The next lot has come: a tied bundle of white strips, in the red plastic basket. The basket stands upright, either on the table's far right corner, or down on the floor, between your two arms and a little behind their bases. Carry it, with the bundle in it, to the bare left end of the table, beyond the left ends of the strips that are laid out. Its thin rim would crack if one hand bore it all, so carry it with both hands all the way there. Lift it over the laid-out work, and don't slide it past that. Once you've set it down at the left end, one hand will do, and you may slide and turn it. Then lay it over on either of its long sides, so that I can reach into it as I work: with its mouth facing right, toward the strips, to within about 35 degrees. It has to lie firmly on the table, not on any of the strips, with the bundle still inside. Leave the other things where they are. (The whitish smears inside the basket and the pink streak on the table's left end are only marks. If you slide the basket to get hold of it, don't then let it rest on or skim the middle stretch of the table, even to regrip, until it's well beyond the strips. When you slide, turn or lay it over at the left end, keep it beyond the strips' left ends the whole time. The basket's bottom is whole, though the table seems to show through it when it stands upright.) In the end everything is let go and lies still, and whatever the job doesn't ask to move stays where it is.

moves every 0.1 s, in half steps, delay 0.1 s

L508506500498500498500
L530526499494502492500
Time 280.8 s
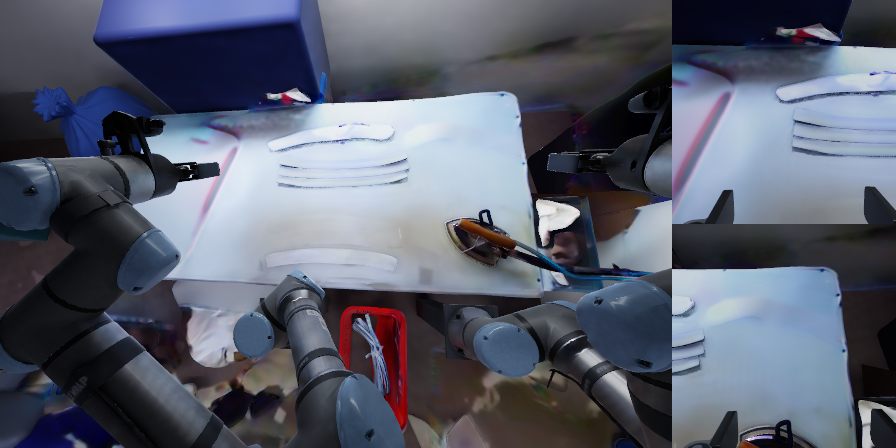C576 R594627307502587548600499498088 L408627312502587549600498500088

L562556497485502483500
L605594491473504475500
L647630477461506468500
L686662454447508466500
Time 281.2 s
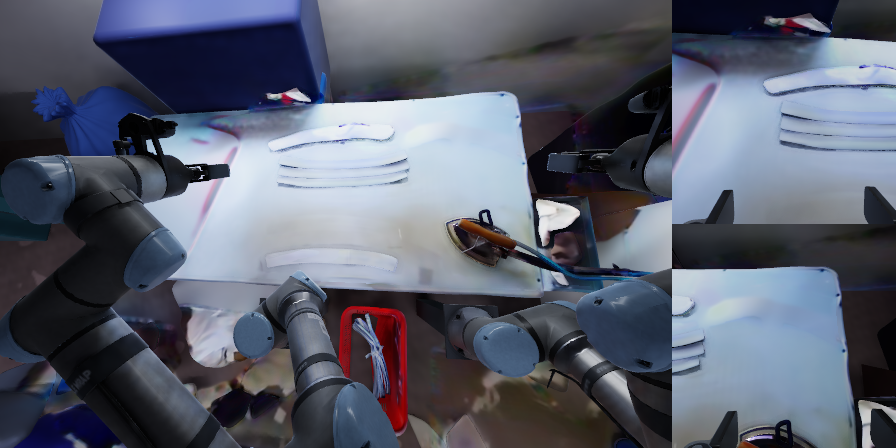C576 R594627307502587548600499498088 L414632312507589545600493499088

L654632457457506472500
L675648430447508474500
L691662396437508479500
L654630409449508486500
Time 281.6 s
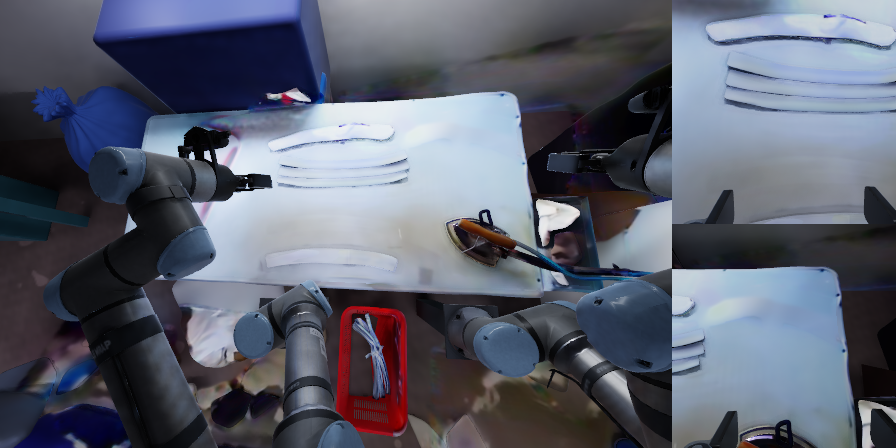C576 R594627307502587548600499498088 L434650307520594526598479499088

L668648371438508491500
L670656335430510499500
L632624360444508501500
L632632324436510509500
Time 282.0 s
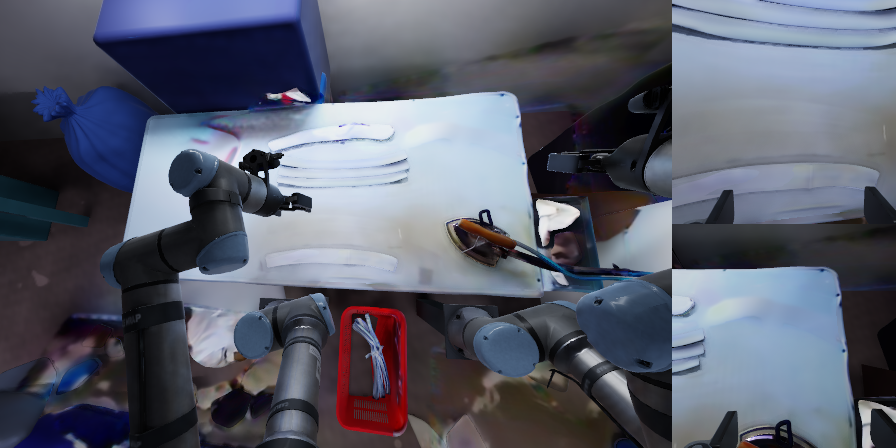C576 R594627307502587548600499498088 L455667293526597501597474501088

L619632295433512519500
L590604332447510518500
L577606307445512526500
L555600298448514534500
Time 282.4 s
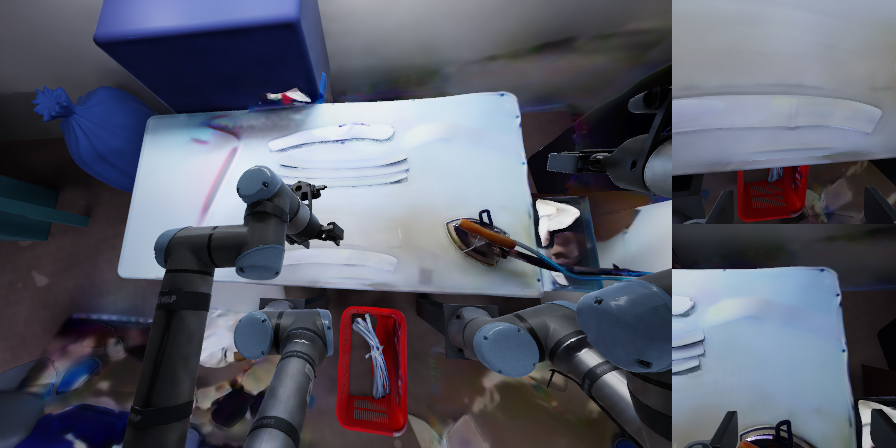C576 R594627307502587548600499498088 L470682272521595475598479503088

L538596287448516538500
L521586295454516542500
L506570320462514538500
L496550364473512531500
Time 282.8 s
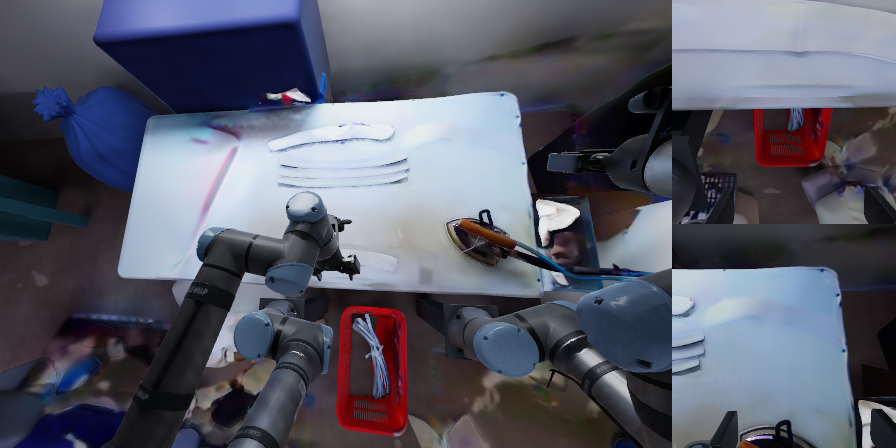C576 R594627307502587548600499498088 L476695245503588453600496499088

L494532410483508521500
L494518448489504514500
L495510472496502508500
L497506486
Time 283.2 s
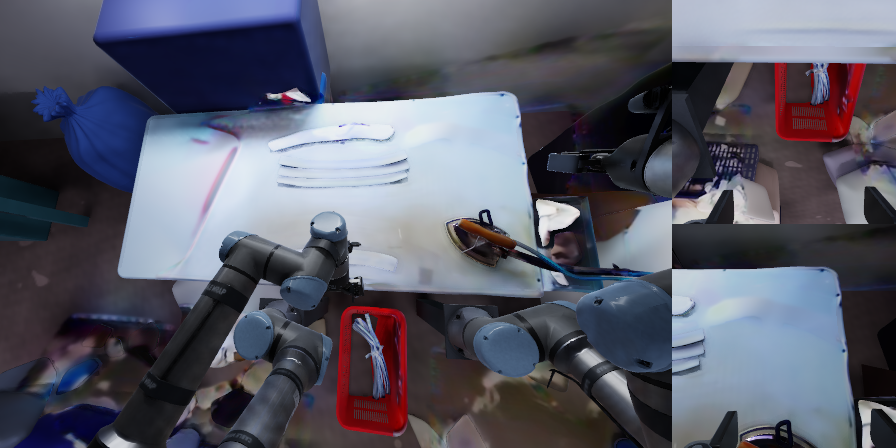C576 R594627307502587548600499498088 L475698235495585447600504496088

L498504494
L500502496
hold
hold
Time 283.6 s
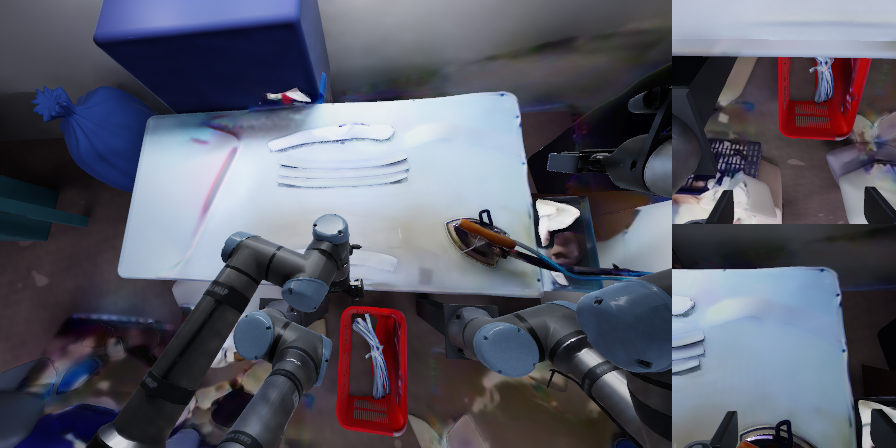C576 R594627307502587548600499498088 L475699234493585447600505496088

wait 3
L502502502
L508512502502502504500
L520526503506506510500
L536544502509510518500
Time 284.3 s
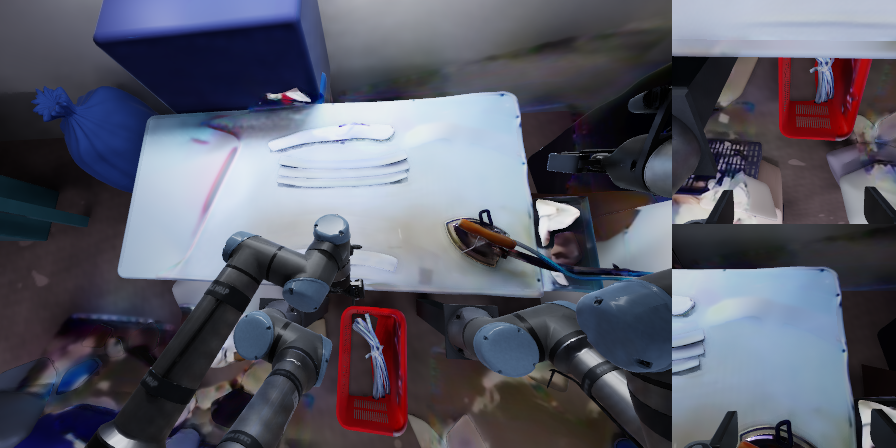C576 R594627307502587548600499498088 L476700234493585447600506496088

L554566496515514525500
L573586489521516531500
L591606474529518533500
L606626455535518534500
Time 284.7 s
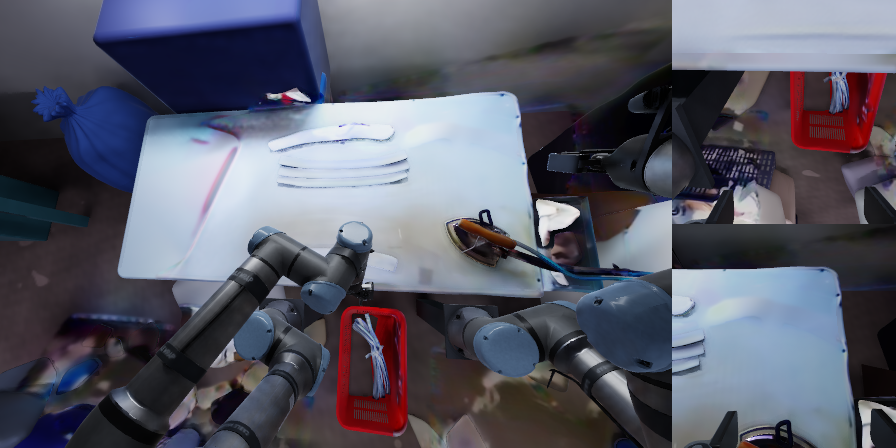C576 R594627307502587548600499498088 L482708233480586453598518491088

L615644429543520532500
L616658403547520528500
L612670377551520522500
L601676354551518516500
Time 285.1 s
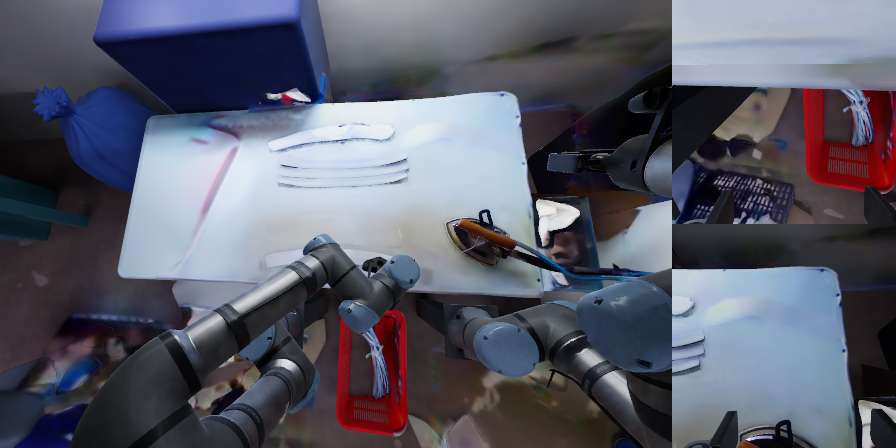C576 R594627307502587548600499498088 L494723226466589468594531487088

L583676340552518510500
L562670333548516504500
L541658336544514500500
L523640349538512496500
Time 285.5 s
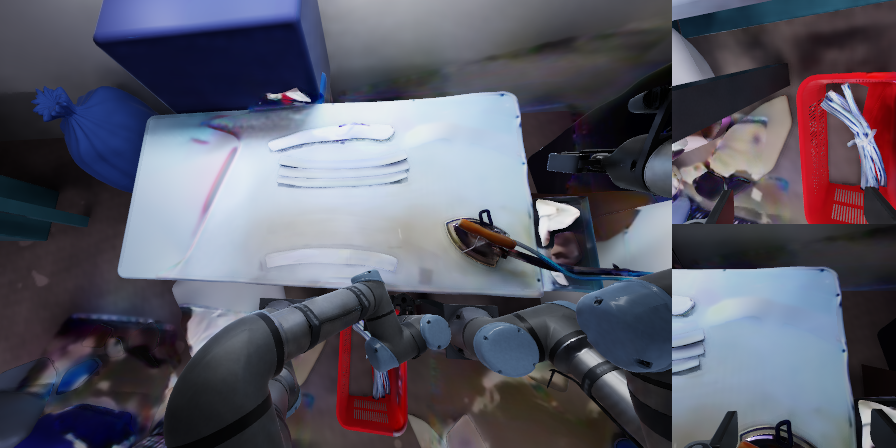C576 R594627307502587548600499498088 L505744208460591490591539488088

L510616372530510493500
L502584404522508493500
L499554438514504495500
L500530464508502496500
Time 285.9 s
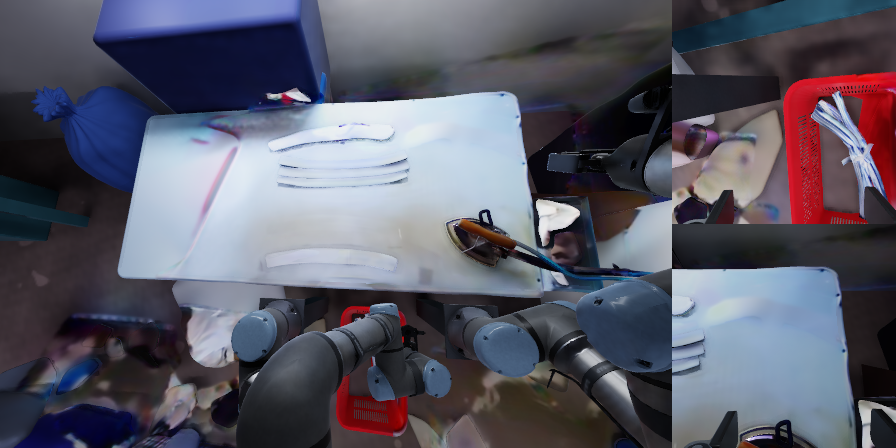C576 R594627307502587548600499498088 L507758193461592504591539489088

L501516482
L502508492
L502504498
hold
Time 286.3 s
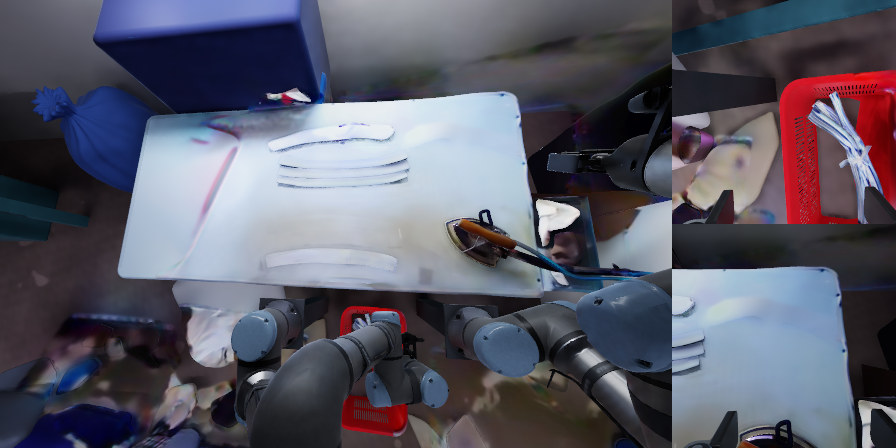C576 R594627307502587548600499498088 L506761189462592507592538489088

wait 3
L502504496
L507522478504502498500
L512548452510502492500
L516582419515502487500
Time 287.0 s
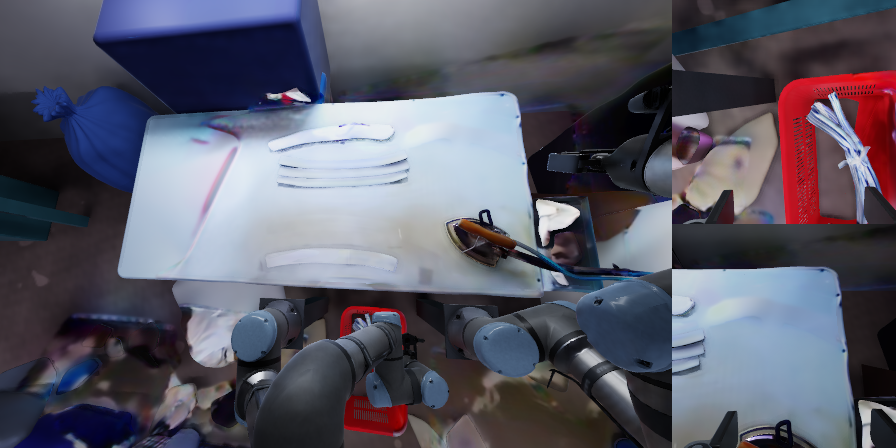C576 R594627307502587548600499498088 L507763188463592508592538490088

L511618384519502479500
L501652350523502473500
L480684321524502467500
L477650353517502473500
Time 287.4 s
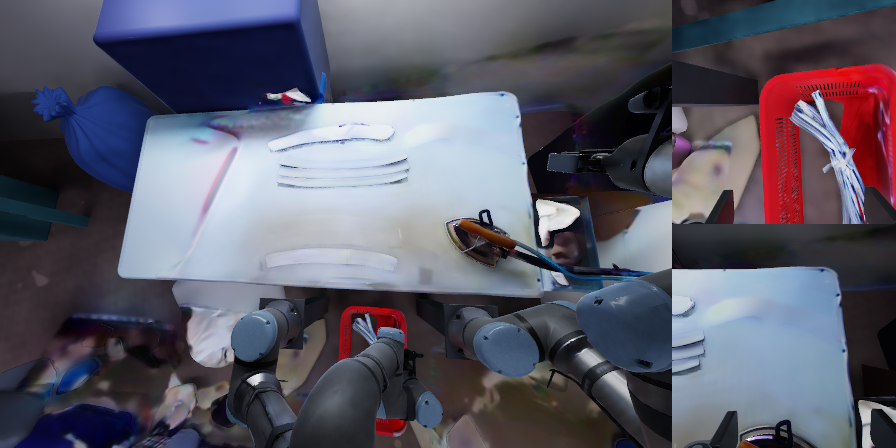C576 R594627307502587548600499498088 L509778174471594516595530492088

L451666340515502469500
L419682332512500462500
L428648367509500470500
L396668357506500464500
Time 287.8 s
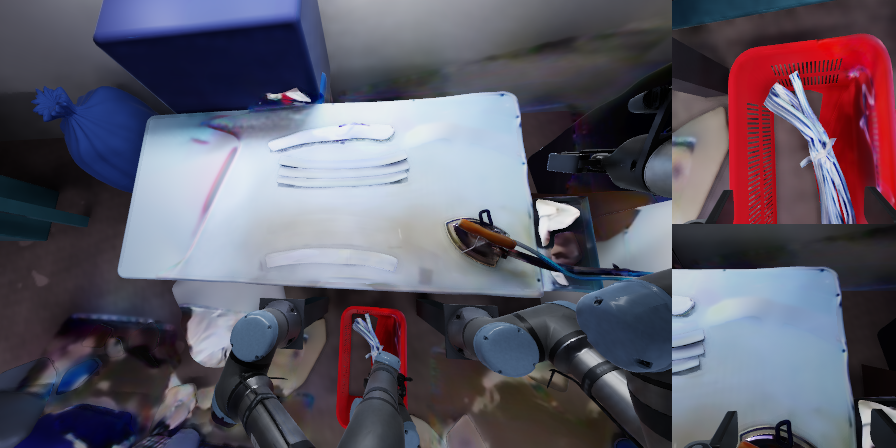C576 R594627307502587548600499498088 L503798154484596523598518493088

L364680362502500462500
L385646393499500470500
L354658397496500466500
L334662412492498466500
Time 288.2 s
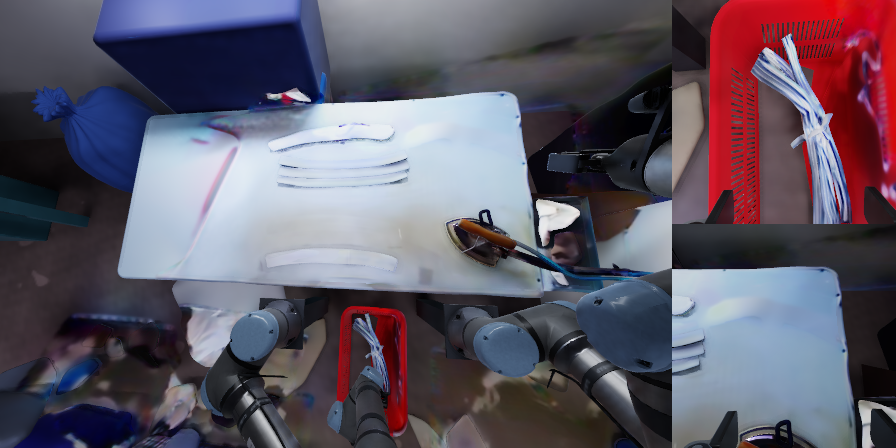C576 R594627307502587548600499498088 L490817139498597524600504493088

L311668425490498465500
L346630447489498473500
L345622467487498475500
L359606484487498477500
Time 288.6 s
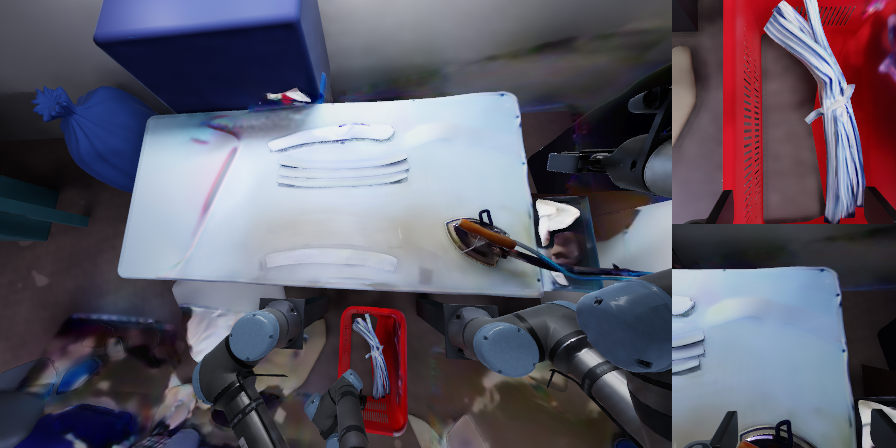C576 R594627307502587548600499498088 L470835130511597520599490494088

L372594494487498481500
L396572501489500485500
L430548503492500490500
L458528504496500494500
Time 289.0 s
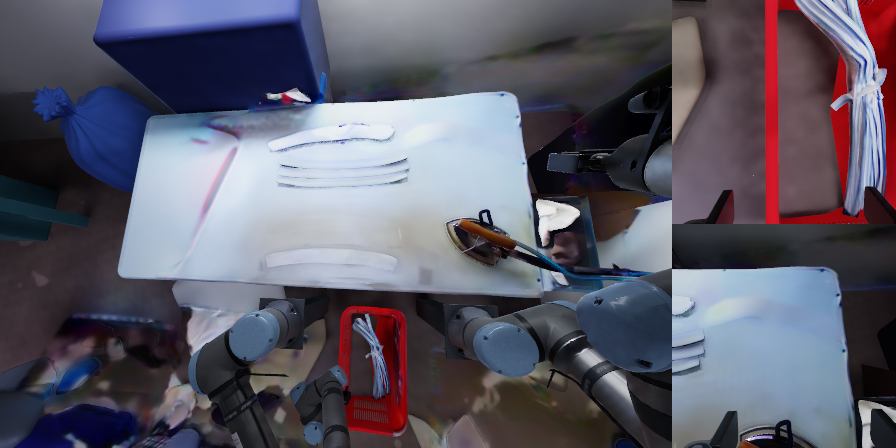C576 R594627307502587548600499498088 L457845129518597515598483495088

L478514503
L488508501
L494504502
L496502502
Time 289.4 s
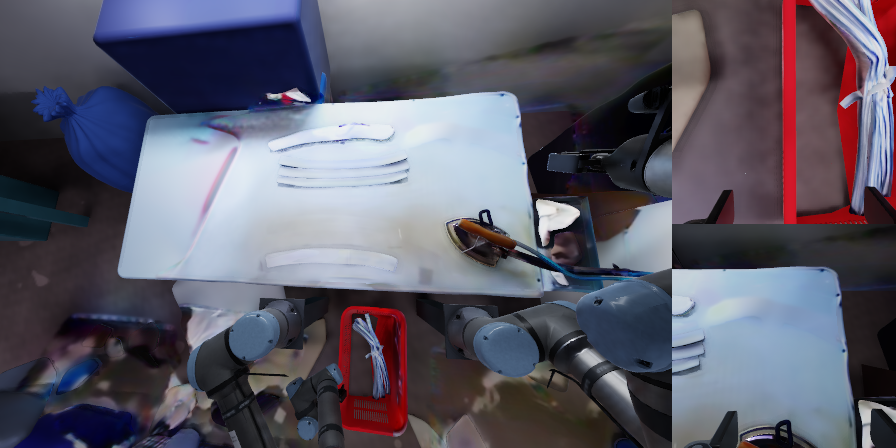C576 R594627307502587548600499498088 L453847129520597514598481495088

hold
hold
R490506502
R464524506494496504500
R423552511488494507500
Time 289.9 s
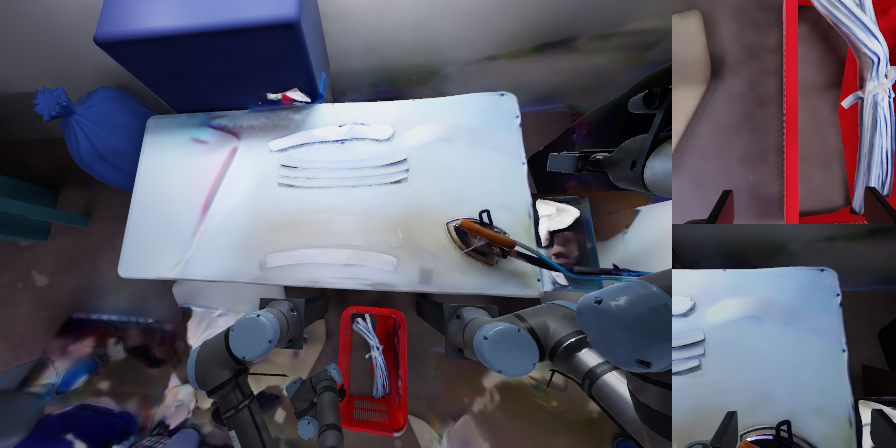C576 R594627307502587548600499498088 L453848129520597514598481495088

R373586512479490513500
R322622506469486515500
R276652488461484516500
R315626484467486513500
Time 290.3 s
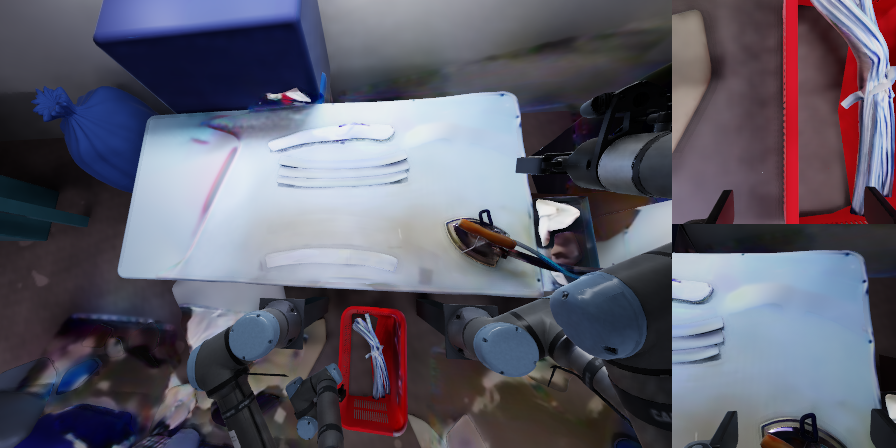C576 R578638308495592540600504502088 L453848129520597514598481495088

R294644457461486510500
R279660424456486504500
R323630432464490502500
R306648397458488498500
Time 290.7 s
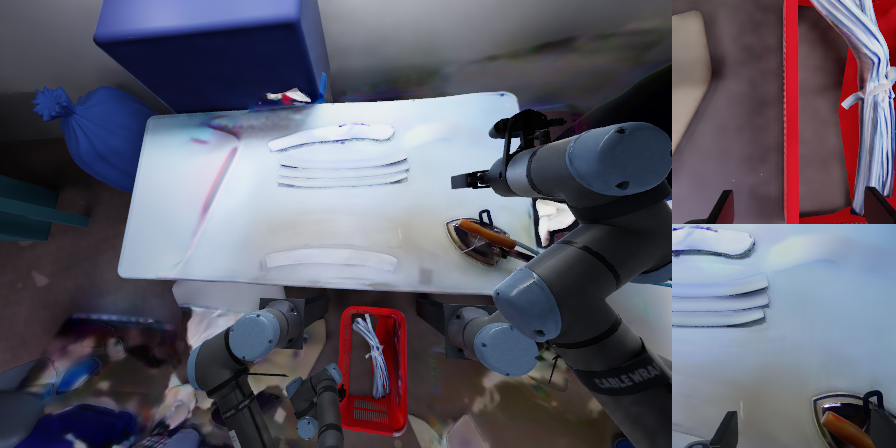C576 R552656303490597524599509507088 L453848130520597514598481495088

R306662363454488492500
R347630383464490490500
R349644351461490484500
R364648326461492478500
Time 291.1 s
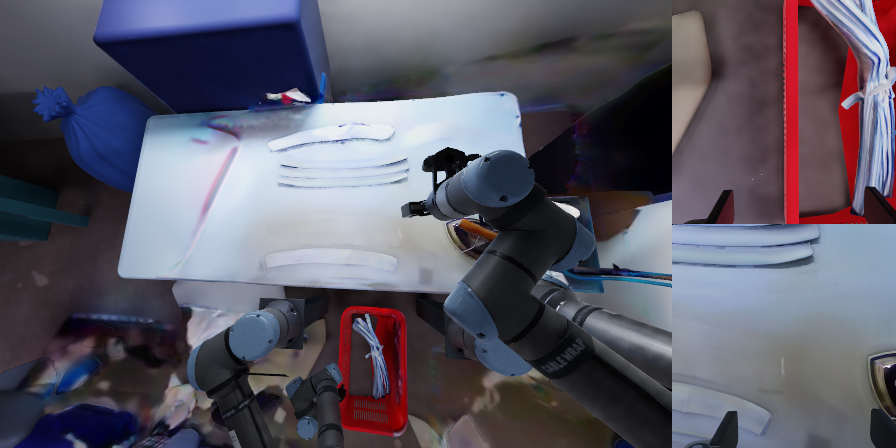C576 R531673289492599507599508510088 L453848130520597514598481495088

R398618355471494481500
R409624336471494475500
R430622327473494471500
R446620319475494469500
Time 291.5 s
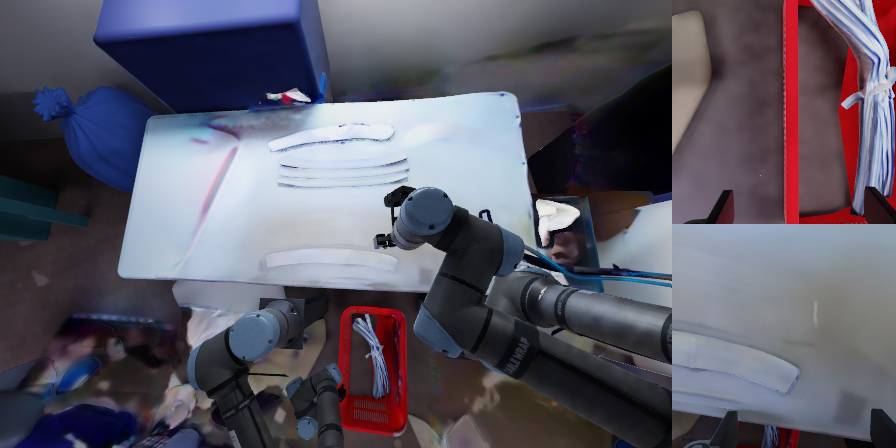C576 R518688270501600494599500513088 L453847130520597514598481495088

R462612326479494467500
R479594349485496471500
R491570387489496477500
R497546426495498484500
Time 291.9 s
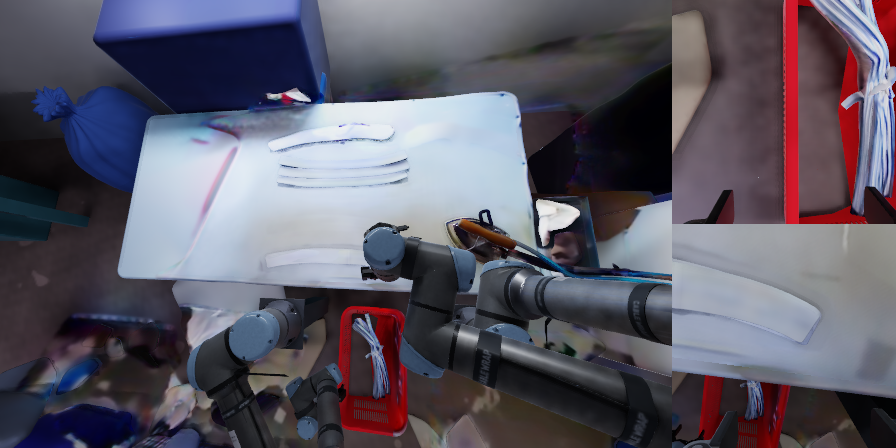C576 R513701250514598485598489515088 L453847130520597514598481495088

R500526458496498490500
R501514478
R500506490
R502504494
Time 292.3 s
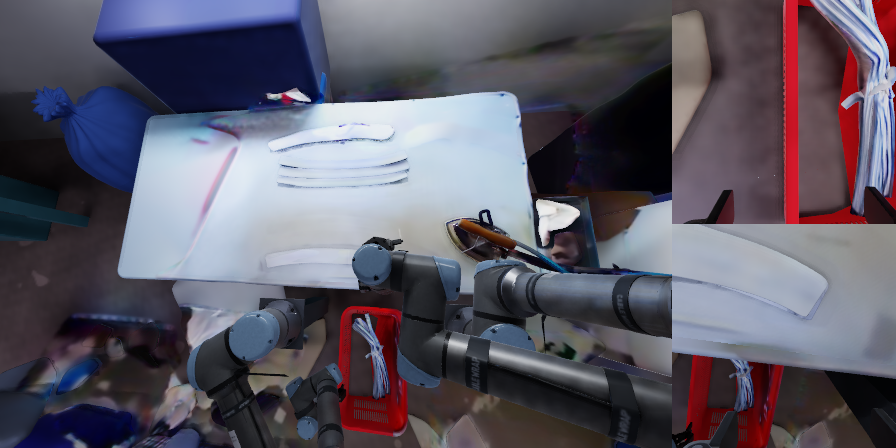C576 R513704246517597484598485516088 L453847130520597514598481495088

R502502496
hold
hold
hold
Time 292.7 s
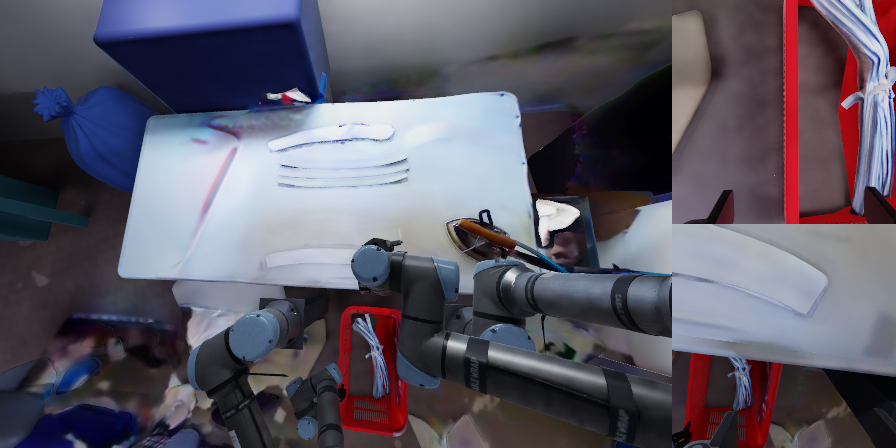C576 R514704245518597484597485517088 L453847130520597514598481495088

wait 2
R494506496
R481524481502500494500
R464552456505500488500
R447588424509500480500
R439626391515500473500
R442660359524500467500
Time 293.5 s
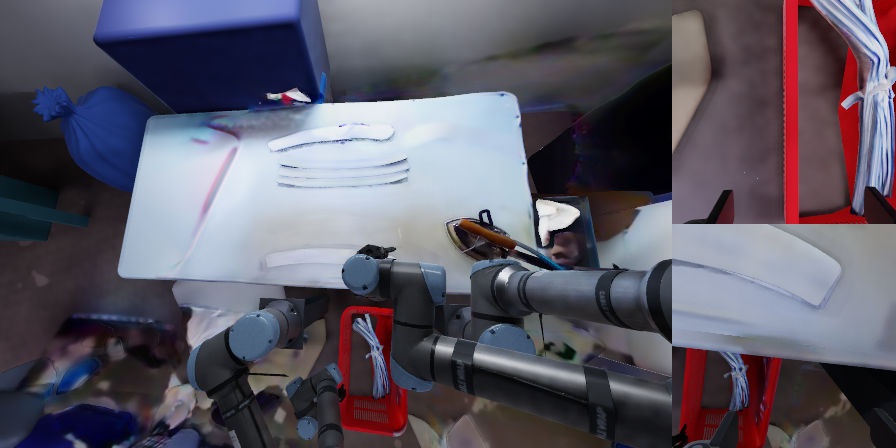C576 R509711239524596486596479516088 L453847130520597514598481495088

R458688332532498463500
R474652363527498473500
R497666354535496474500
R525676351541496476500
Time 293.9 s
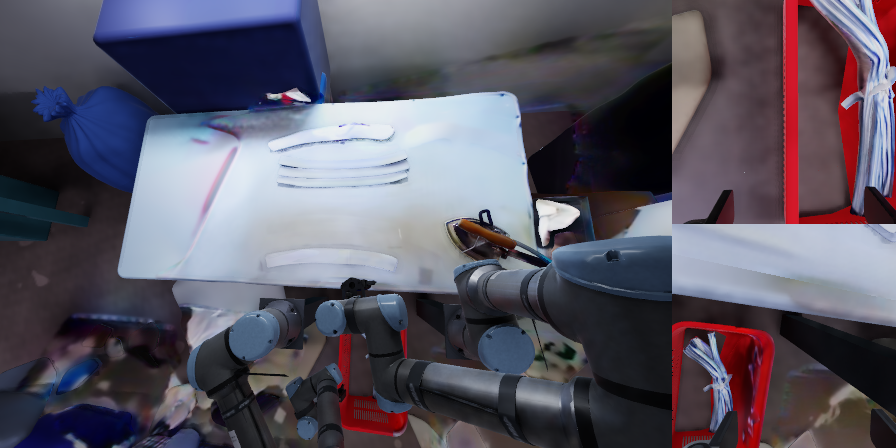C576 R504729223536593495593465514088 L453847130520597514598481495088

R551694346549494478500
R549656380541494484500
R569656393545494488500
R584650410546492492500
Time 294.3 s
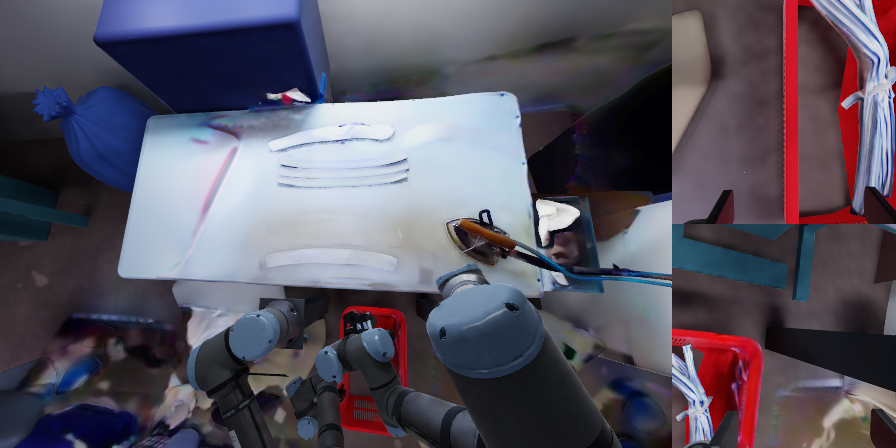C576 R509752204545588514588454508088 L453847130520597514598481495088

R595648424550492496500
R599638442548492500500
R590618460544492504500
R569588477534492504500
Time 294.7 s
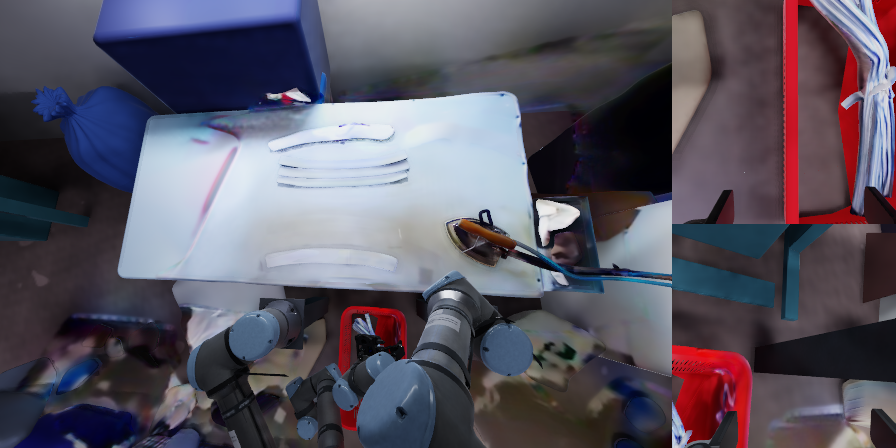C576 R520769195546583532587451501088 L453847130520597514598481495088

R547556488522494503500
R526532495512496503500
R512516499506498502500
R504508500
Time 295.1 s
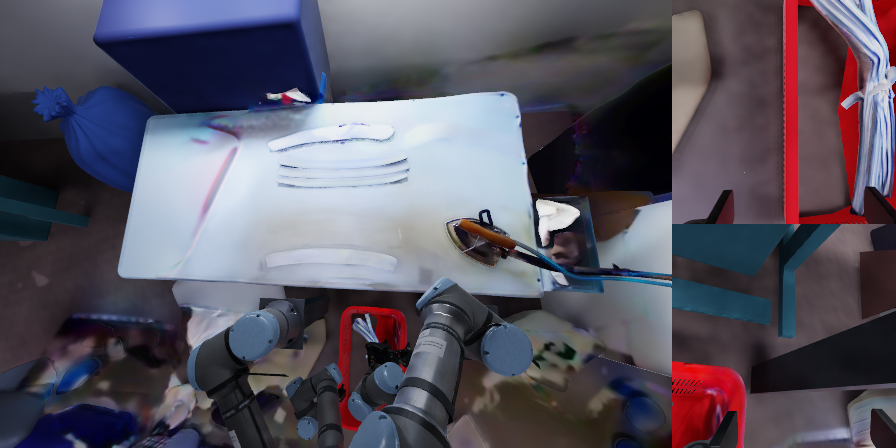C576 R525776194544580541588452499088 L453847130520597514598481495088

R502504500
hold
R498508494
R493524480504498506500
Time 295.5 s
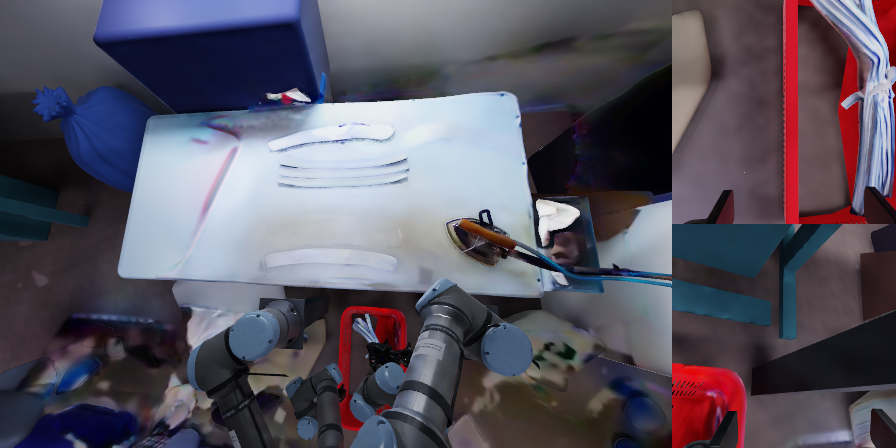C576 R526776194544580541588453499088 L453847130520597514598481495088

R488550455507498514500
R485584425511496527500
R489618397512496537500
R498650376512496547500
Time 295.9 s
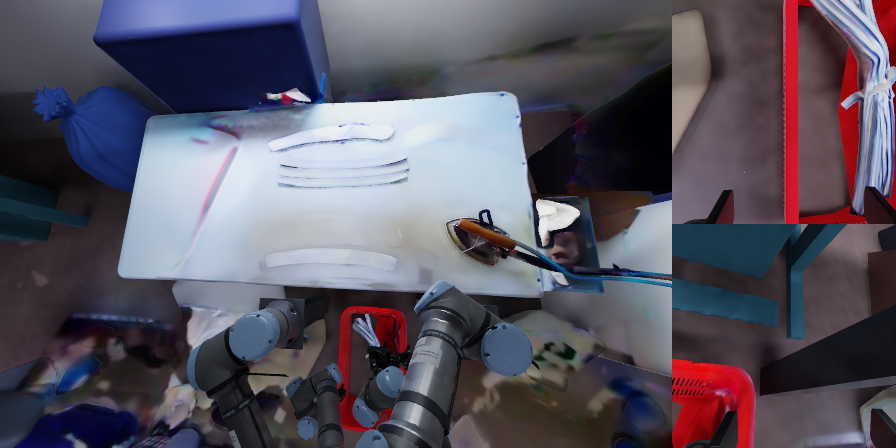C576 R524783188538581544591459498088 L453847130520597514598481495088

R510678360510496554500
R529698355505498560500
R546712360499498562500
R543666396498500548500
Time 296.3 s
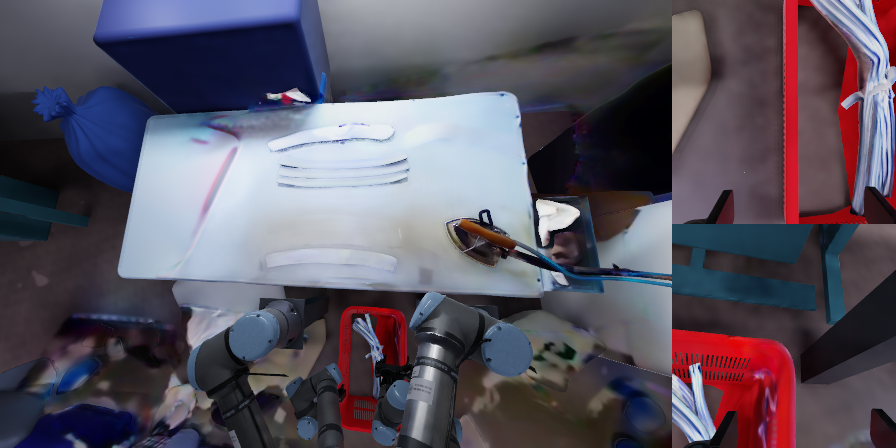C576 R526804171517586549598481498088 L453847130520597514598481495088

R554668408492500548500
R564668423488500548500
R571674433484502547500
R575672445480502545500
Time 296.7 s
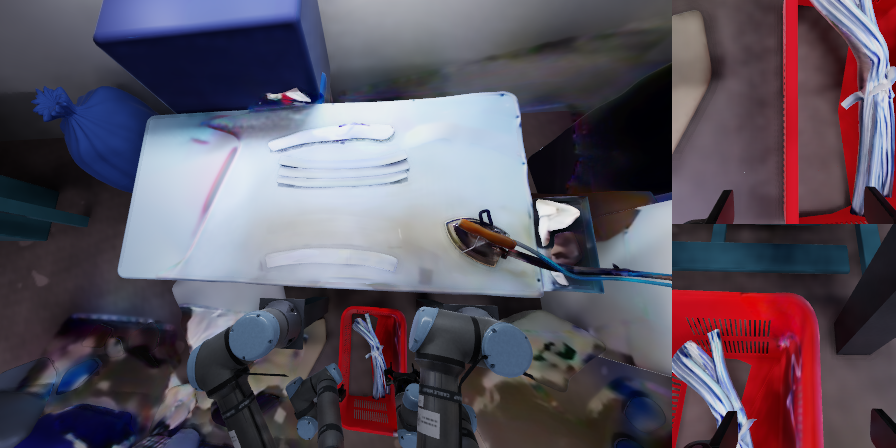C576 R531822161502589546600499499088 L453847130520597514598481495088

R570656461478502539500
R559630475478502533500
R543596484483502523500
R526562491487502515500
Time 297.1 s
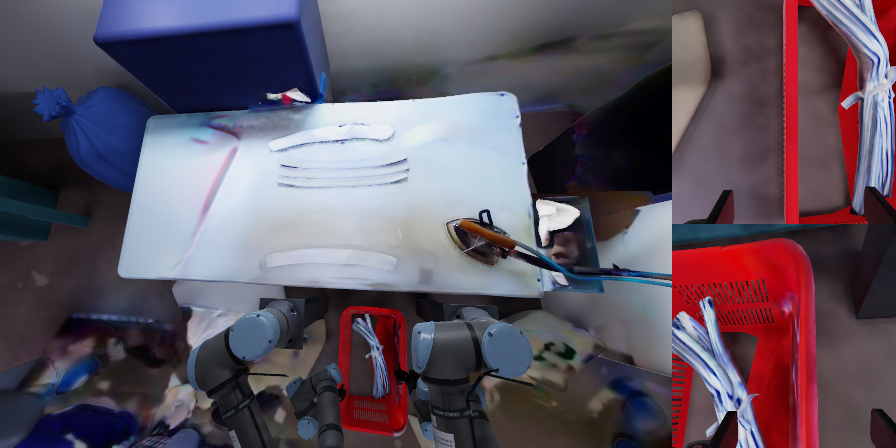C576 R540841156486591539599516497088 L453847130520597514598481495088

R514534495494500508500
R508518496
R504508496
R502504496
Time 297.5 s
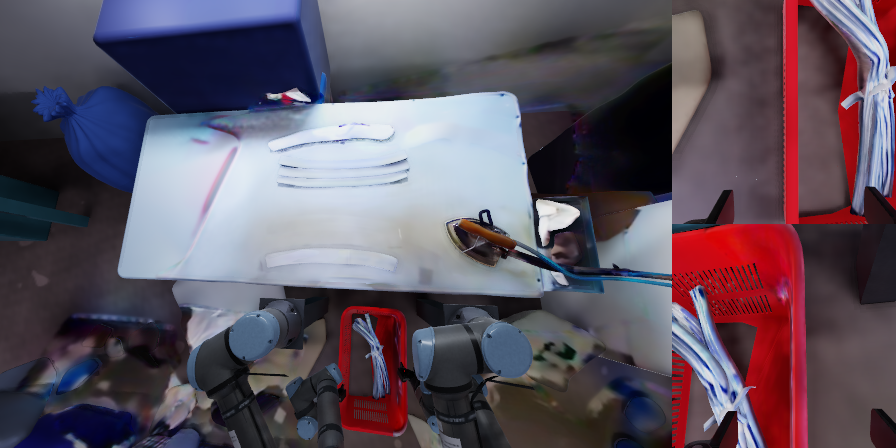C576 R542847156482592536598521496088 L453847129520597514598481495088

hold
hold
hold
hold
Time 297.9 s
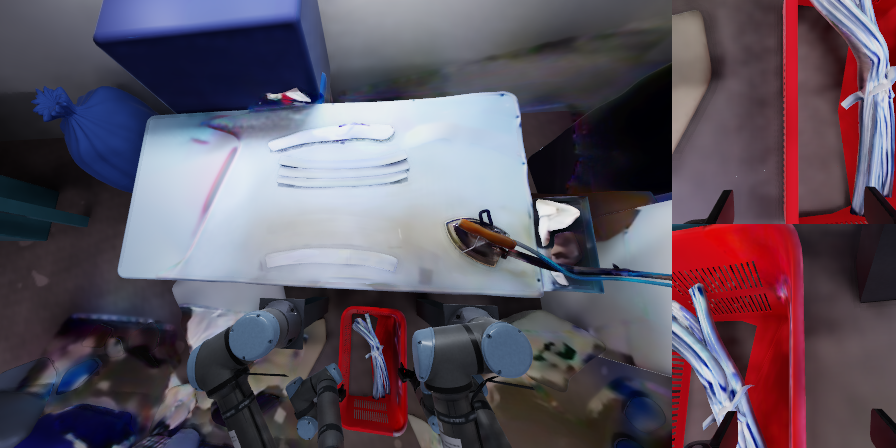C576 R543847155482592536598521496088 L453847129520597514598481495088

hold
hold
R502506508500500502490 L500512498500500498490
R503514516500502504490 L500524496500500498490
R507522524500502506490 L502536496498500496490
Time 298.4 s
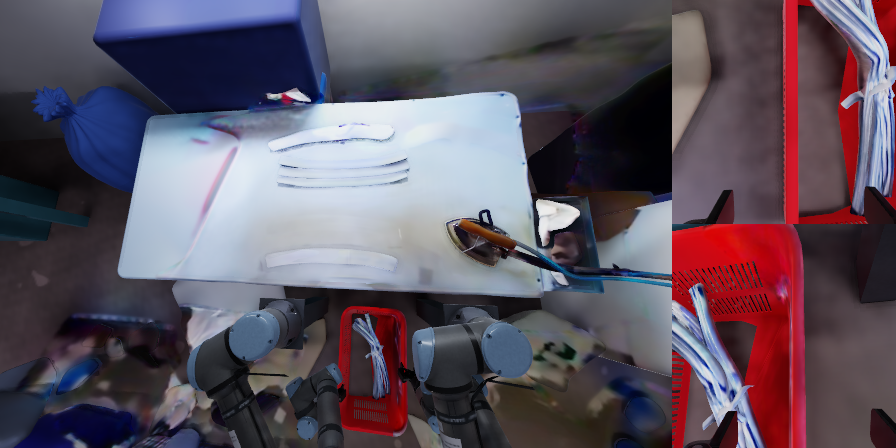C576 R542848155482592536598521497088 L453848129520597514598481495088

R509526530500500506490 L500544498500500494490
R509530532500500508500 L500548498500500494500
R509526530500500506500 L500542498500500494500
R505530526500500506490 L502544498500500494491
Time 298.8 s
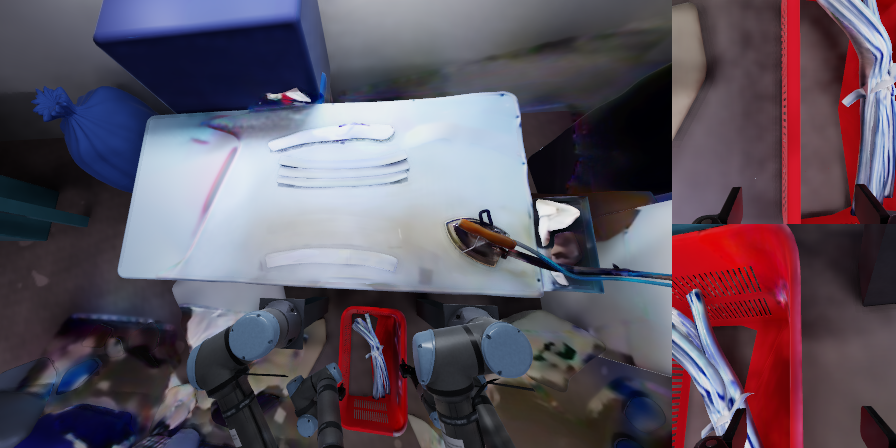C576 R543851159479591536597524496078 L453853129522597514598478495078

R499534520500500506490 L504544498500500494491
R495538518500500508490 L506546498500500492491
R493542516500500508490 L506548498498498492490
R493544514500500508500 L506550498498498492495
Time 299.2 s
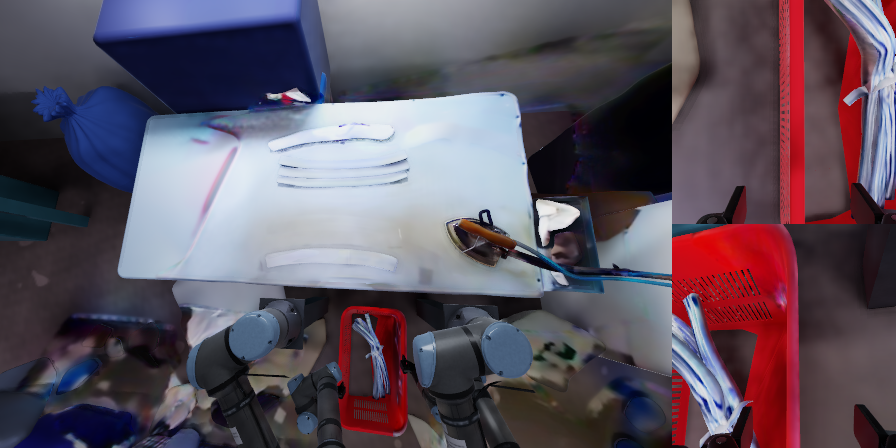C576 R543855162477590536596526496068 L454858128525596514597476495069

R493540512500500506500 L504544500498498494500
R492538510500500506490 L504540500500500494490
R492538508500500506490 L506534500500500496490
R490536506500500506490 L506532500500500496491
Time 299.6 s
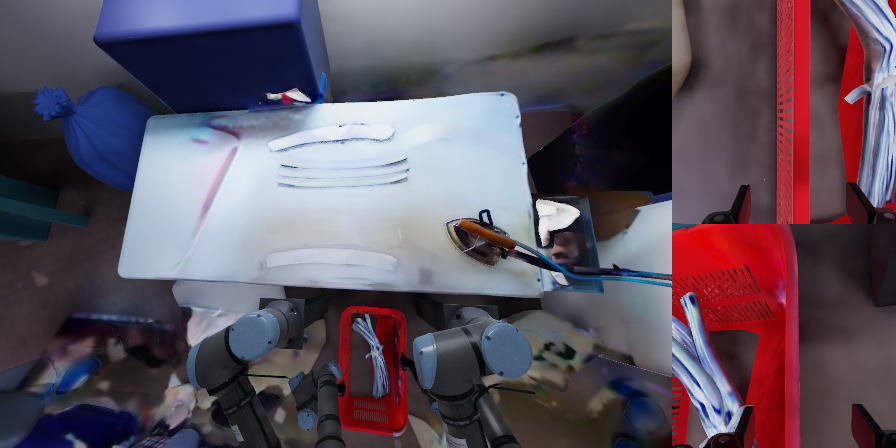C576 R542860163474590536596529496068 L454863128527595513596473496068

R490534504 L506528502
R490532504 L504526502500500498495
R490530504 L504524502
R490528504500500504500 L504522502
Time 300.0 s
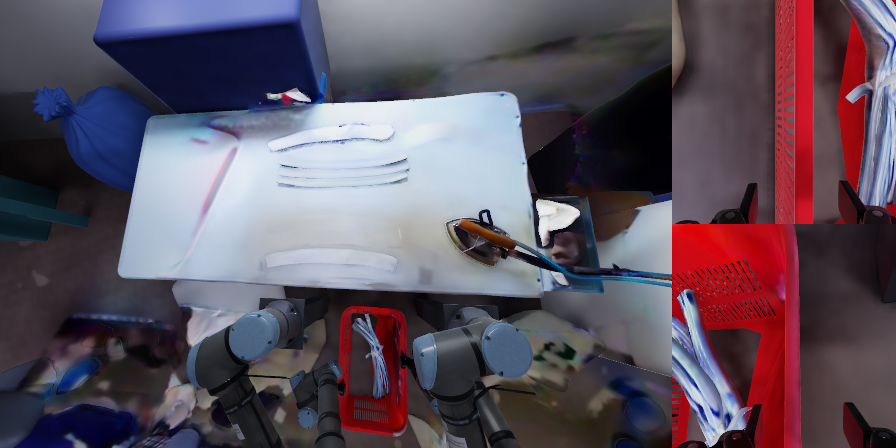C576 R541863163473589536595530496058 L455866128528595513596472496059

R492526504 L504520502
R492522504 L504518502
R494520502 L504516502
R494518502500500502491 L504514502502500498490
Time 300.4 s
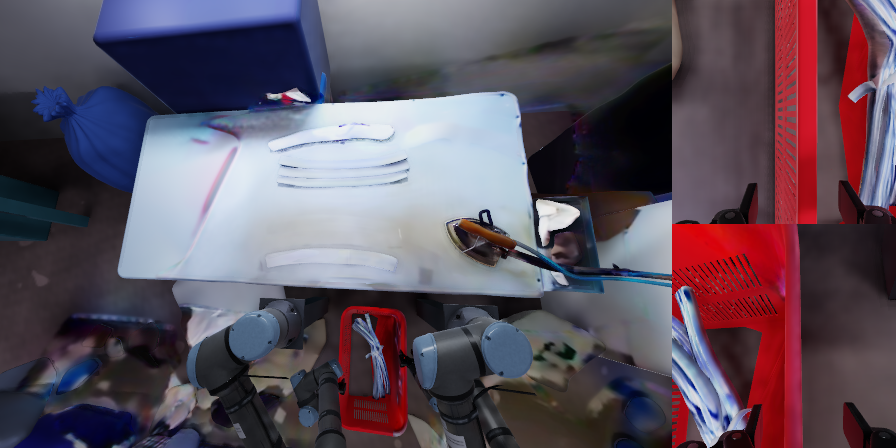C576 R540867163472589536595532496058 L455868128529595513596472496059

R494516502500500502491 L502512502502500498490
R494514502500500502491 L502510502502500498490
R496512502 L502510502
R496512502 L500508502500500500495
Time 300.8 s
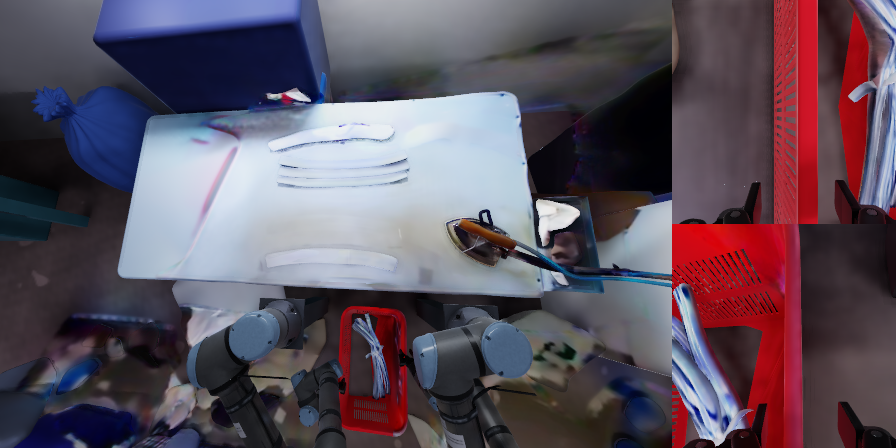C576 R540868163471589536595532496049 L456870128529595514596471496049

R496510502 L502508502
R496510502 L500508502
R496510502 L502506502
R496510502 L502506502
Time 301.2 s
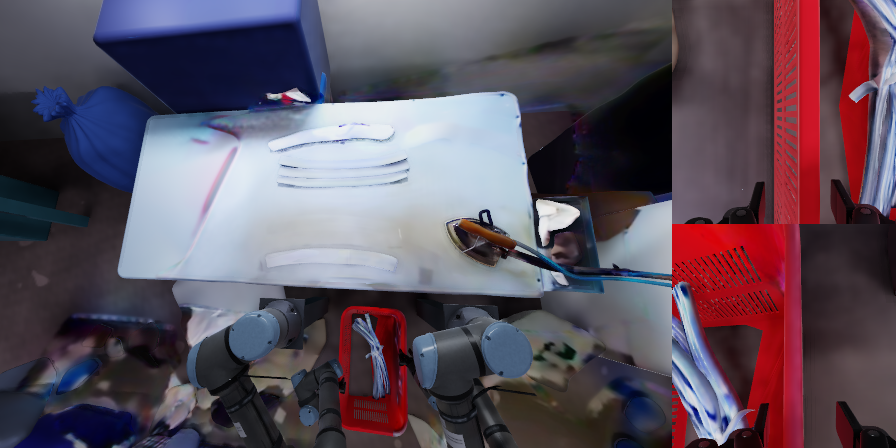C576 R539869163471589536594533496049 L456870128529595513596471496049

R496508502 L502506502
R498508502 L502506502
R498508502 L502506502
R498508502 L502506502
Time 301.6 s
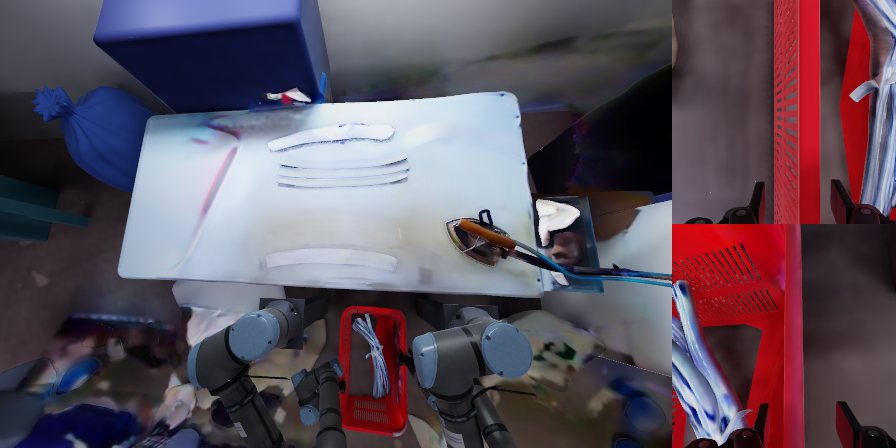C576 R539871163471589536594533496049 L456871128529595513596471496049

R496508502 L502506502
R496506502 L500506502
R498504502500500500484 L500504504500500500485
R498502502500500500484 L500504504500500500485
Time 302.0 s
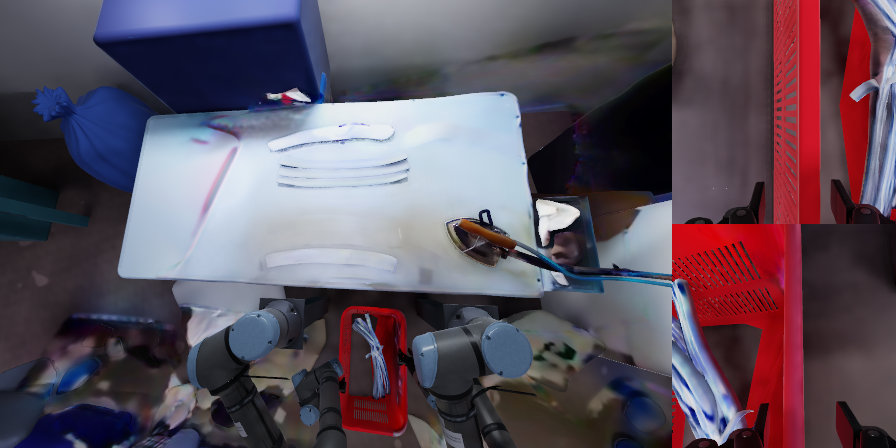C576 R539871163471589536594533496049 L456871128529595513596471496049

R500502502500500500473 L500502504500500500474
R500500502500500500473 L500502502500500500474
R500500502500502500476 L500502502500500500472
R500500500500502500480 L500500500500500500480
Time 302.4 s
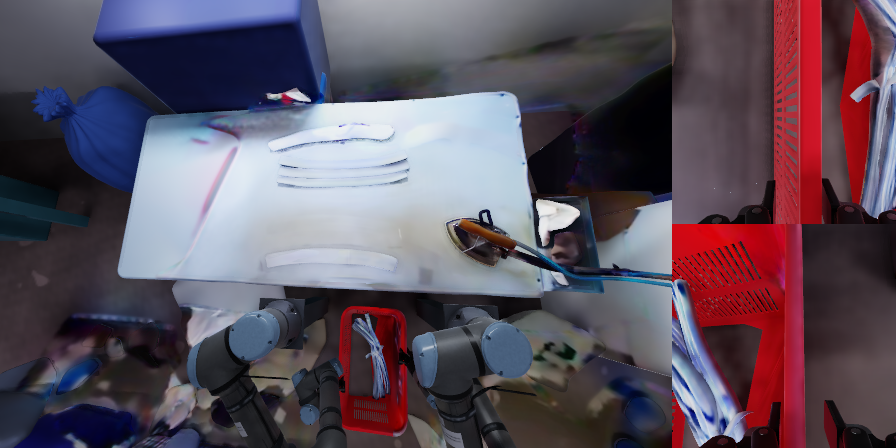C576 R539872164471589536594533496025 L456872128529595513596471496028

R500500500500502500482 L500500500500500500479
R502500500500500500485 L500500500500500500484
R502498500500500500484 L500498500500500500482
R500494498500500500484 L498500500500500500486
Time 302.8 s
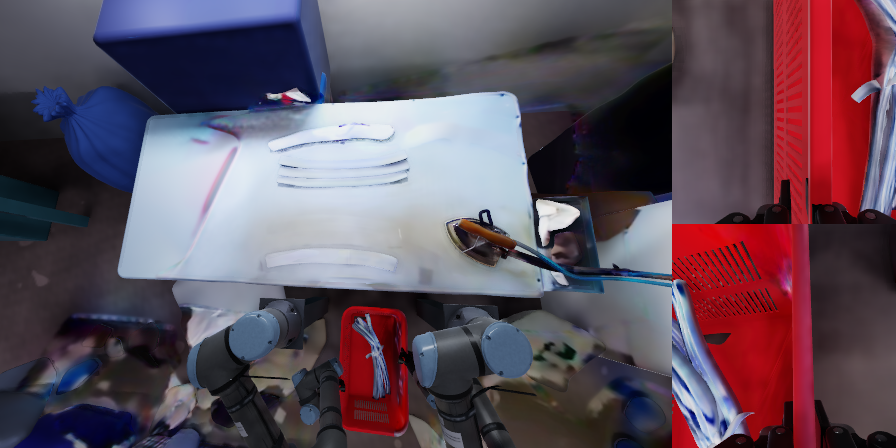C576 R538872164471589536594533496016 L457872128530595513596471496012

R502494498500500500484 L496500500500500502490
R502494500 L494500500500500502493
R502496498 L494500500500500502493
R504496500 L494500500500500502493
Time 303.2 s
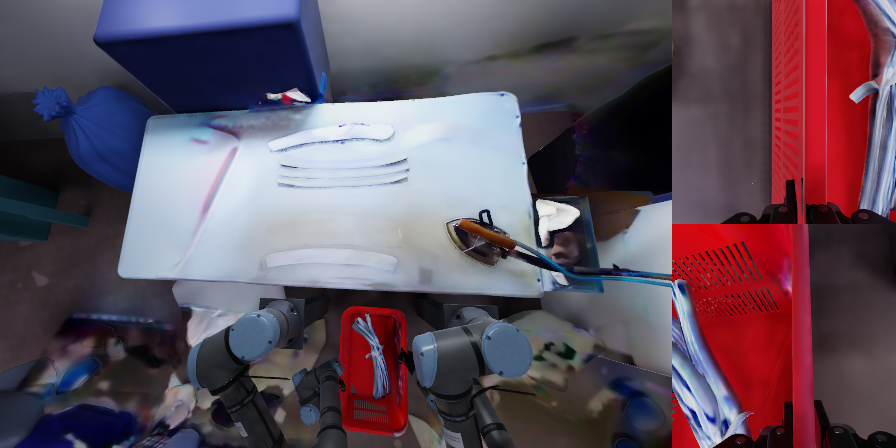C576 R538871164471589536594533496016 L457872128530595513595471496007

R504498498 L494500498
R504498498 L494500498
R504498498 L494500498
L494500498
L494500498
L494498498
L494498498
L494498498
R500484498 L496486498
R498472498 L500472500
R496436494 L498438496
R494406492502498498490 L496408492
R493380488 L497380484502498500493
R489364485502496500490 L495364476
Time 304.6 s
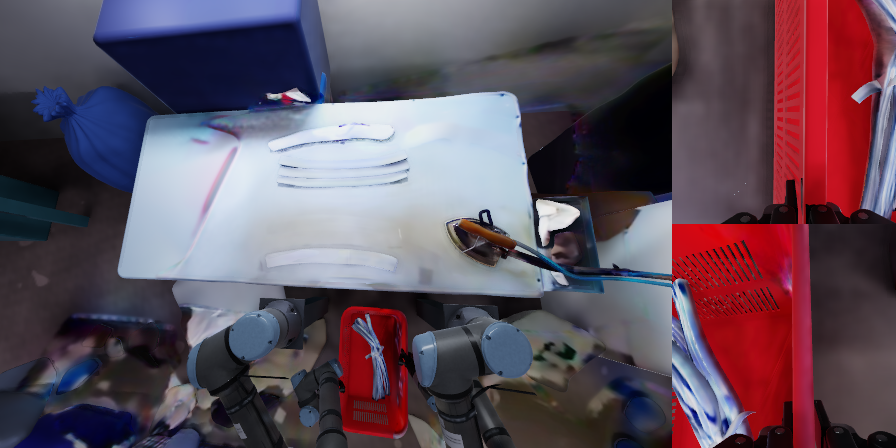C576 R538863163471589536594533496017 L456864128529595514596472496007

R485358481 L493356470502496498494
R481356479502494500490 L490356463502494498494
R479358475502492500490 L488358459502494500494
R477360473502492500490 L486362457502492500494
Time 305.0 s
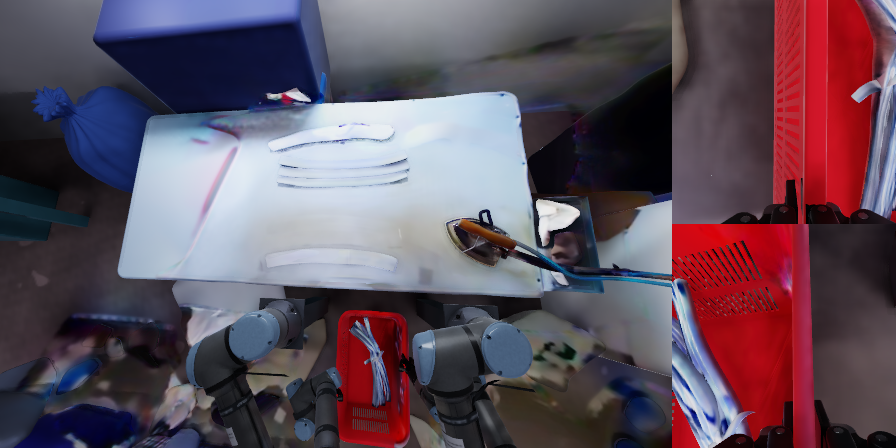C576 R537849161471588537595532497016 L455850125529595515596472497007

R475366471502492500490 L486368453502492500493
R473368471502492500490 L484372451502492500493
R471372471502492500490 L484376449502492498493
R469376471502490500490 L482378447504492498493
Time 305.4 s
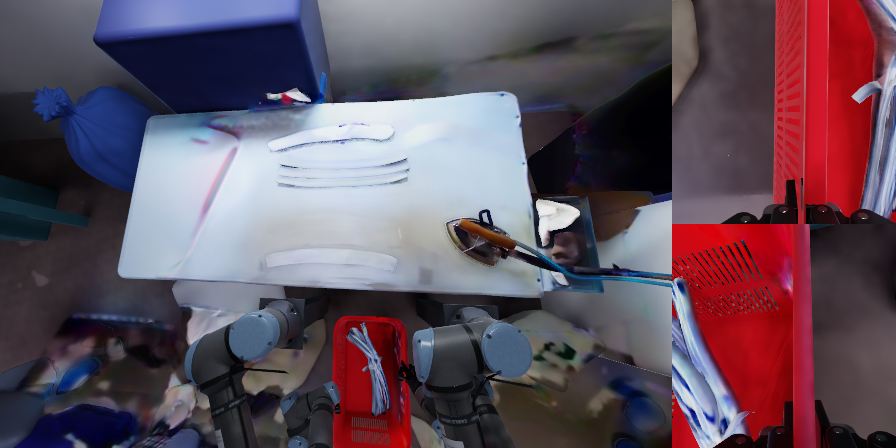C576 R534831158470588537595532501016 L454832119528595517596472500007

R467378471502490500490 L482382447504492498494
R467382471502490500490 L482384447504492498494
R467384471502490500490 L482386447502490498494
R467386471502490500490 L484388447502490498494
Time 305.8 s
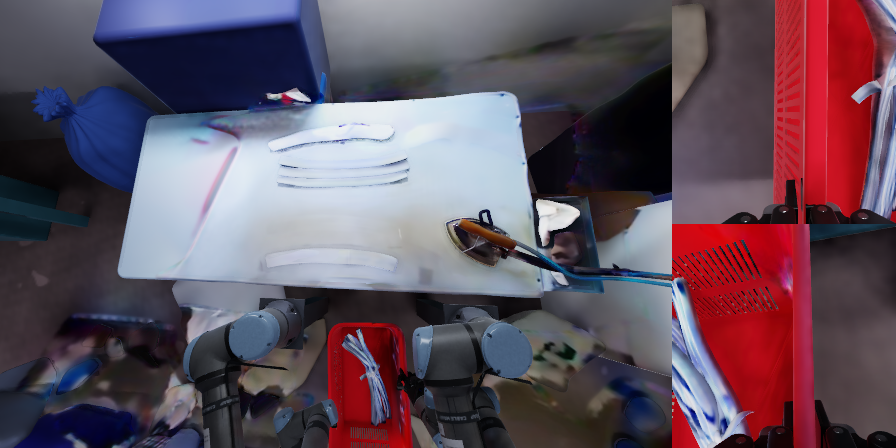C576 R530818155469588536595532504016 L452821113528594519596471503007

R467388471502490500490 L484390447502490498494
R467388472502488500490 L484392447502490498493
R467390474502488500490 L484394449502490498493
R467390476500488500490 L486394449500490498493
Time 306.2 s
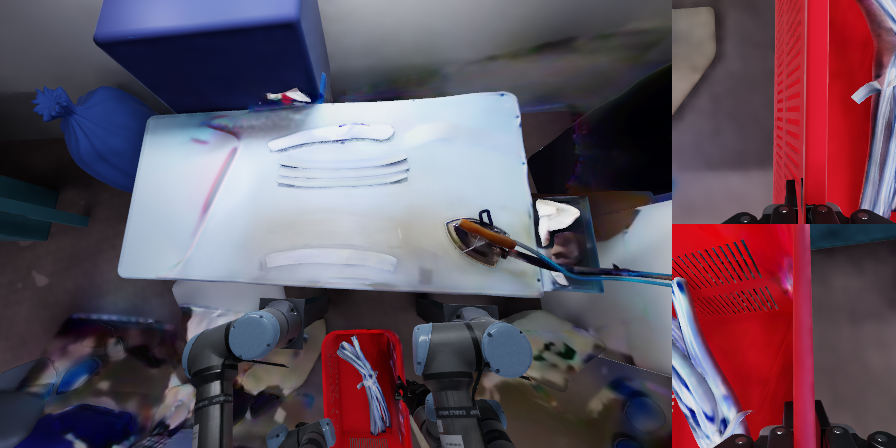C576 R526804151467587536594531509016 L450806106527594521595471507007

R467392478500488500490 L486396451500490498493
R467392480500488500490 L488396453500490498493
R469394483498490500490 L488398455500490498493
R469394485498490498490 L490398458498490498493
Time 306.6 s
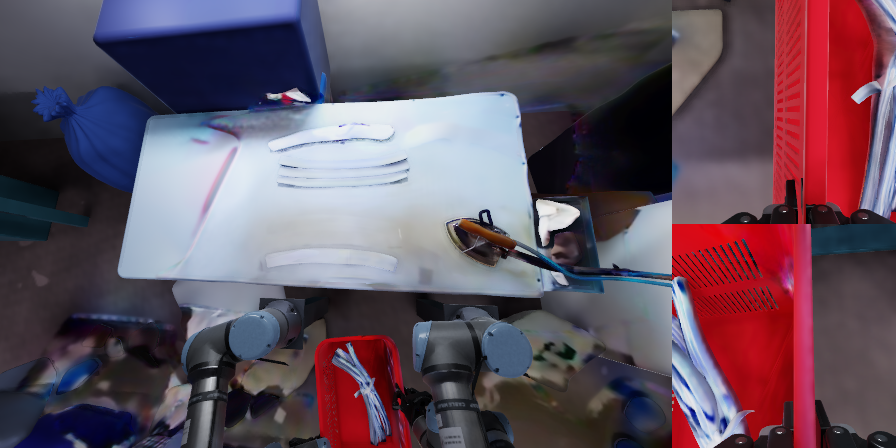C576 R523791149466588535594531513016 L448794100527594523595470511007

R469396487498490498490 L490400461498490496493
R470398489498488498490 L492400464498490496493
R470398491498488498490 L492400466498488496494
R472400495498488498490 L493402468498488496494
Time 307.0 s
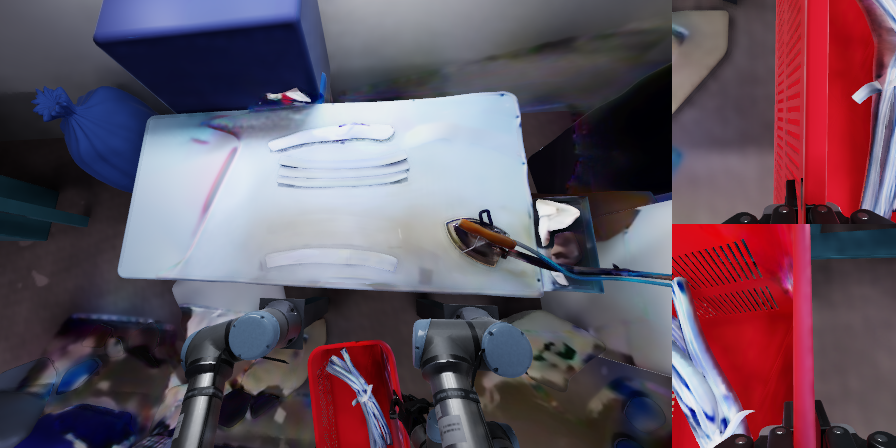C576 R520780147466588533594530516016 L447784096527594523594470514007

R472400497498488498490 L495402470498488496494
R474402499498488498490 L495404472498490496493
R474404501496490498490 L497404476498490496493
R474404501496490498490 L497404478496490496493
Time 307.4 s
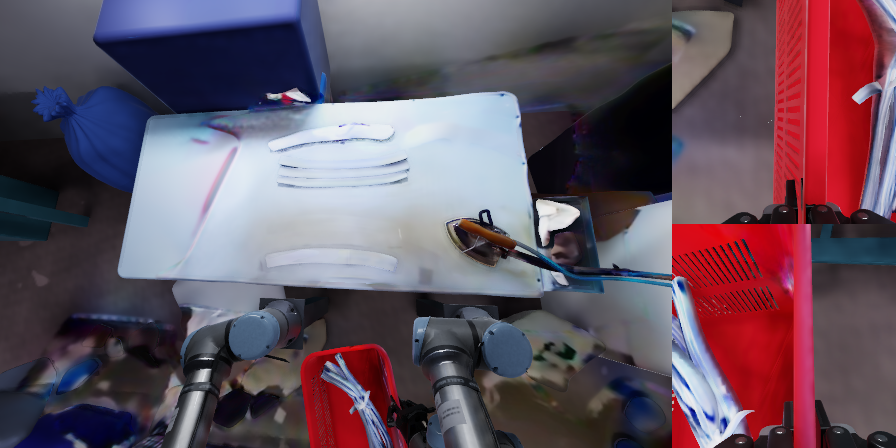C576 R516767147466589531593529521016 L446772092527593524593468520007

R476406503496490498490 L499406480496490496493
R476406505496488498490 L499406480496490496493
R476408507496488498490 L501408482496490496493
R478408509496488498490 L503408484496490496493
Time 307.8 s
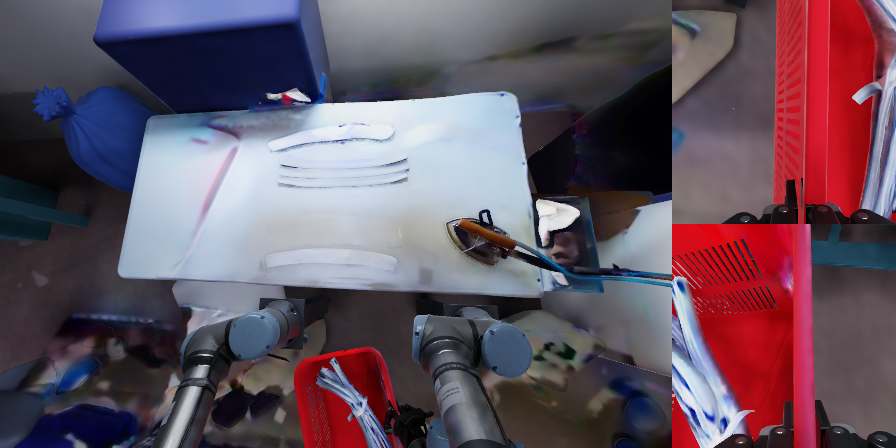C576 R514756148466590528593528525016 L446761090527593524592467524007

R477410511496488498490 L503410486496490496493
R477412513496488498490 L505410488496490496494
R479412515496488498490 L504410490496490496494
R479414515496488498490 L504410492496488494494
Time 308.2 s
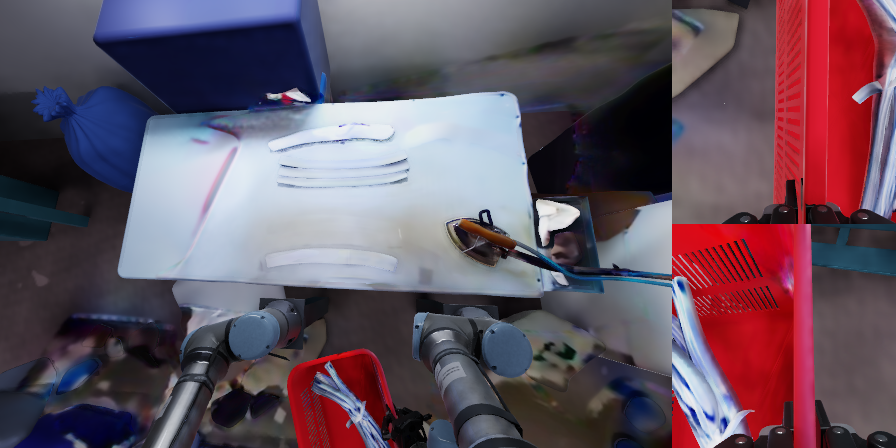C576 R512747149466590526592527528016 L446752089527593524590467528007

R481414517494488498490 L506412494496488494494
R481416519494490498490 L506412496496488496494
R481418519494490498490 L508412496496490496493
R483418521494490498490 L508414498496490496493
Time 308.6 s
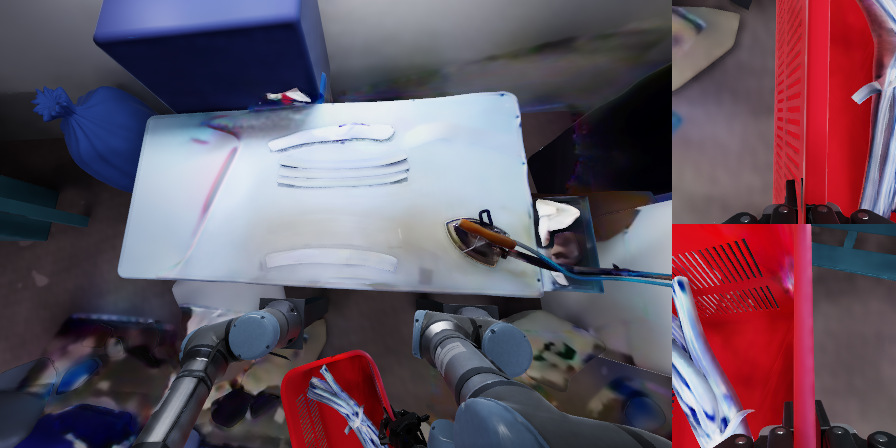C576 R509736151466591522591526532016 L447741088528593524588465533007

R483420521496488498490 L510414500494490496493
R485420523496488498490 L512414501494490496493
R485422523496488498490 L512414503494488496493
R485422523494488498490 L514414503494488496493
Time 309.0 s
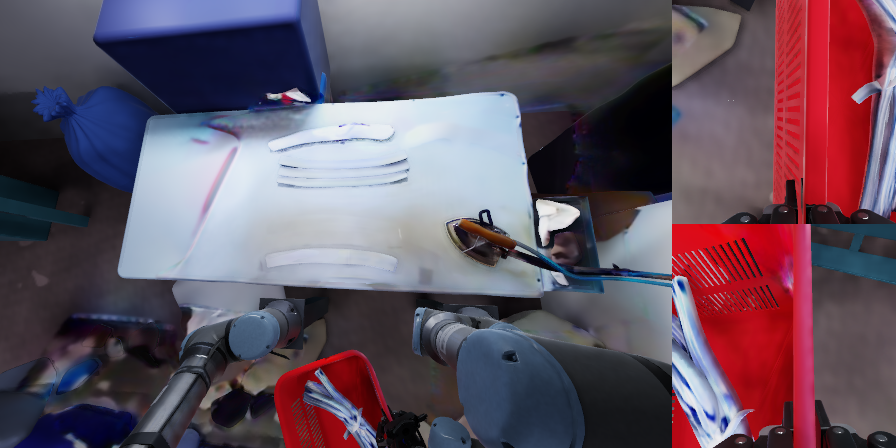C576 R507727154466592519590526536016 L448731088528593523586465537007

R487424525494488498490 L514414503494488496493
R487426525494490498490 L514416505494490496493
R491438522496492498490 L512430505496492498493
R491450518496494498490 L510442504496494498493
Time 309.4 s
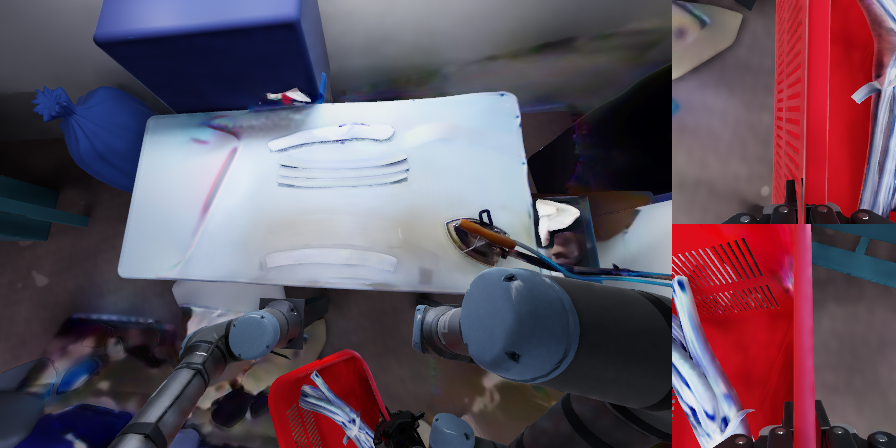C576 R506718157466593516588526539016 L450722088528593522584464542007

R496466510 L508460502
R496478506 L504474502
R498488502 L502484500
R498492500 L502490500
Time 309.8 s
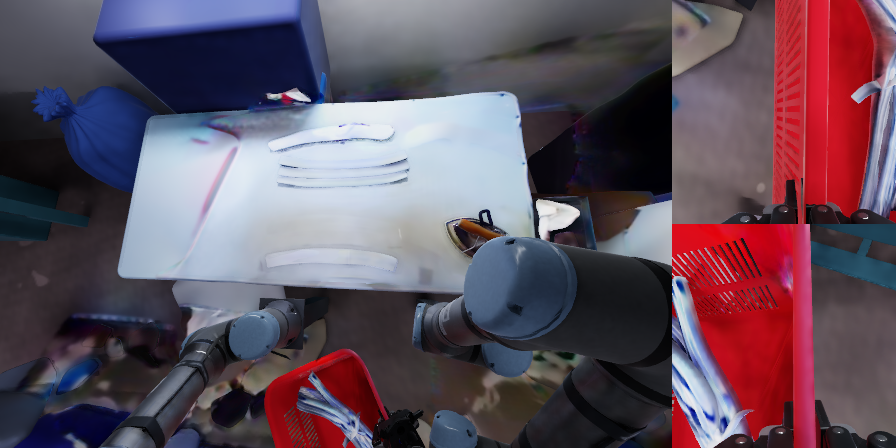C576 R505714159467593514588525540016 L450718089528593522583464543007

R500494498 L502492500
R500496498 L502494500
R500496498 L500494500
L500496500
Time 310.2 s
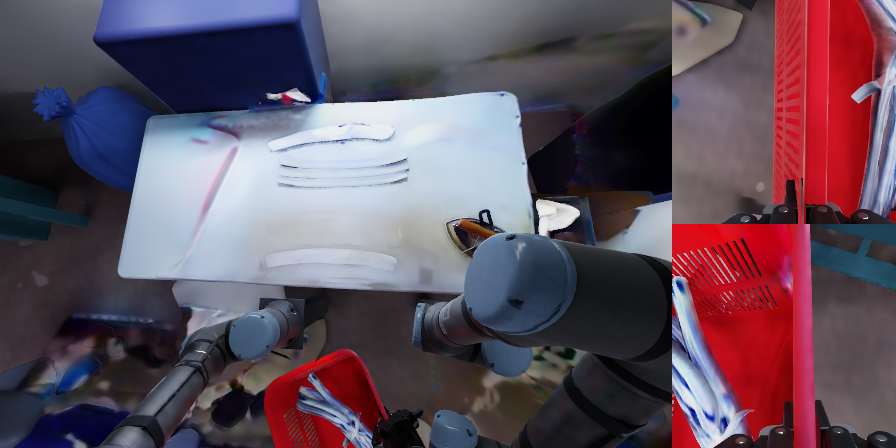C576 R505714159467593514588525540016 L450717089528593522583465543007

hold
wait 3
R498496502 L502494500
R498490504500498500490 L502488502500498500493
R495474512498494500490 L506472504500496498493
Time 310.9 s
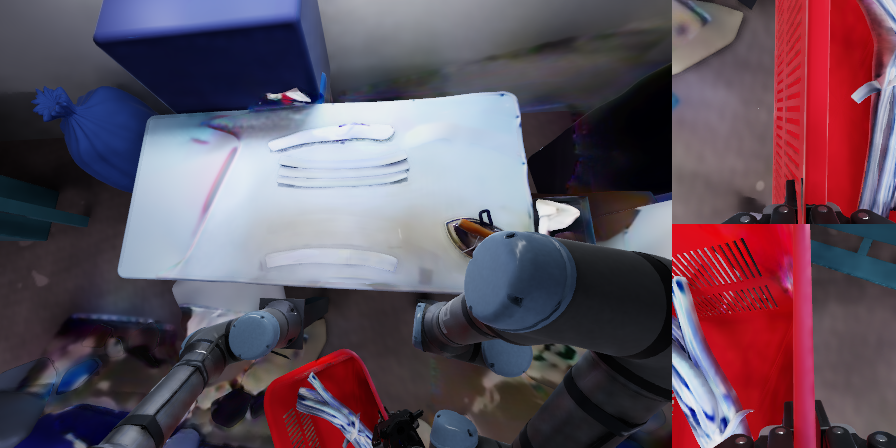C576 R505713159467593514588525540016 L450717089529593522583465544007

R493460518498492498490 L510456506498492498493
R493446524496492498490 L514442511496492498493
R491438528496490498490 L515432513496490498493
R493434532494490498490 L517426515496490498493
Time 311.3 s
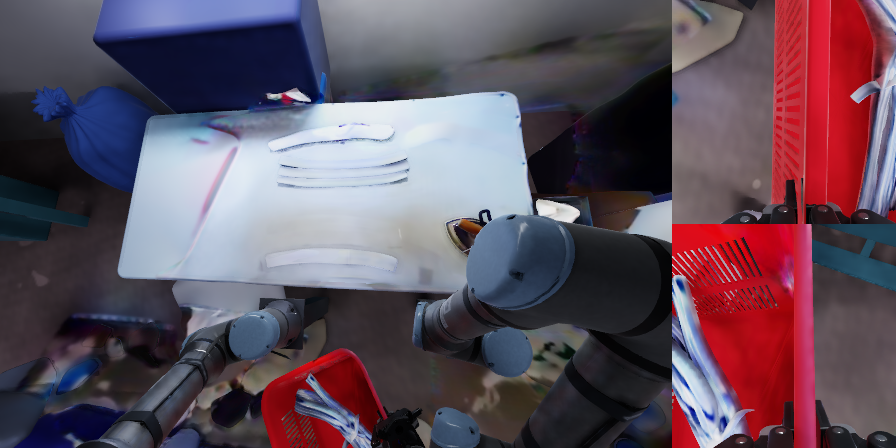C576 R504708161467594512587525543016 L452711089529593521581464546007

R490430534494490498490 L519424517496490498493
R492430536494490498490 L519422517496490498493
R492430536494490498490 L519422519496490498493
R494430538494490498490 L521422521496490498493
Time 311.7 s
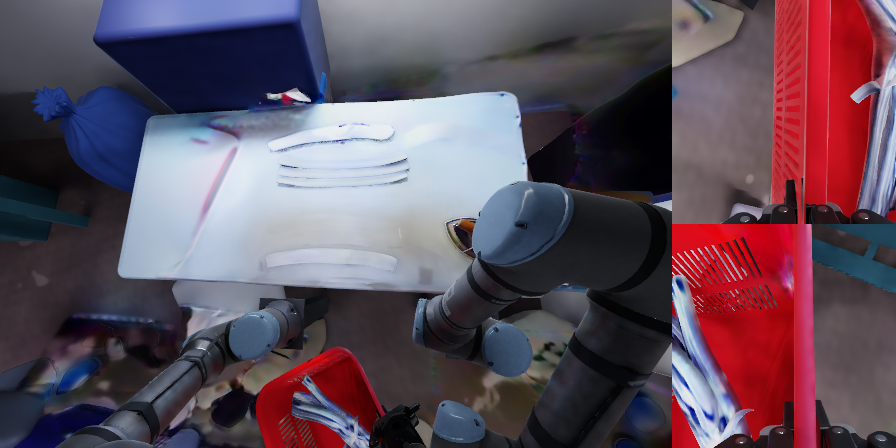C576 R503700165467594508585525546016 L454701091529594521579465551007

R494430538494490498490 L521420523494490498493
R496430540494490498490 L523420525494490498493
R496430540494490498490 L523420527494490498493
R498428542494490498490 L523420529494490498493
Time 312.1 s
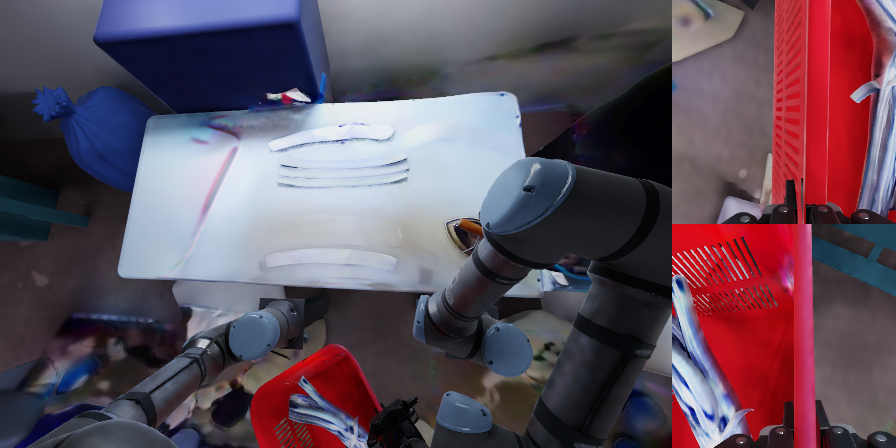C576 R503691170468595505583526549016 L456692094529594520576465555007

R498428544494490498490 L525418529496490498493
R500428544494490498490 L525418533496490498493
R500426546494492498490 L524416535496490498493
R502426548494492498490 L526416537496492498493
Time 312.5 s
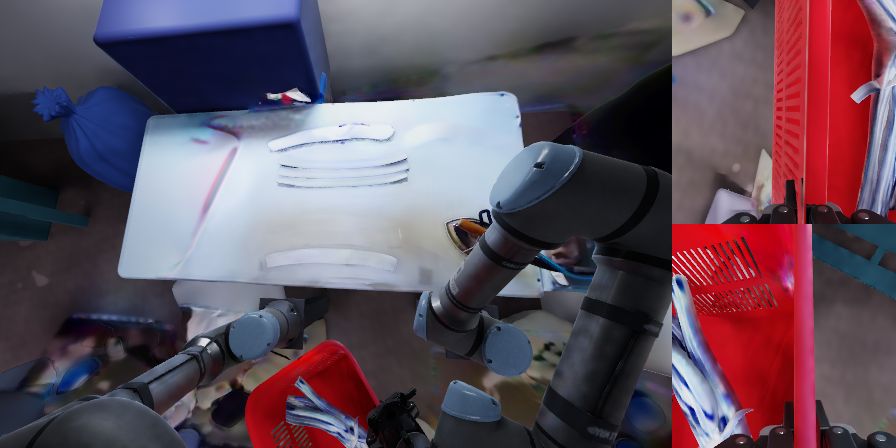C576 R502684174469595502582526551016 L459683097529594519574466558007

R504426550494492498490 L526414539494492498493
R506426552494492498490 L528412543494492498493
R508424554494492498490 L530412545494492498493
R509422558494492500490 L532410551494492500493
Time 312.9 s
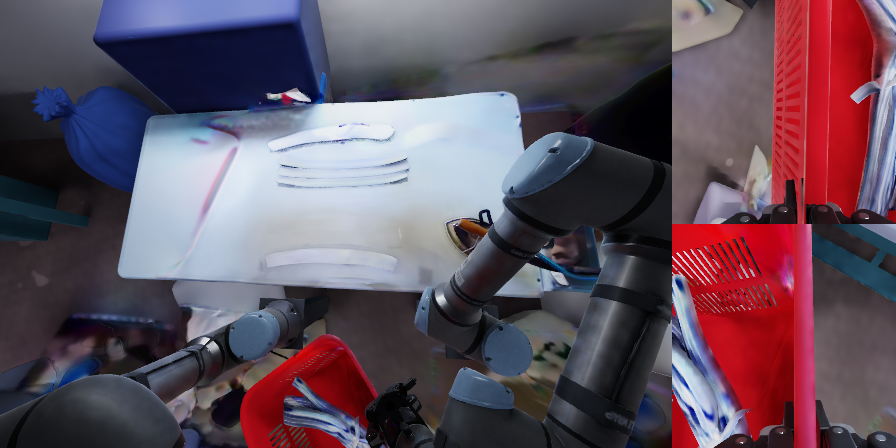C576 R503674181470595498580527554016 L462671102529594517571467562007

R511422563494492500490 L532408553494492500493
R513420567494492500490 L533406560494492500493
R515418569494494500490 L535404564494494500493
R519416575494494500490 L535400570496494500493
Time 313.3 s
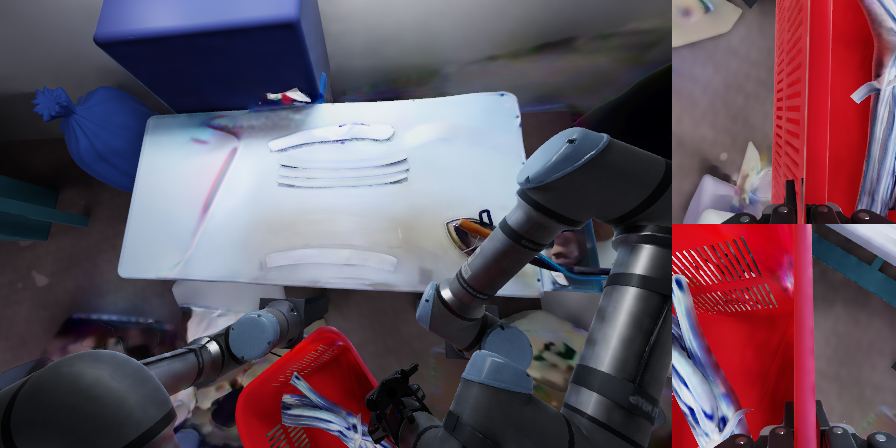C576 R504664189470595495578528556016 L466660109529595516569468565007

R523414577494496500490 L537398576496496500493
R526412583494496500490 L536396584496496500493
R530410589494496500490 L538394590
R532410594494498500490 L538396598496498500493
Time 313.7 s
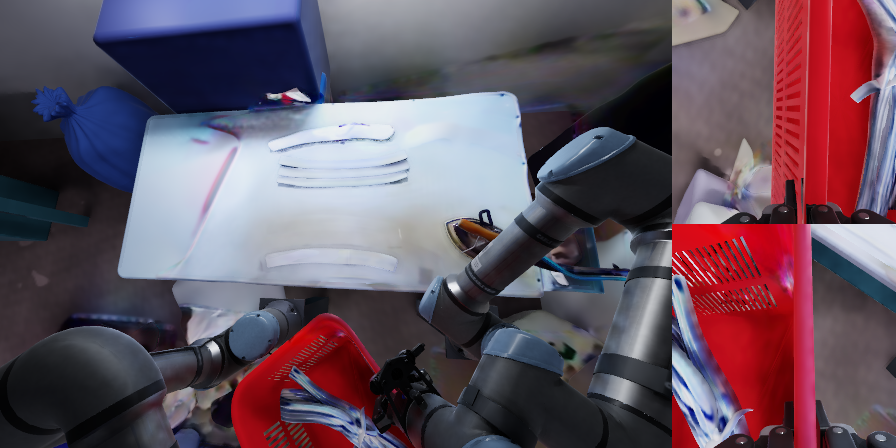C576 R507654199470595492577529557016 L471647118528595514568470567008

R536410598494500502490 L537396602496500502493
R538412600494502502490 L533402606
R540416600496502502490 L531406608496504502493
R540422596496504504490 L525416605498504502493
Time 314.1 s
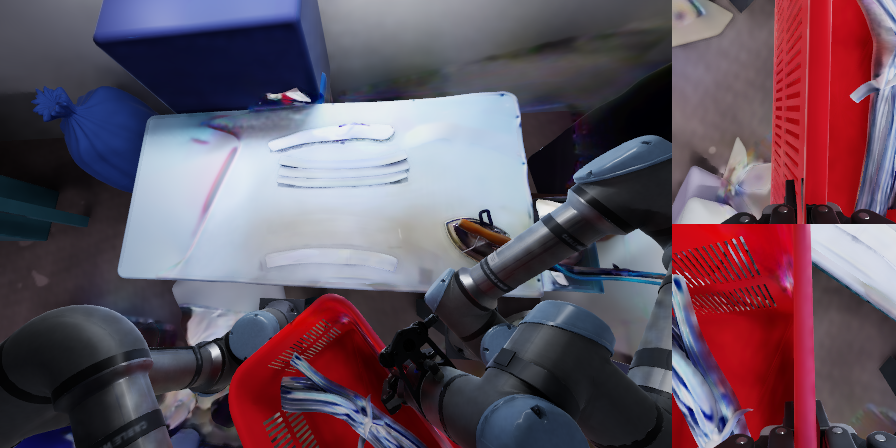C576 R511643211470595490577530556016 L475635130528595513568471568008

R538428590498506504490 L521424603500506504493
R533442576498506504490 L516440587500506504493
R527454561 L513452573500506504493
R522462549 L509464558
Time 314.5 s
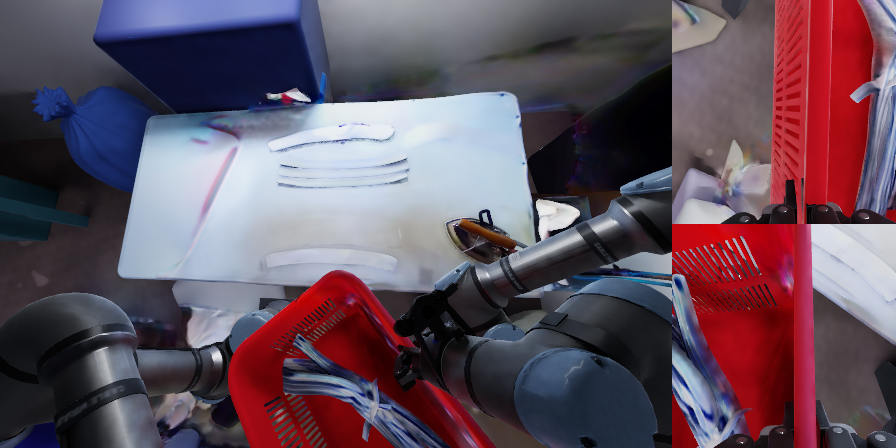C576 R515635222468594490578532554016 L477626142527596511569472566008

R518470541500504502490 L506472548
R514474537 L506476544502504502493
R514476535500504502490 L504478544
R514476535 L504480544502506502493
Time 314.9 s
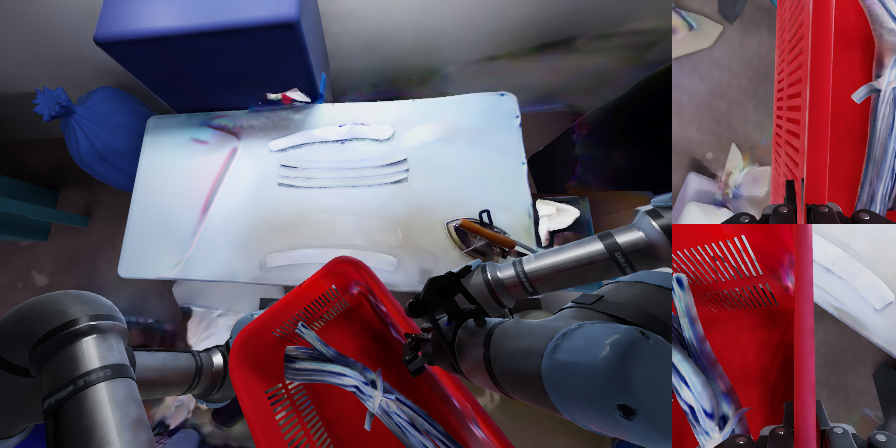C576 R517632227467594491578533553016 L478622148526596511571473565008

R513480531500504502490 L504482538502506502493
R513482531500504502490 L502484538502506502493
R511482531502504502490 L502484538502506502493
R513480533502506502490 L502484540502506502493
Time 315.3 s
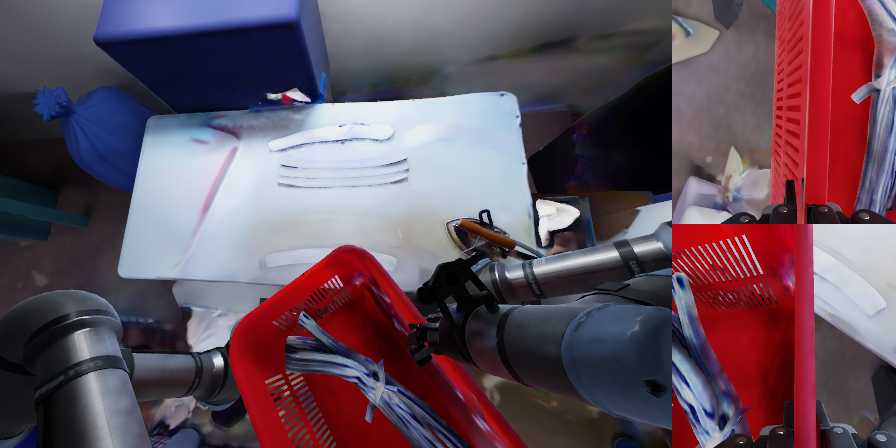C576 R519629231466594492579533552016 L478620153526596511572473564008

R512480535 L502484542502506502493
R511484527 L502486534
R511484529502504500490 L502486536502504502493
R511486529502504500490 L502488536502504502493
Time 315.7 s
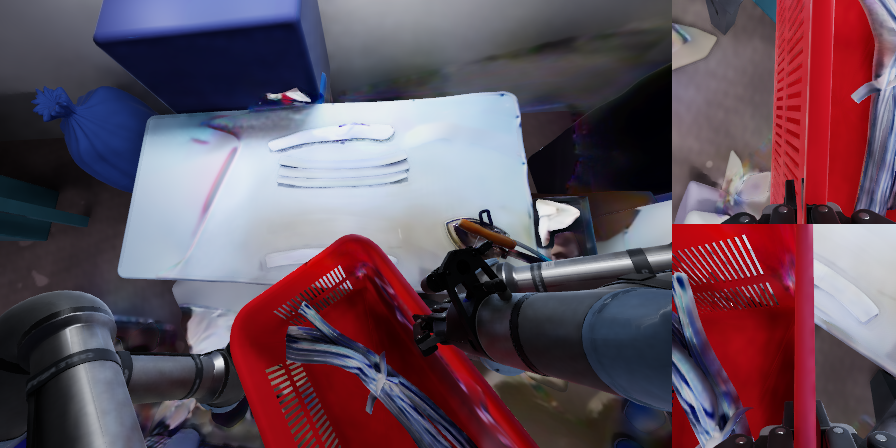C576 R521627235465593494580533550016 L478618157526596511574473562008

R511484531502506502490 L502488540504506504493
R512484535502506502490 L502486544504506504493
R512484535502506502490 L502486546504506504493
R512482537502506502490 L502486546504506504493
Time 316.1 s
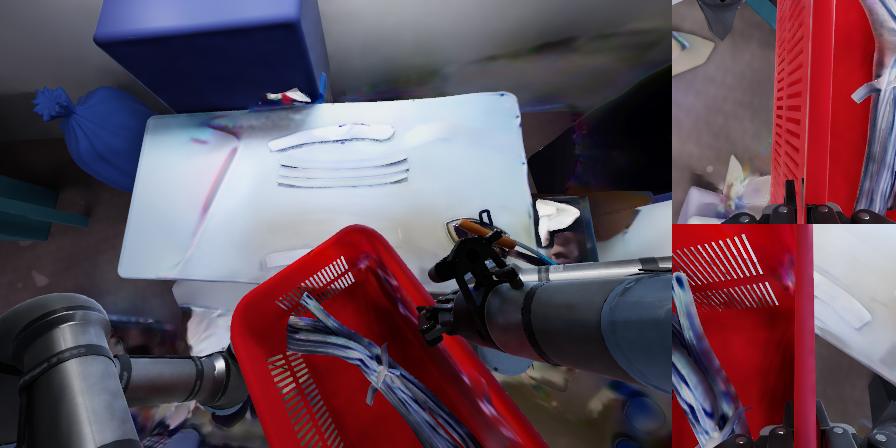C576 R523625239464593496581533549016 L479617162525596512575473560008

R509486528 L500488538502506502493
R509486528502504502490 L500490538502506502493
R509488530502504502490 L500490538502506502493
R509486532502506502490 L500490542504506502493
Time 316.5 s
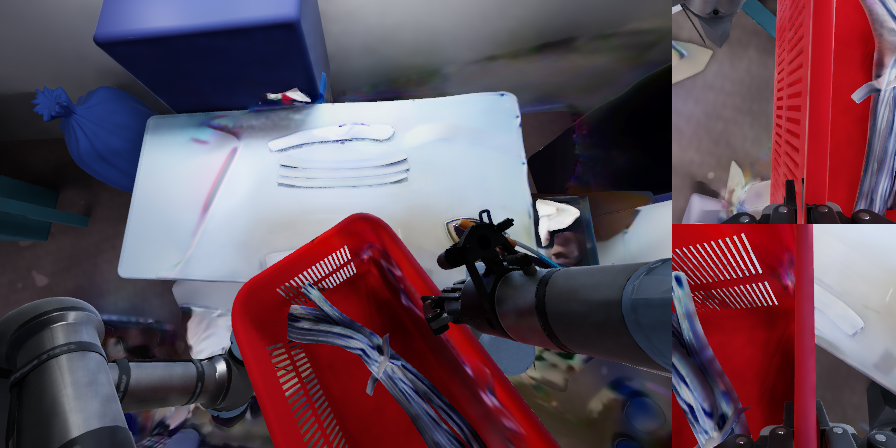C576 R524623243464593497581533548016 L478615167524596512577473558008

R508486536502506502490 L500492544504506502493
R510484537502506502490 L500492546504506502493
R510486539502506502490 L500490548504506502493
R509488528 L500494538504504502493
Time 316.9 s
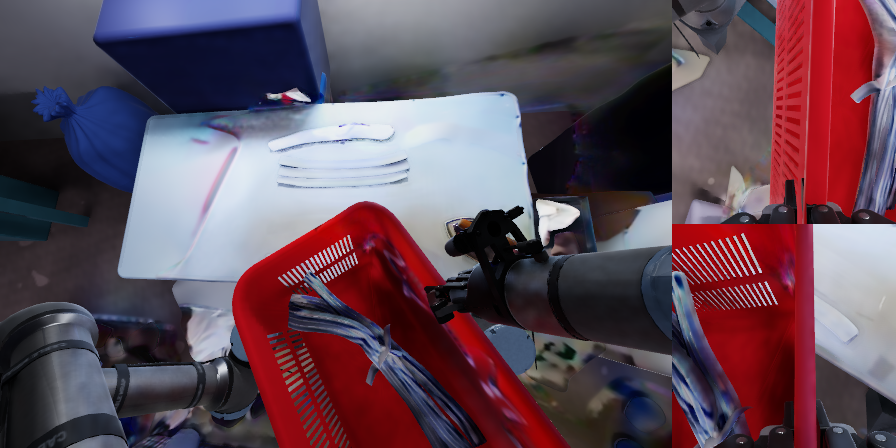C576 R526621248463593499582533546016 L478614173524596513579473556008

R507490530502504502490 L500494538504504504493
R507490530502504502490 L500496538504504504493
R508488534502506504490 L500496542504506504493
R508488536502506504490 L500494544504506504493
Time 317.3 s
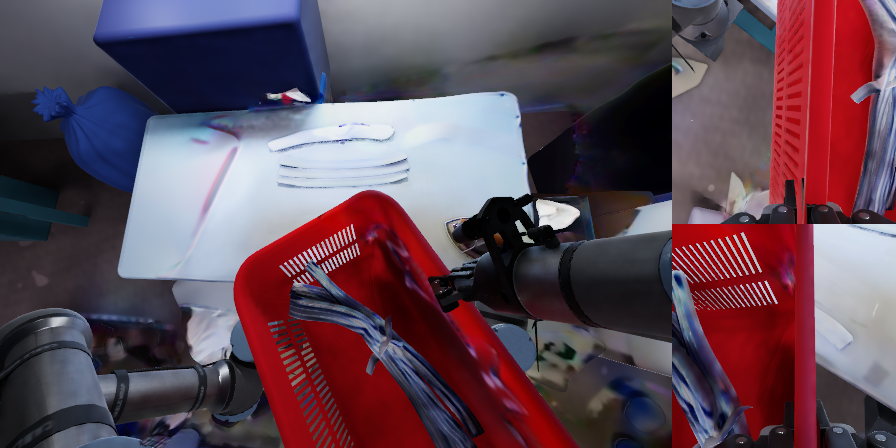C576 R527620252462592501583534545016 L478613178523596514580473554008

R508488538504506504490 L500494546504506502493
R506488534504504502490 L500494542504506502493
R506488536504504502490 L500494544504506502493
R506490536 L500496544504506502493
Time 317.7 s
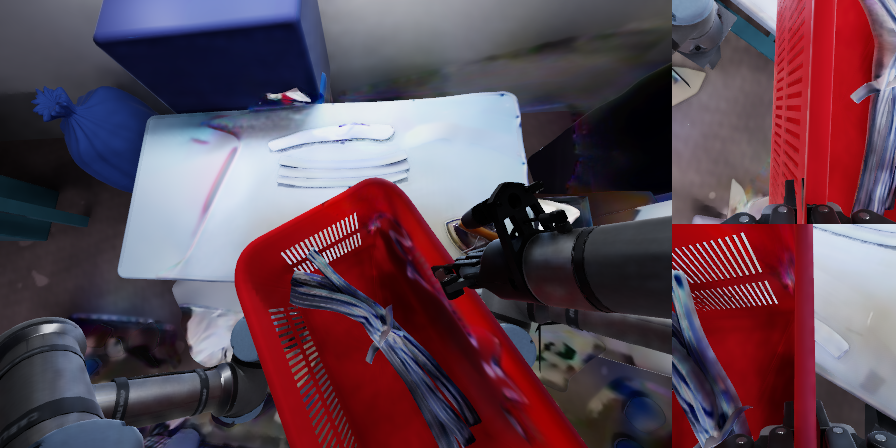C576 R528618256461592504583534543016 L478612183522596515581473552008

R506490536502504502490 L500498544504504504492
R506492536502504502490 L500498542504504504492
R505492532502504502490 L500498538504504504492
R505494530 L500500536
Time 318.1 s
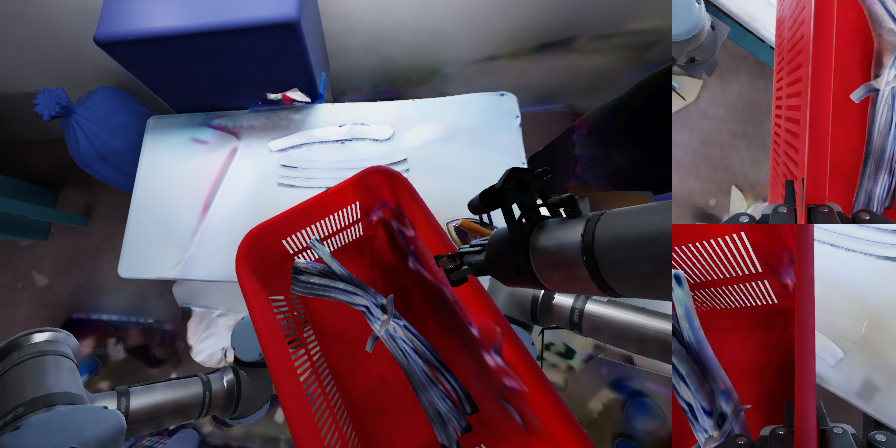C576 R529617261460591505584534542016 L478611188521596517582473550008

R503494526502504502490 L501500532
R503494524 L501500528
R501496522 L503500526502504502492
R501496522502502502490 L503500524
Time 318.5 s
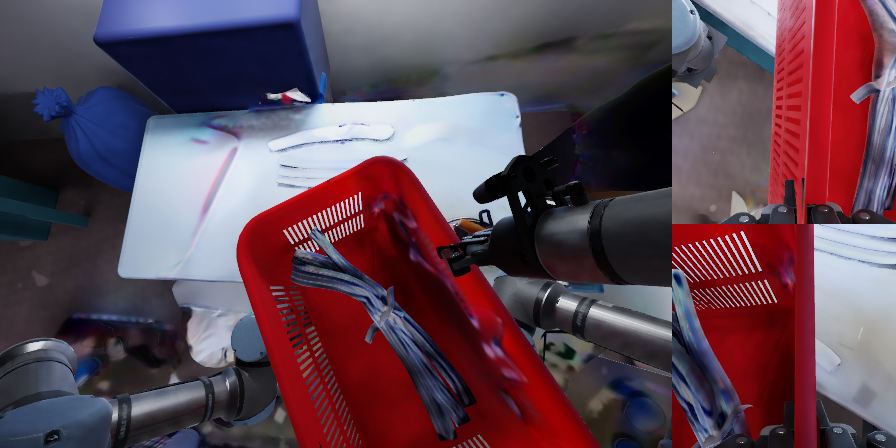C576 R530616264460591507584534542016 L477611192521596517583473549008

R499496520 L503500520
R499498518 L503502518
R499498516 L501502516
R499498514502502502490 L501502516
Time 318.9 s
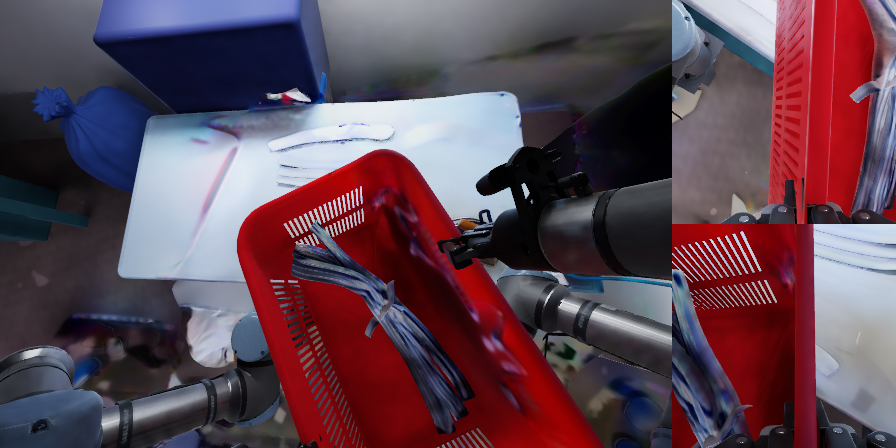C576 R531616266459591508584534541016 L478610194521596518584473548008

R499498514 L501502514502502502492
R499498512 L501502512
R497498512 L501502512
R498500510 L502502510
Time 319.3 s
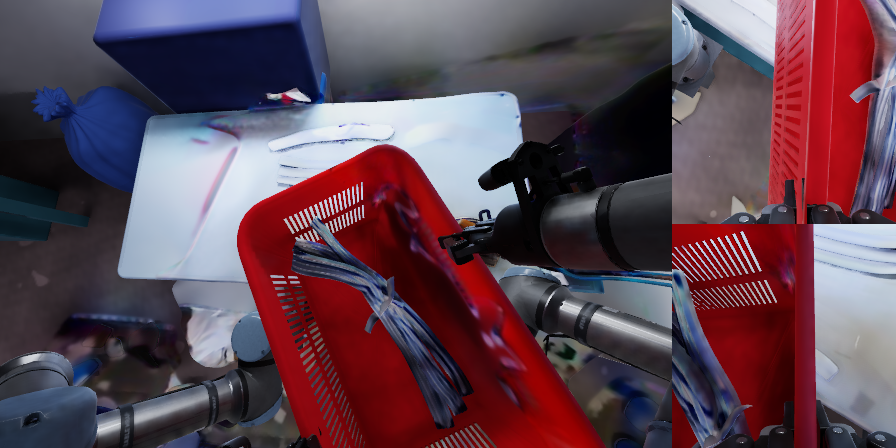C576 R531615267459591509584535541016 L477610196521596518584473547008

R498500510 L502502510
R498500508 L502502508
R500500508 L502502508
R500500508 L502502508
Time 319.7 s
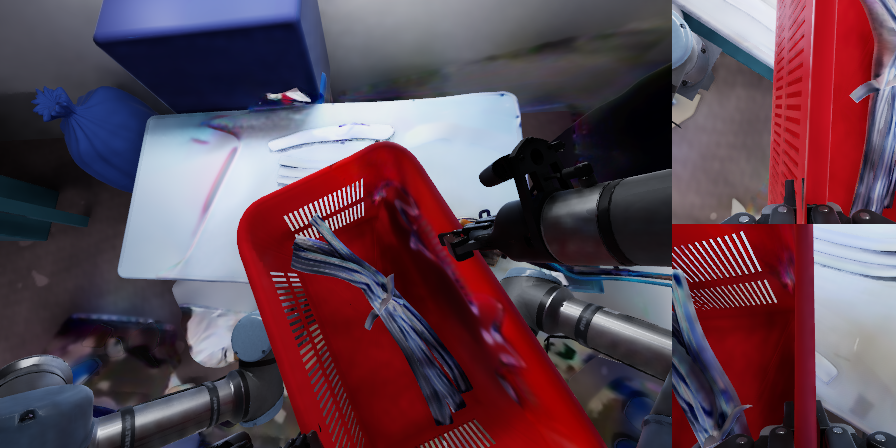C576 R531615269458590509584535541016 L477610198520596518584473547008

R500500508 L502502508
R498500508 L502504508
R498500508500500502490 L502504508500502502492
R498500508 L502504508
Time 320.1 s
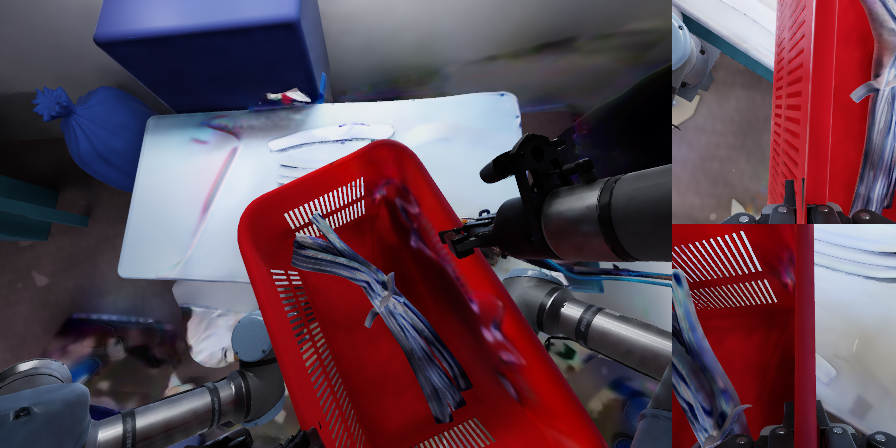C576 R531615269458591509584535541016 L477610199520596518584473547008

R498500508 L502504508
R498500506 L502502506
R498500504 L502502504
L502502502
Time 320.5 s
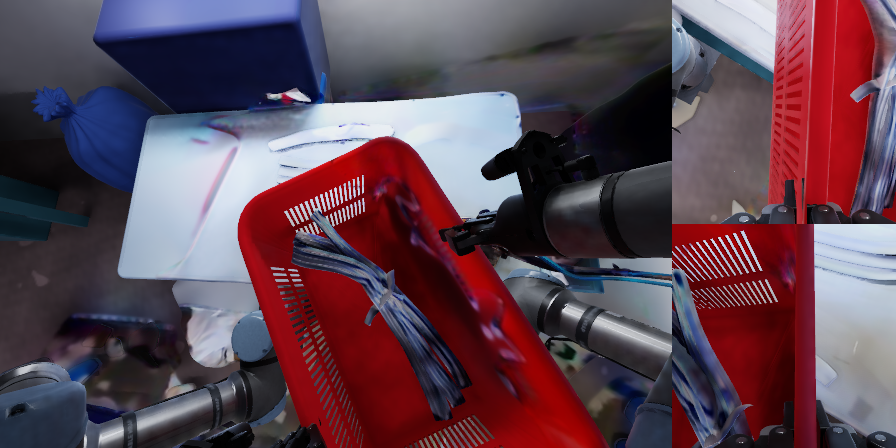C576 R531615270458590509584535541016 L477610200520596518585473546008

hold
hold
hold
hold
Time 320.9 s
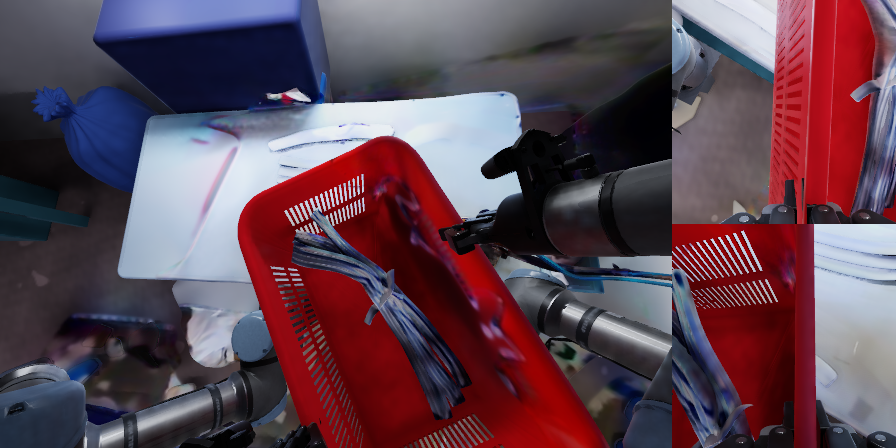C576 R531615271458590509584535541016 L477610200520596518585474546008

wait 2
R502498510502502500490 L501500512502500502493
R503496522 L501500524
R503496532504502502490 L500500536504502502493
R504494540 L500498544
R504494540504502504490 L500498546506502502493
R504494542 L500498548
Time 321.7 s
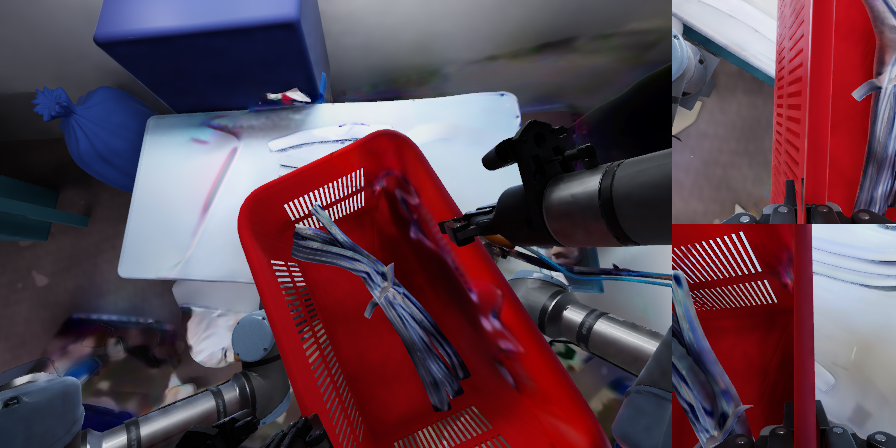C576 R531614275457590511584535541016 L477610204519596519586475545008

R504494542504502504490 L498498550
R504496544 L498498550504502502493
R502496544504502502490 L498498552
R502496542 L498498548504502502493
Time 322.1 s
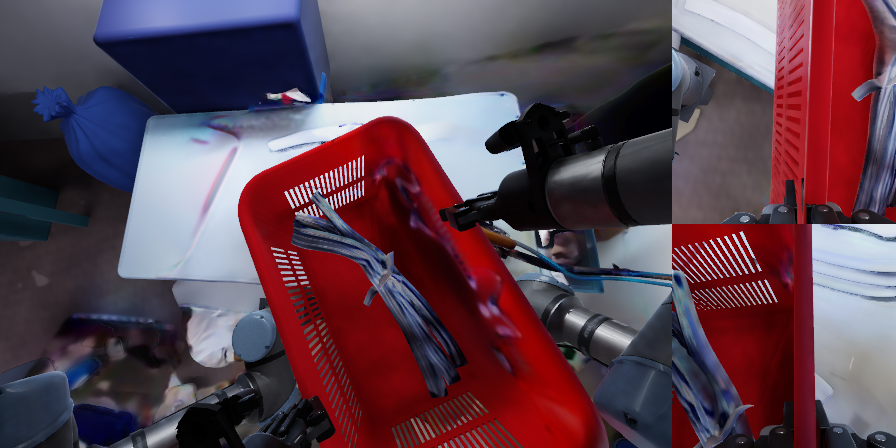C576 R532614280456589512584536540016 L477610210518596520586475544008

R500496544504502502490 L498498548
R500496544 L498498548504502502493
R500498544502502504490 L496498550
R500498546 L496498550504502502493
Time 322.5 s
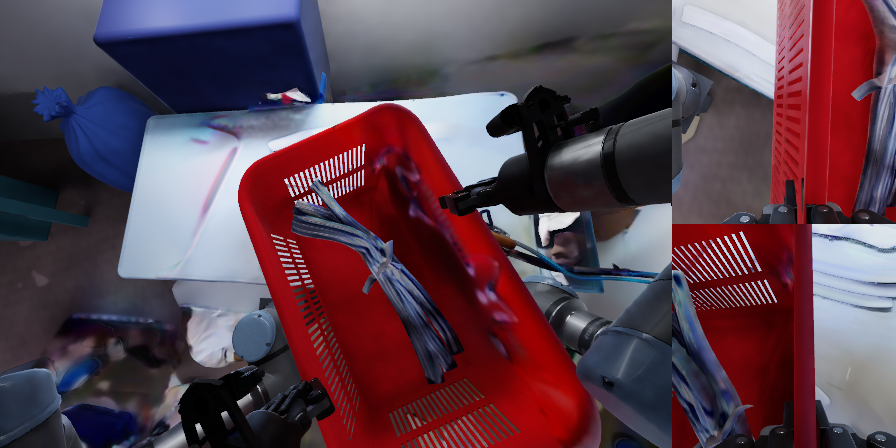C576 R532614285456588514584536540016 L477610215517596521587475543008

R500498542502502504490 L496498548
R498498542 L496498548
R498500544 L496500548504500502493
R496500544502502502490 L494500548
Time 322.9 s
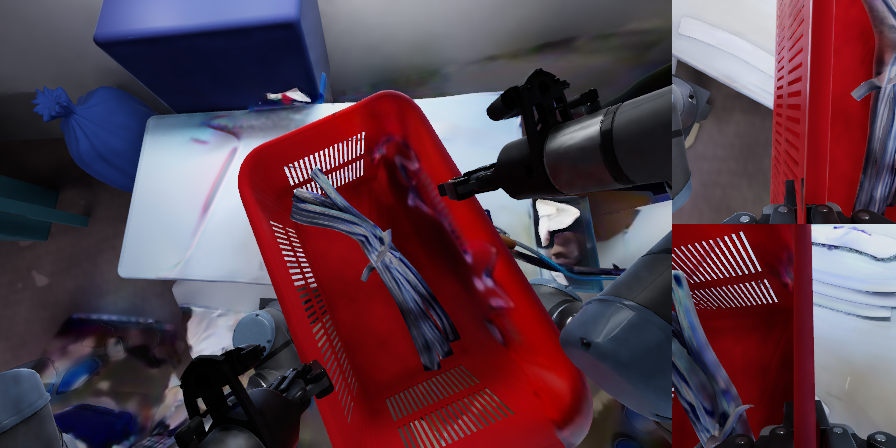C576 R532613290454588515584537540016 L477610220516596522587476542008

R496500546 L494500550504500502493
R496500544502502502490 L494500548
R496502544 L494498548502500502493
R494502544 L494498548
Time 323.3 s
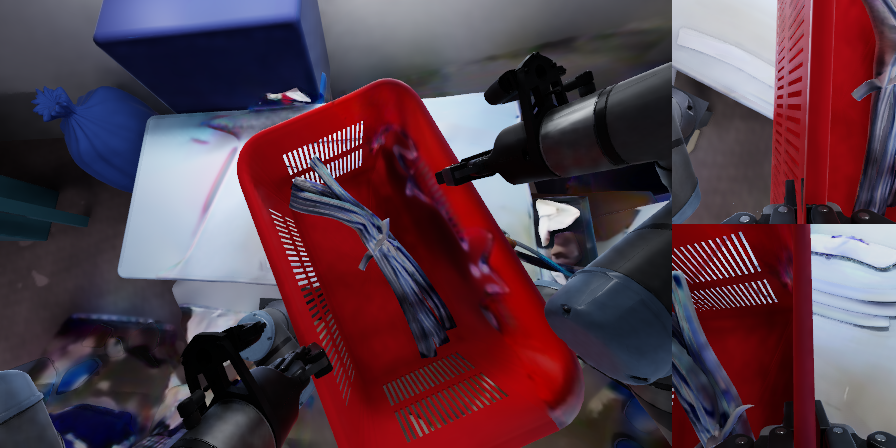C576 R531613296454587516584537540016 L476610227515596523588476542008

R494504546502500502490 L492500548502500502493
R494504546 L492500550
R492504546502500504490 L492500550502502502493
R492504546 L490500550
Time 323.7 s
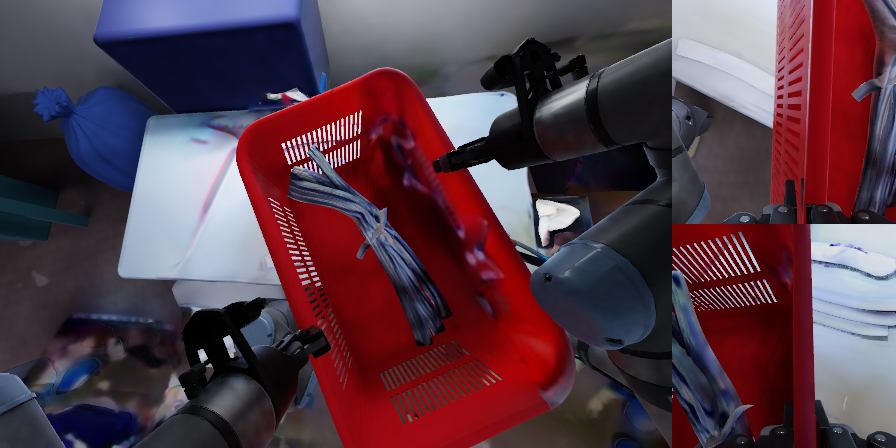C576 R530614302453587517584538540016 L475610233514596524588477542008

R490504546 L490500550
R490504546 L490500548500500502493
R490506546 L488500548
R488506546500500502490 L488500548500500502493
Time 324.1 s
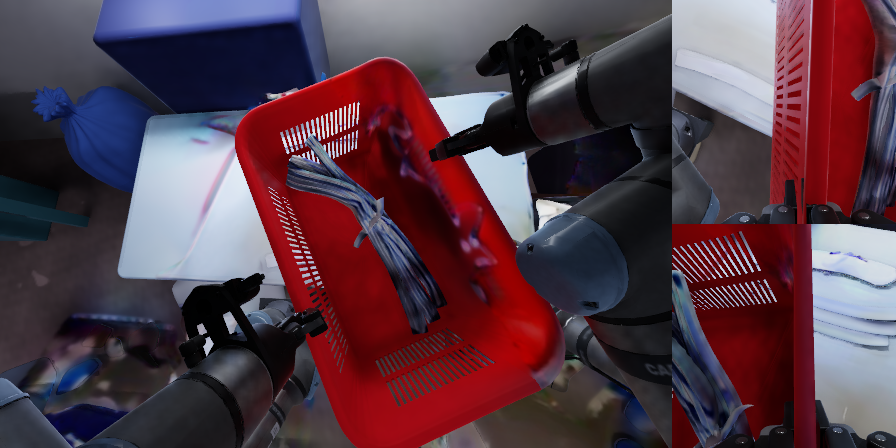C576 R529614308452586517583539540016 L473610238513596524588478541008

R490506538 L490500542
R490506538 L488500542
R488506538500502502490 L488500542500502502493
R488506540 L486500543
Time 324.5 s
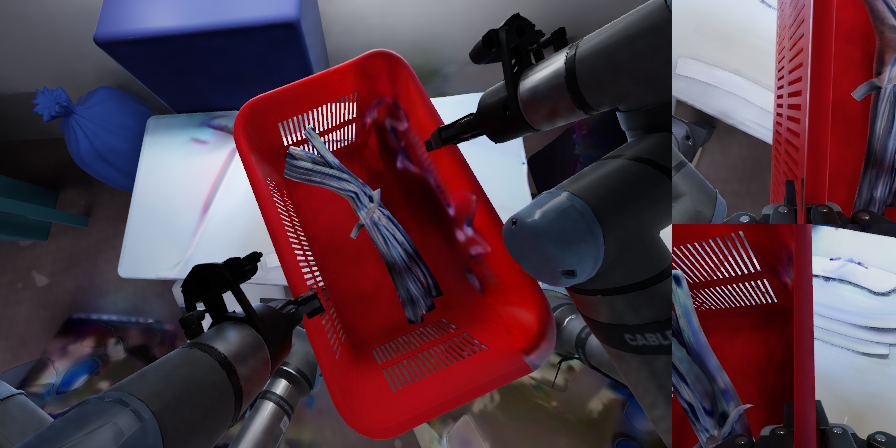C576 R528615312451586517583539540016 L472610243512596524589479541008

R486506541 L484502545
R486508543500502502490 L484502545
R486508541 L484502545
R484508541498500502490 L484502545500500502493
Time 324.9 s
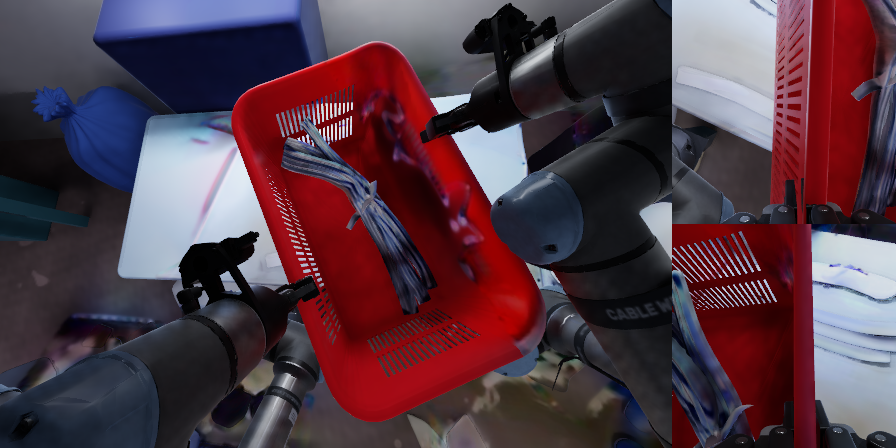C576 R526616317451585517583540539016 L470611249512596524589479540008

R484508541 L482502545
R482510541498500502490 L480502545
R480510541 L478502545
R480510541 L478502545500502502493
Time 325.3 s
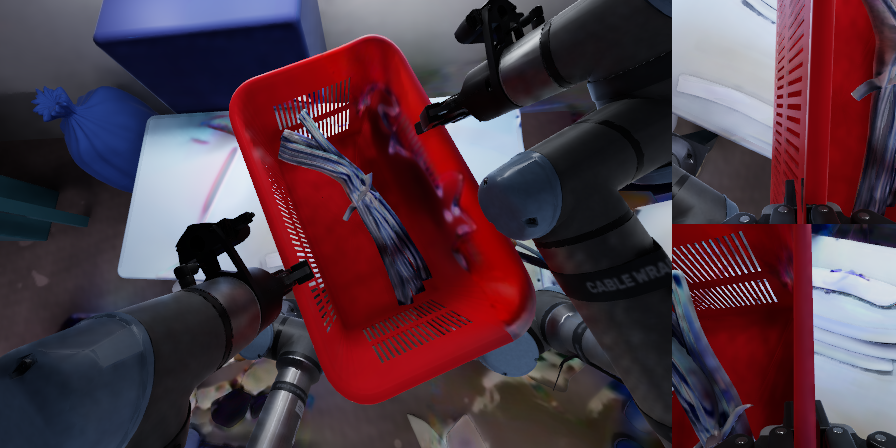C576 R524617323450585517583541539016 L468611254511597523589480540008

R480510539498502502490 L478502545
R484508533 L482502537
R483508531 L480504537
R483508531 L478504537
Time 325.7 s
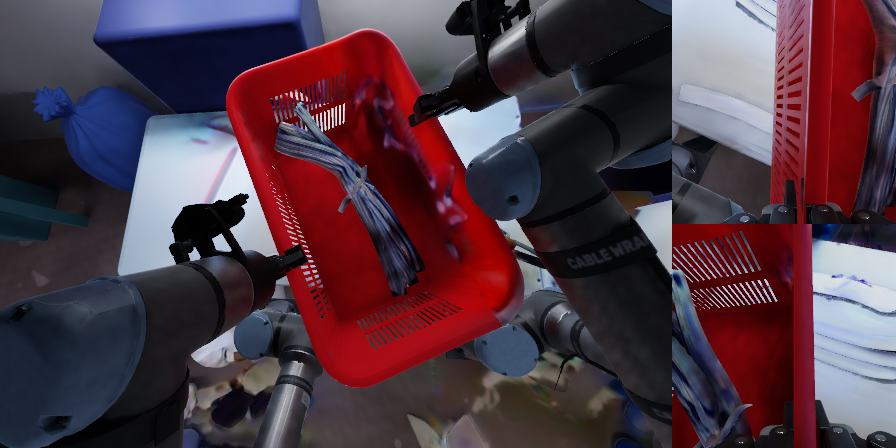C576 R522618327449585517582542538016 L465612259510597523590481540008

R480510533 L476504537498502500493
R478510533498502500490 L474504539
R476512535 L472506541
R476510535498504500490 L472506541
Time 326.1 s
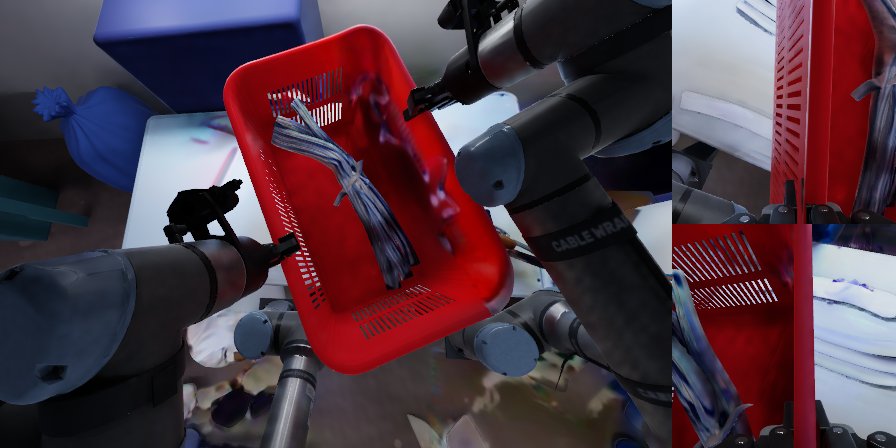C576 R519620331449585516583542537016 L462612264510597522590481539008

R476508533 L472504539498502500493
R476510533 L472504537
R475510531 L470506537
R475510531500502500490 L470506535498502500493
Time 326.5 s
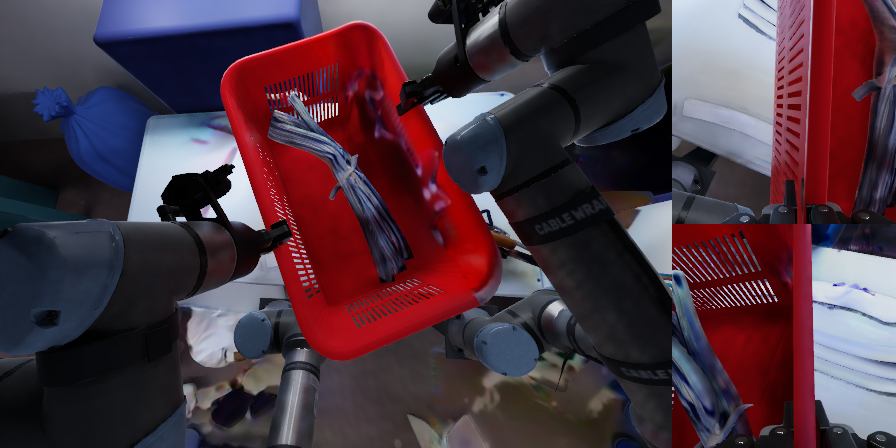C576 R517621335449585516583543536016 L459613268510597521590482539008

R473510531498502500490 L468506535
R473510529 L468506535498504500493
R473510529498504500490 L466506537
R473510529 L466506537
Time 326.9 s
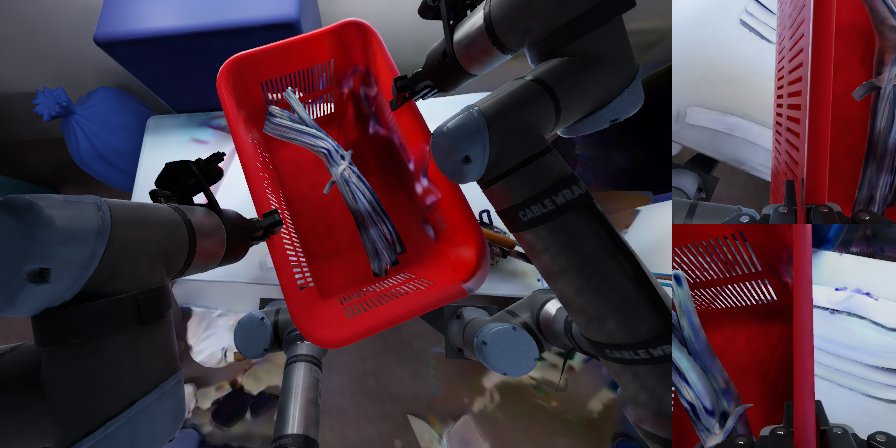C576 R514622338449585516583543535016 L455614272511597521591482538008

R477508523 L473504529
R477508523 L473506529
R475508521500504498490 L471506527498502500493
R473510523 L469506529
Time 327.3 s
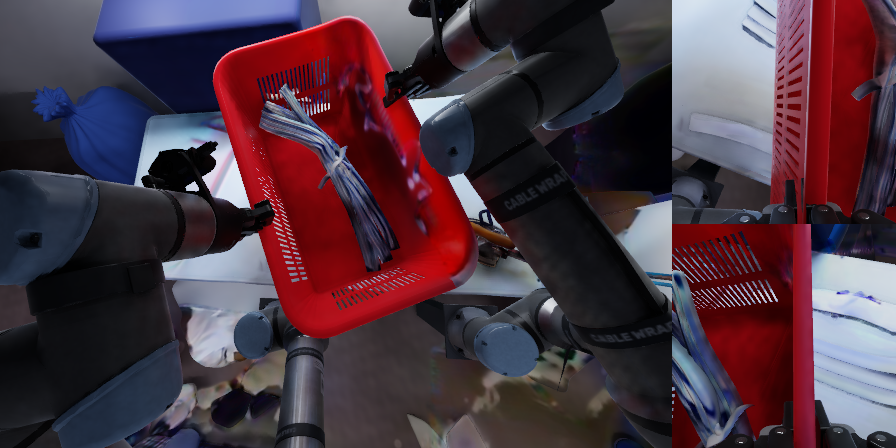C576 R510623342449585516583544534016 L451614276511597520591482537008

R473512523 L465508530
R471512523498504498490 L465508530498504498493
R471512525 L463508530
R469512525 L463508530
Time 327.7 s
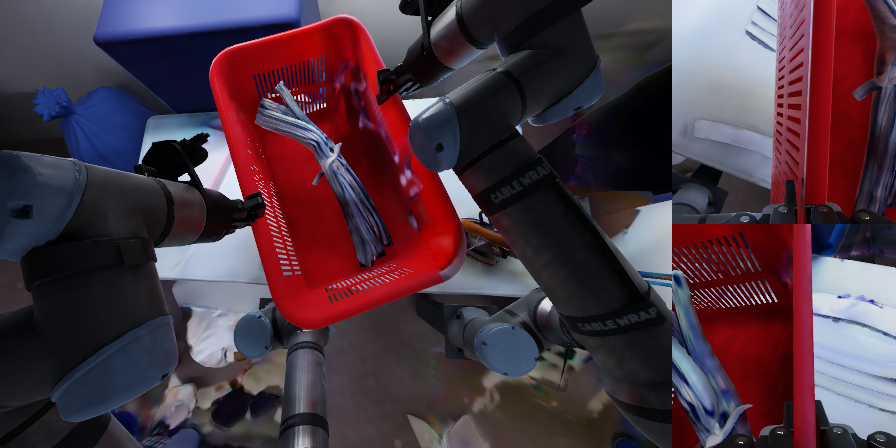C576 R507624344450585517584543533016 L447615279511598519592483536008

R469510525 L463508530
R469512523498504498490 L463508530498504500493
R469512521 L461508530
R469512521 L461510528
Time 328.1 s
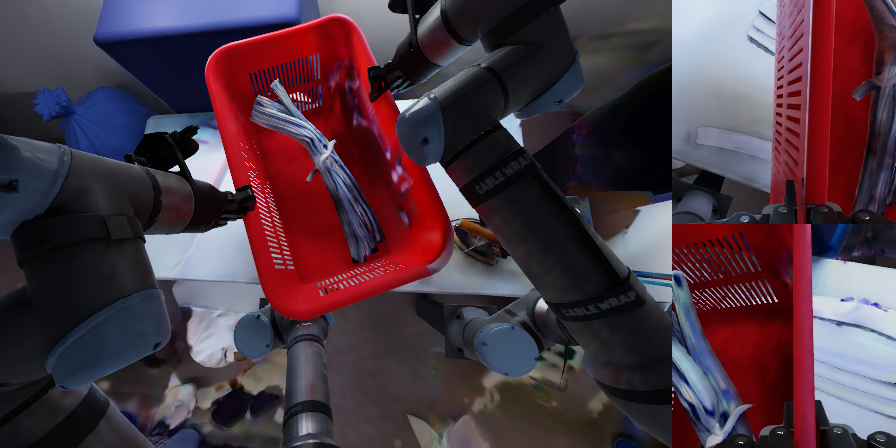C576 R503626347450585516585543531016 L442616283512598518592482535008

R469512519498504498490 L461508528498504498493
R469510519 L461508528
R467510519498504498490 L459508528
R467510519 L459508526500504498493
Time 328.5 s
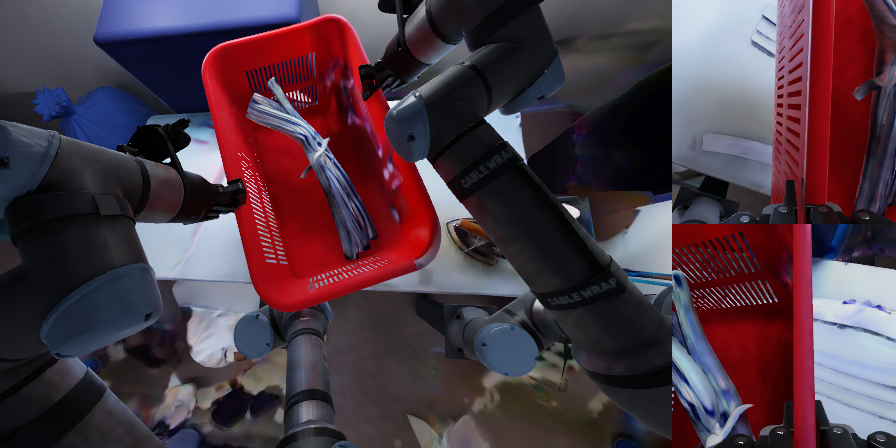C576 R499627350451586516585543530016 L438618286512598517592482534008

R467510519498504498490 L459508526
R475508515 L469506521
R475510513 L467508521
R473510513500504498490 L467508521498502500493
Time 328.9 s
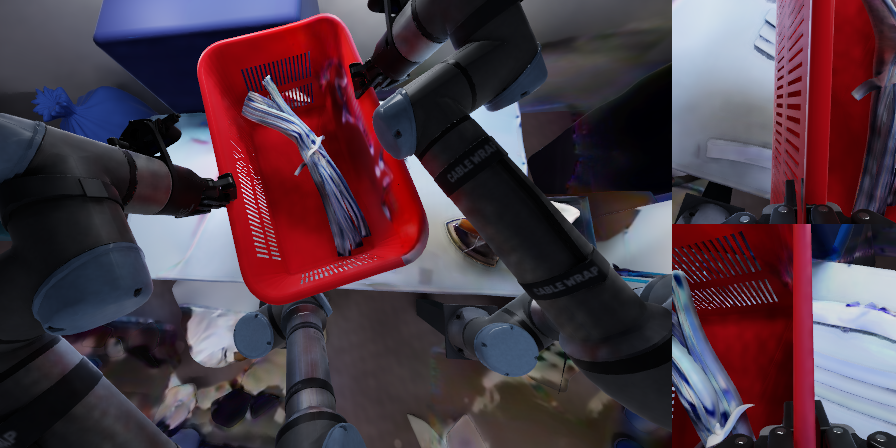C576 R496628351451586516586543529016 L433619289513598517593482533008

R471512513 L463510522498504500493
R469512513498504498490 L461510522
R467512515 L459510522
R465512514498504498490 L457510522500504498493
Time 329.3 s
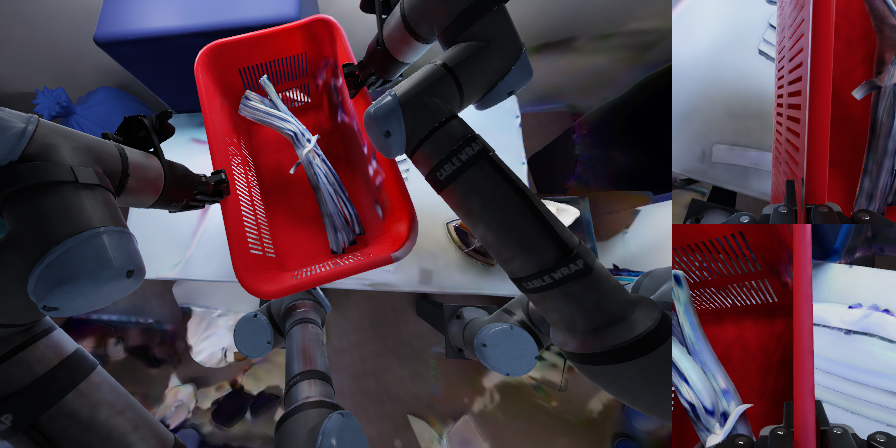C576 R492630353452586517586543527016 L429620292513598516593482532008

R465510514 L457510524
R465512514500506498490 L457510524500504498493
R473510511 L465508518
R474510509 L465508518
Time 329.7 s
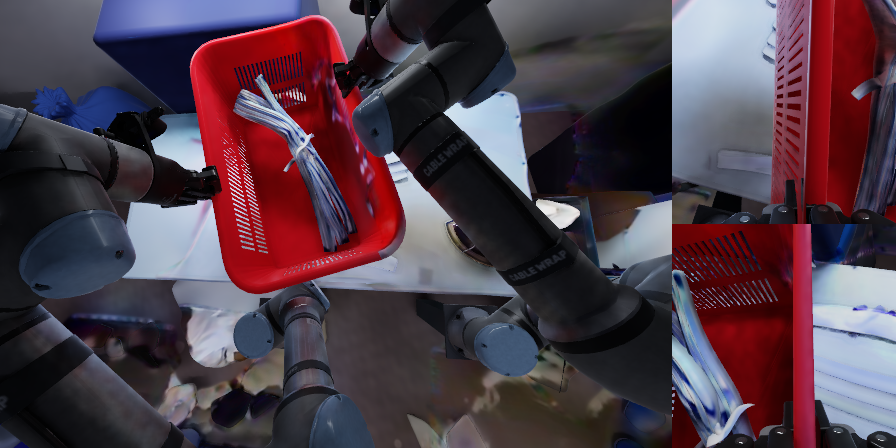C576 R488631355453586517587543526016 L423621294514598515594481530008

R474510509 L465508516500502498493
R470510509500504498490 L463508518
R467510511 L459510518498504498493
R465510510498504498490 L457510520
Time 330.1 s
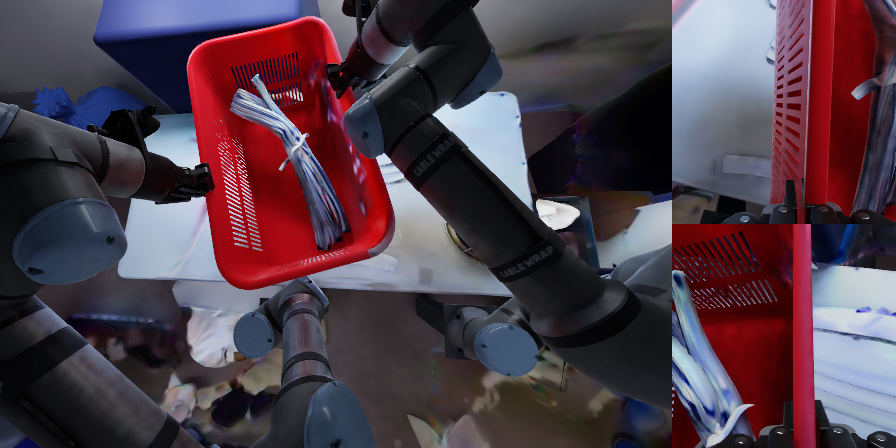C576 R484632356453587518587542524016 L419623296515598515594481529008

R465512510 L457510520
R463512510498504498490 L457510520
R463512510 L455512518500504500493
R472508507 L465508514
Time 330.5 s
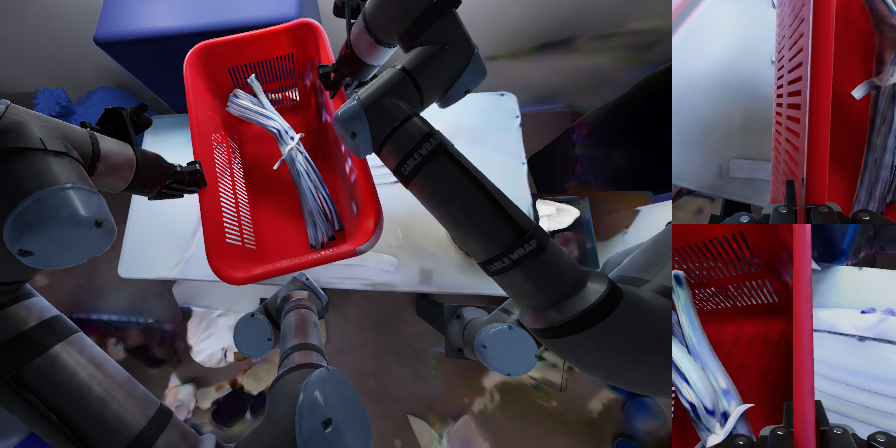C576 R480634357454587517588542523016 L414624298516598514594481528008

R472508507500504498490 L463508514
R472508505 L463510514500504498493
R468510505500504498490 L459510514
R466510506500504498490 L457512514
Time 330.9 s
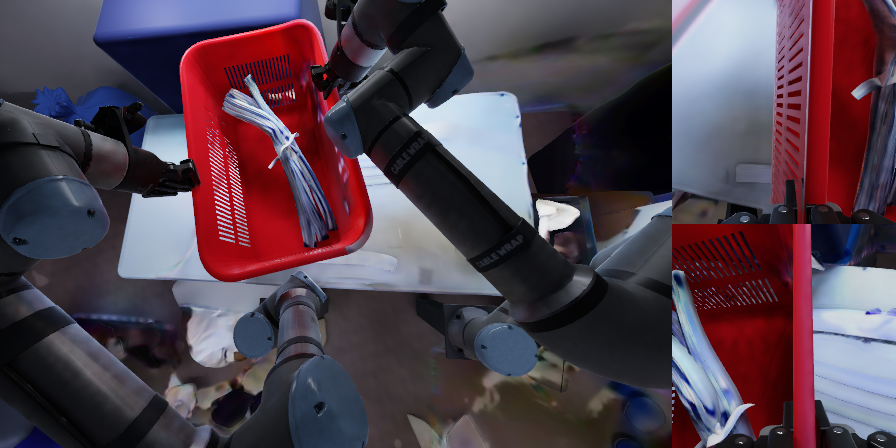C576 R476635358454587518588542522016 L410625300516598514594480527008

R464512506500504498490 L455512516500504498493
R464512506500506498490 L455512516
R464512506 L455512516
R464512506 L455512516500504500493
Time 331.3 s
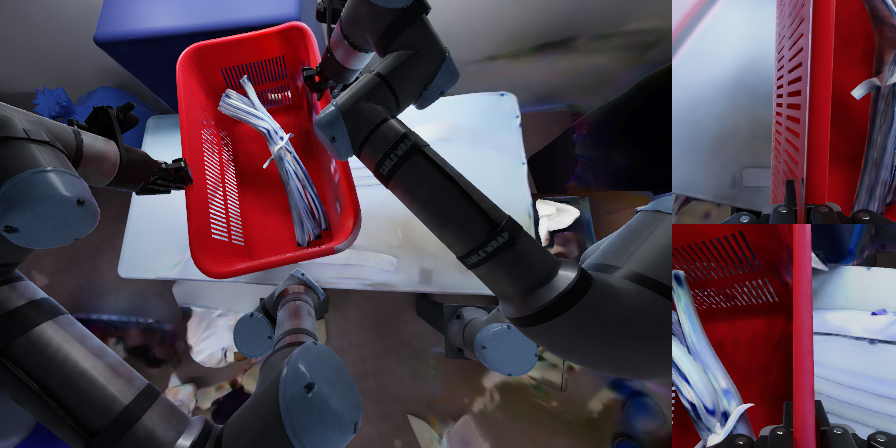C576 R472636358455588518589541520016 L404627302517598513595480525008

R472508505 L465510512
R472508505500504498490 L463510512
R470508503 L463510510500502498493
R466510502 L460510510
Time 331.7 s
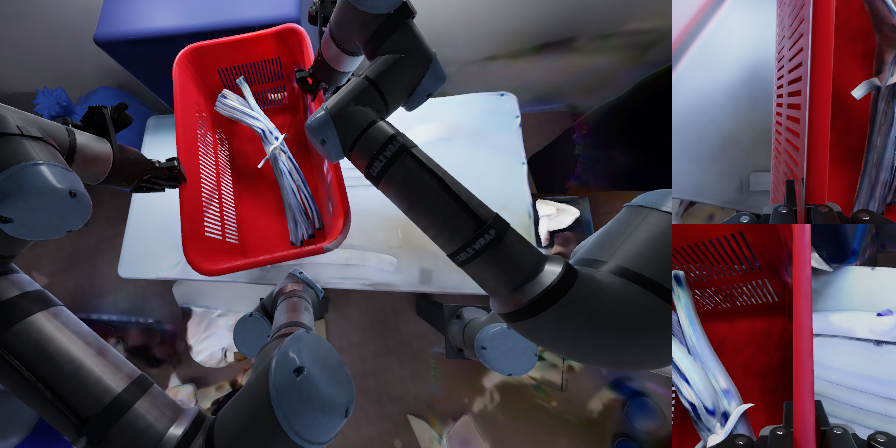C576 R468637359456588519589541519016 L400629303518598513595480524008

R464510502500504498490 L455512512500504498493
R464510504 L455512512
R464512504500504496490 L453514512
R464512504 L453514512500504500493
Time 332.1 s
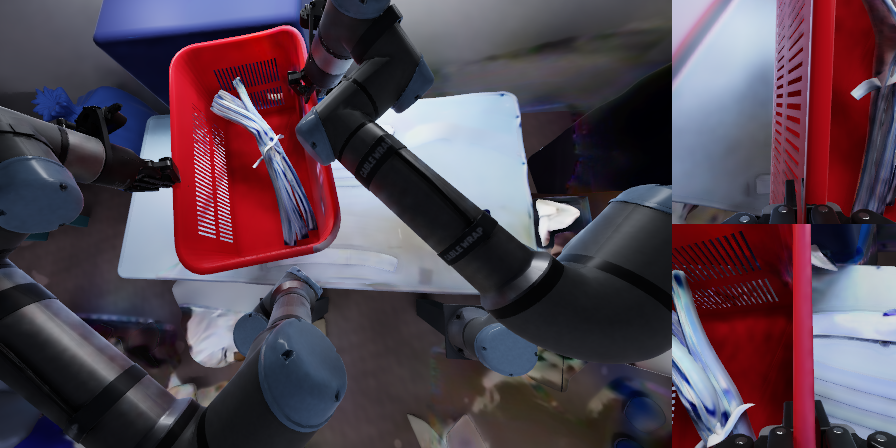C576 R464639359456588519590541518016 L395630304519597512595479523008

R462512504502506496490 L453514512
R472510503 L463510510
R472510501 L463510510500504500493
R470510503 L463510510
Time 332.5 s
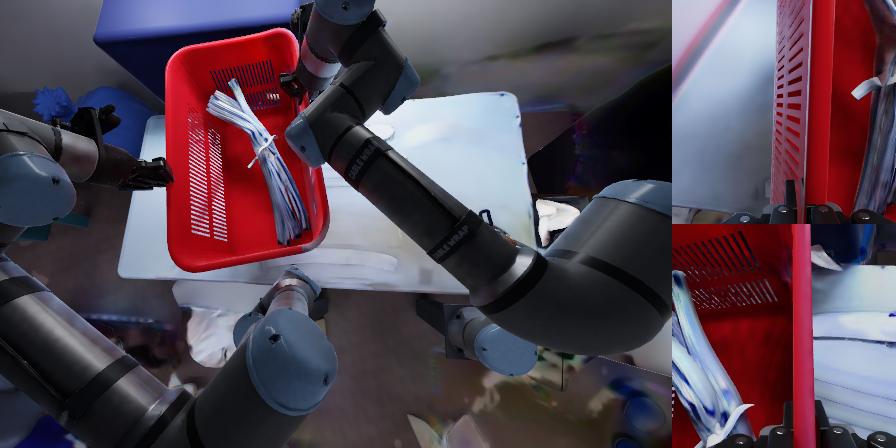C576 R460640359458588520590539516016 L390632306519597512595479522008

R468510503 L460512510
R464512502500504498490 L458514510502504498493
R462512500 L456514510
R462512500 L454514510
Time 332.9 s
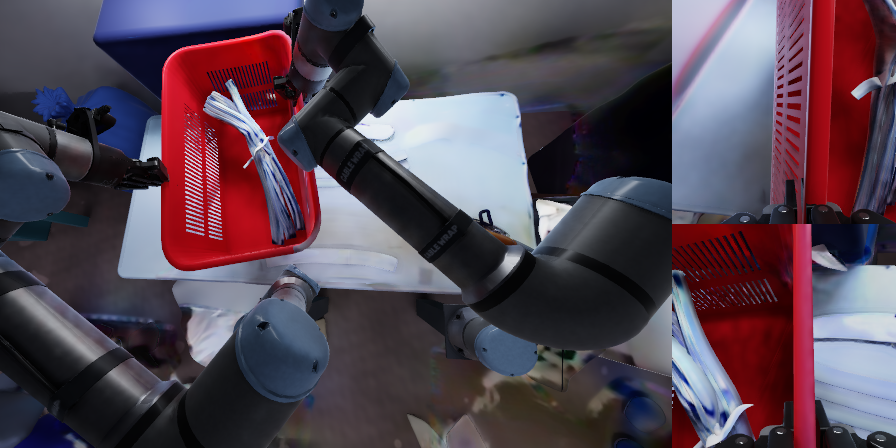C576 R456641360458589521591539516016 L386633307520597512595478520008

R462512500500506498490 L453514512502504498493
R462512500 L453514512
R470510501 L463512510
R470510501 L464512508
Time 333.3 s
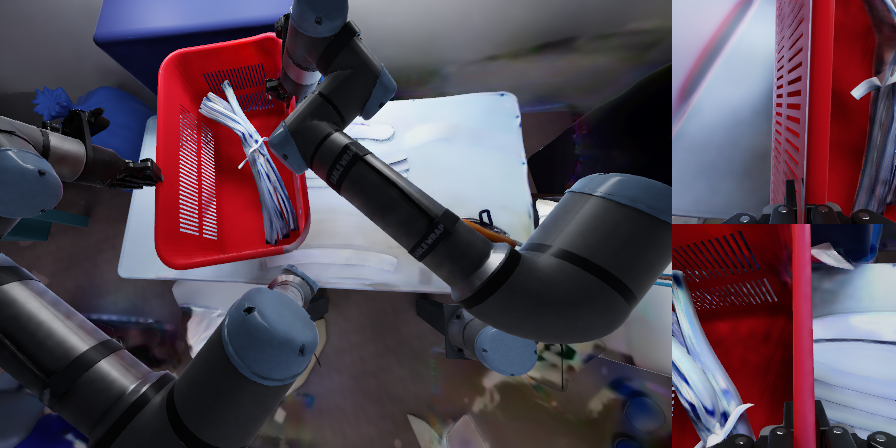C576 R451643360459589521591539514016 L379636308521597512596477519008

R470510501502504498490 L464512508500502500493
R468510501 L460514510500504500493
R464512500 L456514510
R464512500502504498490 L456516510500504498493
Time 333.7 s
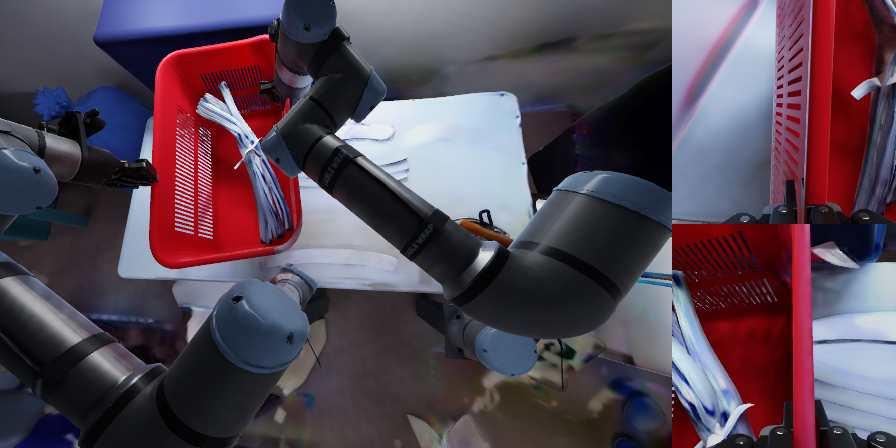C576 R447644360460589522591538513016 L375637309521597512596477517008

R462512500 L454516510
R462512500502504498490 L454516510
R462512500 L454516510502504498493
R470508501 L464512508
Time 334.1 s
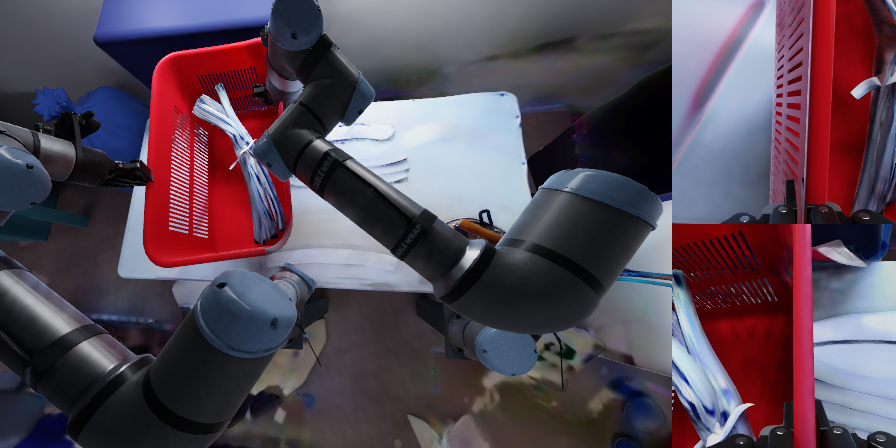C576 R443646359460589523592538512016 L370639310522597512596476516008

R470510501502504498490 L464512508
R470510501 L464512508
R468512501502506498490 L460514508502502500493
R464512500 L458516508
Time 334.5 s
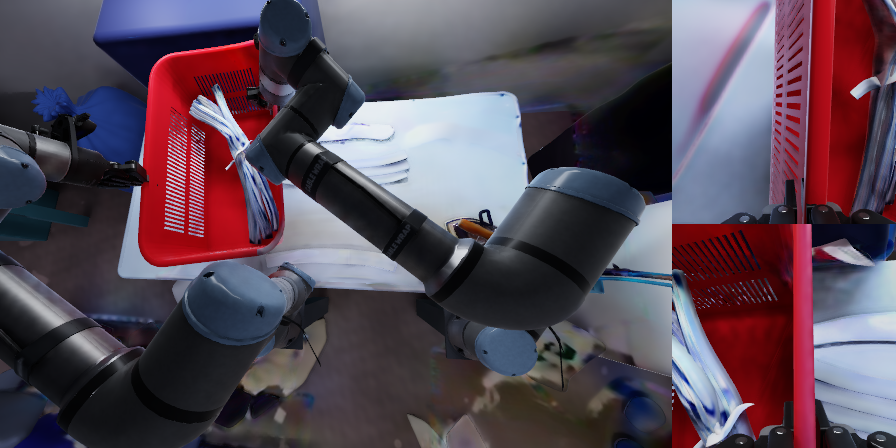C576 R439647359461589524592538511016 L366641311523597512596476515008

R464512500 L456516510502504500493
R462514500502504498490 L454516510
R462514500 L454516510
R462514500502504498490 L454516510502504498493
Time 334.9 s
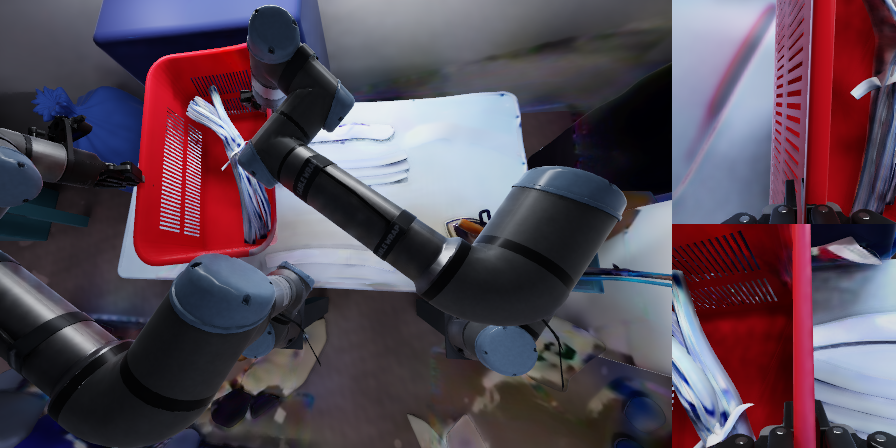C576 R434649359462589525592537510016 L360643312523597512596476513008

R470510501 L464514508
R470510501502504498490 L464514508
R470510501 L464514508
R468512501502504498490 L460516508500504500493
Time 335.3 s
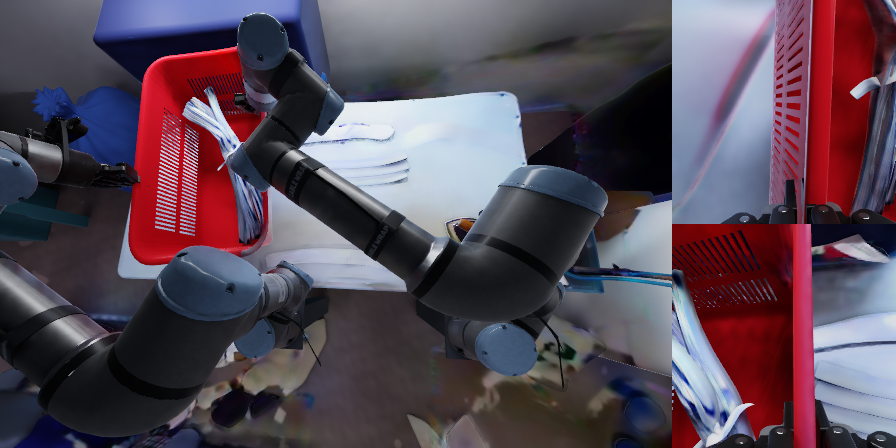C576 R430650359462589526593537509016 L355645313524596512596475512008

R466514500502506498490 L458516510
R464514500 L456518510502504500493
R464514500 L456518510
R462514500502504498490 L454518510502504498493
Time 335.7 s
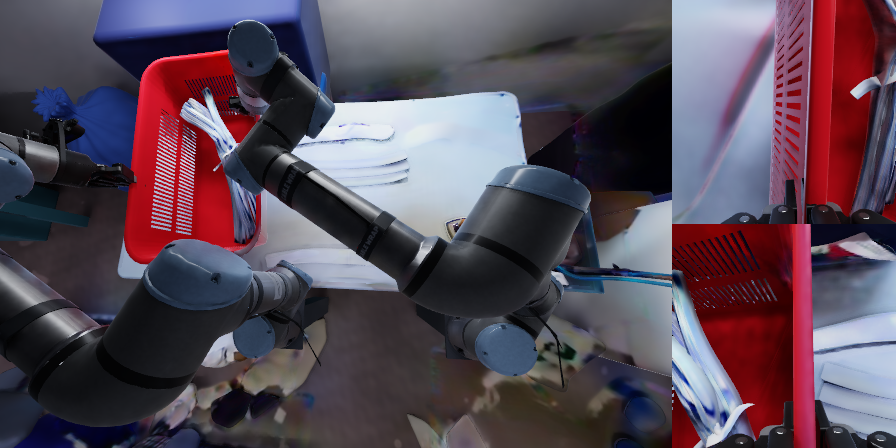C576 R426652359463589527593536507016 L350647314524596512596475510008

R462514500 L454518510
R470510501500504498490 L464514508
R472512501 L464516508
R472512501502504498490 L464516508502502500493
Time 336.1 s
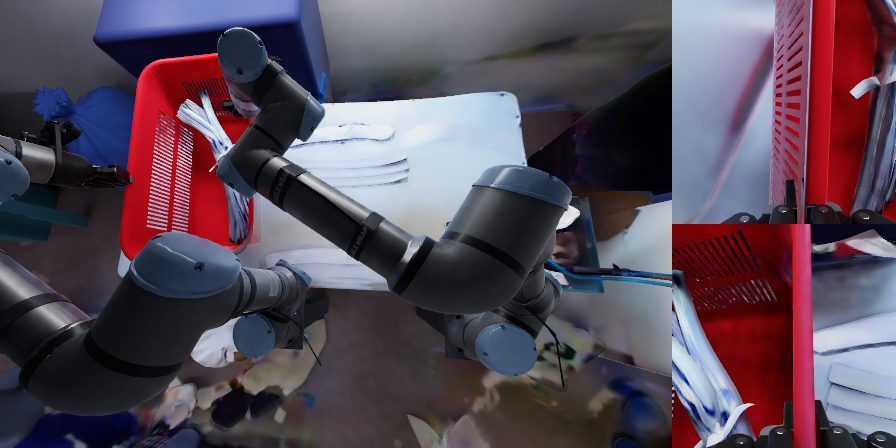C576 R422653359464589527593536506016 L345650314525596512596474509008

R468514499 L461518510
R466516498502504498490 L458518510502504500493
R464516500502504498490 L456520510
R464516500502506498490 L456520510502504500493
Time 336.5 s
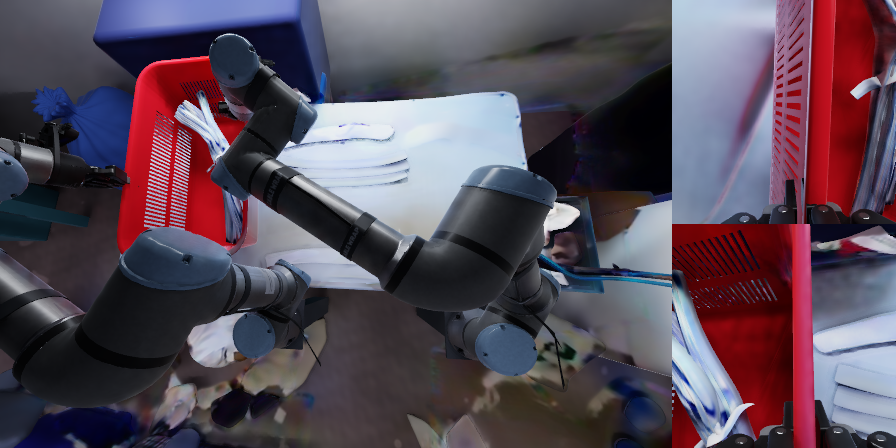C576 R418655359464589528593536505016 L341652315525596513596474508008

R464516500502506498490 L456520510
R464516500502506496490 L456520510502504498493
R472512501 L464516508
R472514501 L466516508
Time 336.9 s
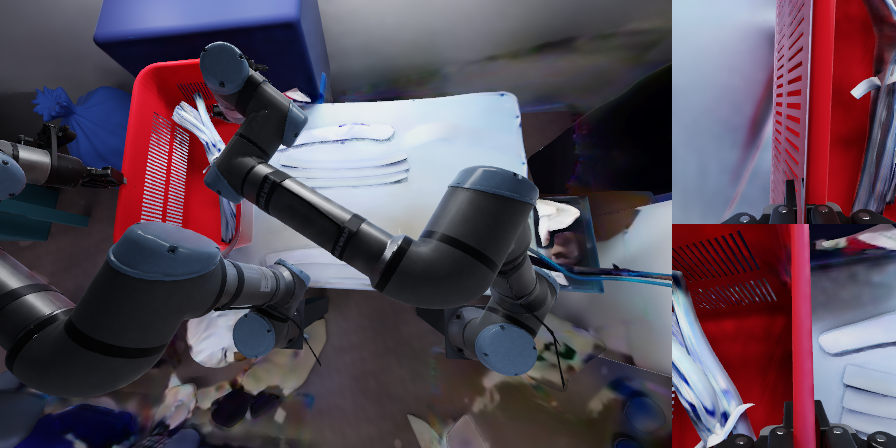C576 R413657359466589529594535504016 L336655316526596513596473506008

R472516501 L466518508502504498493
R470518501502504498490 L463520510
R468520501 L460522510
R468522501 L458524510
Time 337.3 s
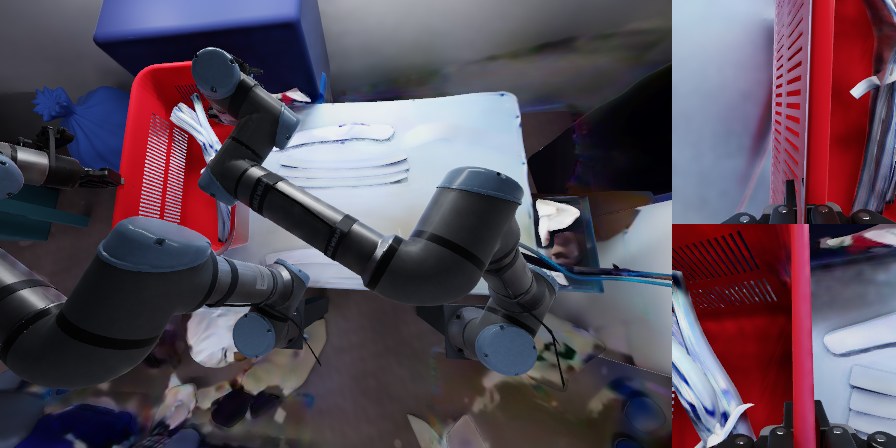C576 R409659359466589530594534503016 L332657317527595513596472504008

R466522500502504498490 L458524510502504500493
R466522500 L458524510
R466520500504504498490 L458524510
R474516501 L466520508
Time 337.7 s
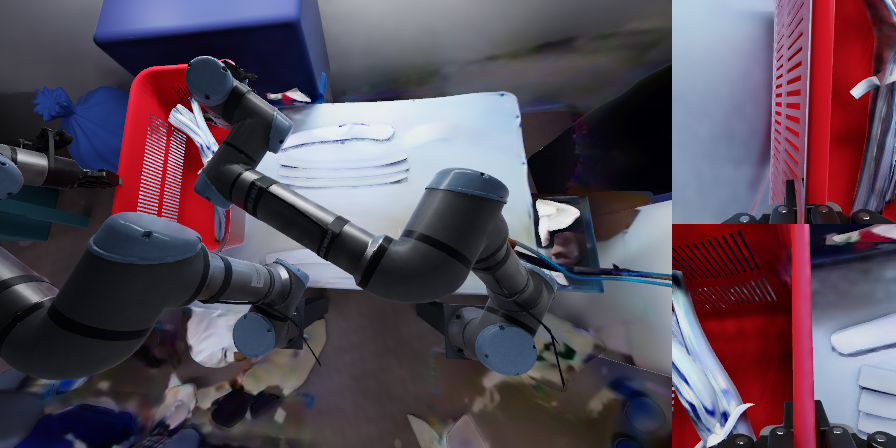C576 R405662359467589531594534502016 L327660318527595513596472503008

R474518501 L468522509502502500493
R474520501502504498490 L468524509
R472522501 L466526508502502500493
R472524501502504498490 L464528508502504498493
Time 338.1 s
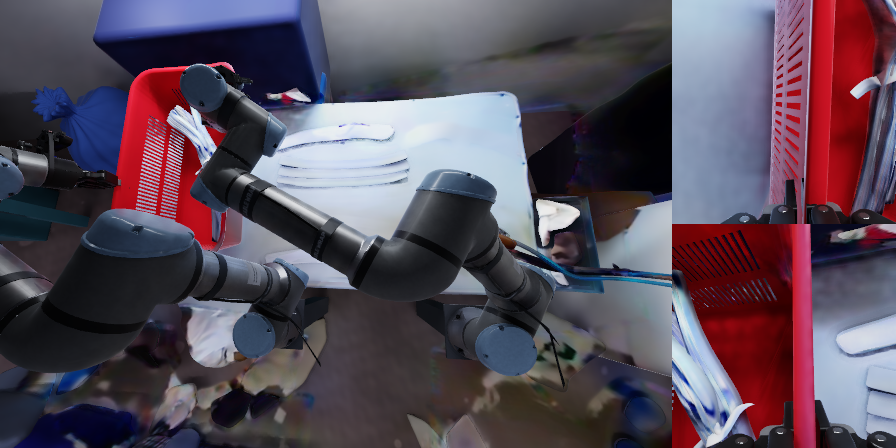C576 R402664359467589532594534501016 L323662319527595513596472502008

R470526501 L463530510
R470528501502504498490 L463532510
R470528501 L463532510
R472528501502504498490 L463532510502502500493
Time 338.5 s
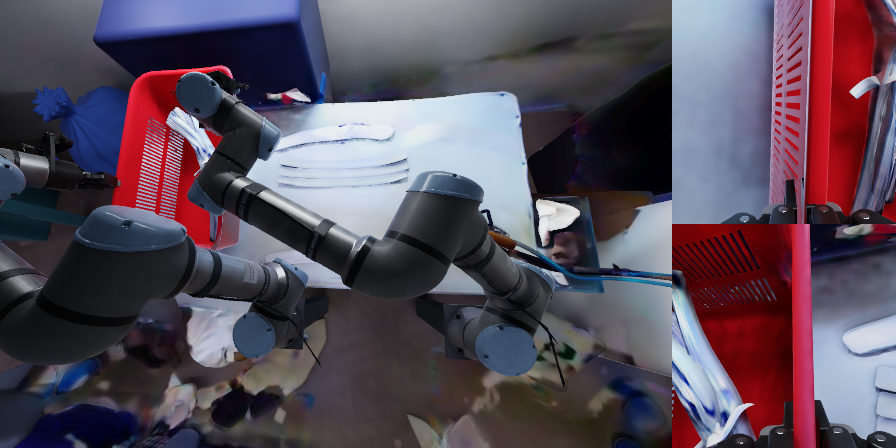C576 R398667359468589533594534500016 L319667320528595513596471500008

R478522501 L470524509
R482524501 L476526507
R486524501 L480526505
R488526501502504498490 L482528505
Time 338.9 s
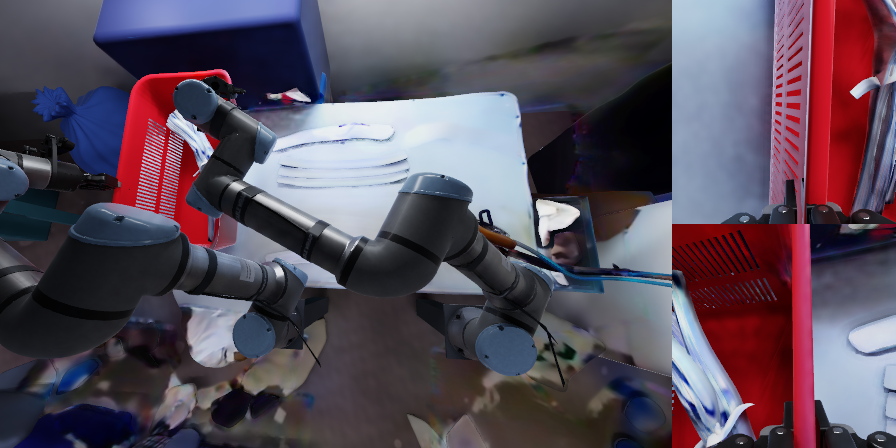C576 R395670359469589533594533499016 L315670321528595514596471500008

R488526501 L484528505502502500493
R490526502 L486528503
R492524502 L488528503
R494522502 L490524504
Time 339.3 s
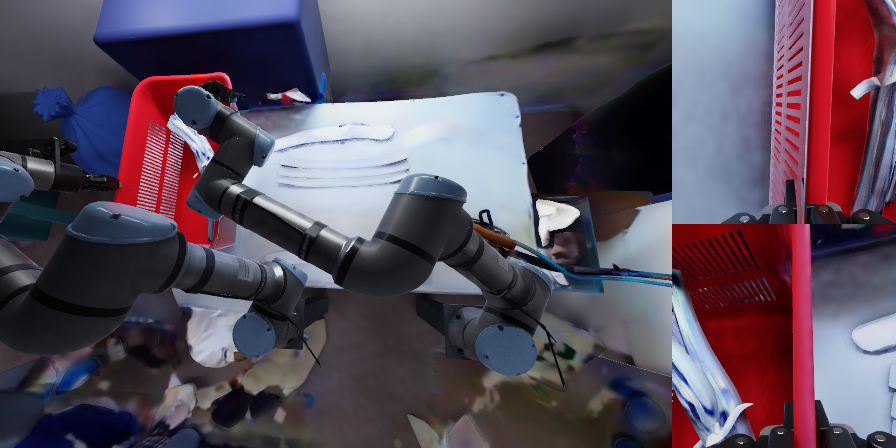C576 R393673359469589534594533499016 L313673322528595514596472499008

R494520502 L492522504
R496520502 L492520502
R496518502 L494520502
R496516502 L494518502
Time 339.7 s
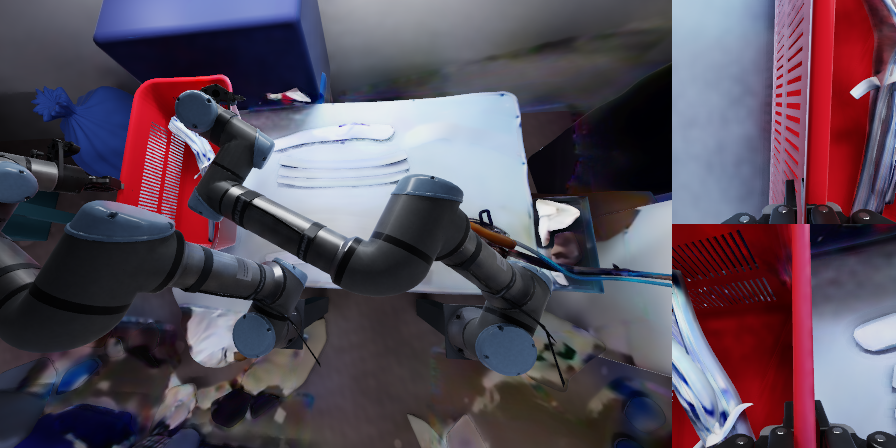C576 R393675359470589534594533498016 L312675322528595514596472498008

R498514502 L494516502
R498514502 L494514502
R498512502 L496514502
R498510502 L496512502
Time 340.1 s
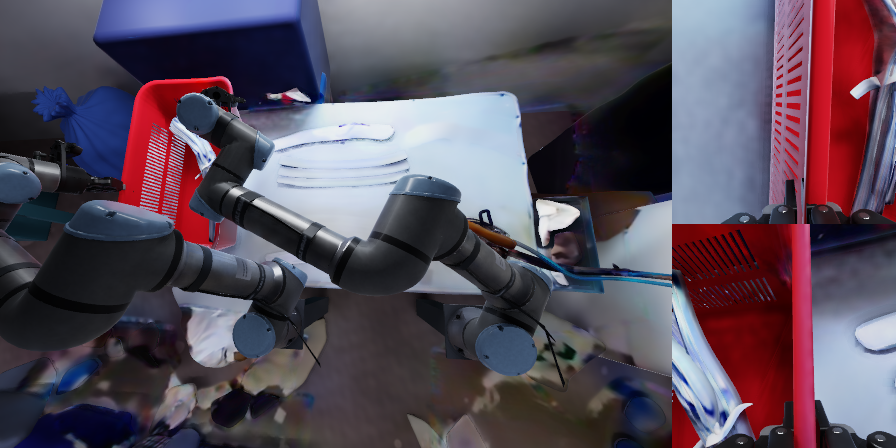C576 R392677359470589534594533498016 L312677322528595514596471498008

R498510502 L496512502
R500508502 L496510500
R500508500 L496510500
R500510500 L496510500
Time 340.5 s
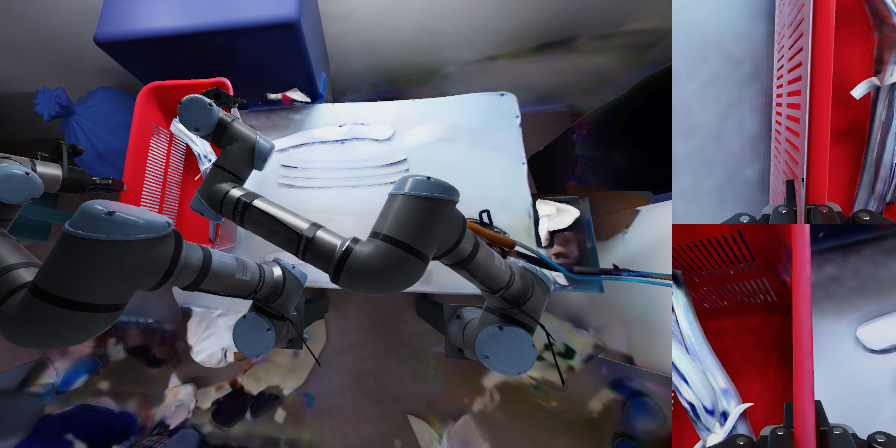C576 R392678359469589534594533498016 L311678322528595514596472498008

R500510500 L496510500
R500512500 L496510500
R500512500 L496510502
R500512502 L496510502
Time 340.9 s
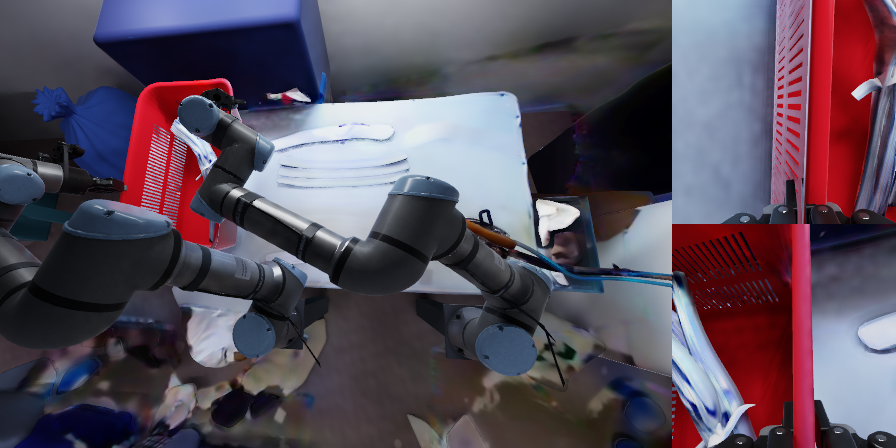C576 R391679359469589534594533498016 L311679322528595514596471498007

R500514502 L496510502
R500512502 L496510500
R500510500 L498508500
R502508500 L498506500
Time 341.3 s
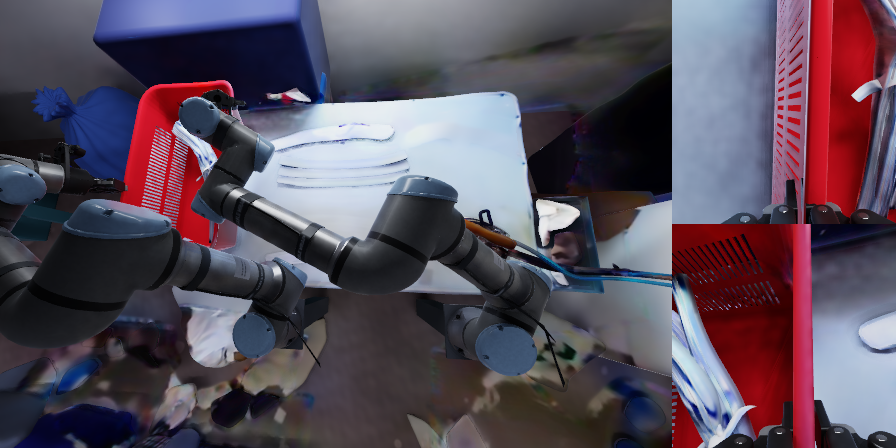C576 R391680359469589534594533498017 L310680322529595514596471498007

R502506500 L500504500
R502504500
R502504502
R502504502
R502504502
R502504502
R502504500
R504502500
R504504500 L500504500
R504504500 L500504500
R502506500 L500504500
R502506500 L500504500
R502504500
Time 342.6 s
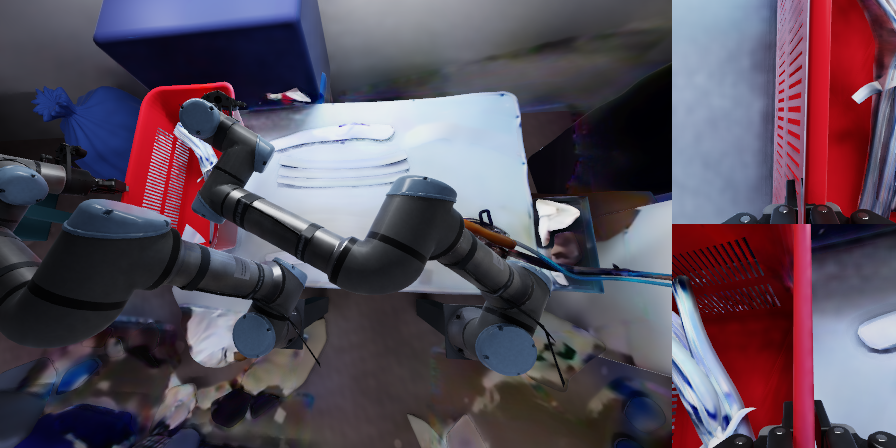C576 R391681359470589534594533498017 L310681322529595514596471498007

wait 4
R502504500 L498502500
R502504500 L498504500
R502506500 L498504500
R502506500 L498504500
R502506500502502500514
R502504500502502498510
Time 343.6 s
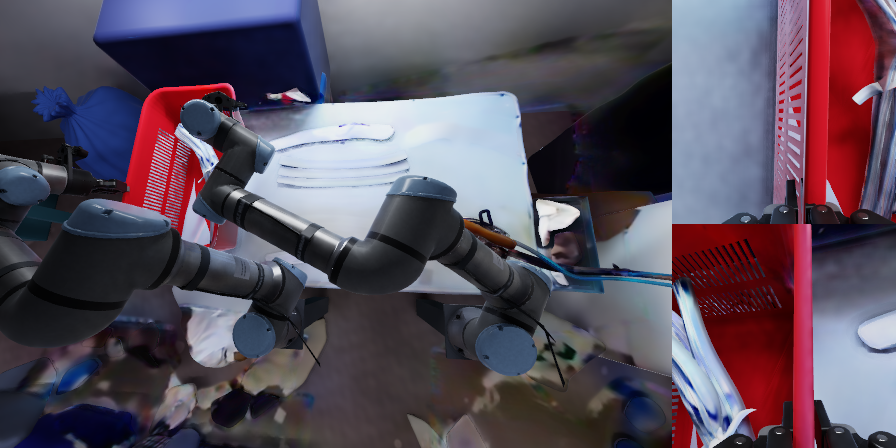C576 R391681359470589535594533498017 L310682322529595514596471498007

R502502500502502498531
R502500500500500498532
R502500500500500500529
R500500498500500500520
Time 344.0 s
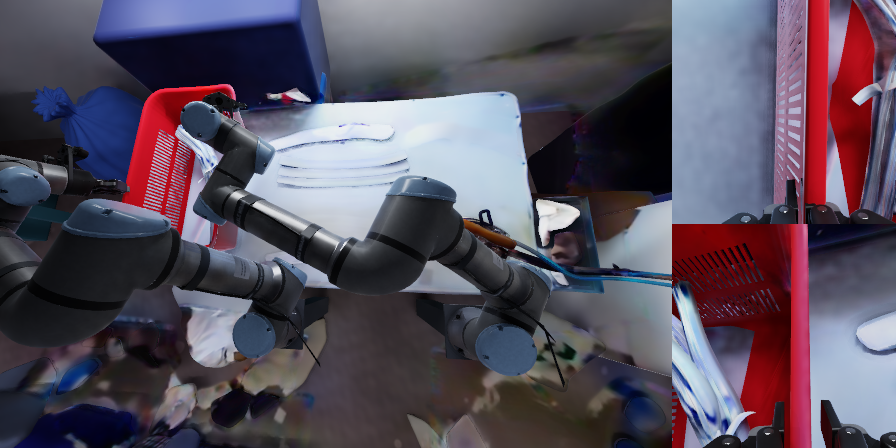C576 R391682359470589535595532498034 L310682322529595514596471499007

R504488498500500500509
R508476498
R512466499
R514458499
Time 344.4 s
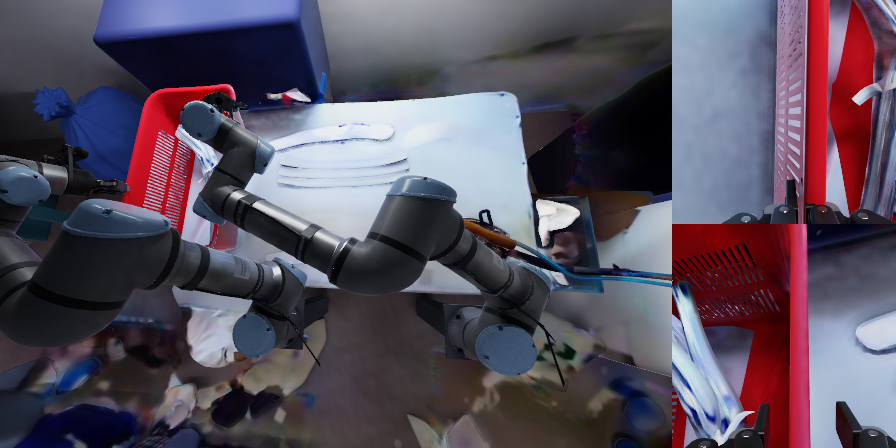C576 R391681359471589535595532498048 L310682322529595514596471498007

R516454501
R516454501
R514454503
R512462503
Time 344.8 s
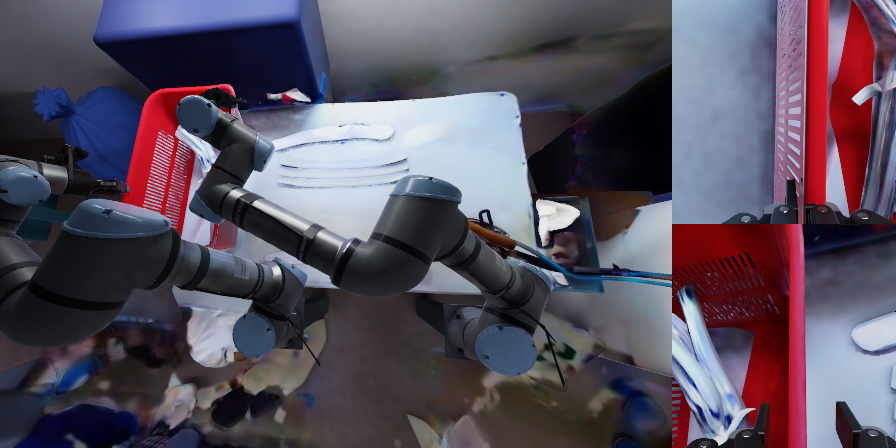C576 R393676359471589535595532498048 L310682322529595514596471498007

R512464503
R510468502
R510470502
R510470500
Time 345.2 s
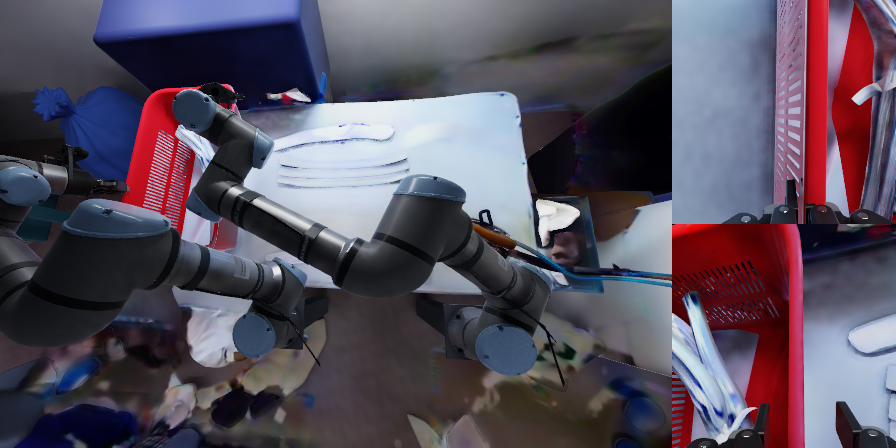C576 R394672359471589535595532498048 L310682322529595514596471498007

R508472500
R508474500
R508476502
R506478502
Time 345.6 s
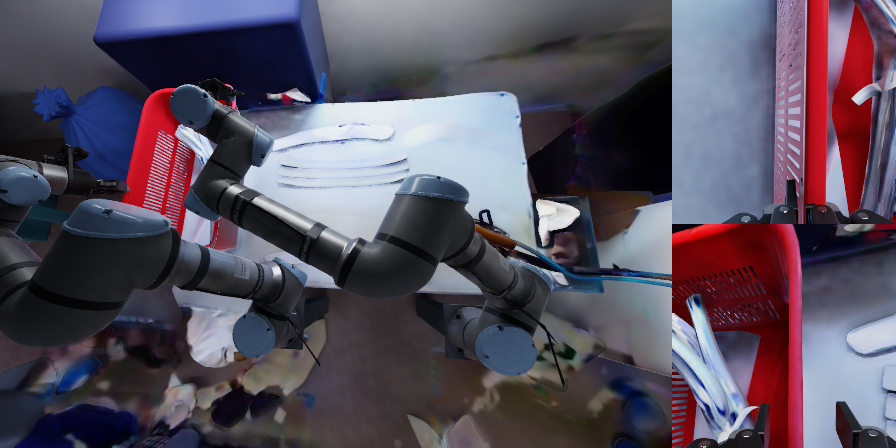C576 R395670359471589535595532498048 L310682322529595514596471498007

R506480502
R506482502
R506482502
R506484500
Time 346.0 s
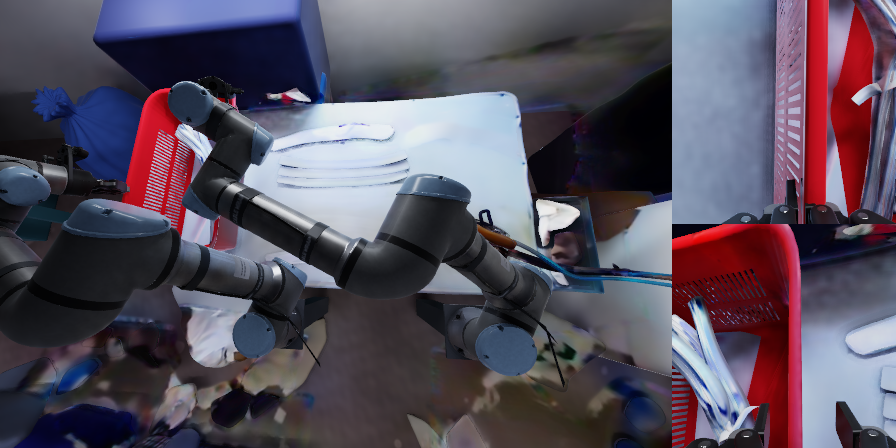C576 R396668359471589535595532498048 L310682322529595514596471498007

R504484500
R504486500
R504486502
R504486502
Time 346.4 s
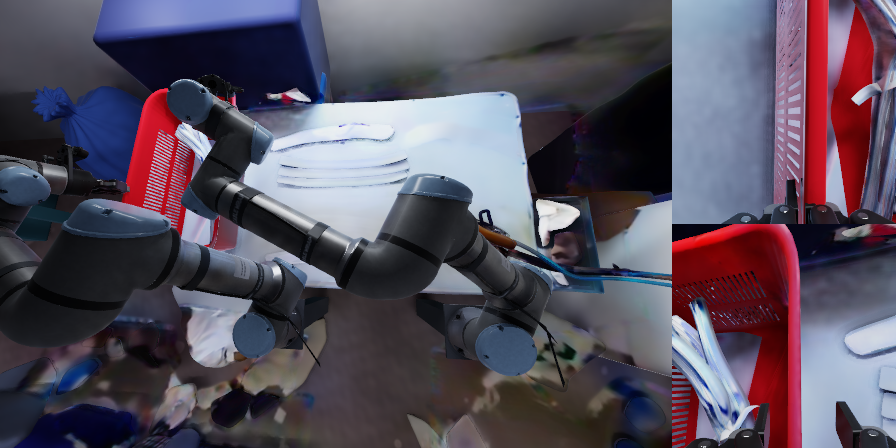C576 R396667359471589535595532498048 L310682322529595514596471498007

R504486502
R504486502
R504486502
R504486502
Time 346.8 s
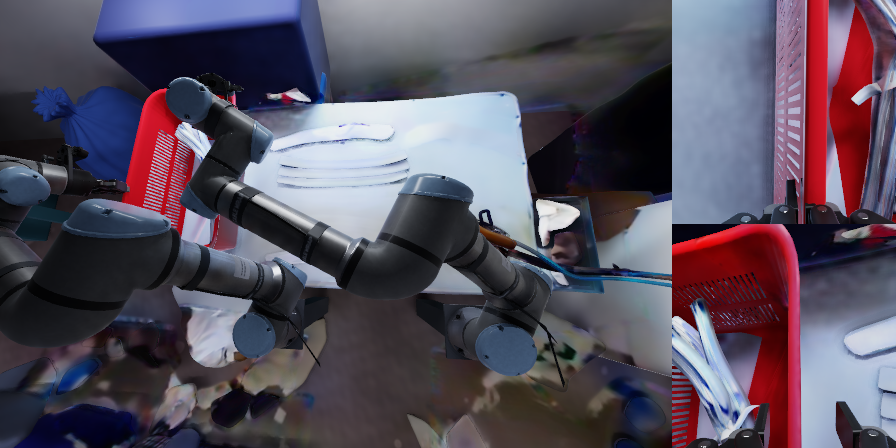C576 R397666359471589535595532498048 L310682322529595514596471498007

R504486500
R504488500
R504490500
R504492502
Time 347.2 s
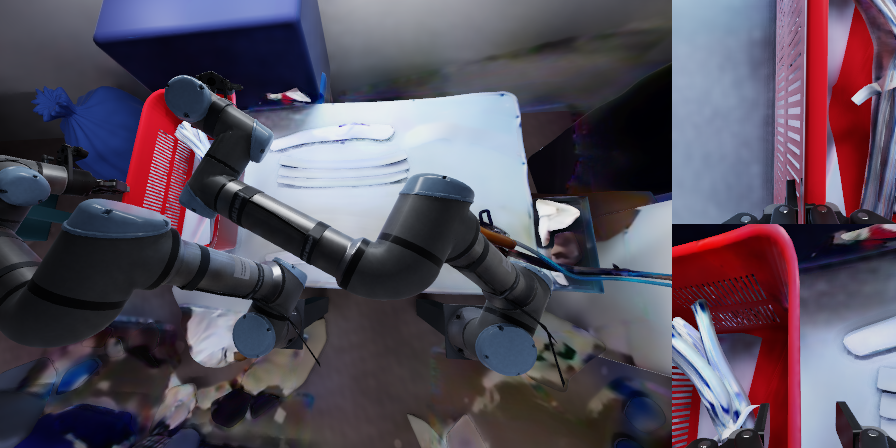C576 R397665359471589535595532498048 L310682322529595514596471498007

R502494502
R502496502
R502496502
R502496500
R500496500
R500496500
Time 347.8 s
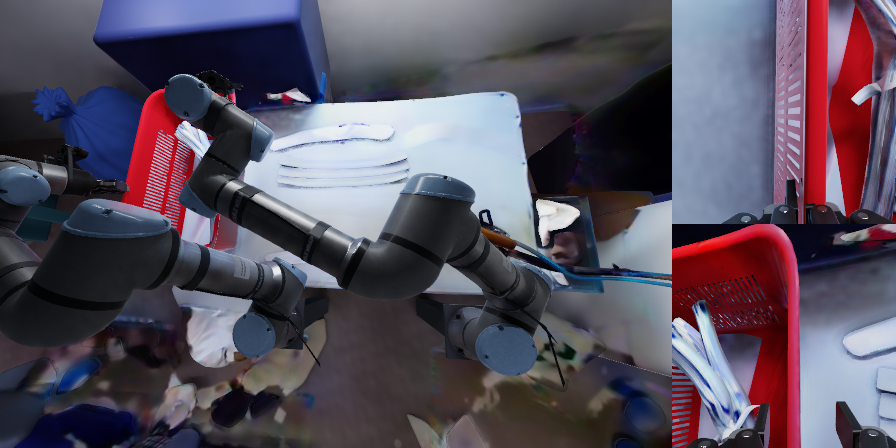C576 R397664359471589535595532498048 L310682322529595514596471498007

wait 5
R508492498 L498498500
R518484497500498498500 L496494500500502502494
R526478493 L494490500
R532474491502496496500 L492488500500502504494
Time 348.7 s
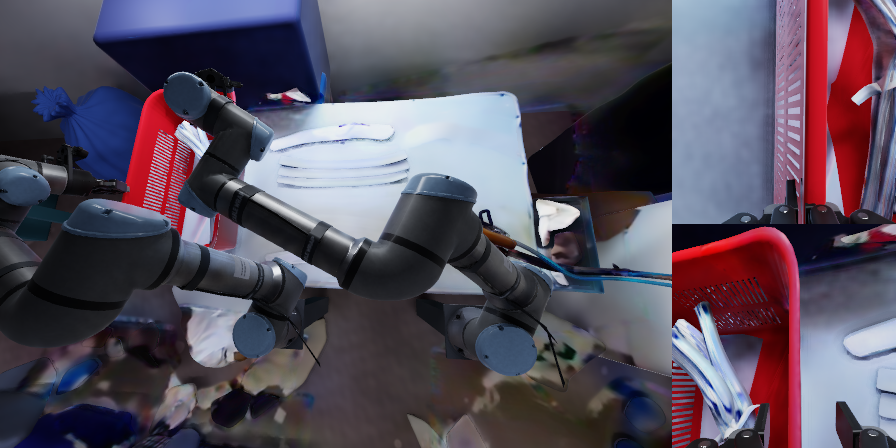C576 R398662359470589535595532498048 L310682322528595514596472498007

R534472492 L492486498500502506494
R536470492 L492486498500500506494
R536472492502496496500 L492486498500500508494
R559454487504494494500 L476462499501500520494
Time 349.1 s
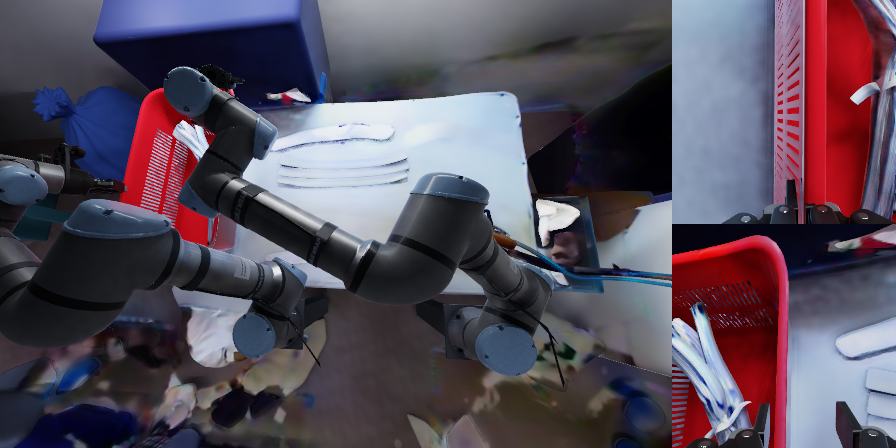C576 R402659358471589536595531500048 L309680322527595514596473498007

R583438482504492492500 L462440498501500532494
R605422475506490490500 L454420498502500544494
R621412471507488488500 L450406498502500552494
R632408468509486488500 L456402496501500558494
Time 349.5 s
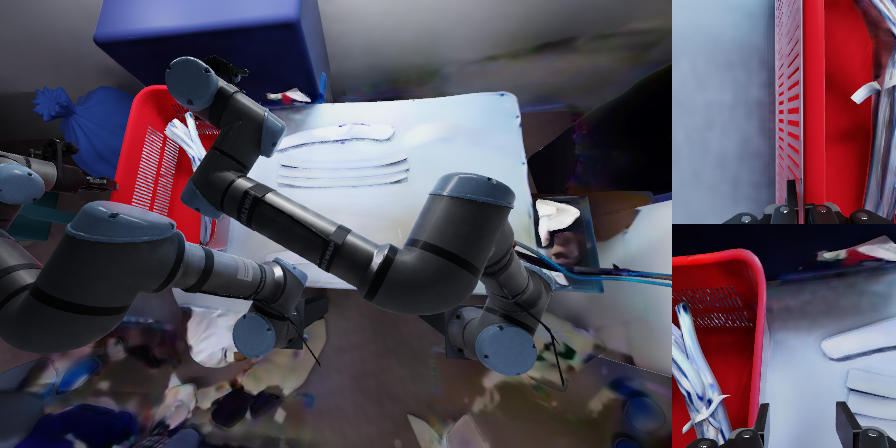C576 R412651355472589537596528504048 L304673322513598515599487497006

R636408468509486486500 L462402496501500560495
R615424473507488488500 L474420497502500552495
R593442478504490490500 L484438497500500542495
R571456483504492494500 L490454498501500532496
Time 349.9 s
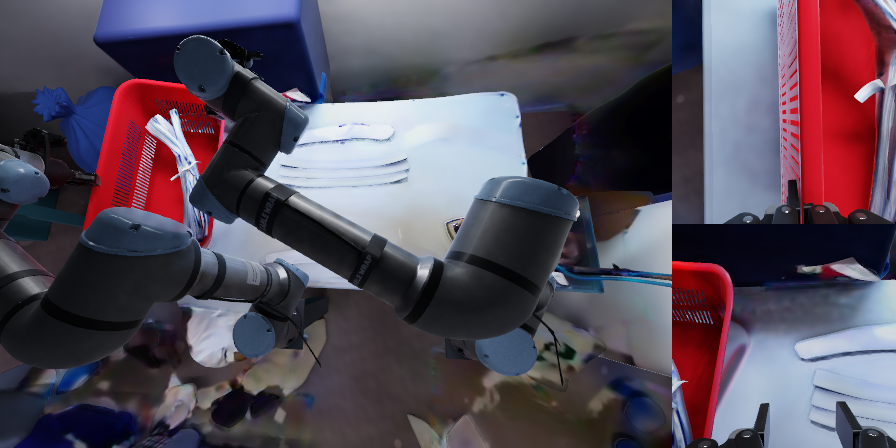C576 R425641352474589538597524509048 L300663322493599515600508497005

R557466487502494494500 L496466498501500526496
R549472488502496496500 L498472498501500522496
R544474490502496496500 L498474498501500520496
R542476492502496496500 L500476500501500518497
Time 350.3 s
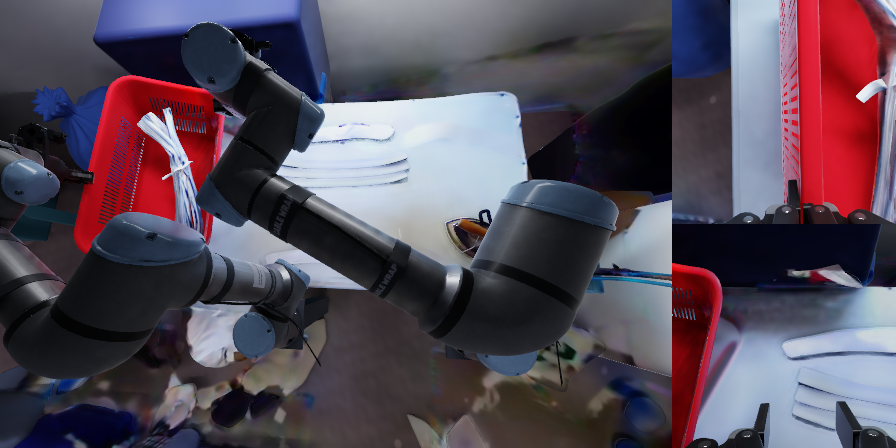C576 R433636350475589538597522512048 L300658322481597516598520497004

R540476492502496496500 L502476500499498518497
R540478492502496496500 L504476500499498518497
R540478490502496496500 L508476498499498518497
R542478490502496496500 L508476498501500518497
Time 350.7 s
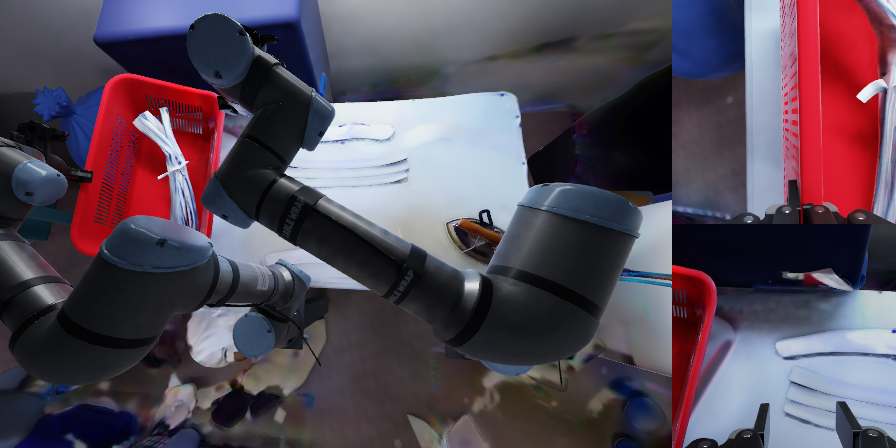C576 R438632349476589539597520514048 L300655322473595515596528498004

R542476490502496494500 L510476498501500518497
R542476490502496494500 L510476498501500518497
R540478492502496494500 L510476498501500518497
R542482492502496496500 L512478499501500518497
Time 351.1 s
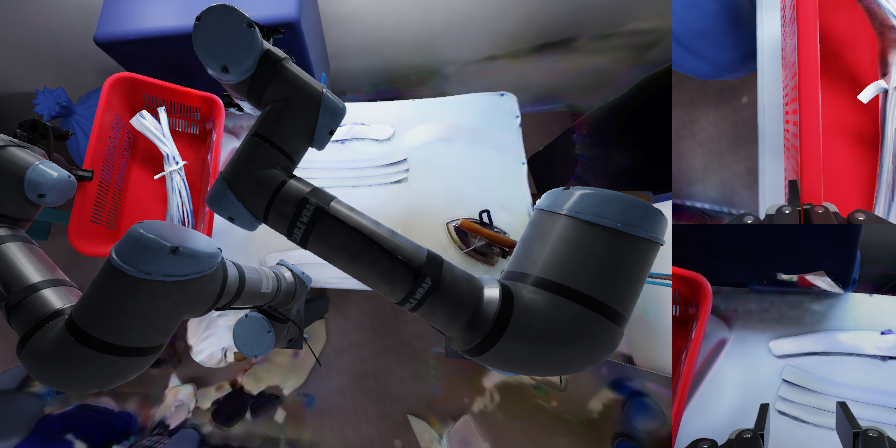C576 R442629348476589539597519516048 L301653321467593516594534498004

R544484490502496496500 L516480499499500520497
R546488490502496496500 L520482499499500520497
R546490490502496496500 L522482499499500520497
R549490488502496494500 L522482497501500520497
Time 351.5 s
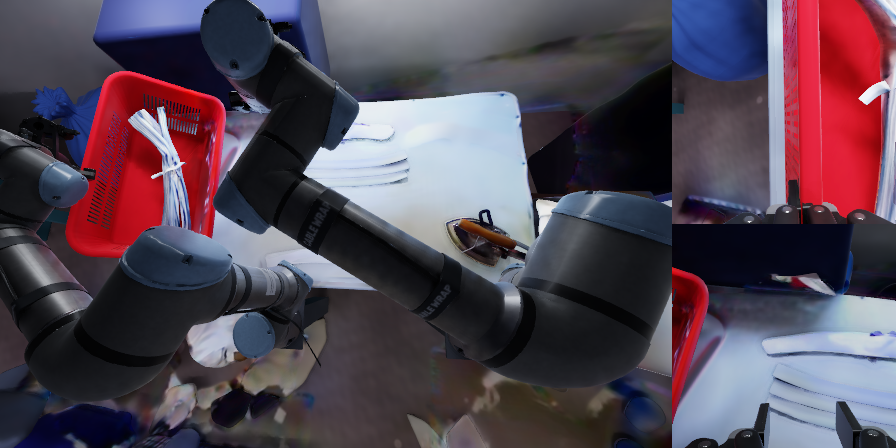C576 R448626347477589540597517518048 L303650321459590516591542497004

R549492488504494494500 L522482497501500518497
R546492490504496494500 L522482497501500518497
R546494490504494494500 L526484497501500518497
R546496490502496496500 L532486497501500518497
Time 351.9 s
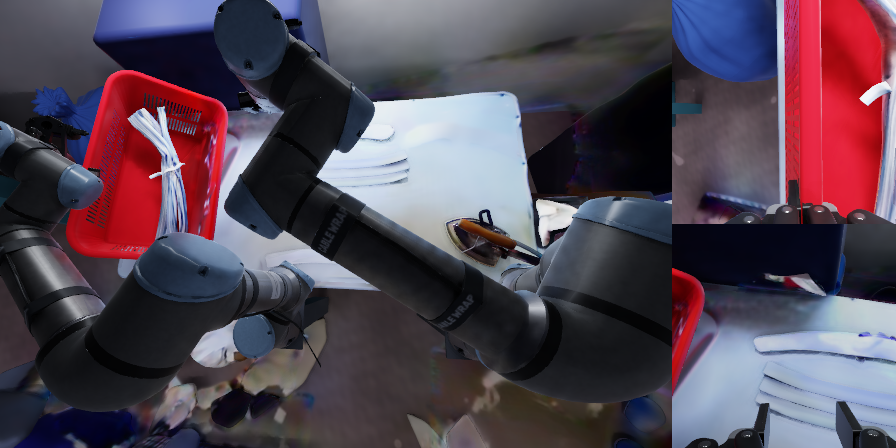C576 R454625345478589540597515520048 L306648321452586516587549498004

R546498490502496496500 L538486498501500520497
R548498490502496496500 L542486498499498520497
R549500488502494496500 L542486498499498520497
R549500488502494496500 L544488498499498520497
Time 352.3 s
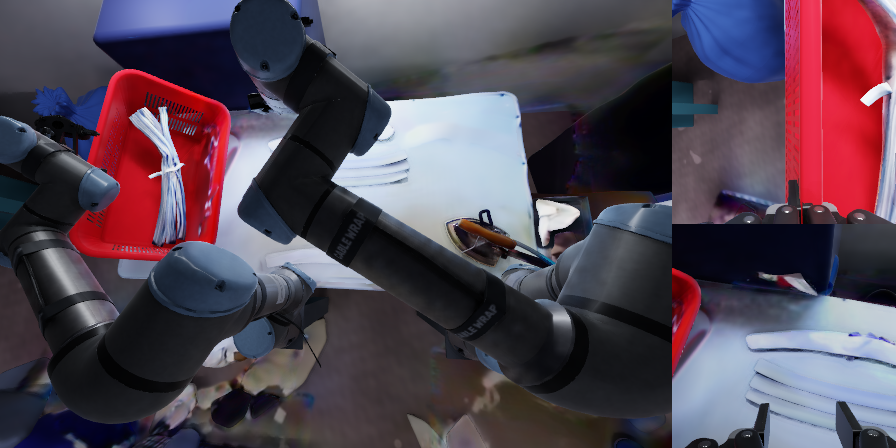C576 R459624344479589541597513522048 L310646321446582516583555498004

R544500490502494496500 L540488498501500518497
R542500490502496496500 L540490498501500516497
R540502492502496496500 L542492498501500516497
R540502492502496496500 L544492498501500516497
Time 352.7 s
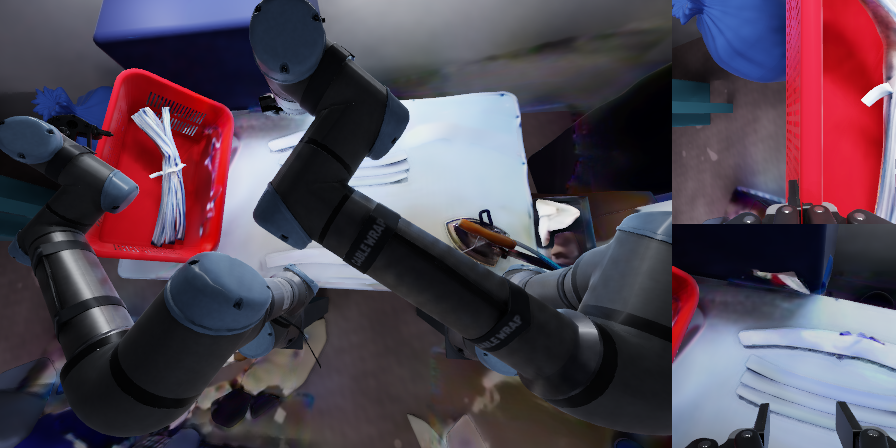C576 R464624343479589541596511525048 L315645321441579516580561498004

R542502492504496496500 L546492498501500516497
R542502490504496496500 L548492498501500518497
R542502490504496496500 L548492498501500518497
R542504490502496496500 L548492498499500518497
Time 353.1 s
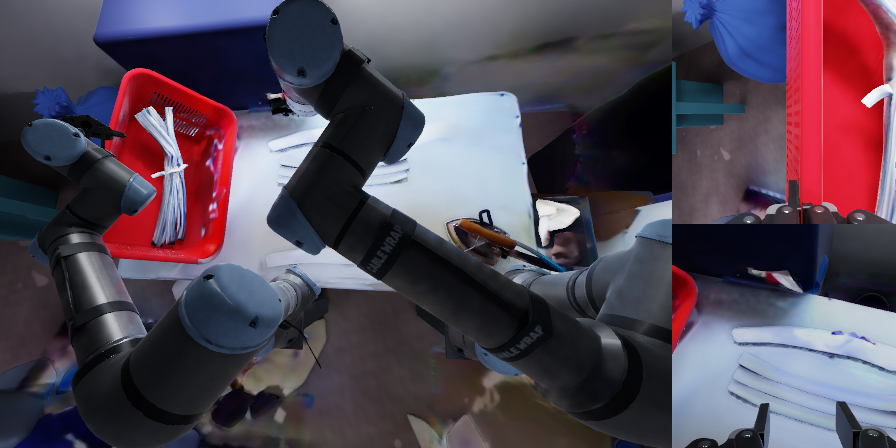C576 R469624341480588542596510527048 L321644321435574517575566498004

R538504492502496496500 L544494498499498516497
R538504492502496496500 L544494498499498516497
R538504492502496496500 L546496498501498516497
R540504492502496496500 L546498498501500516497
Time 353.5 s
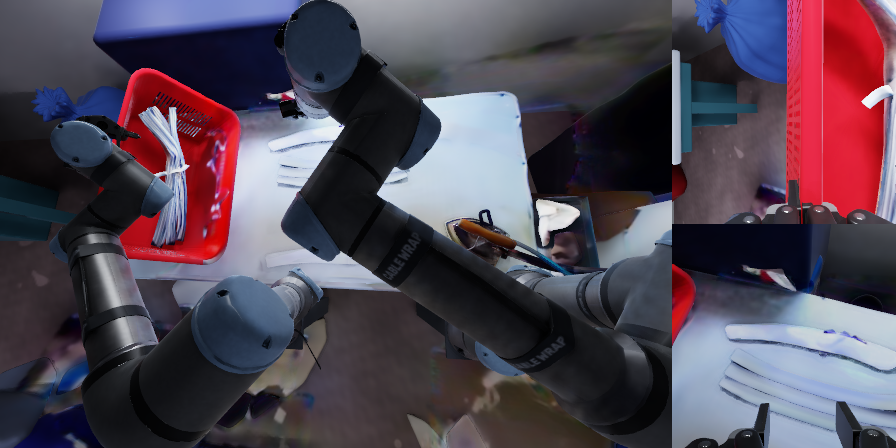C576 R474624340480588543596508528048 L326643321430570517570571498004

R542504492502496496500 L548500496501500516497
R542502492502496496500 L548500496501500516497
R542502492502496496500 L548500496501500516497
R542502492502496496500 L548500498501500518497
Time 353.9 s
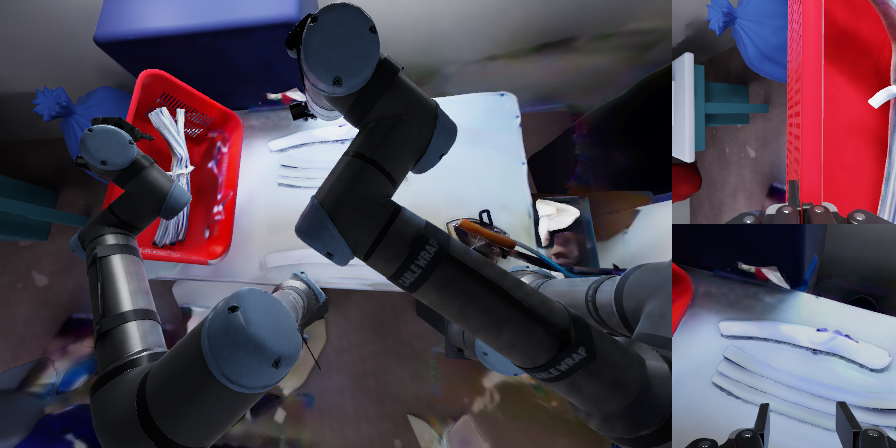C576 R478624339481588543595506530048 L331643320426566517566575498004

R538504492502496496500 L546500498501500516497
R538504492502496496500 L546502498501500516497
R538504492502496496500 L546504498501498516497
R540504492502496496500 L546506496499498516497
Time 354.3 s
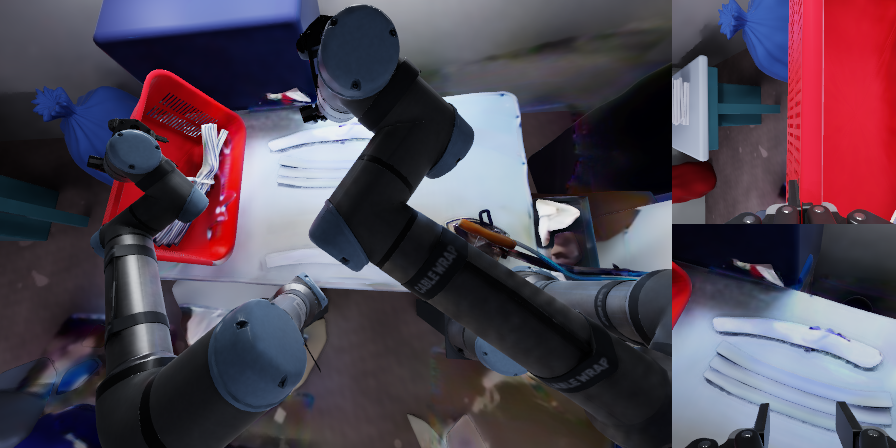C576 R484624338481588543595505532048 L338644320422560517561580498004

R542504490502496496500 L546508496499498516497
R542504490504496496500 L546510496499500518497
R542502490504496496500 L546512498499500516497
R540502492504496496500 L544512498501500516497
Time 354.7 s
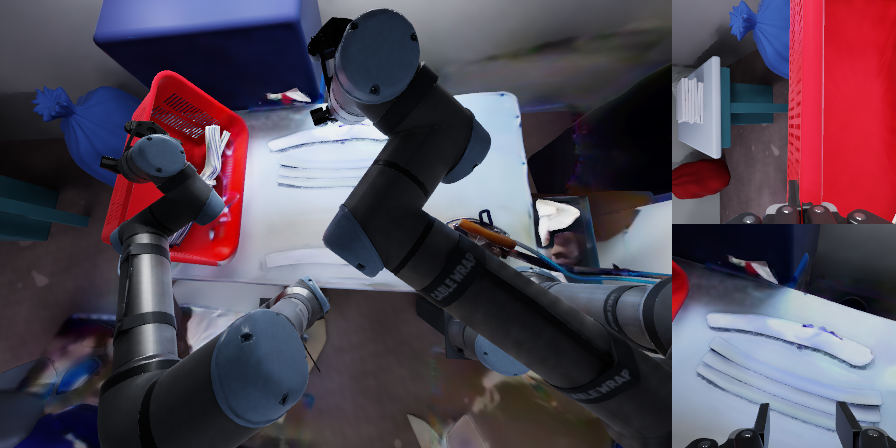C576 R488624337482588544594503533048 L342644320418555517556583498004

R536502492502496496500 L542512498501500514497
R528504495 L532510497501500512497
R528504495 L530510497500500510497
R526504495502498496500 L526510497500498510497
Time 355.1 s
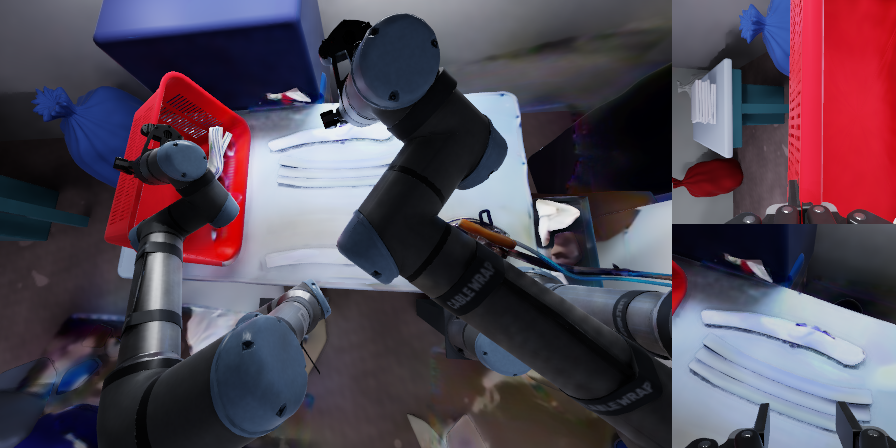C576 R492624336482588545594501535048 L347645320415550518551586499004

R526504493 L526510499500498510497
R526504493502496496500 L524510499500498510497
R526504495 L522510499500500508497
R524504495 L520510499500500508497
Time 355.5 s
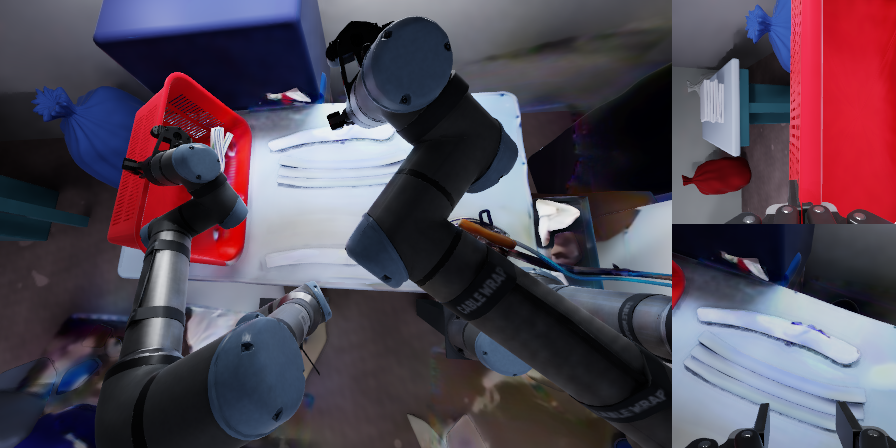C576 R496624335483587545593500536048 L351646320413546517547588499004

R520504495 L518510499500500506497
R518504497 L518510499500500506497
R516504497500498498500 L516508499
R512504499 L514508499500500506497
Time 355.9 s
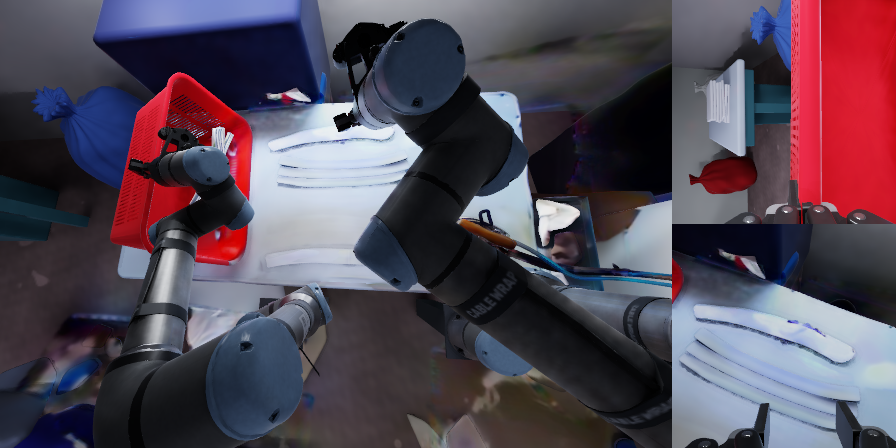C576 R498624334483587546593499537048 L353647320412544517545589499004

R508504498 L512508499
R504504498 L512508499
R502504498 L510506498
R502504500 L510506498500500504497
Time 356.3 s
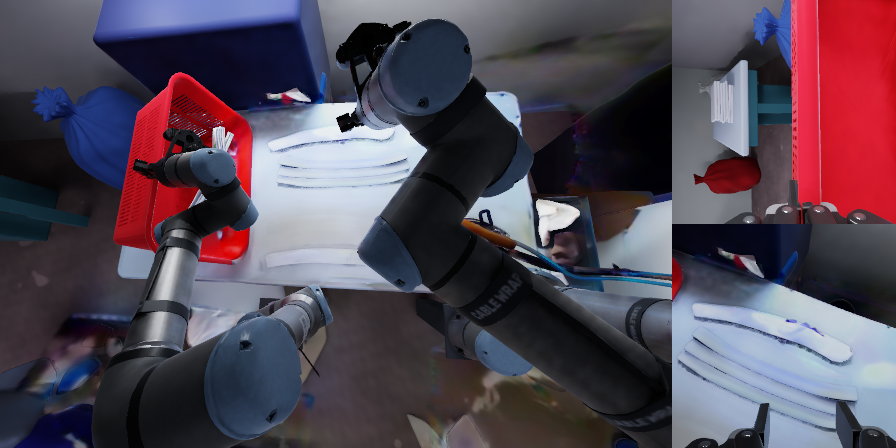C576 R499624334483587546593499537048 L354648320411543518543590499004

L508506498
L508506498
L506506498
L506506498500498504497
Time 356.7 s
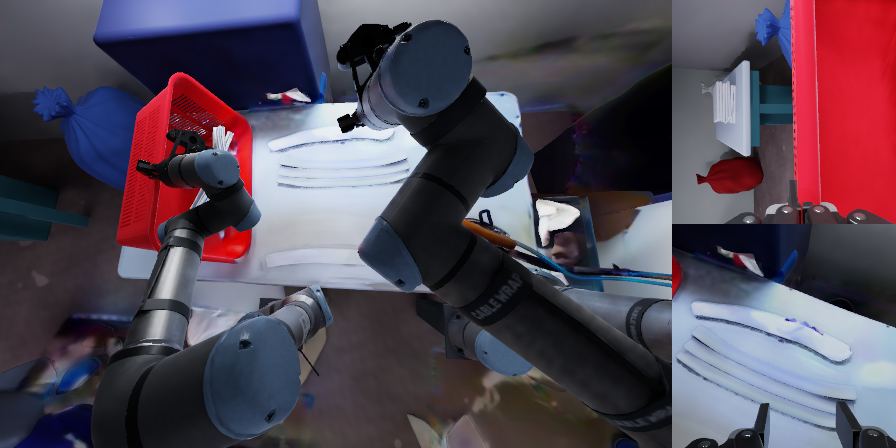C576 R500624334483587545593499537048 L355648320411541518542591499004

L506506498
L506506498
L506506498
L506506498
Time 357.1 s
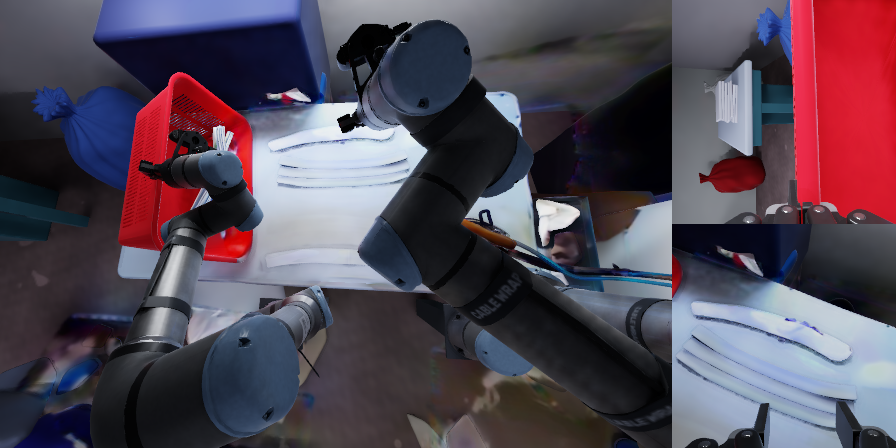C576 R500624334483588545593498537048 L356649320410540517541591500004

L508508498498500504497
L506508498
L506506498
L502506498
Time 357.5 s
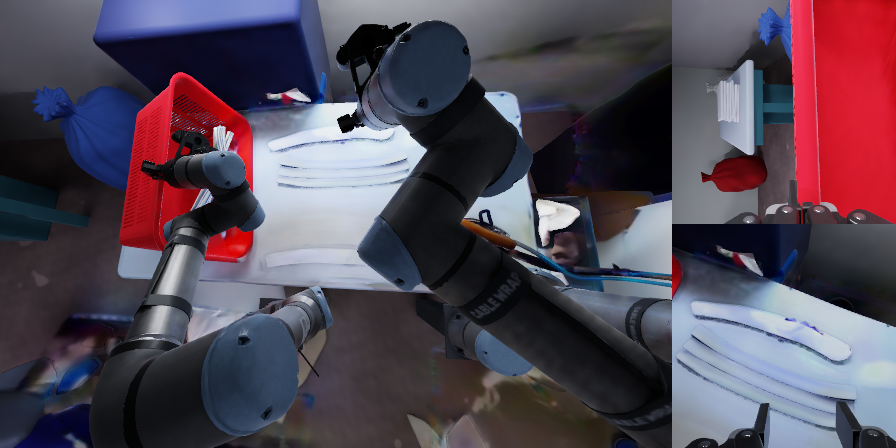C576 R500624334483588545593498537048 L357649320410539517540592499004

L502504498
hold
hold
hold
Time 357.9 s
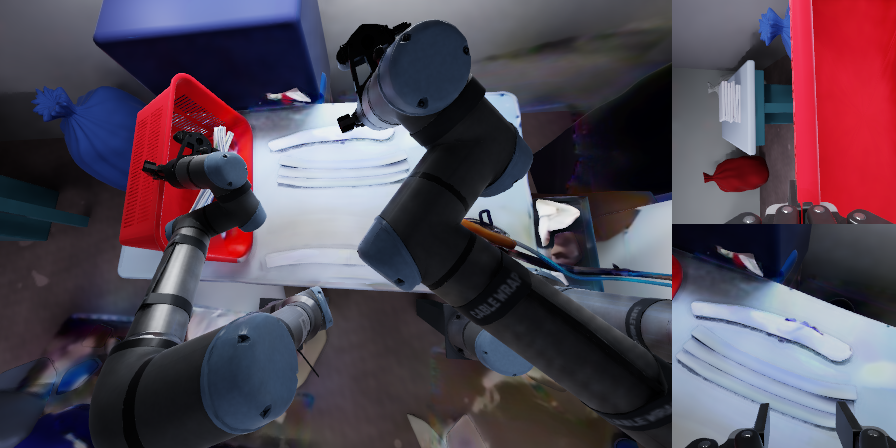C576 R500624334483588545593499537048 L357649320410539517540592499004

L500502498500500500523
L500502500500500500523
L500500500500500500540
L500500500500500500540
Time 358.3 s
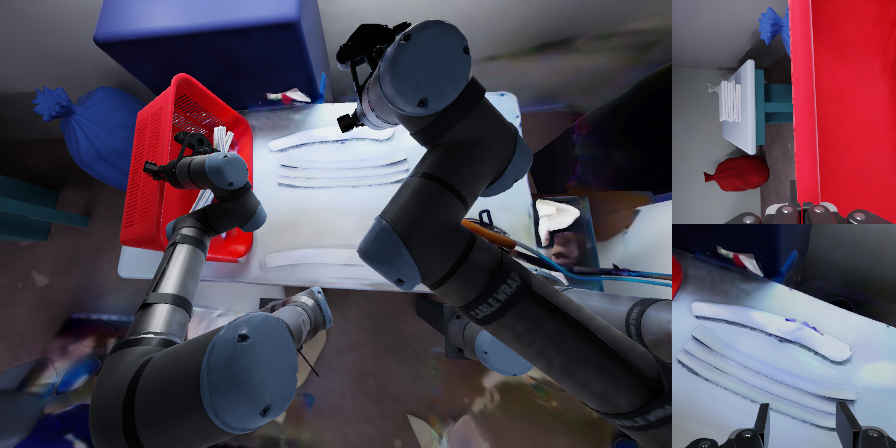C576 R500624334483587545593499537048 L357650319409539517539592499010

L500500500500500500538
L500500500500500500524
L532476495500500500515
L565454489500500500505
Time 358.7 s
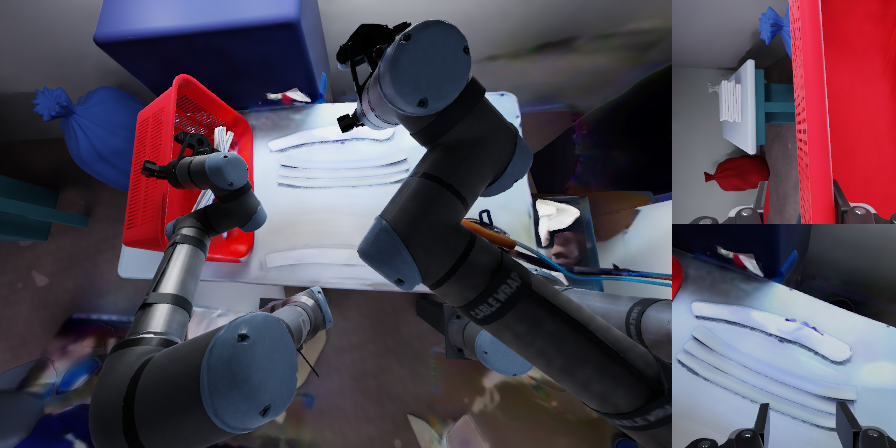C576 R500624334483587545593499537048 L357650319409539517539592499046

L593420482
L611392479
L613368477
L587390482
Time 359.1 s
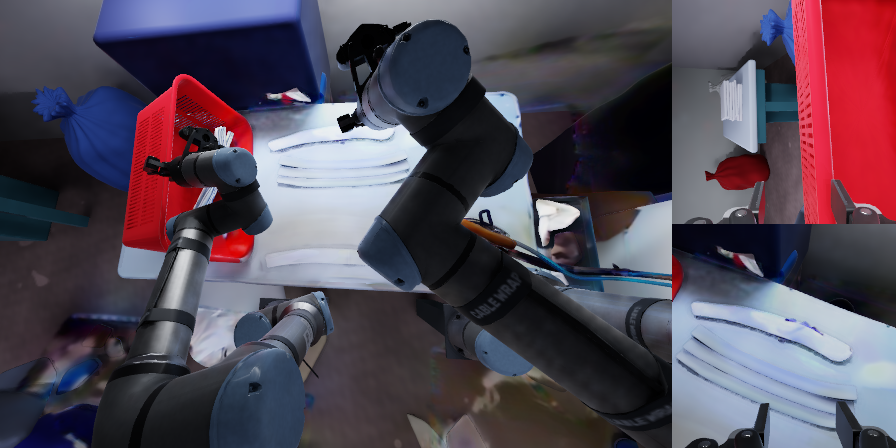C576 R500624334483587545593499537048 L369640318410539517540592498049

L581380482
L555410486
L536436492
L520460495
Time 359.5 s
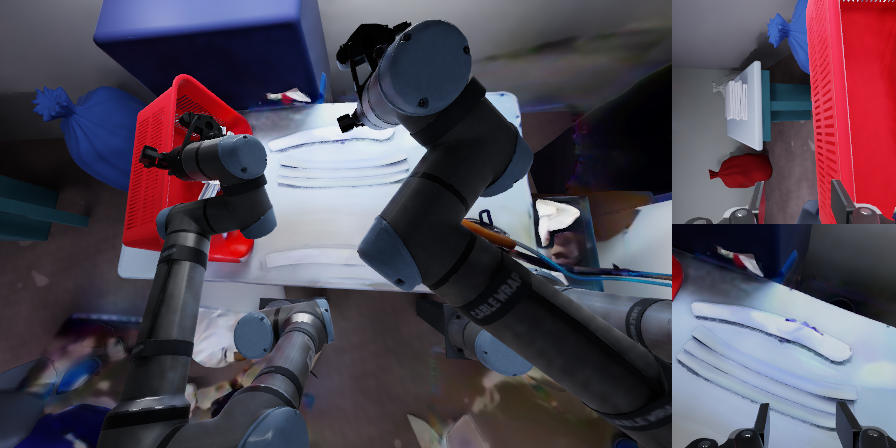C576 R500624334483587545593499537048 L377628316410539517539592498049

L510478496
L506488498
L502492498
L502496500
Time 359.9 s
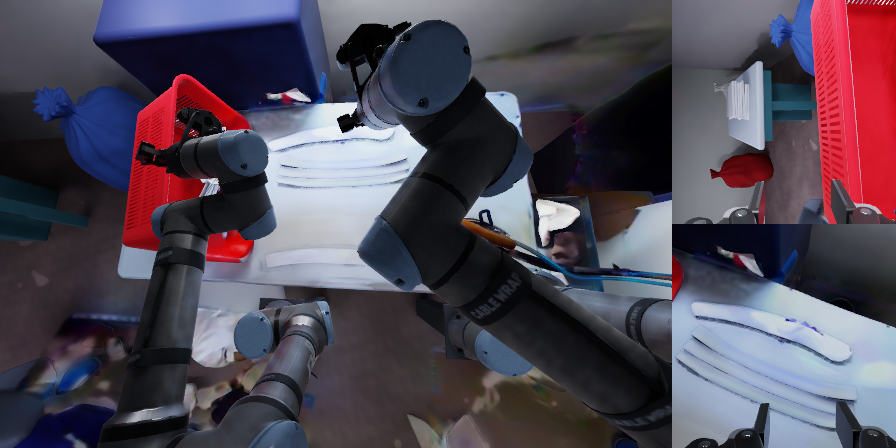C576 R500624334483587545593499537048 L379626315409539517539592498049

hold
hold
hold
hold
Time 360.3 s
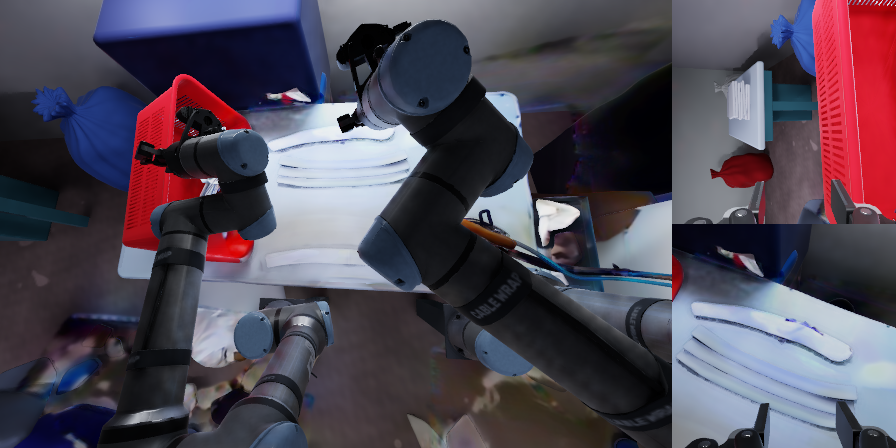C576 R500624334483587545593499537048 L379625315409539517539592499049

hold
hold
hold
hold
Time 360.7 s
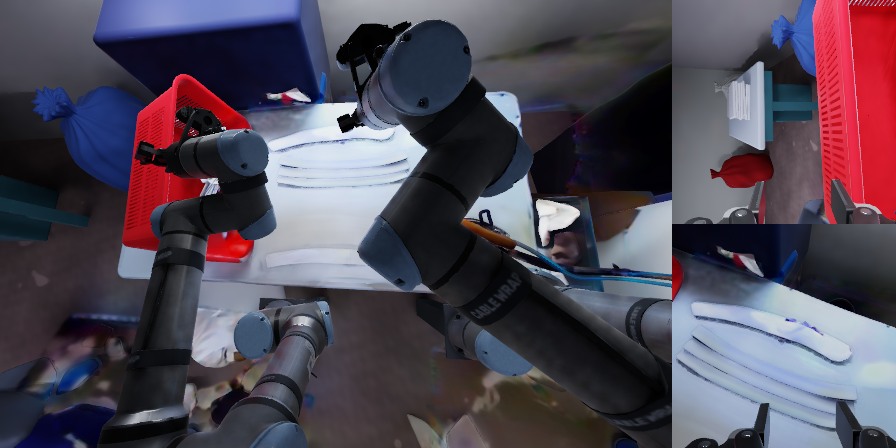C576 R500624334483587545593499537048 L379625316409539517539592499049

hold
hold
hold
hold
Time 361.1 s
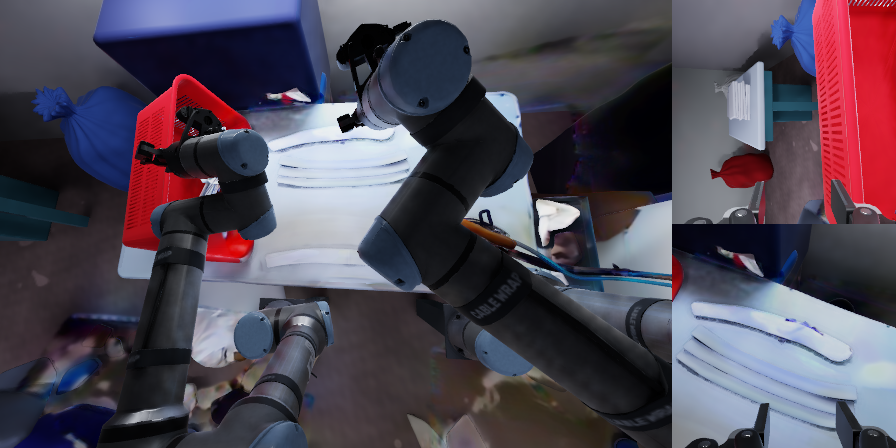C576 R500624334483587545593499537048 L379625316409539517539592499049

hold
hold
hold
hold
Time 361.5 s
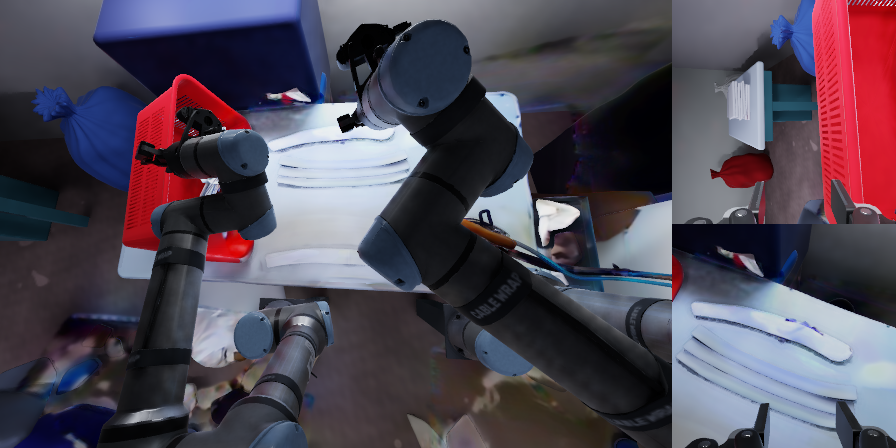C576 R500624334483587545593499537048 L379625316409539517539592499049

done
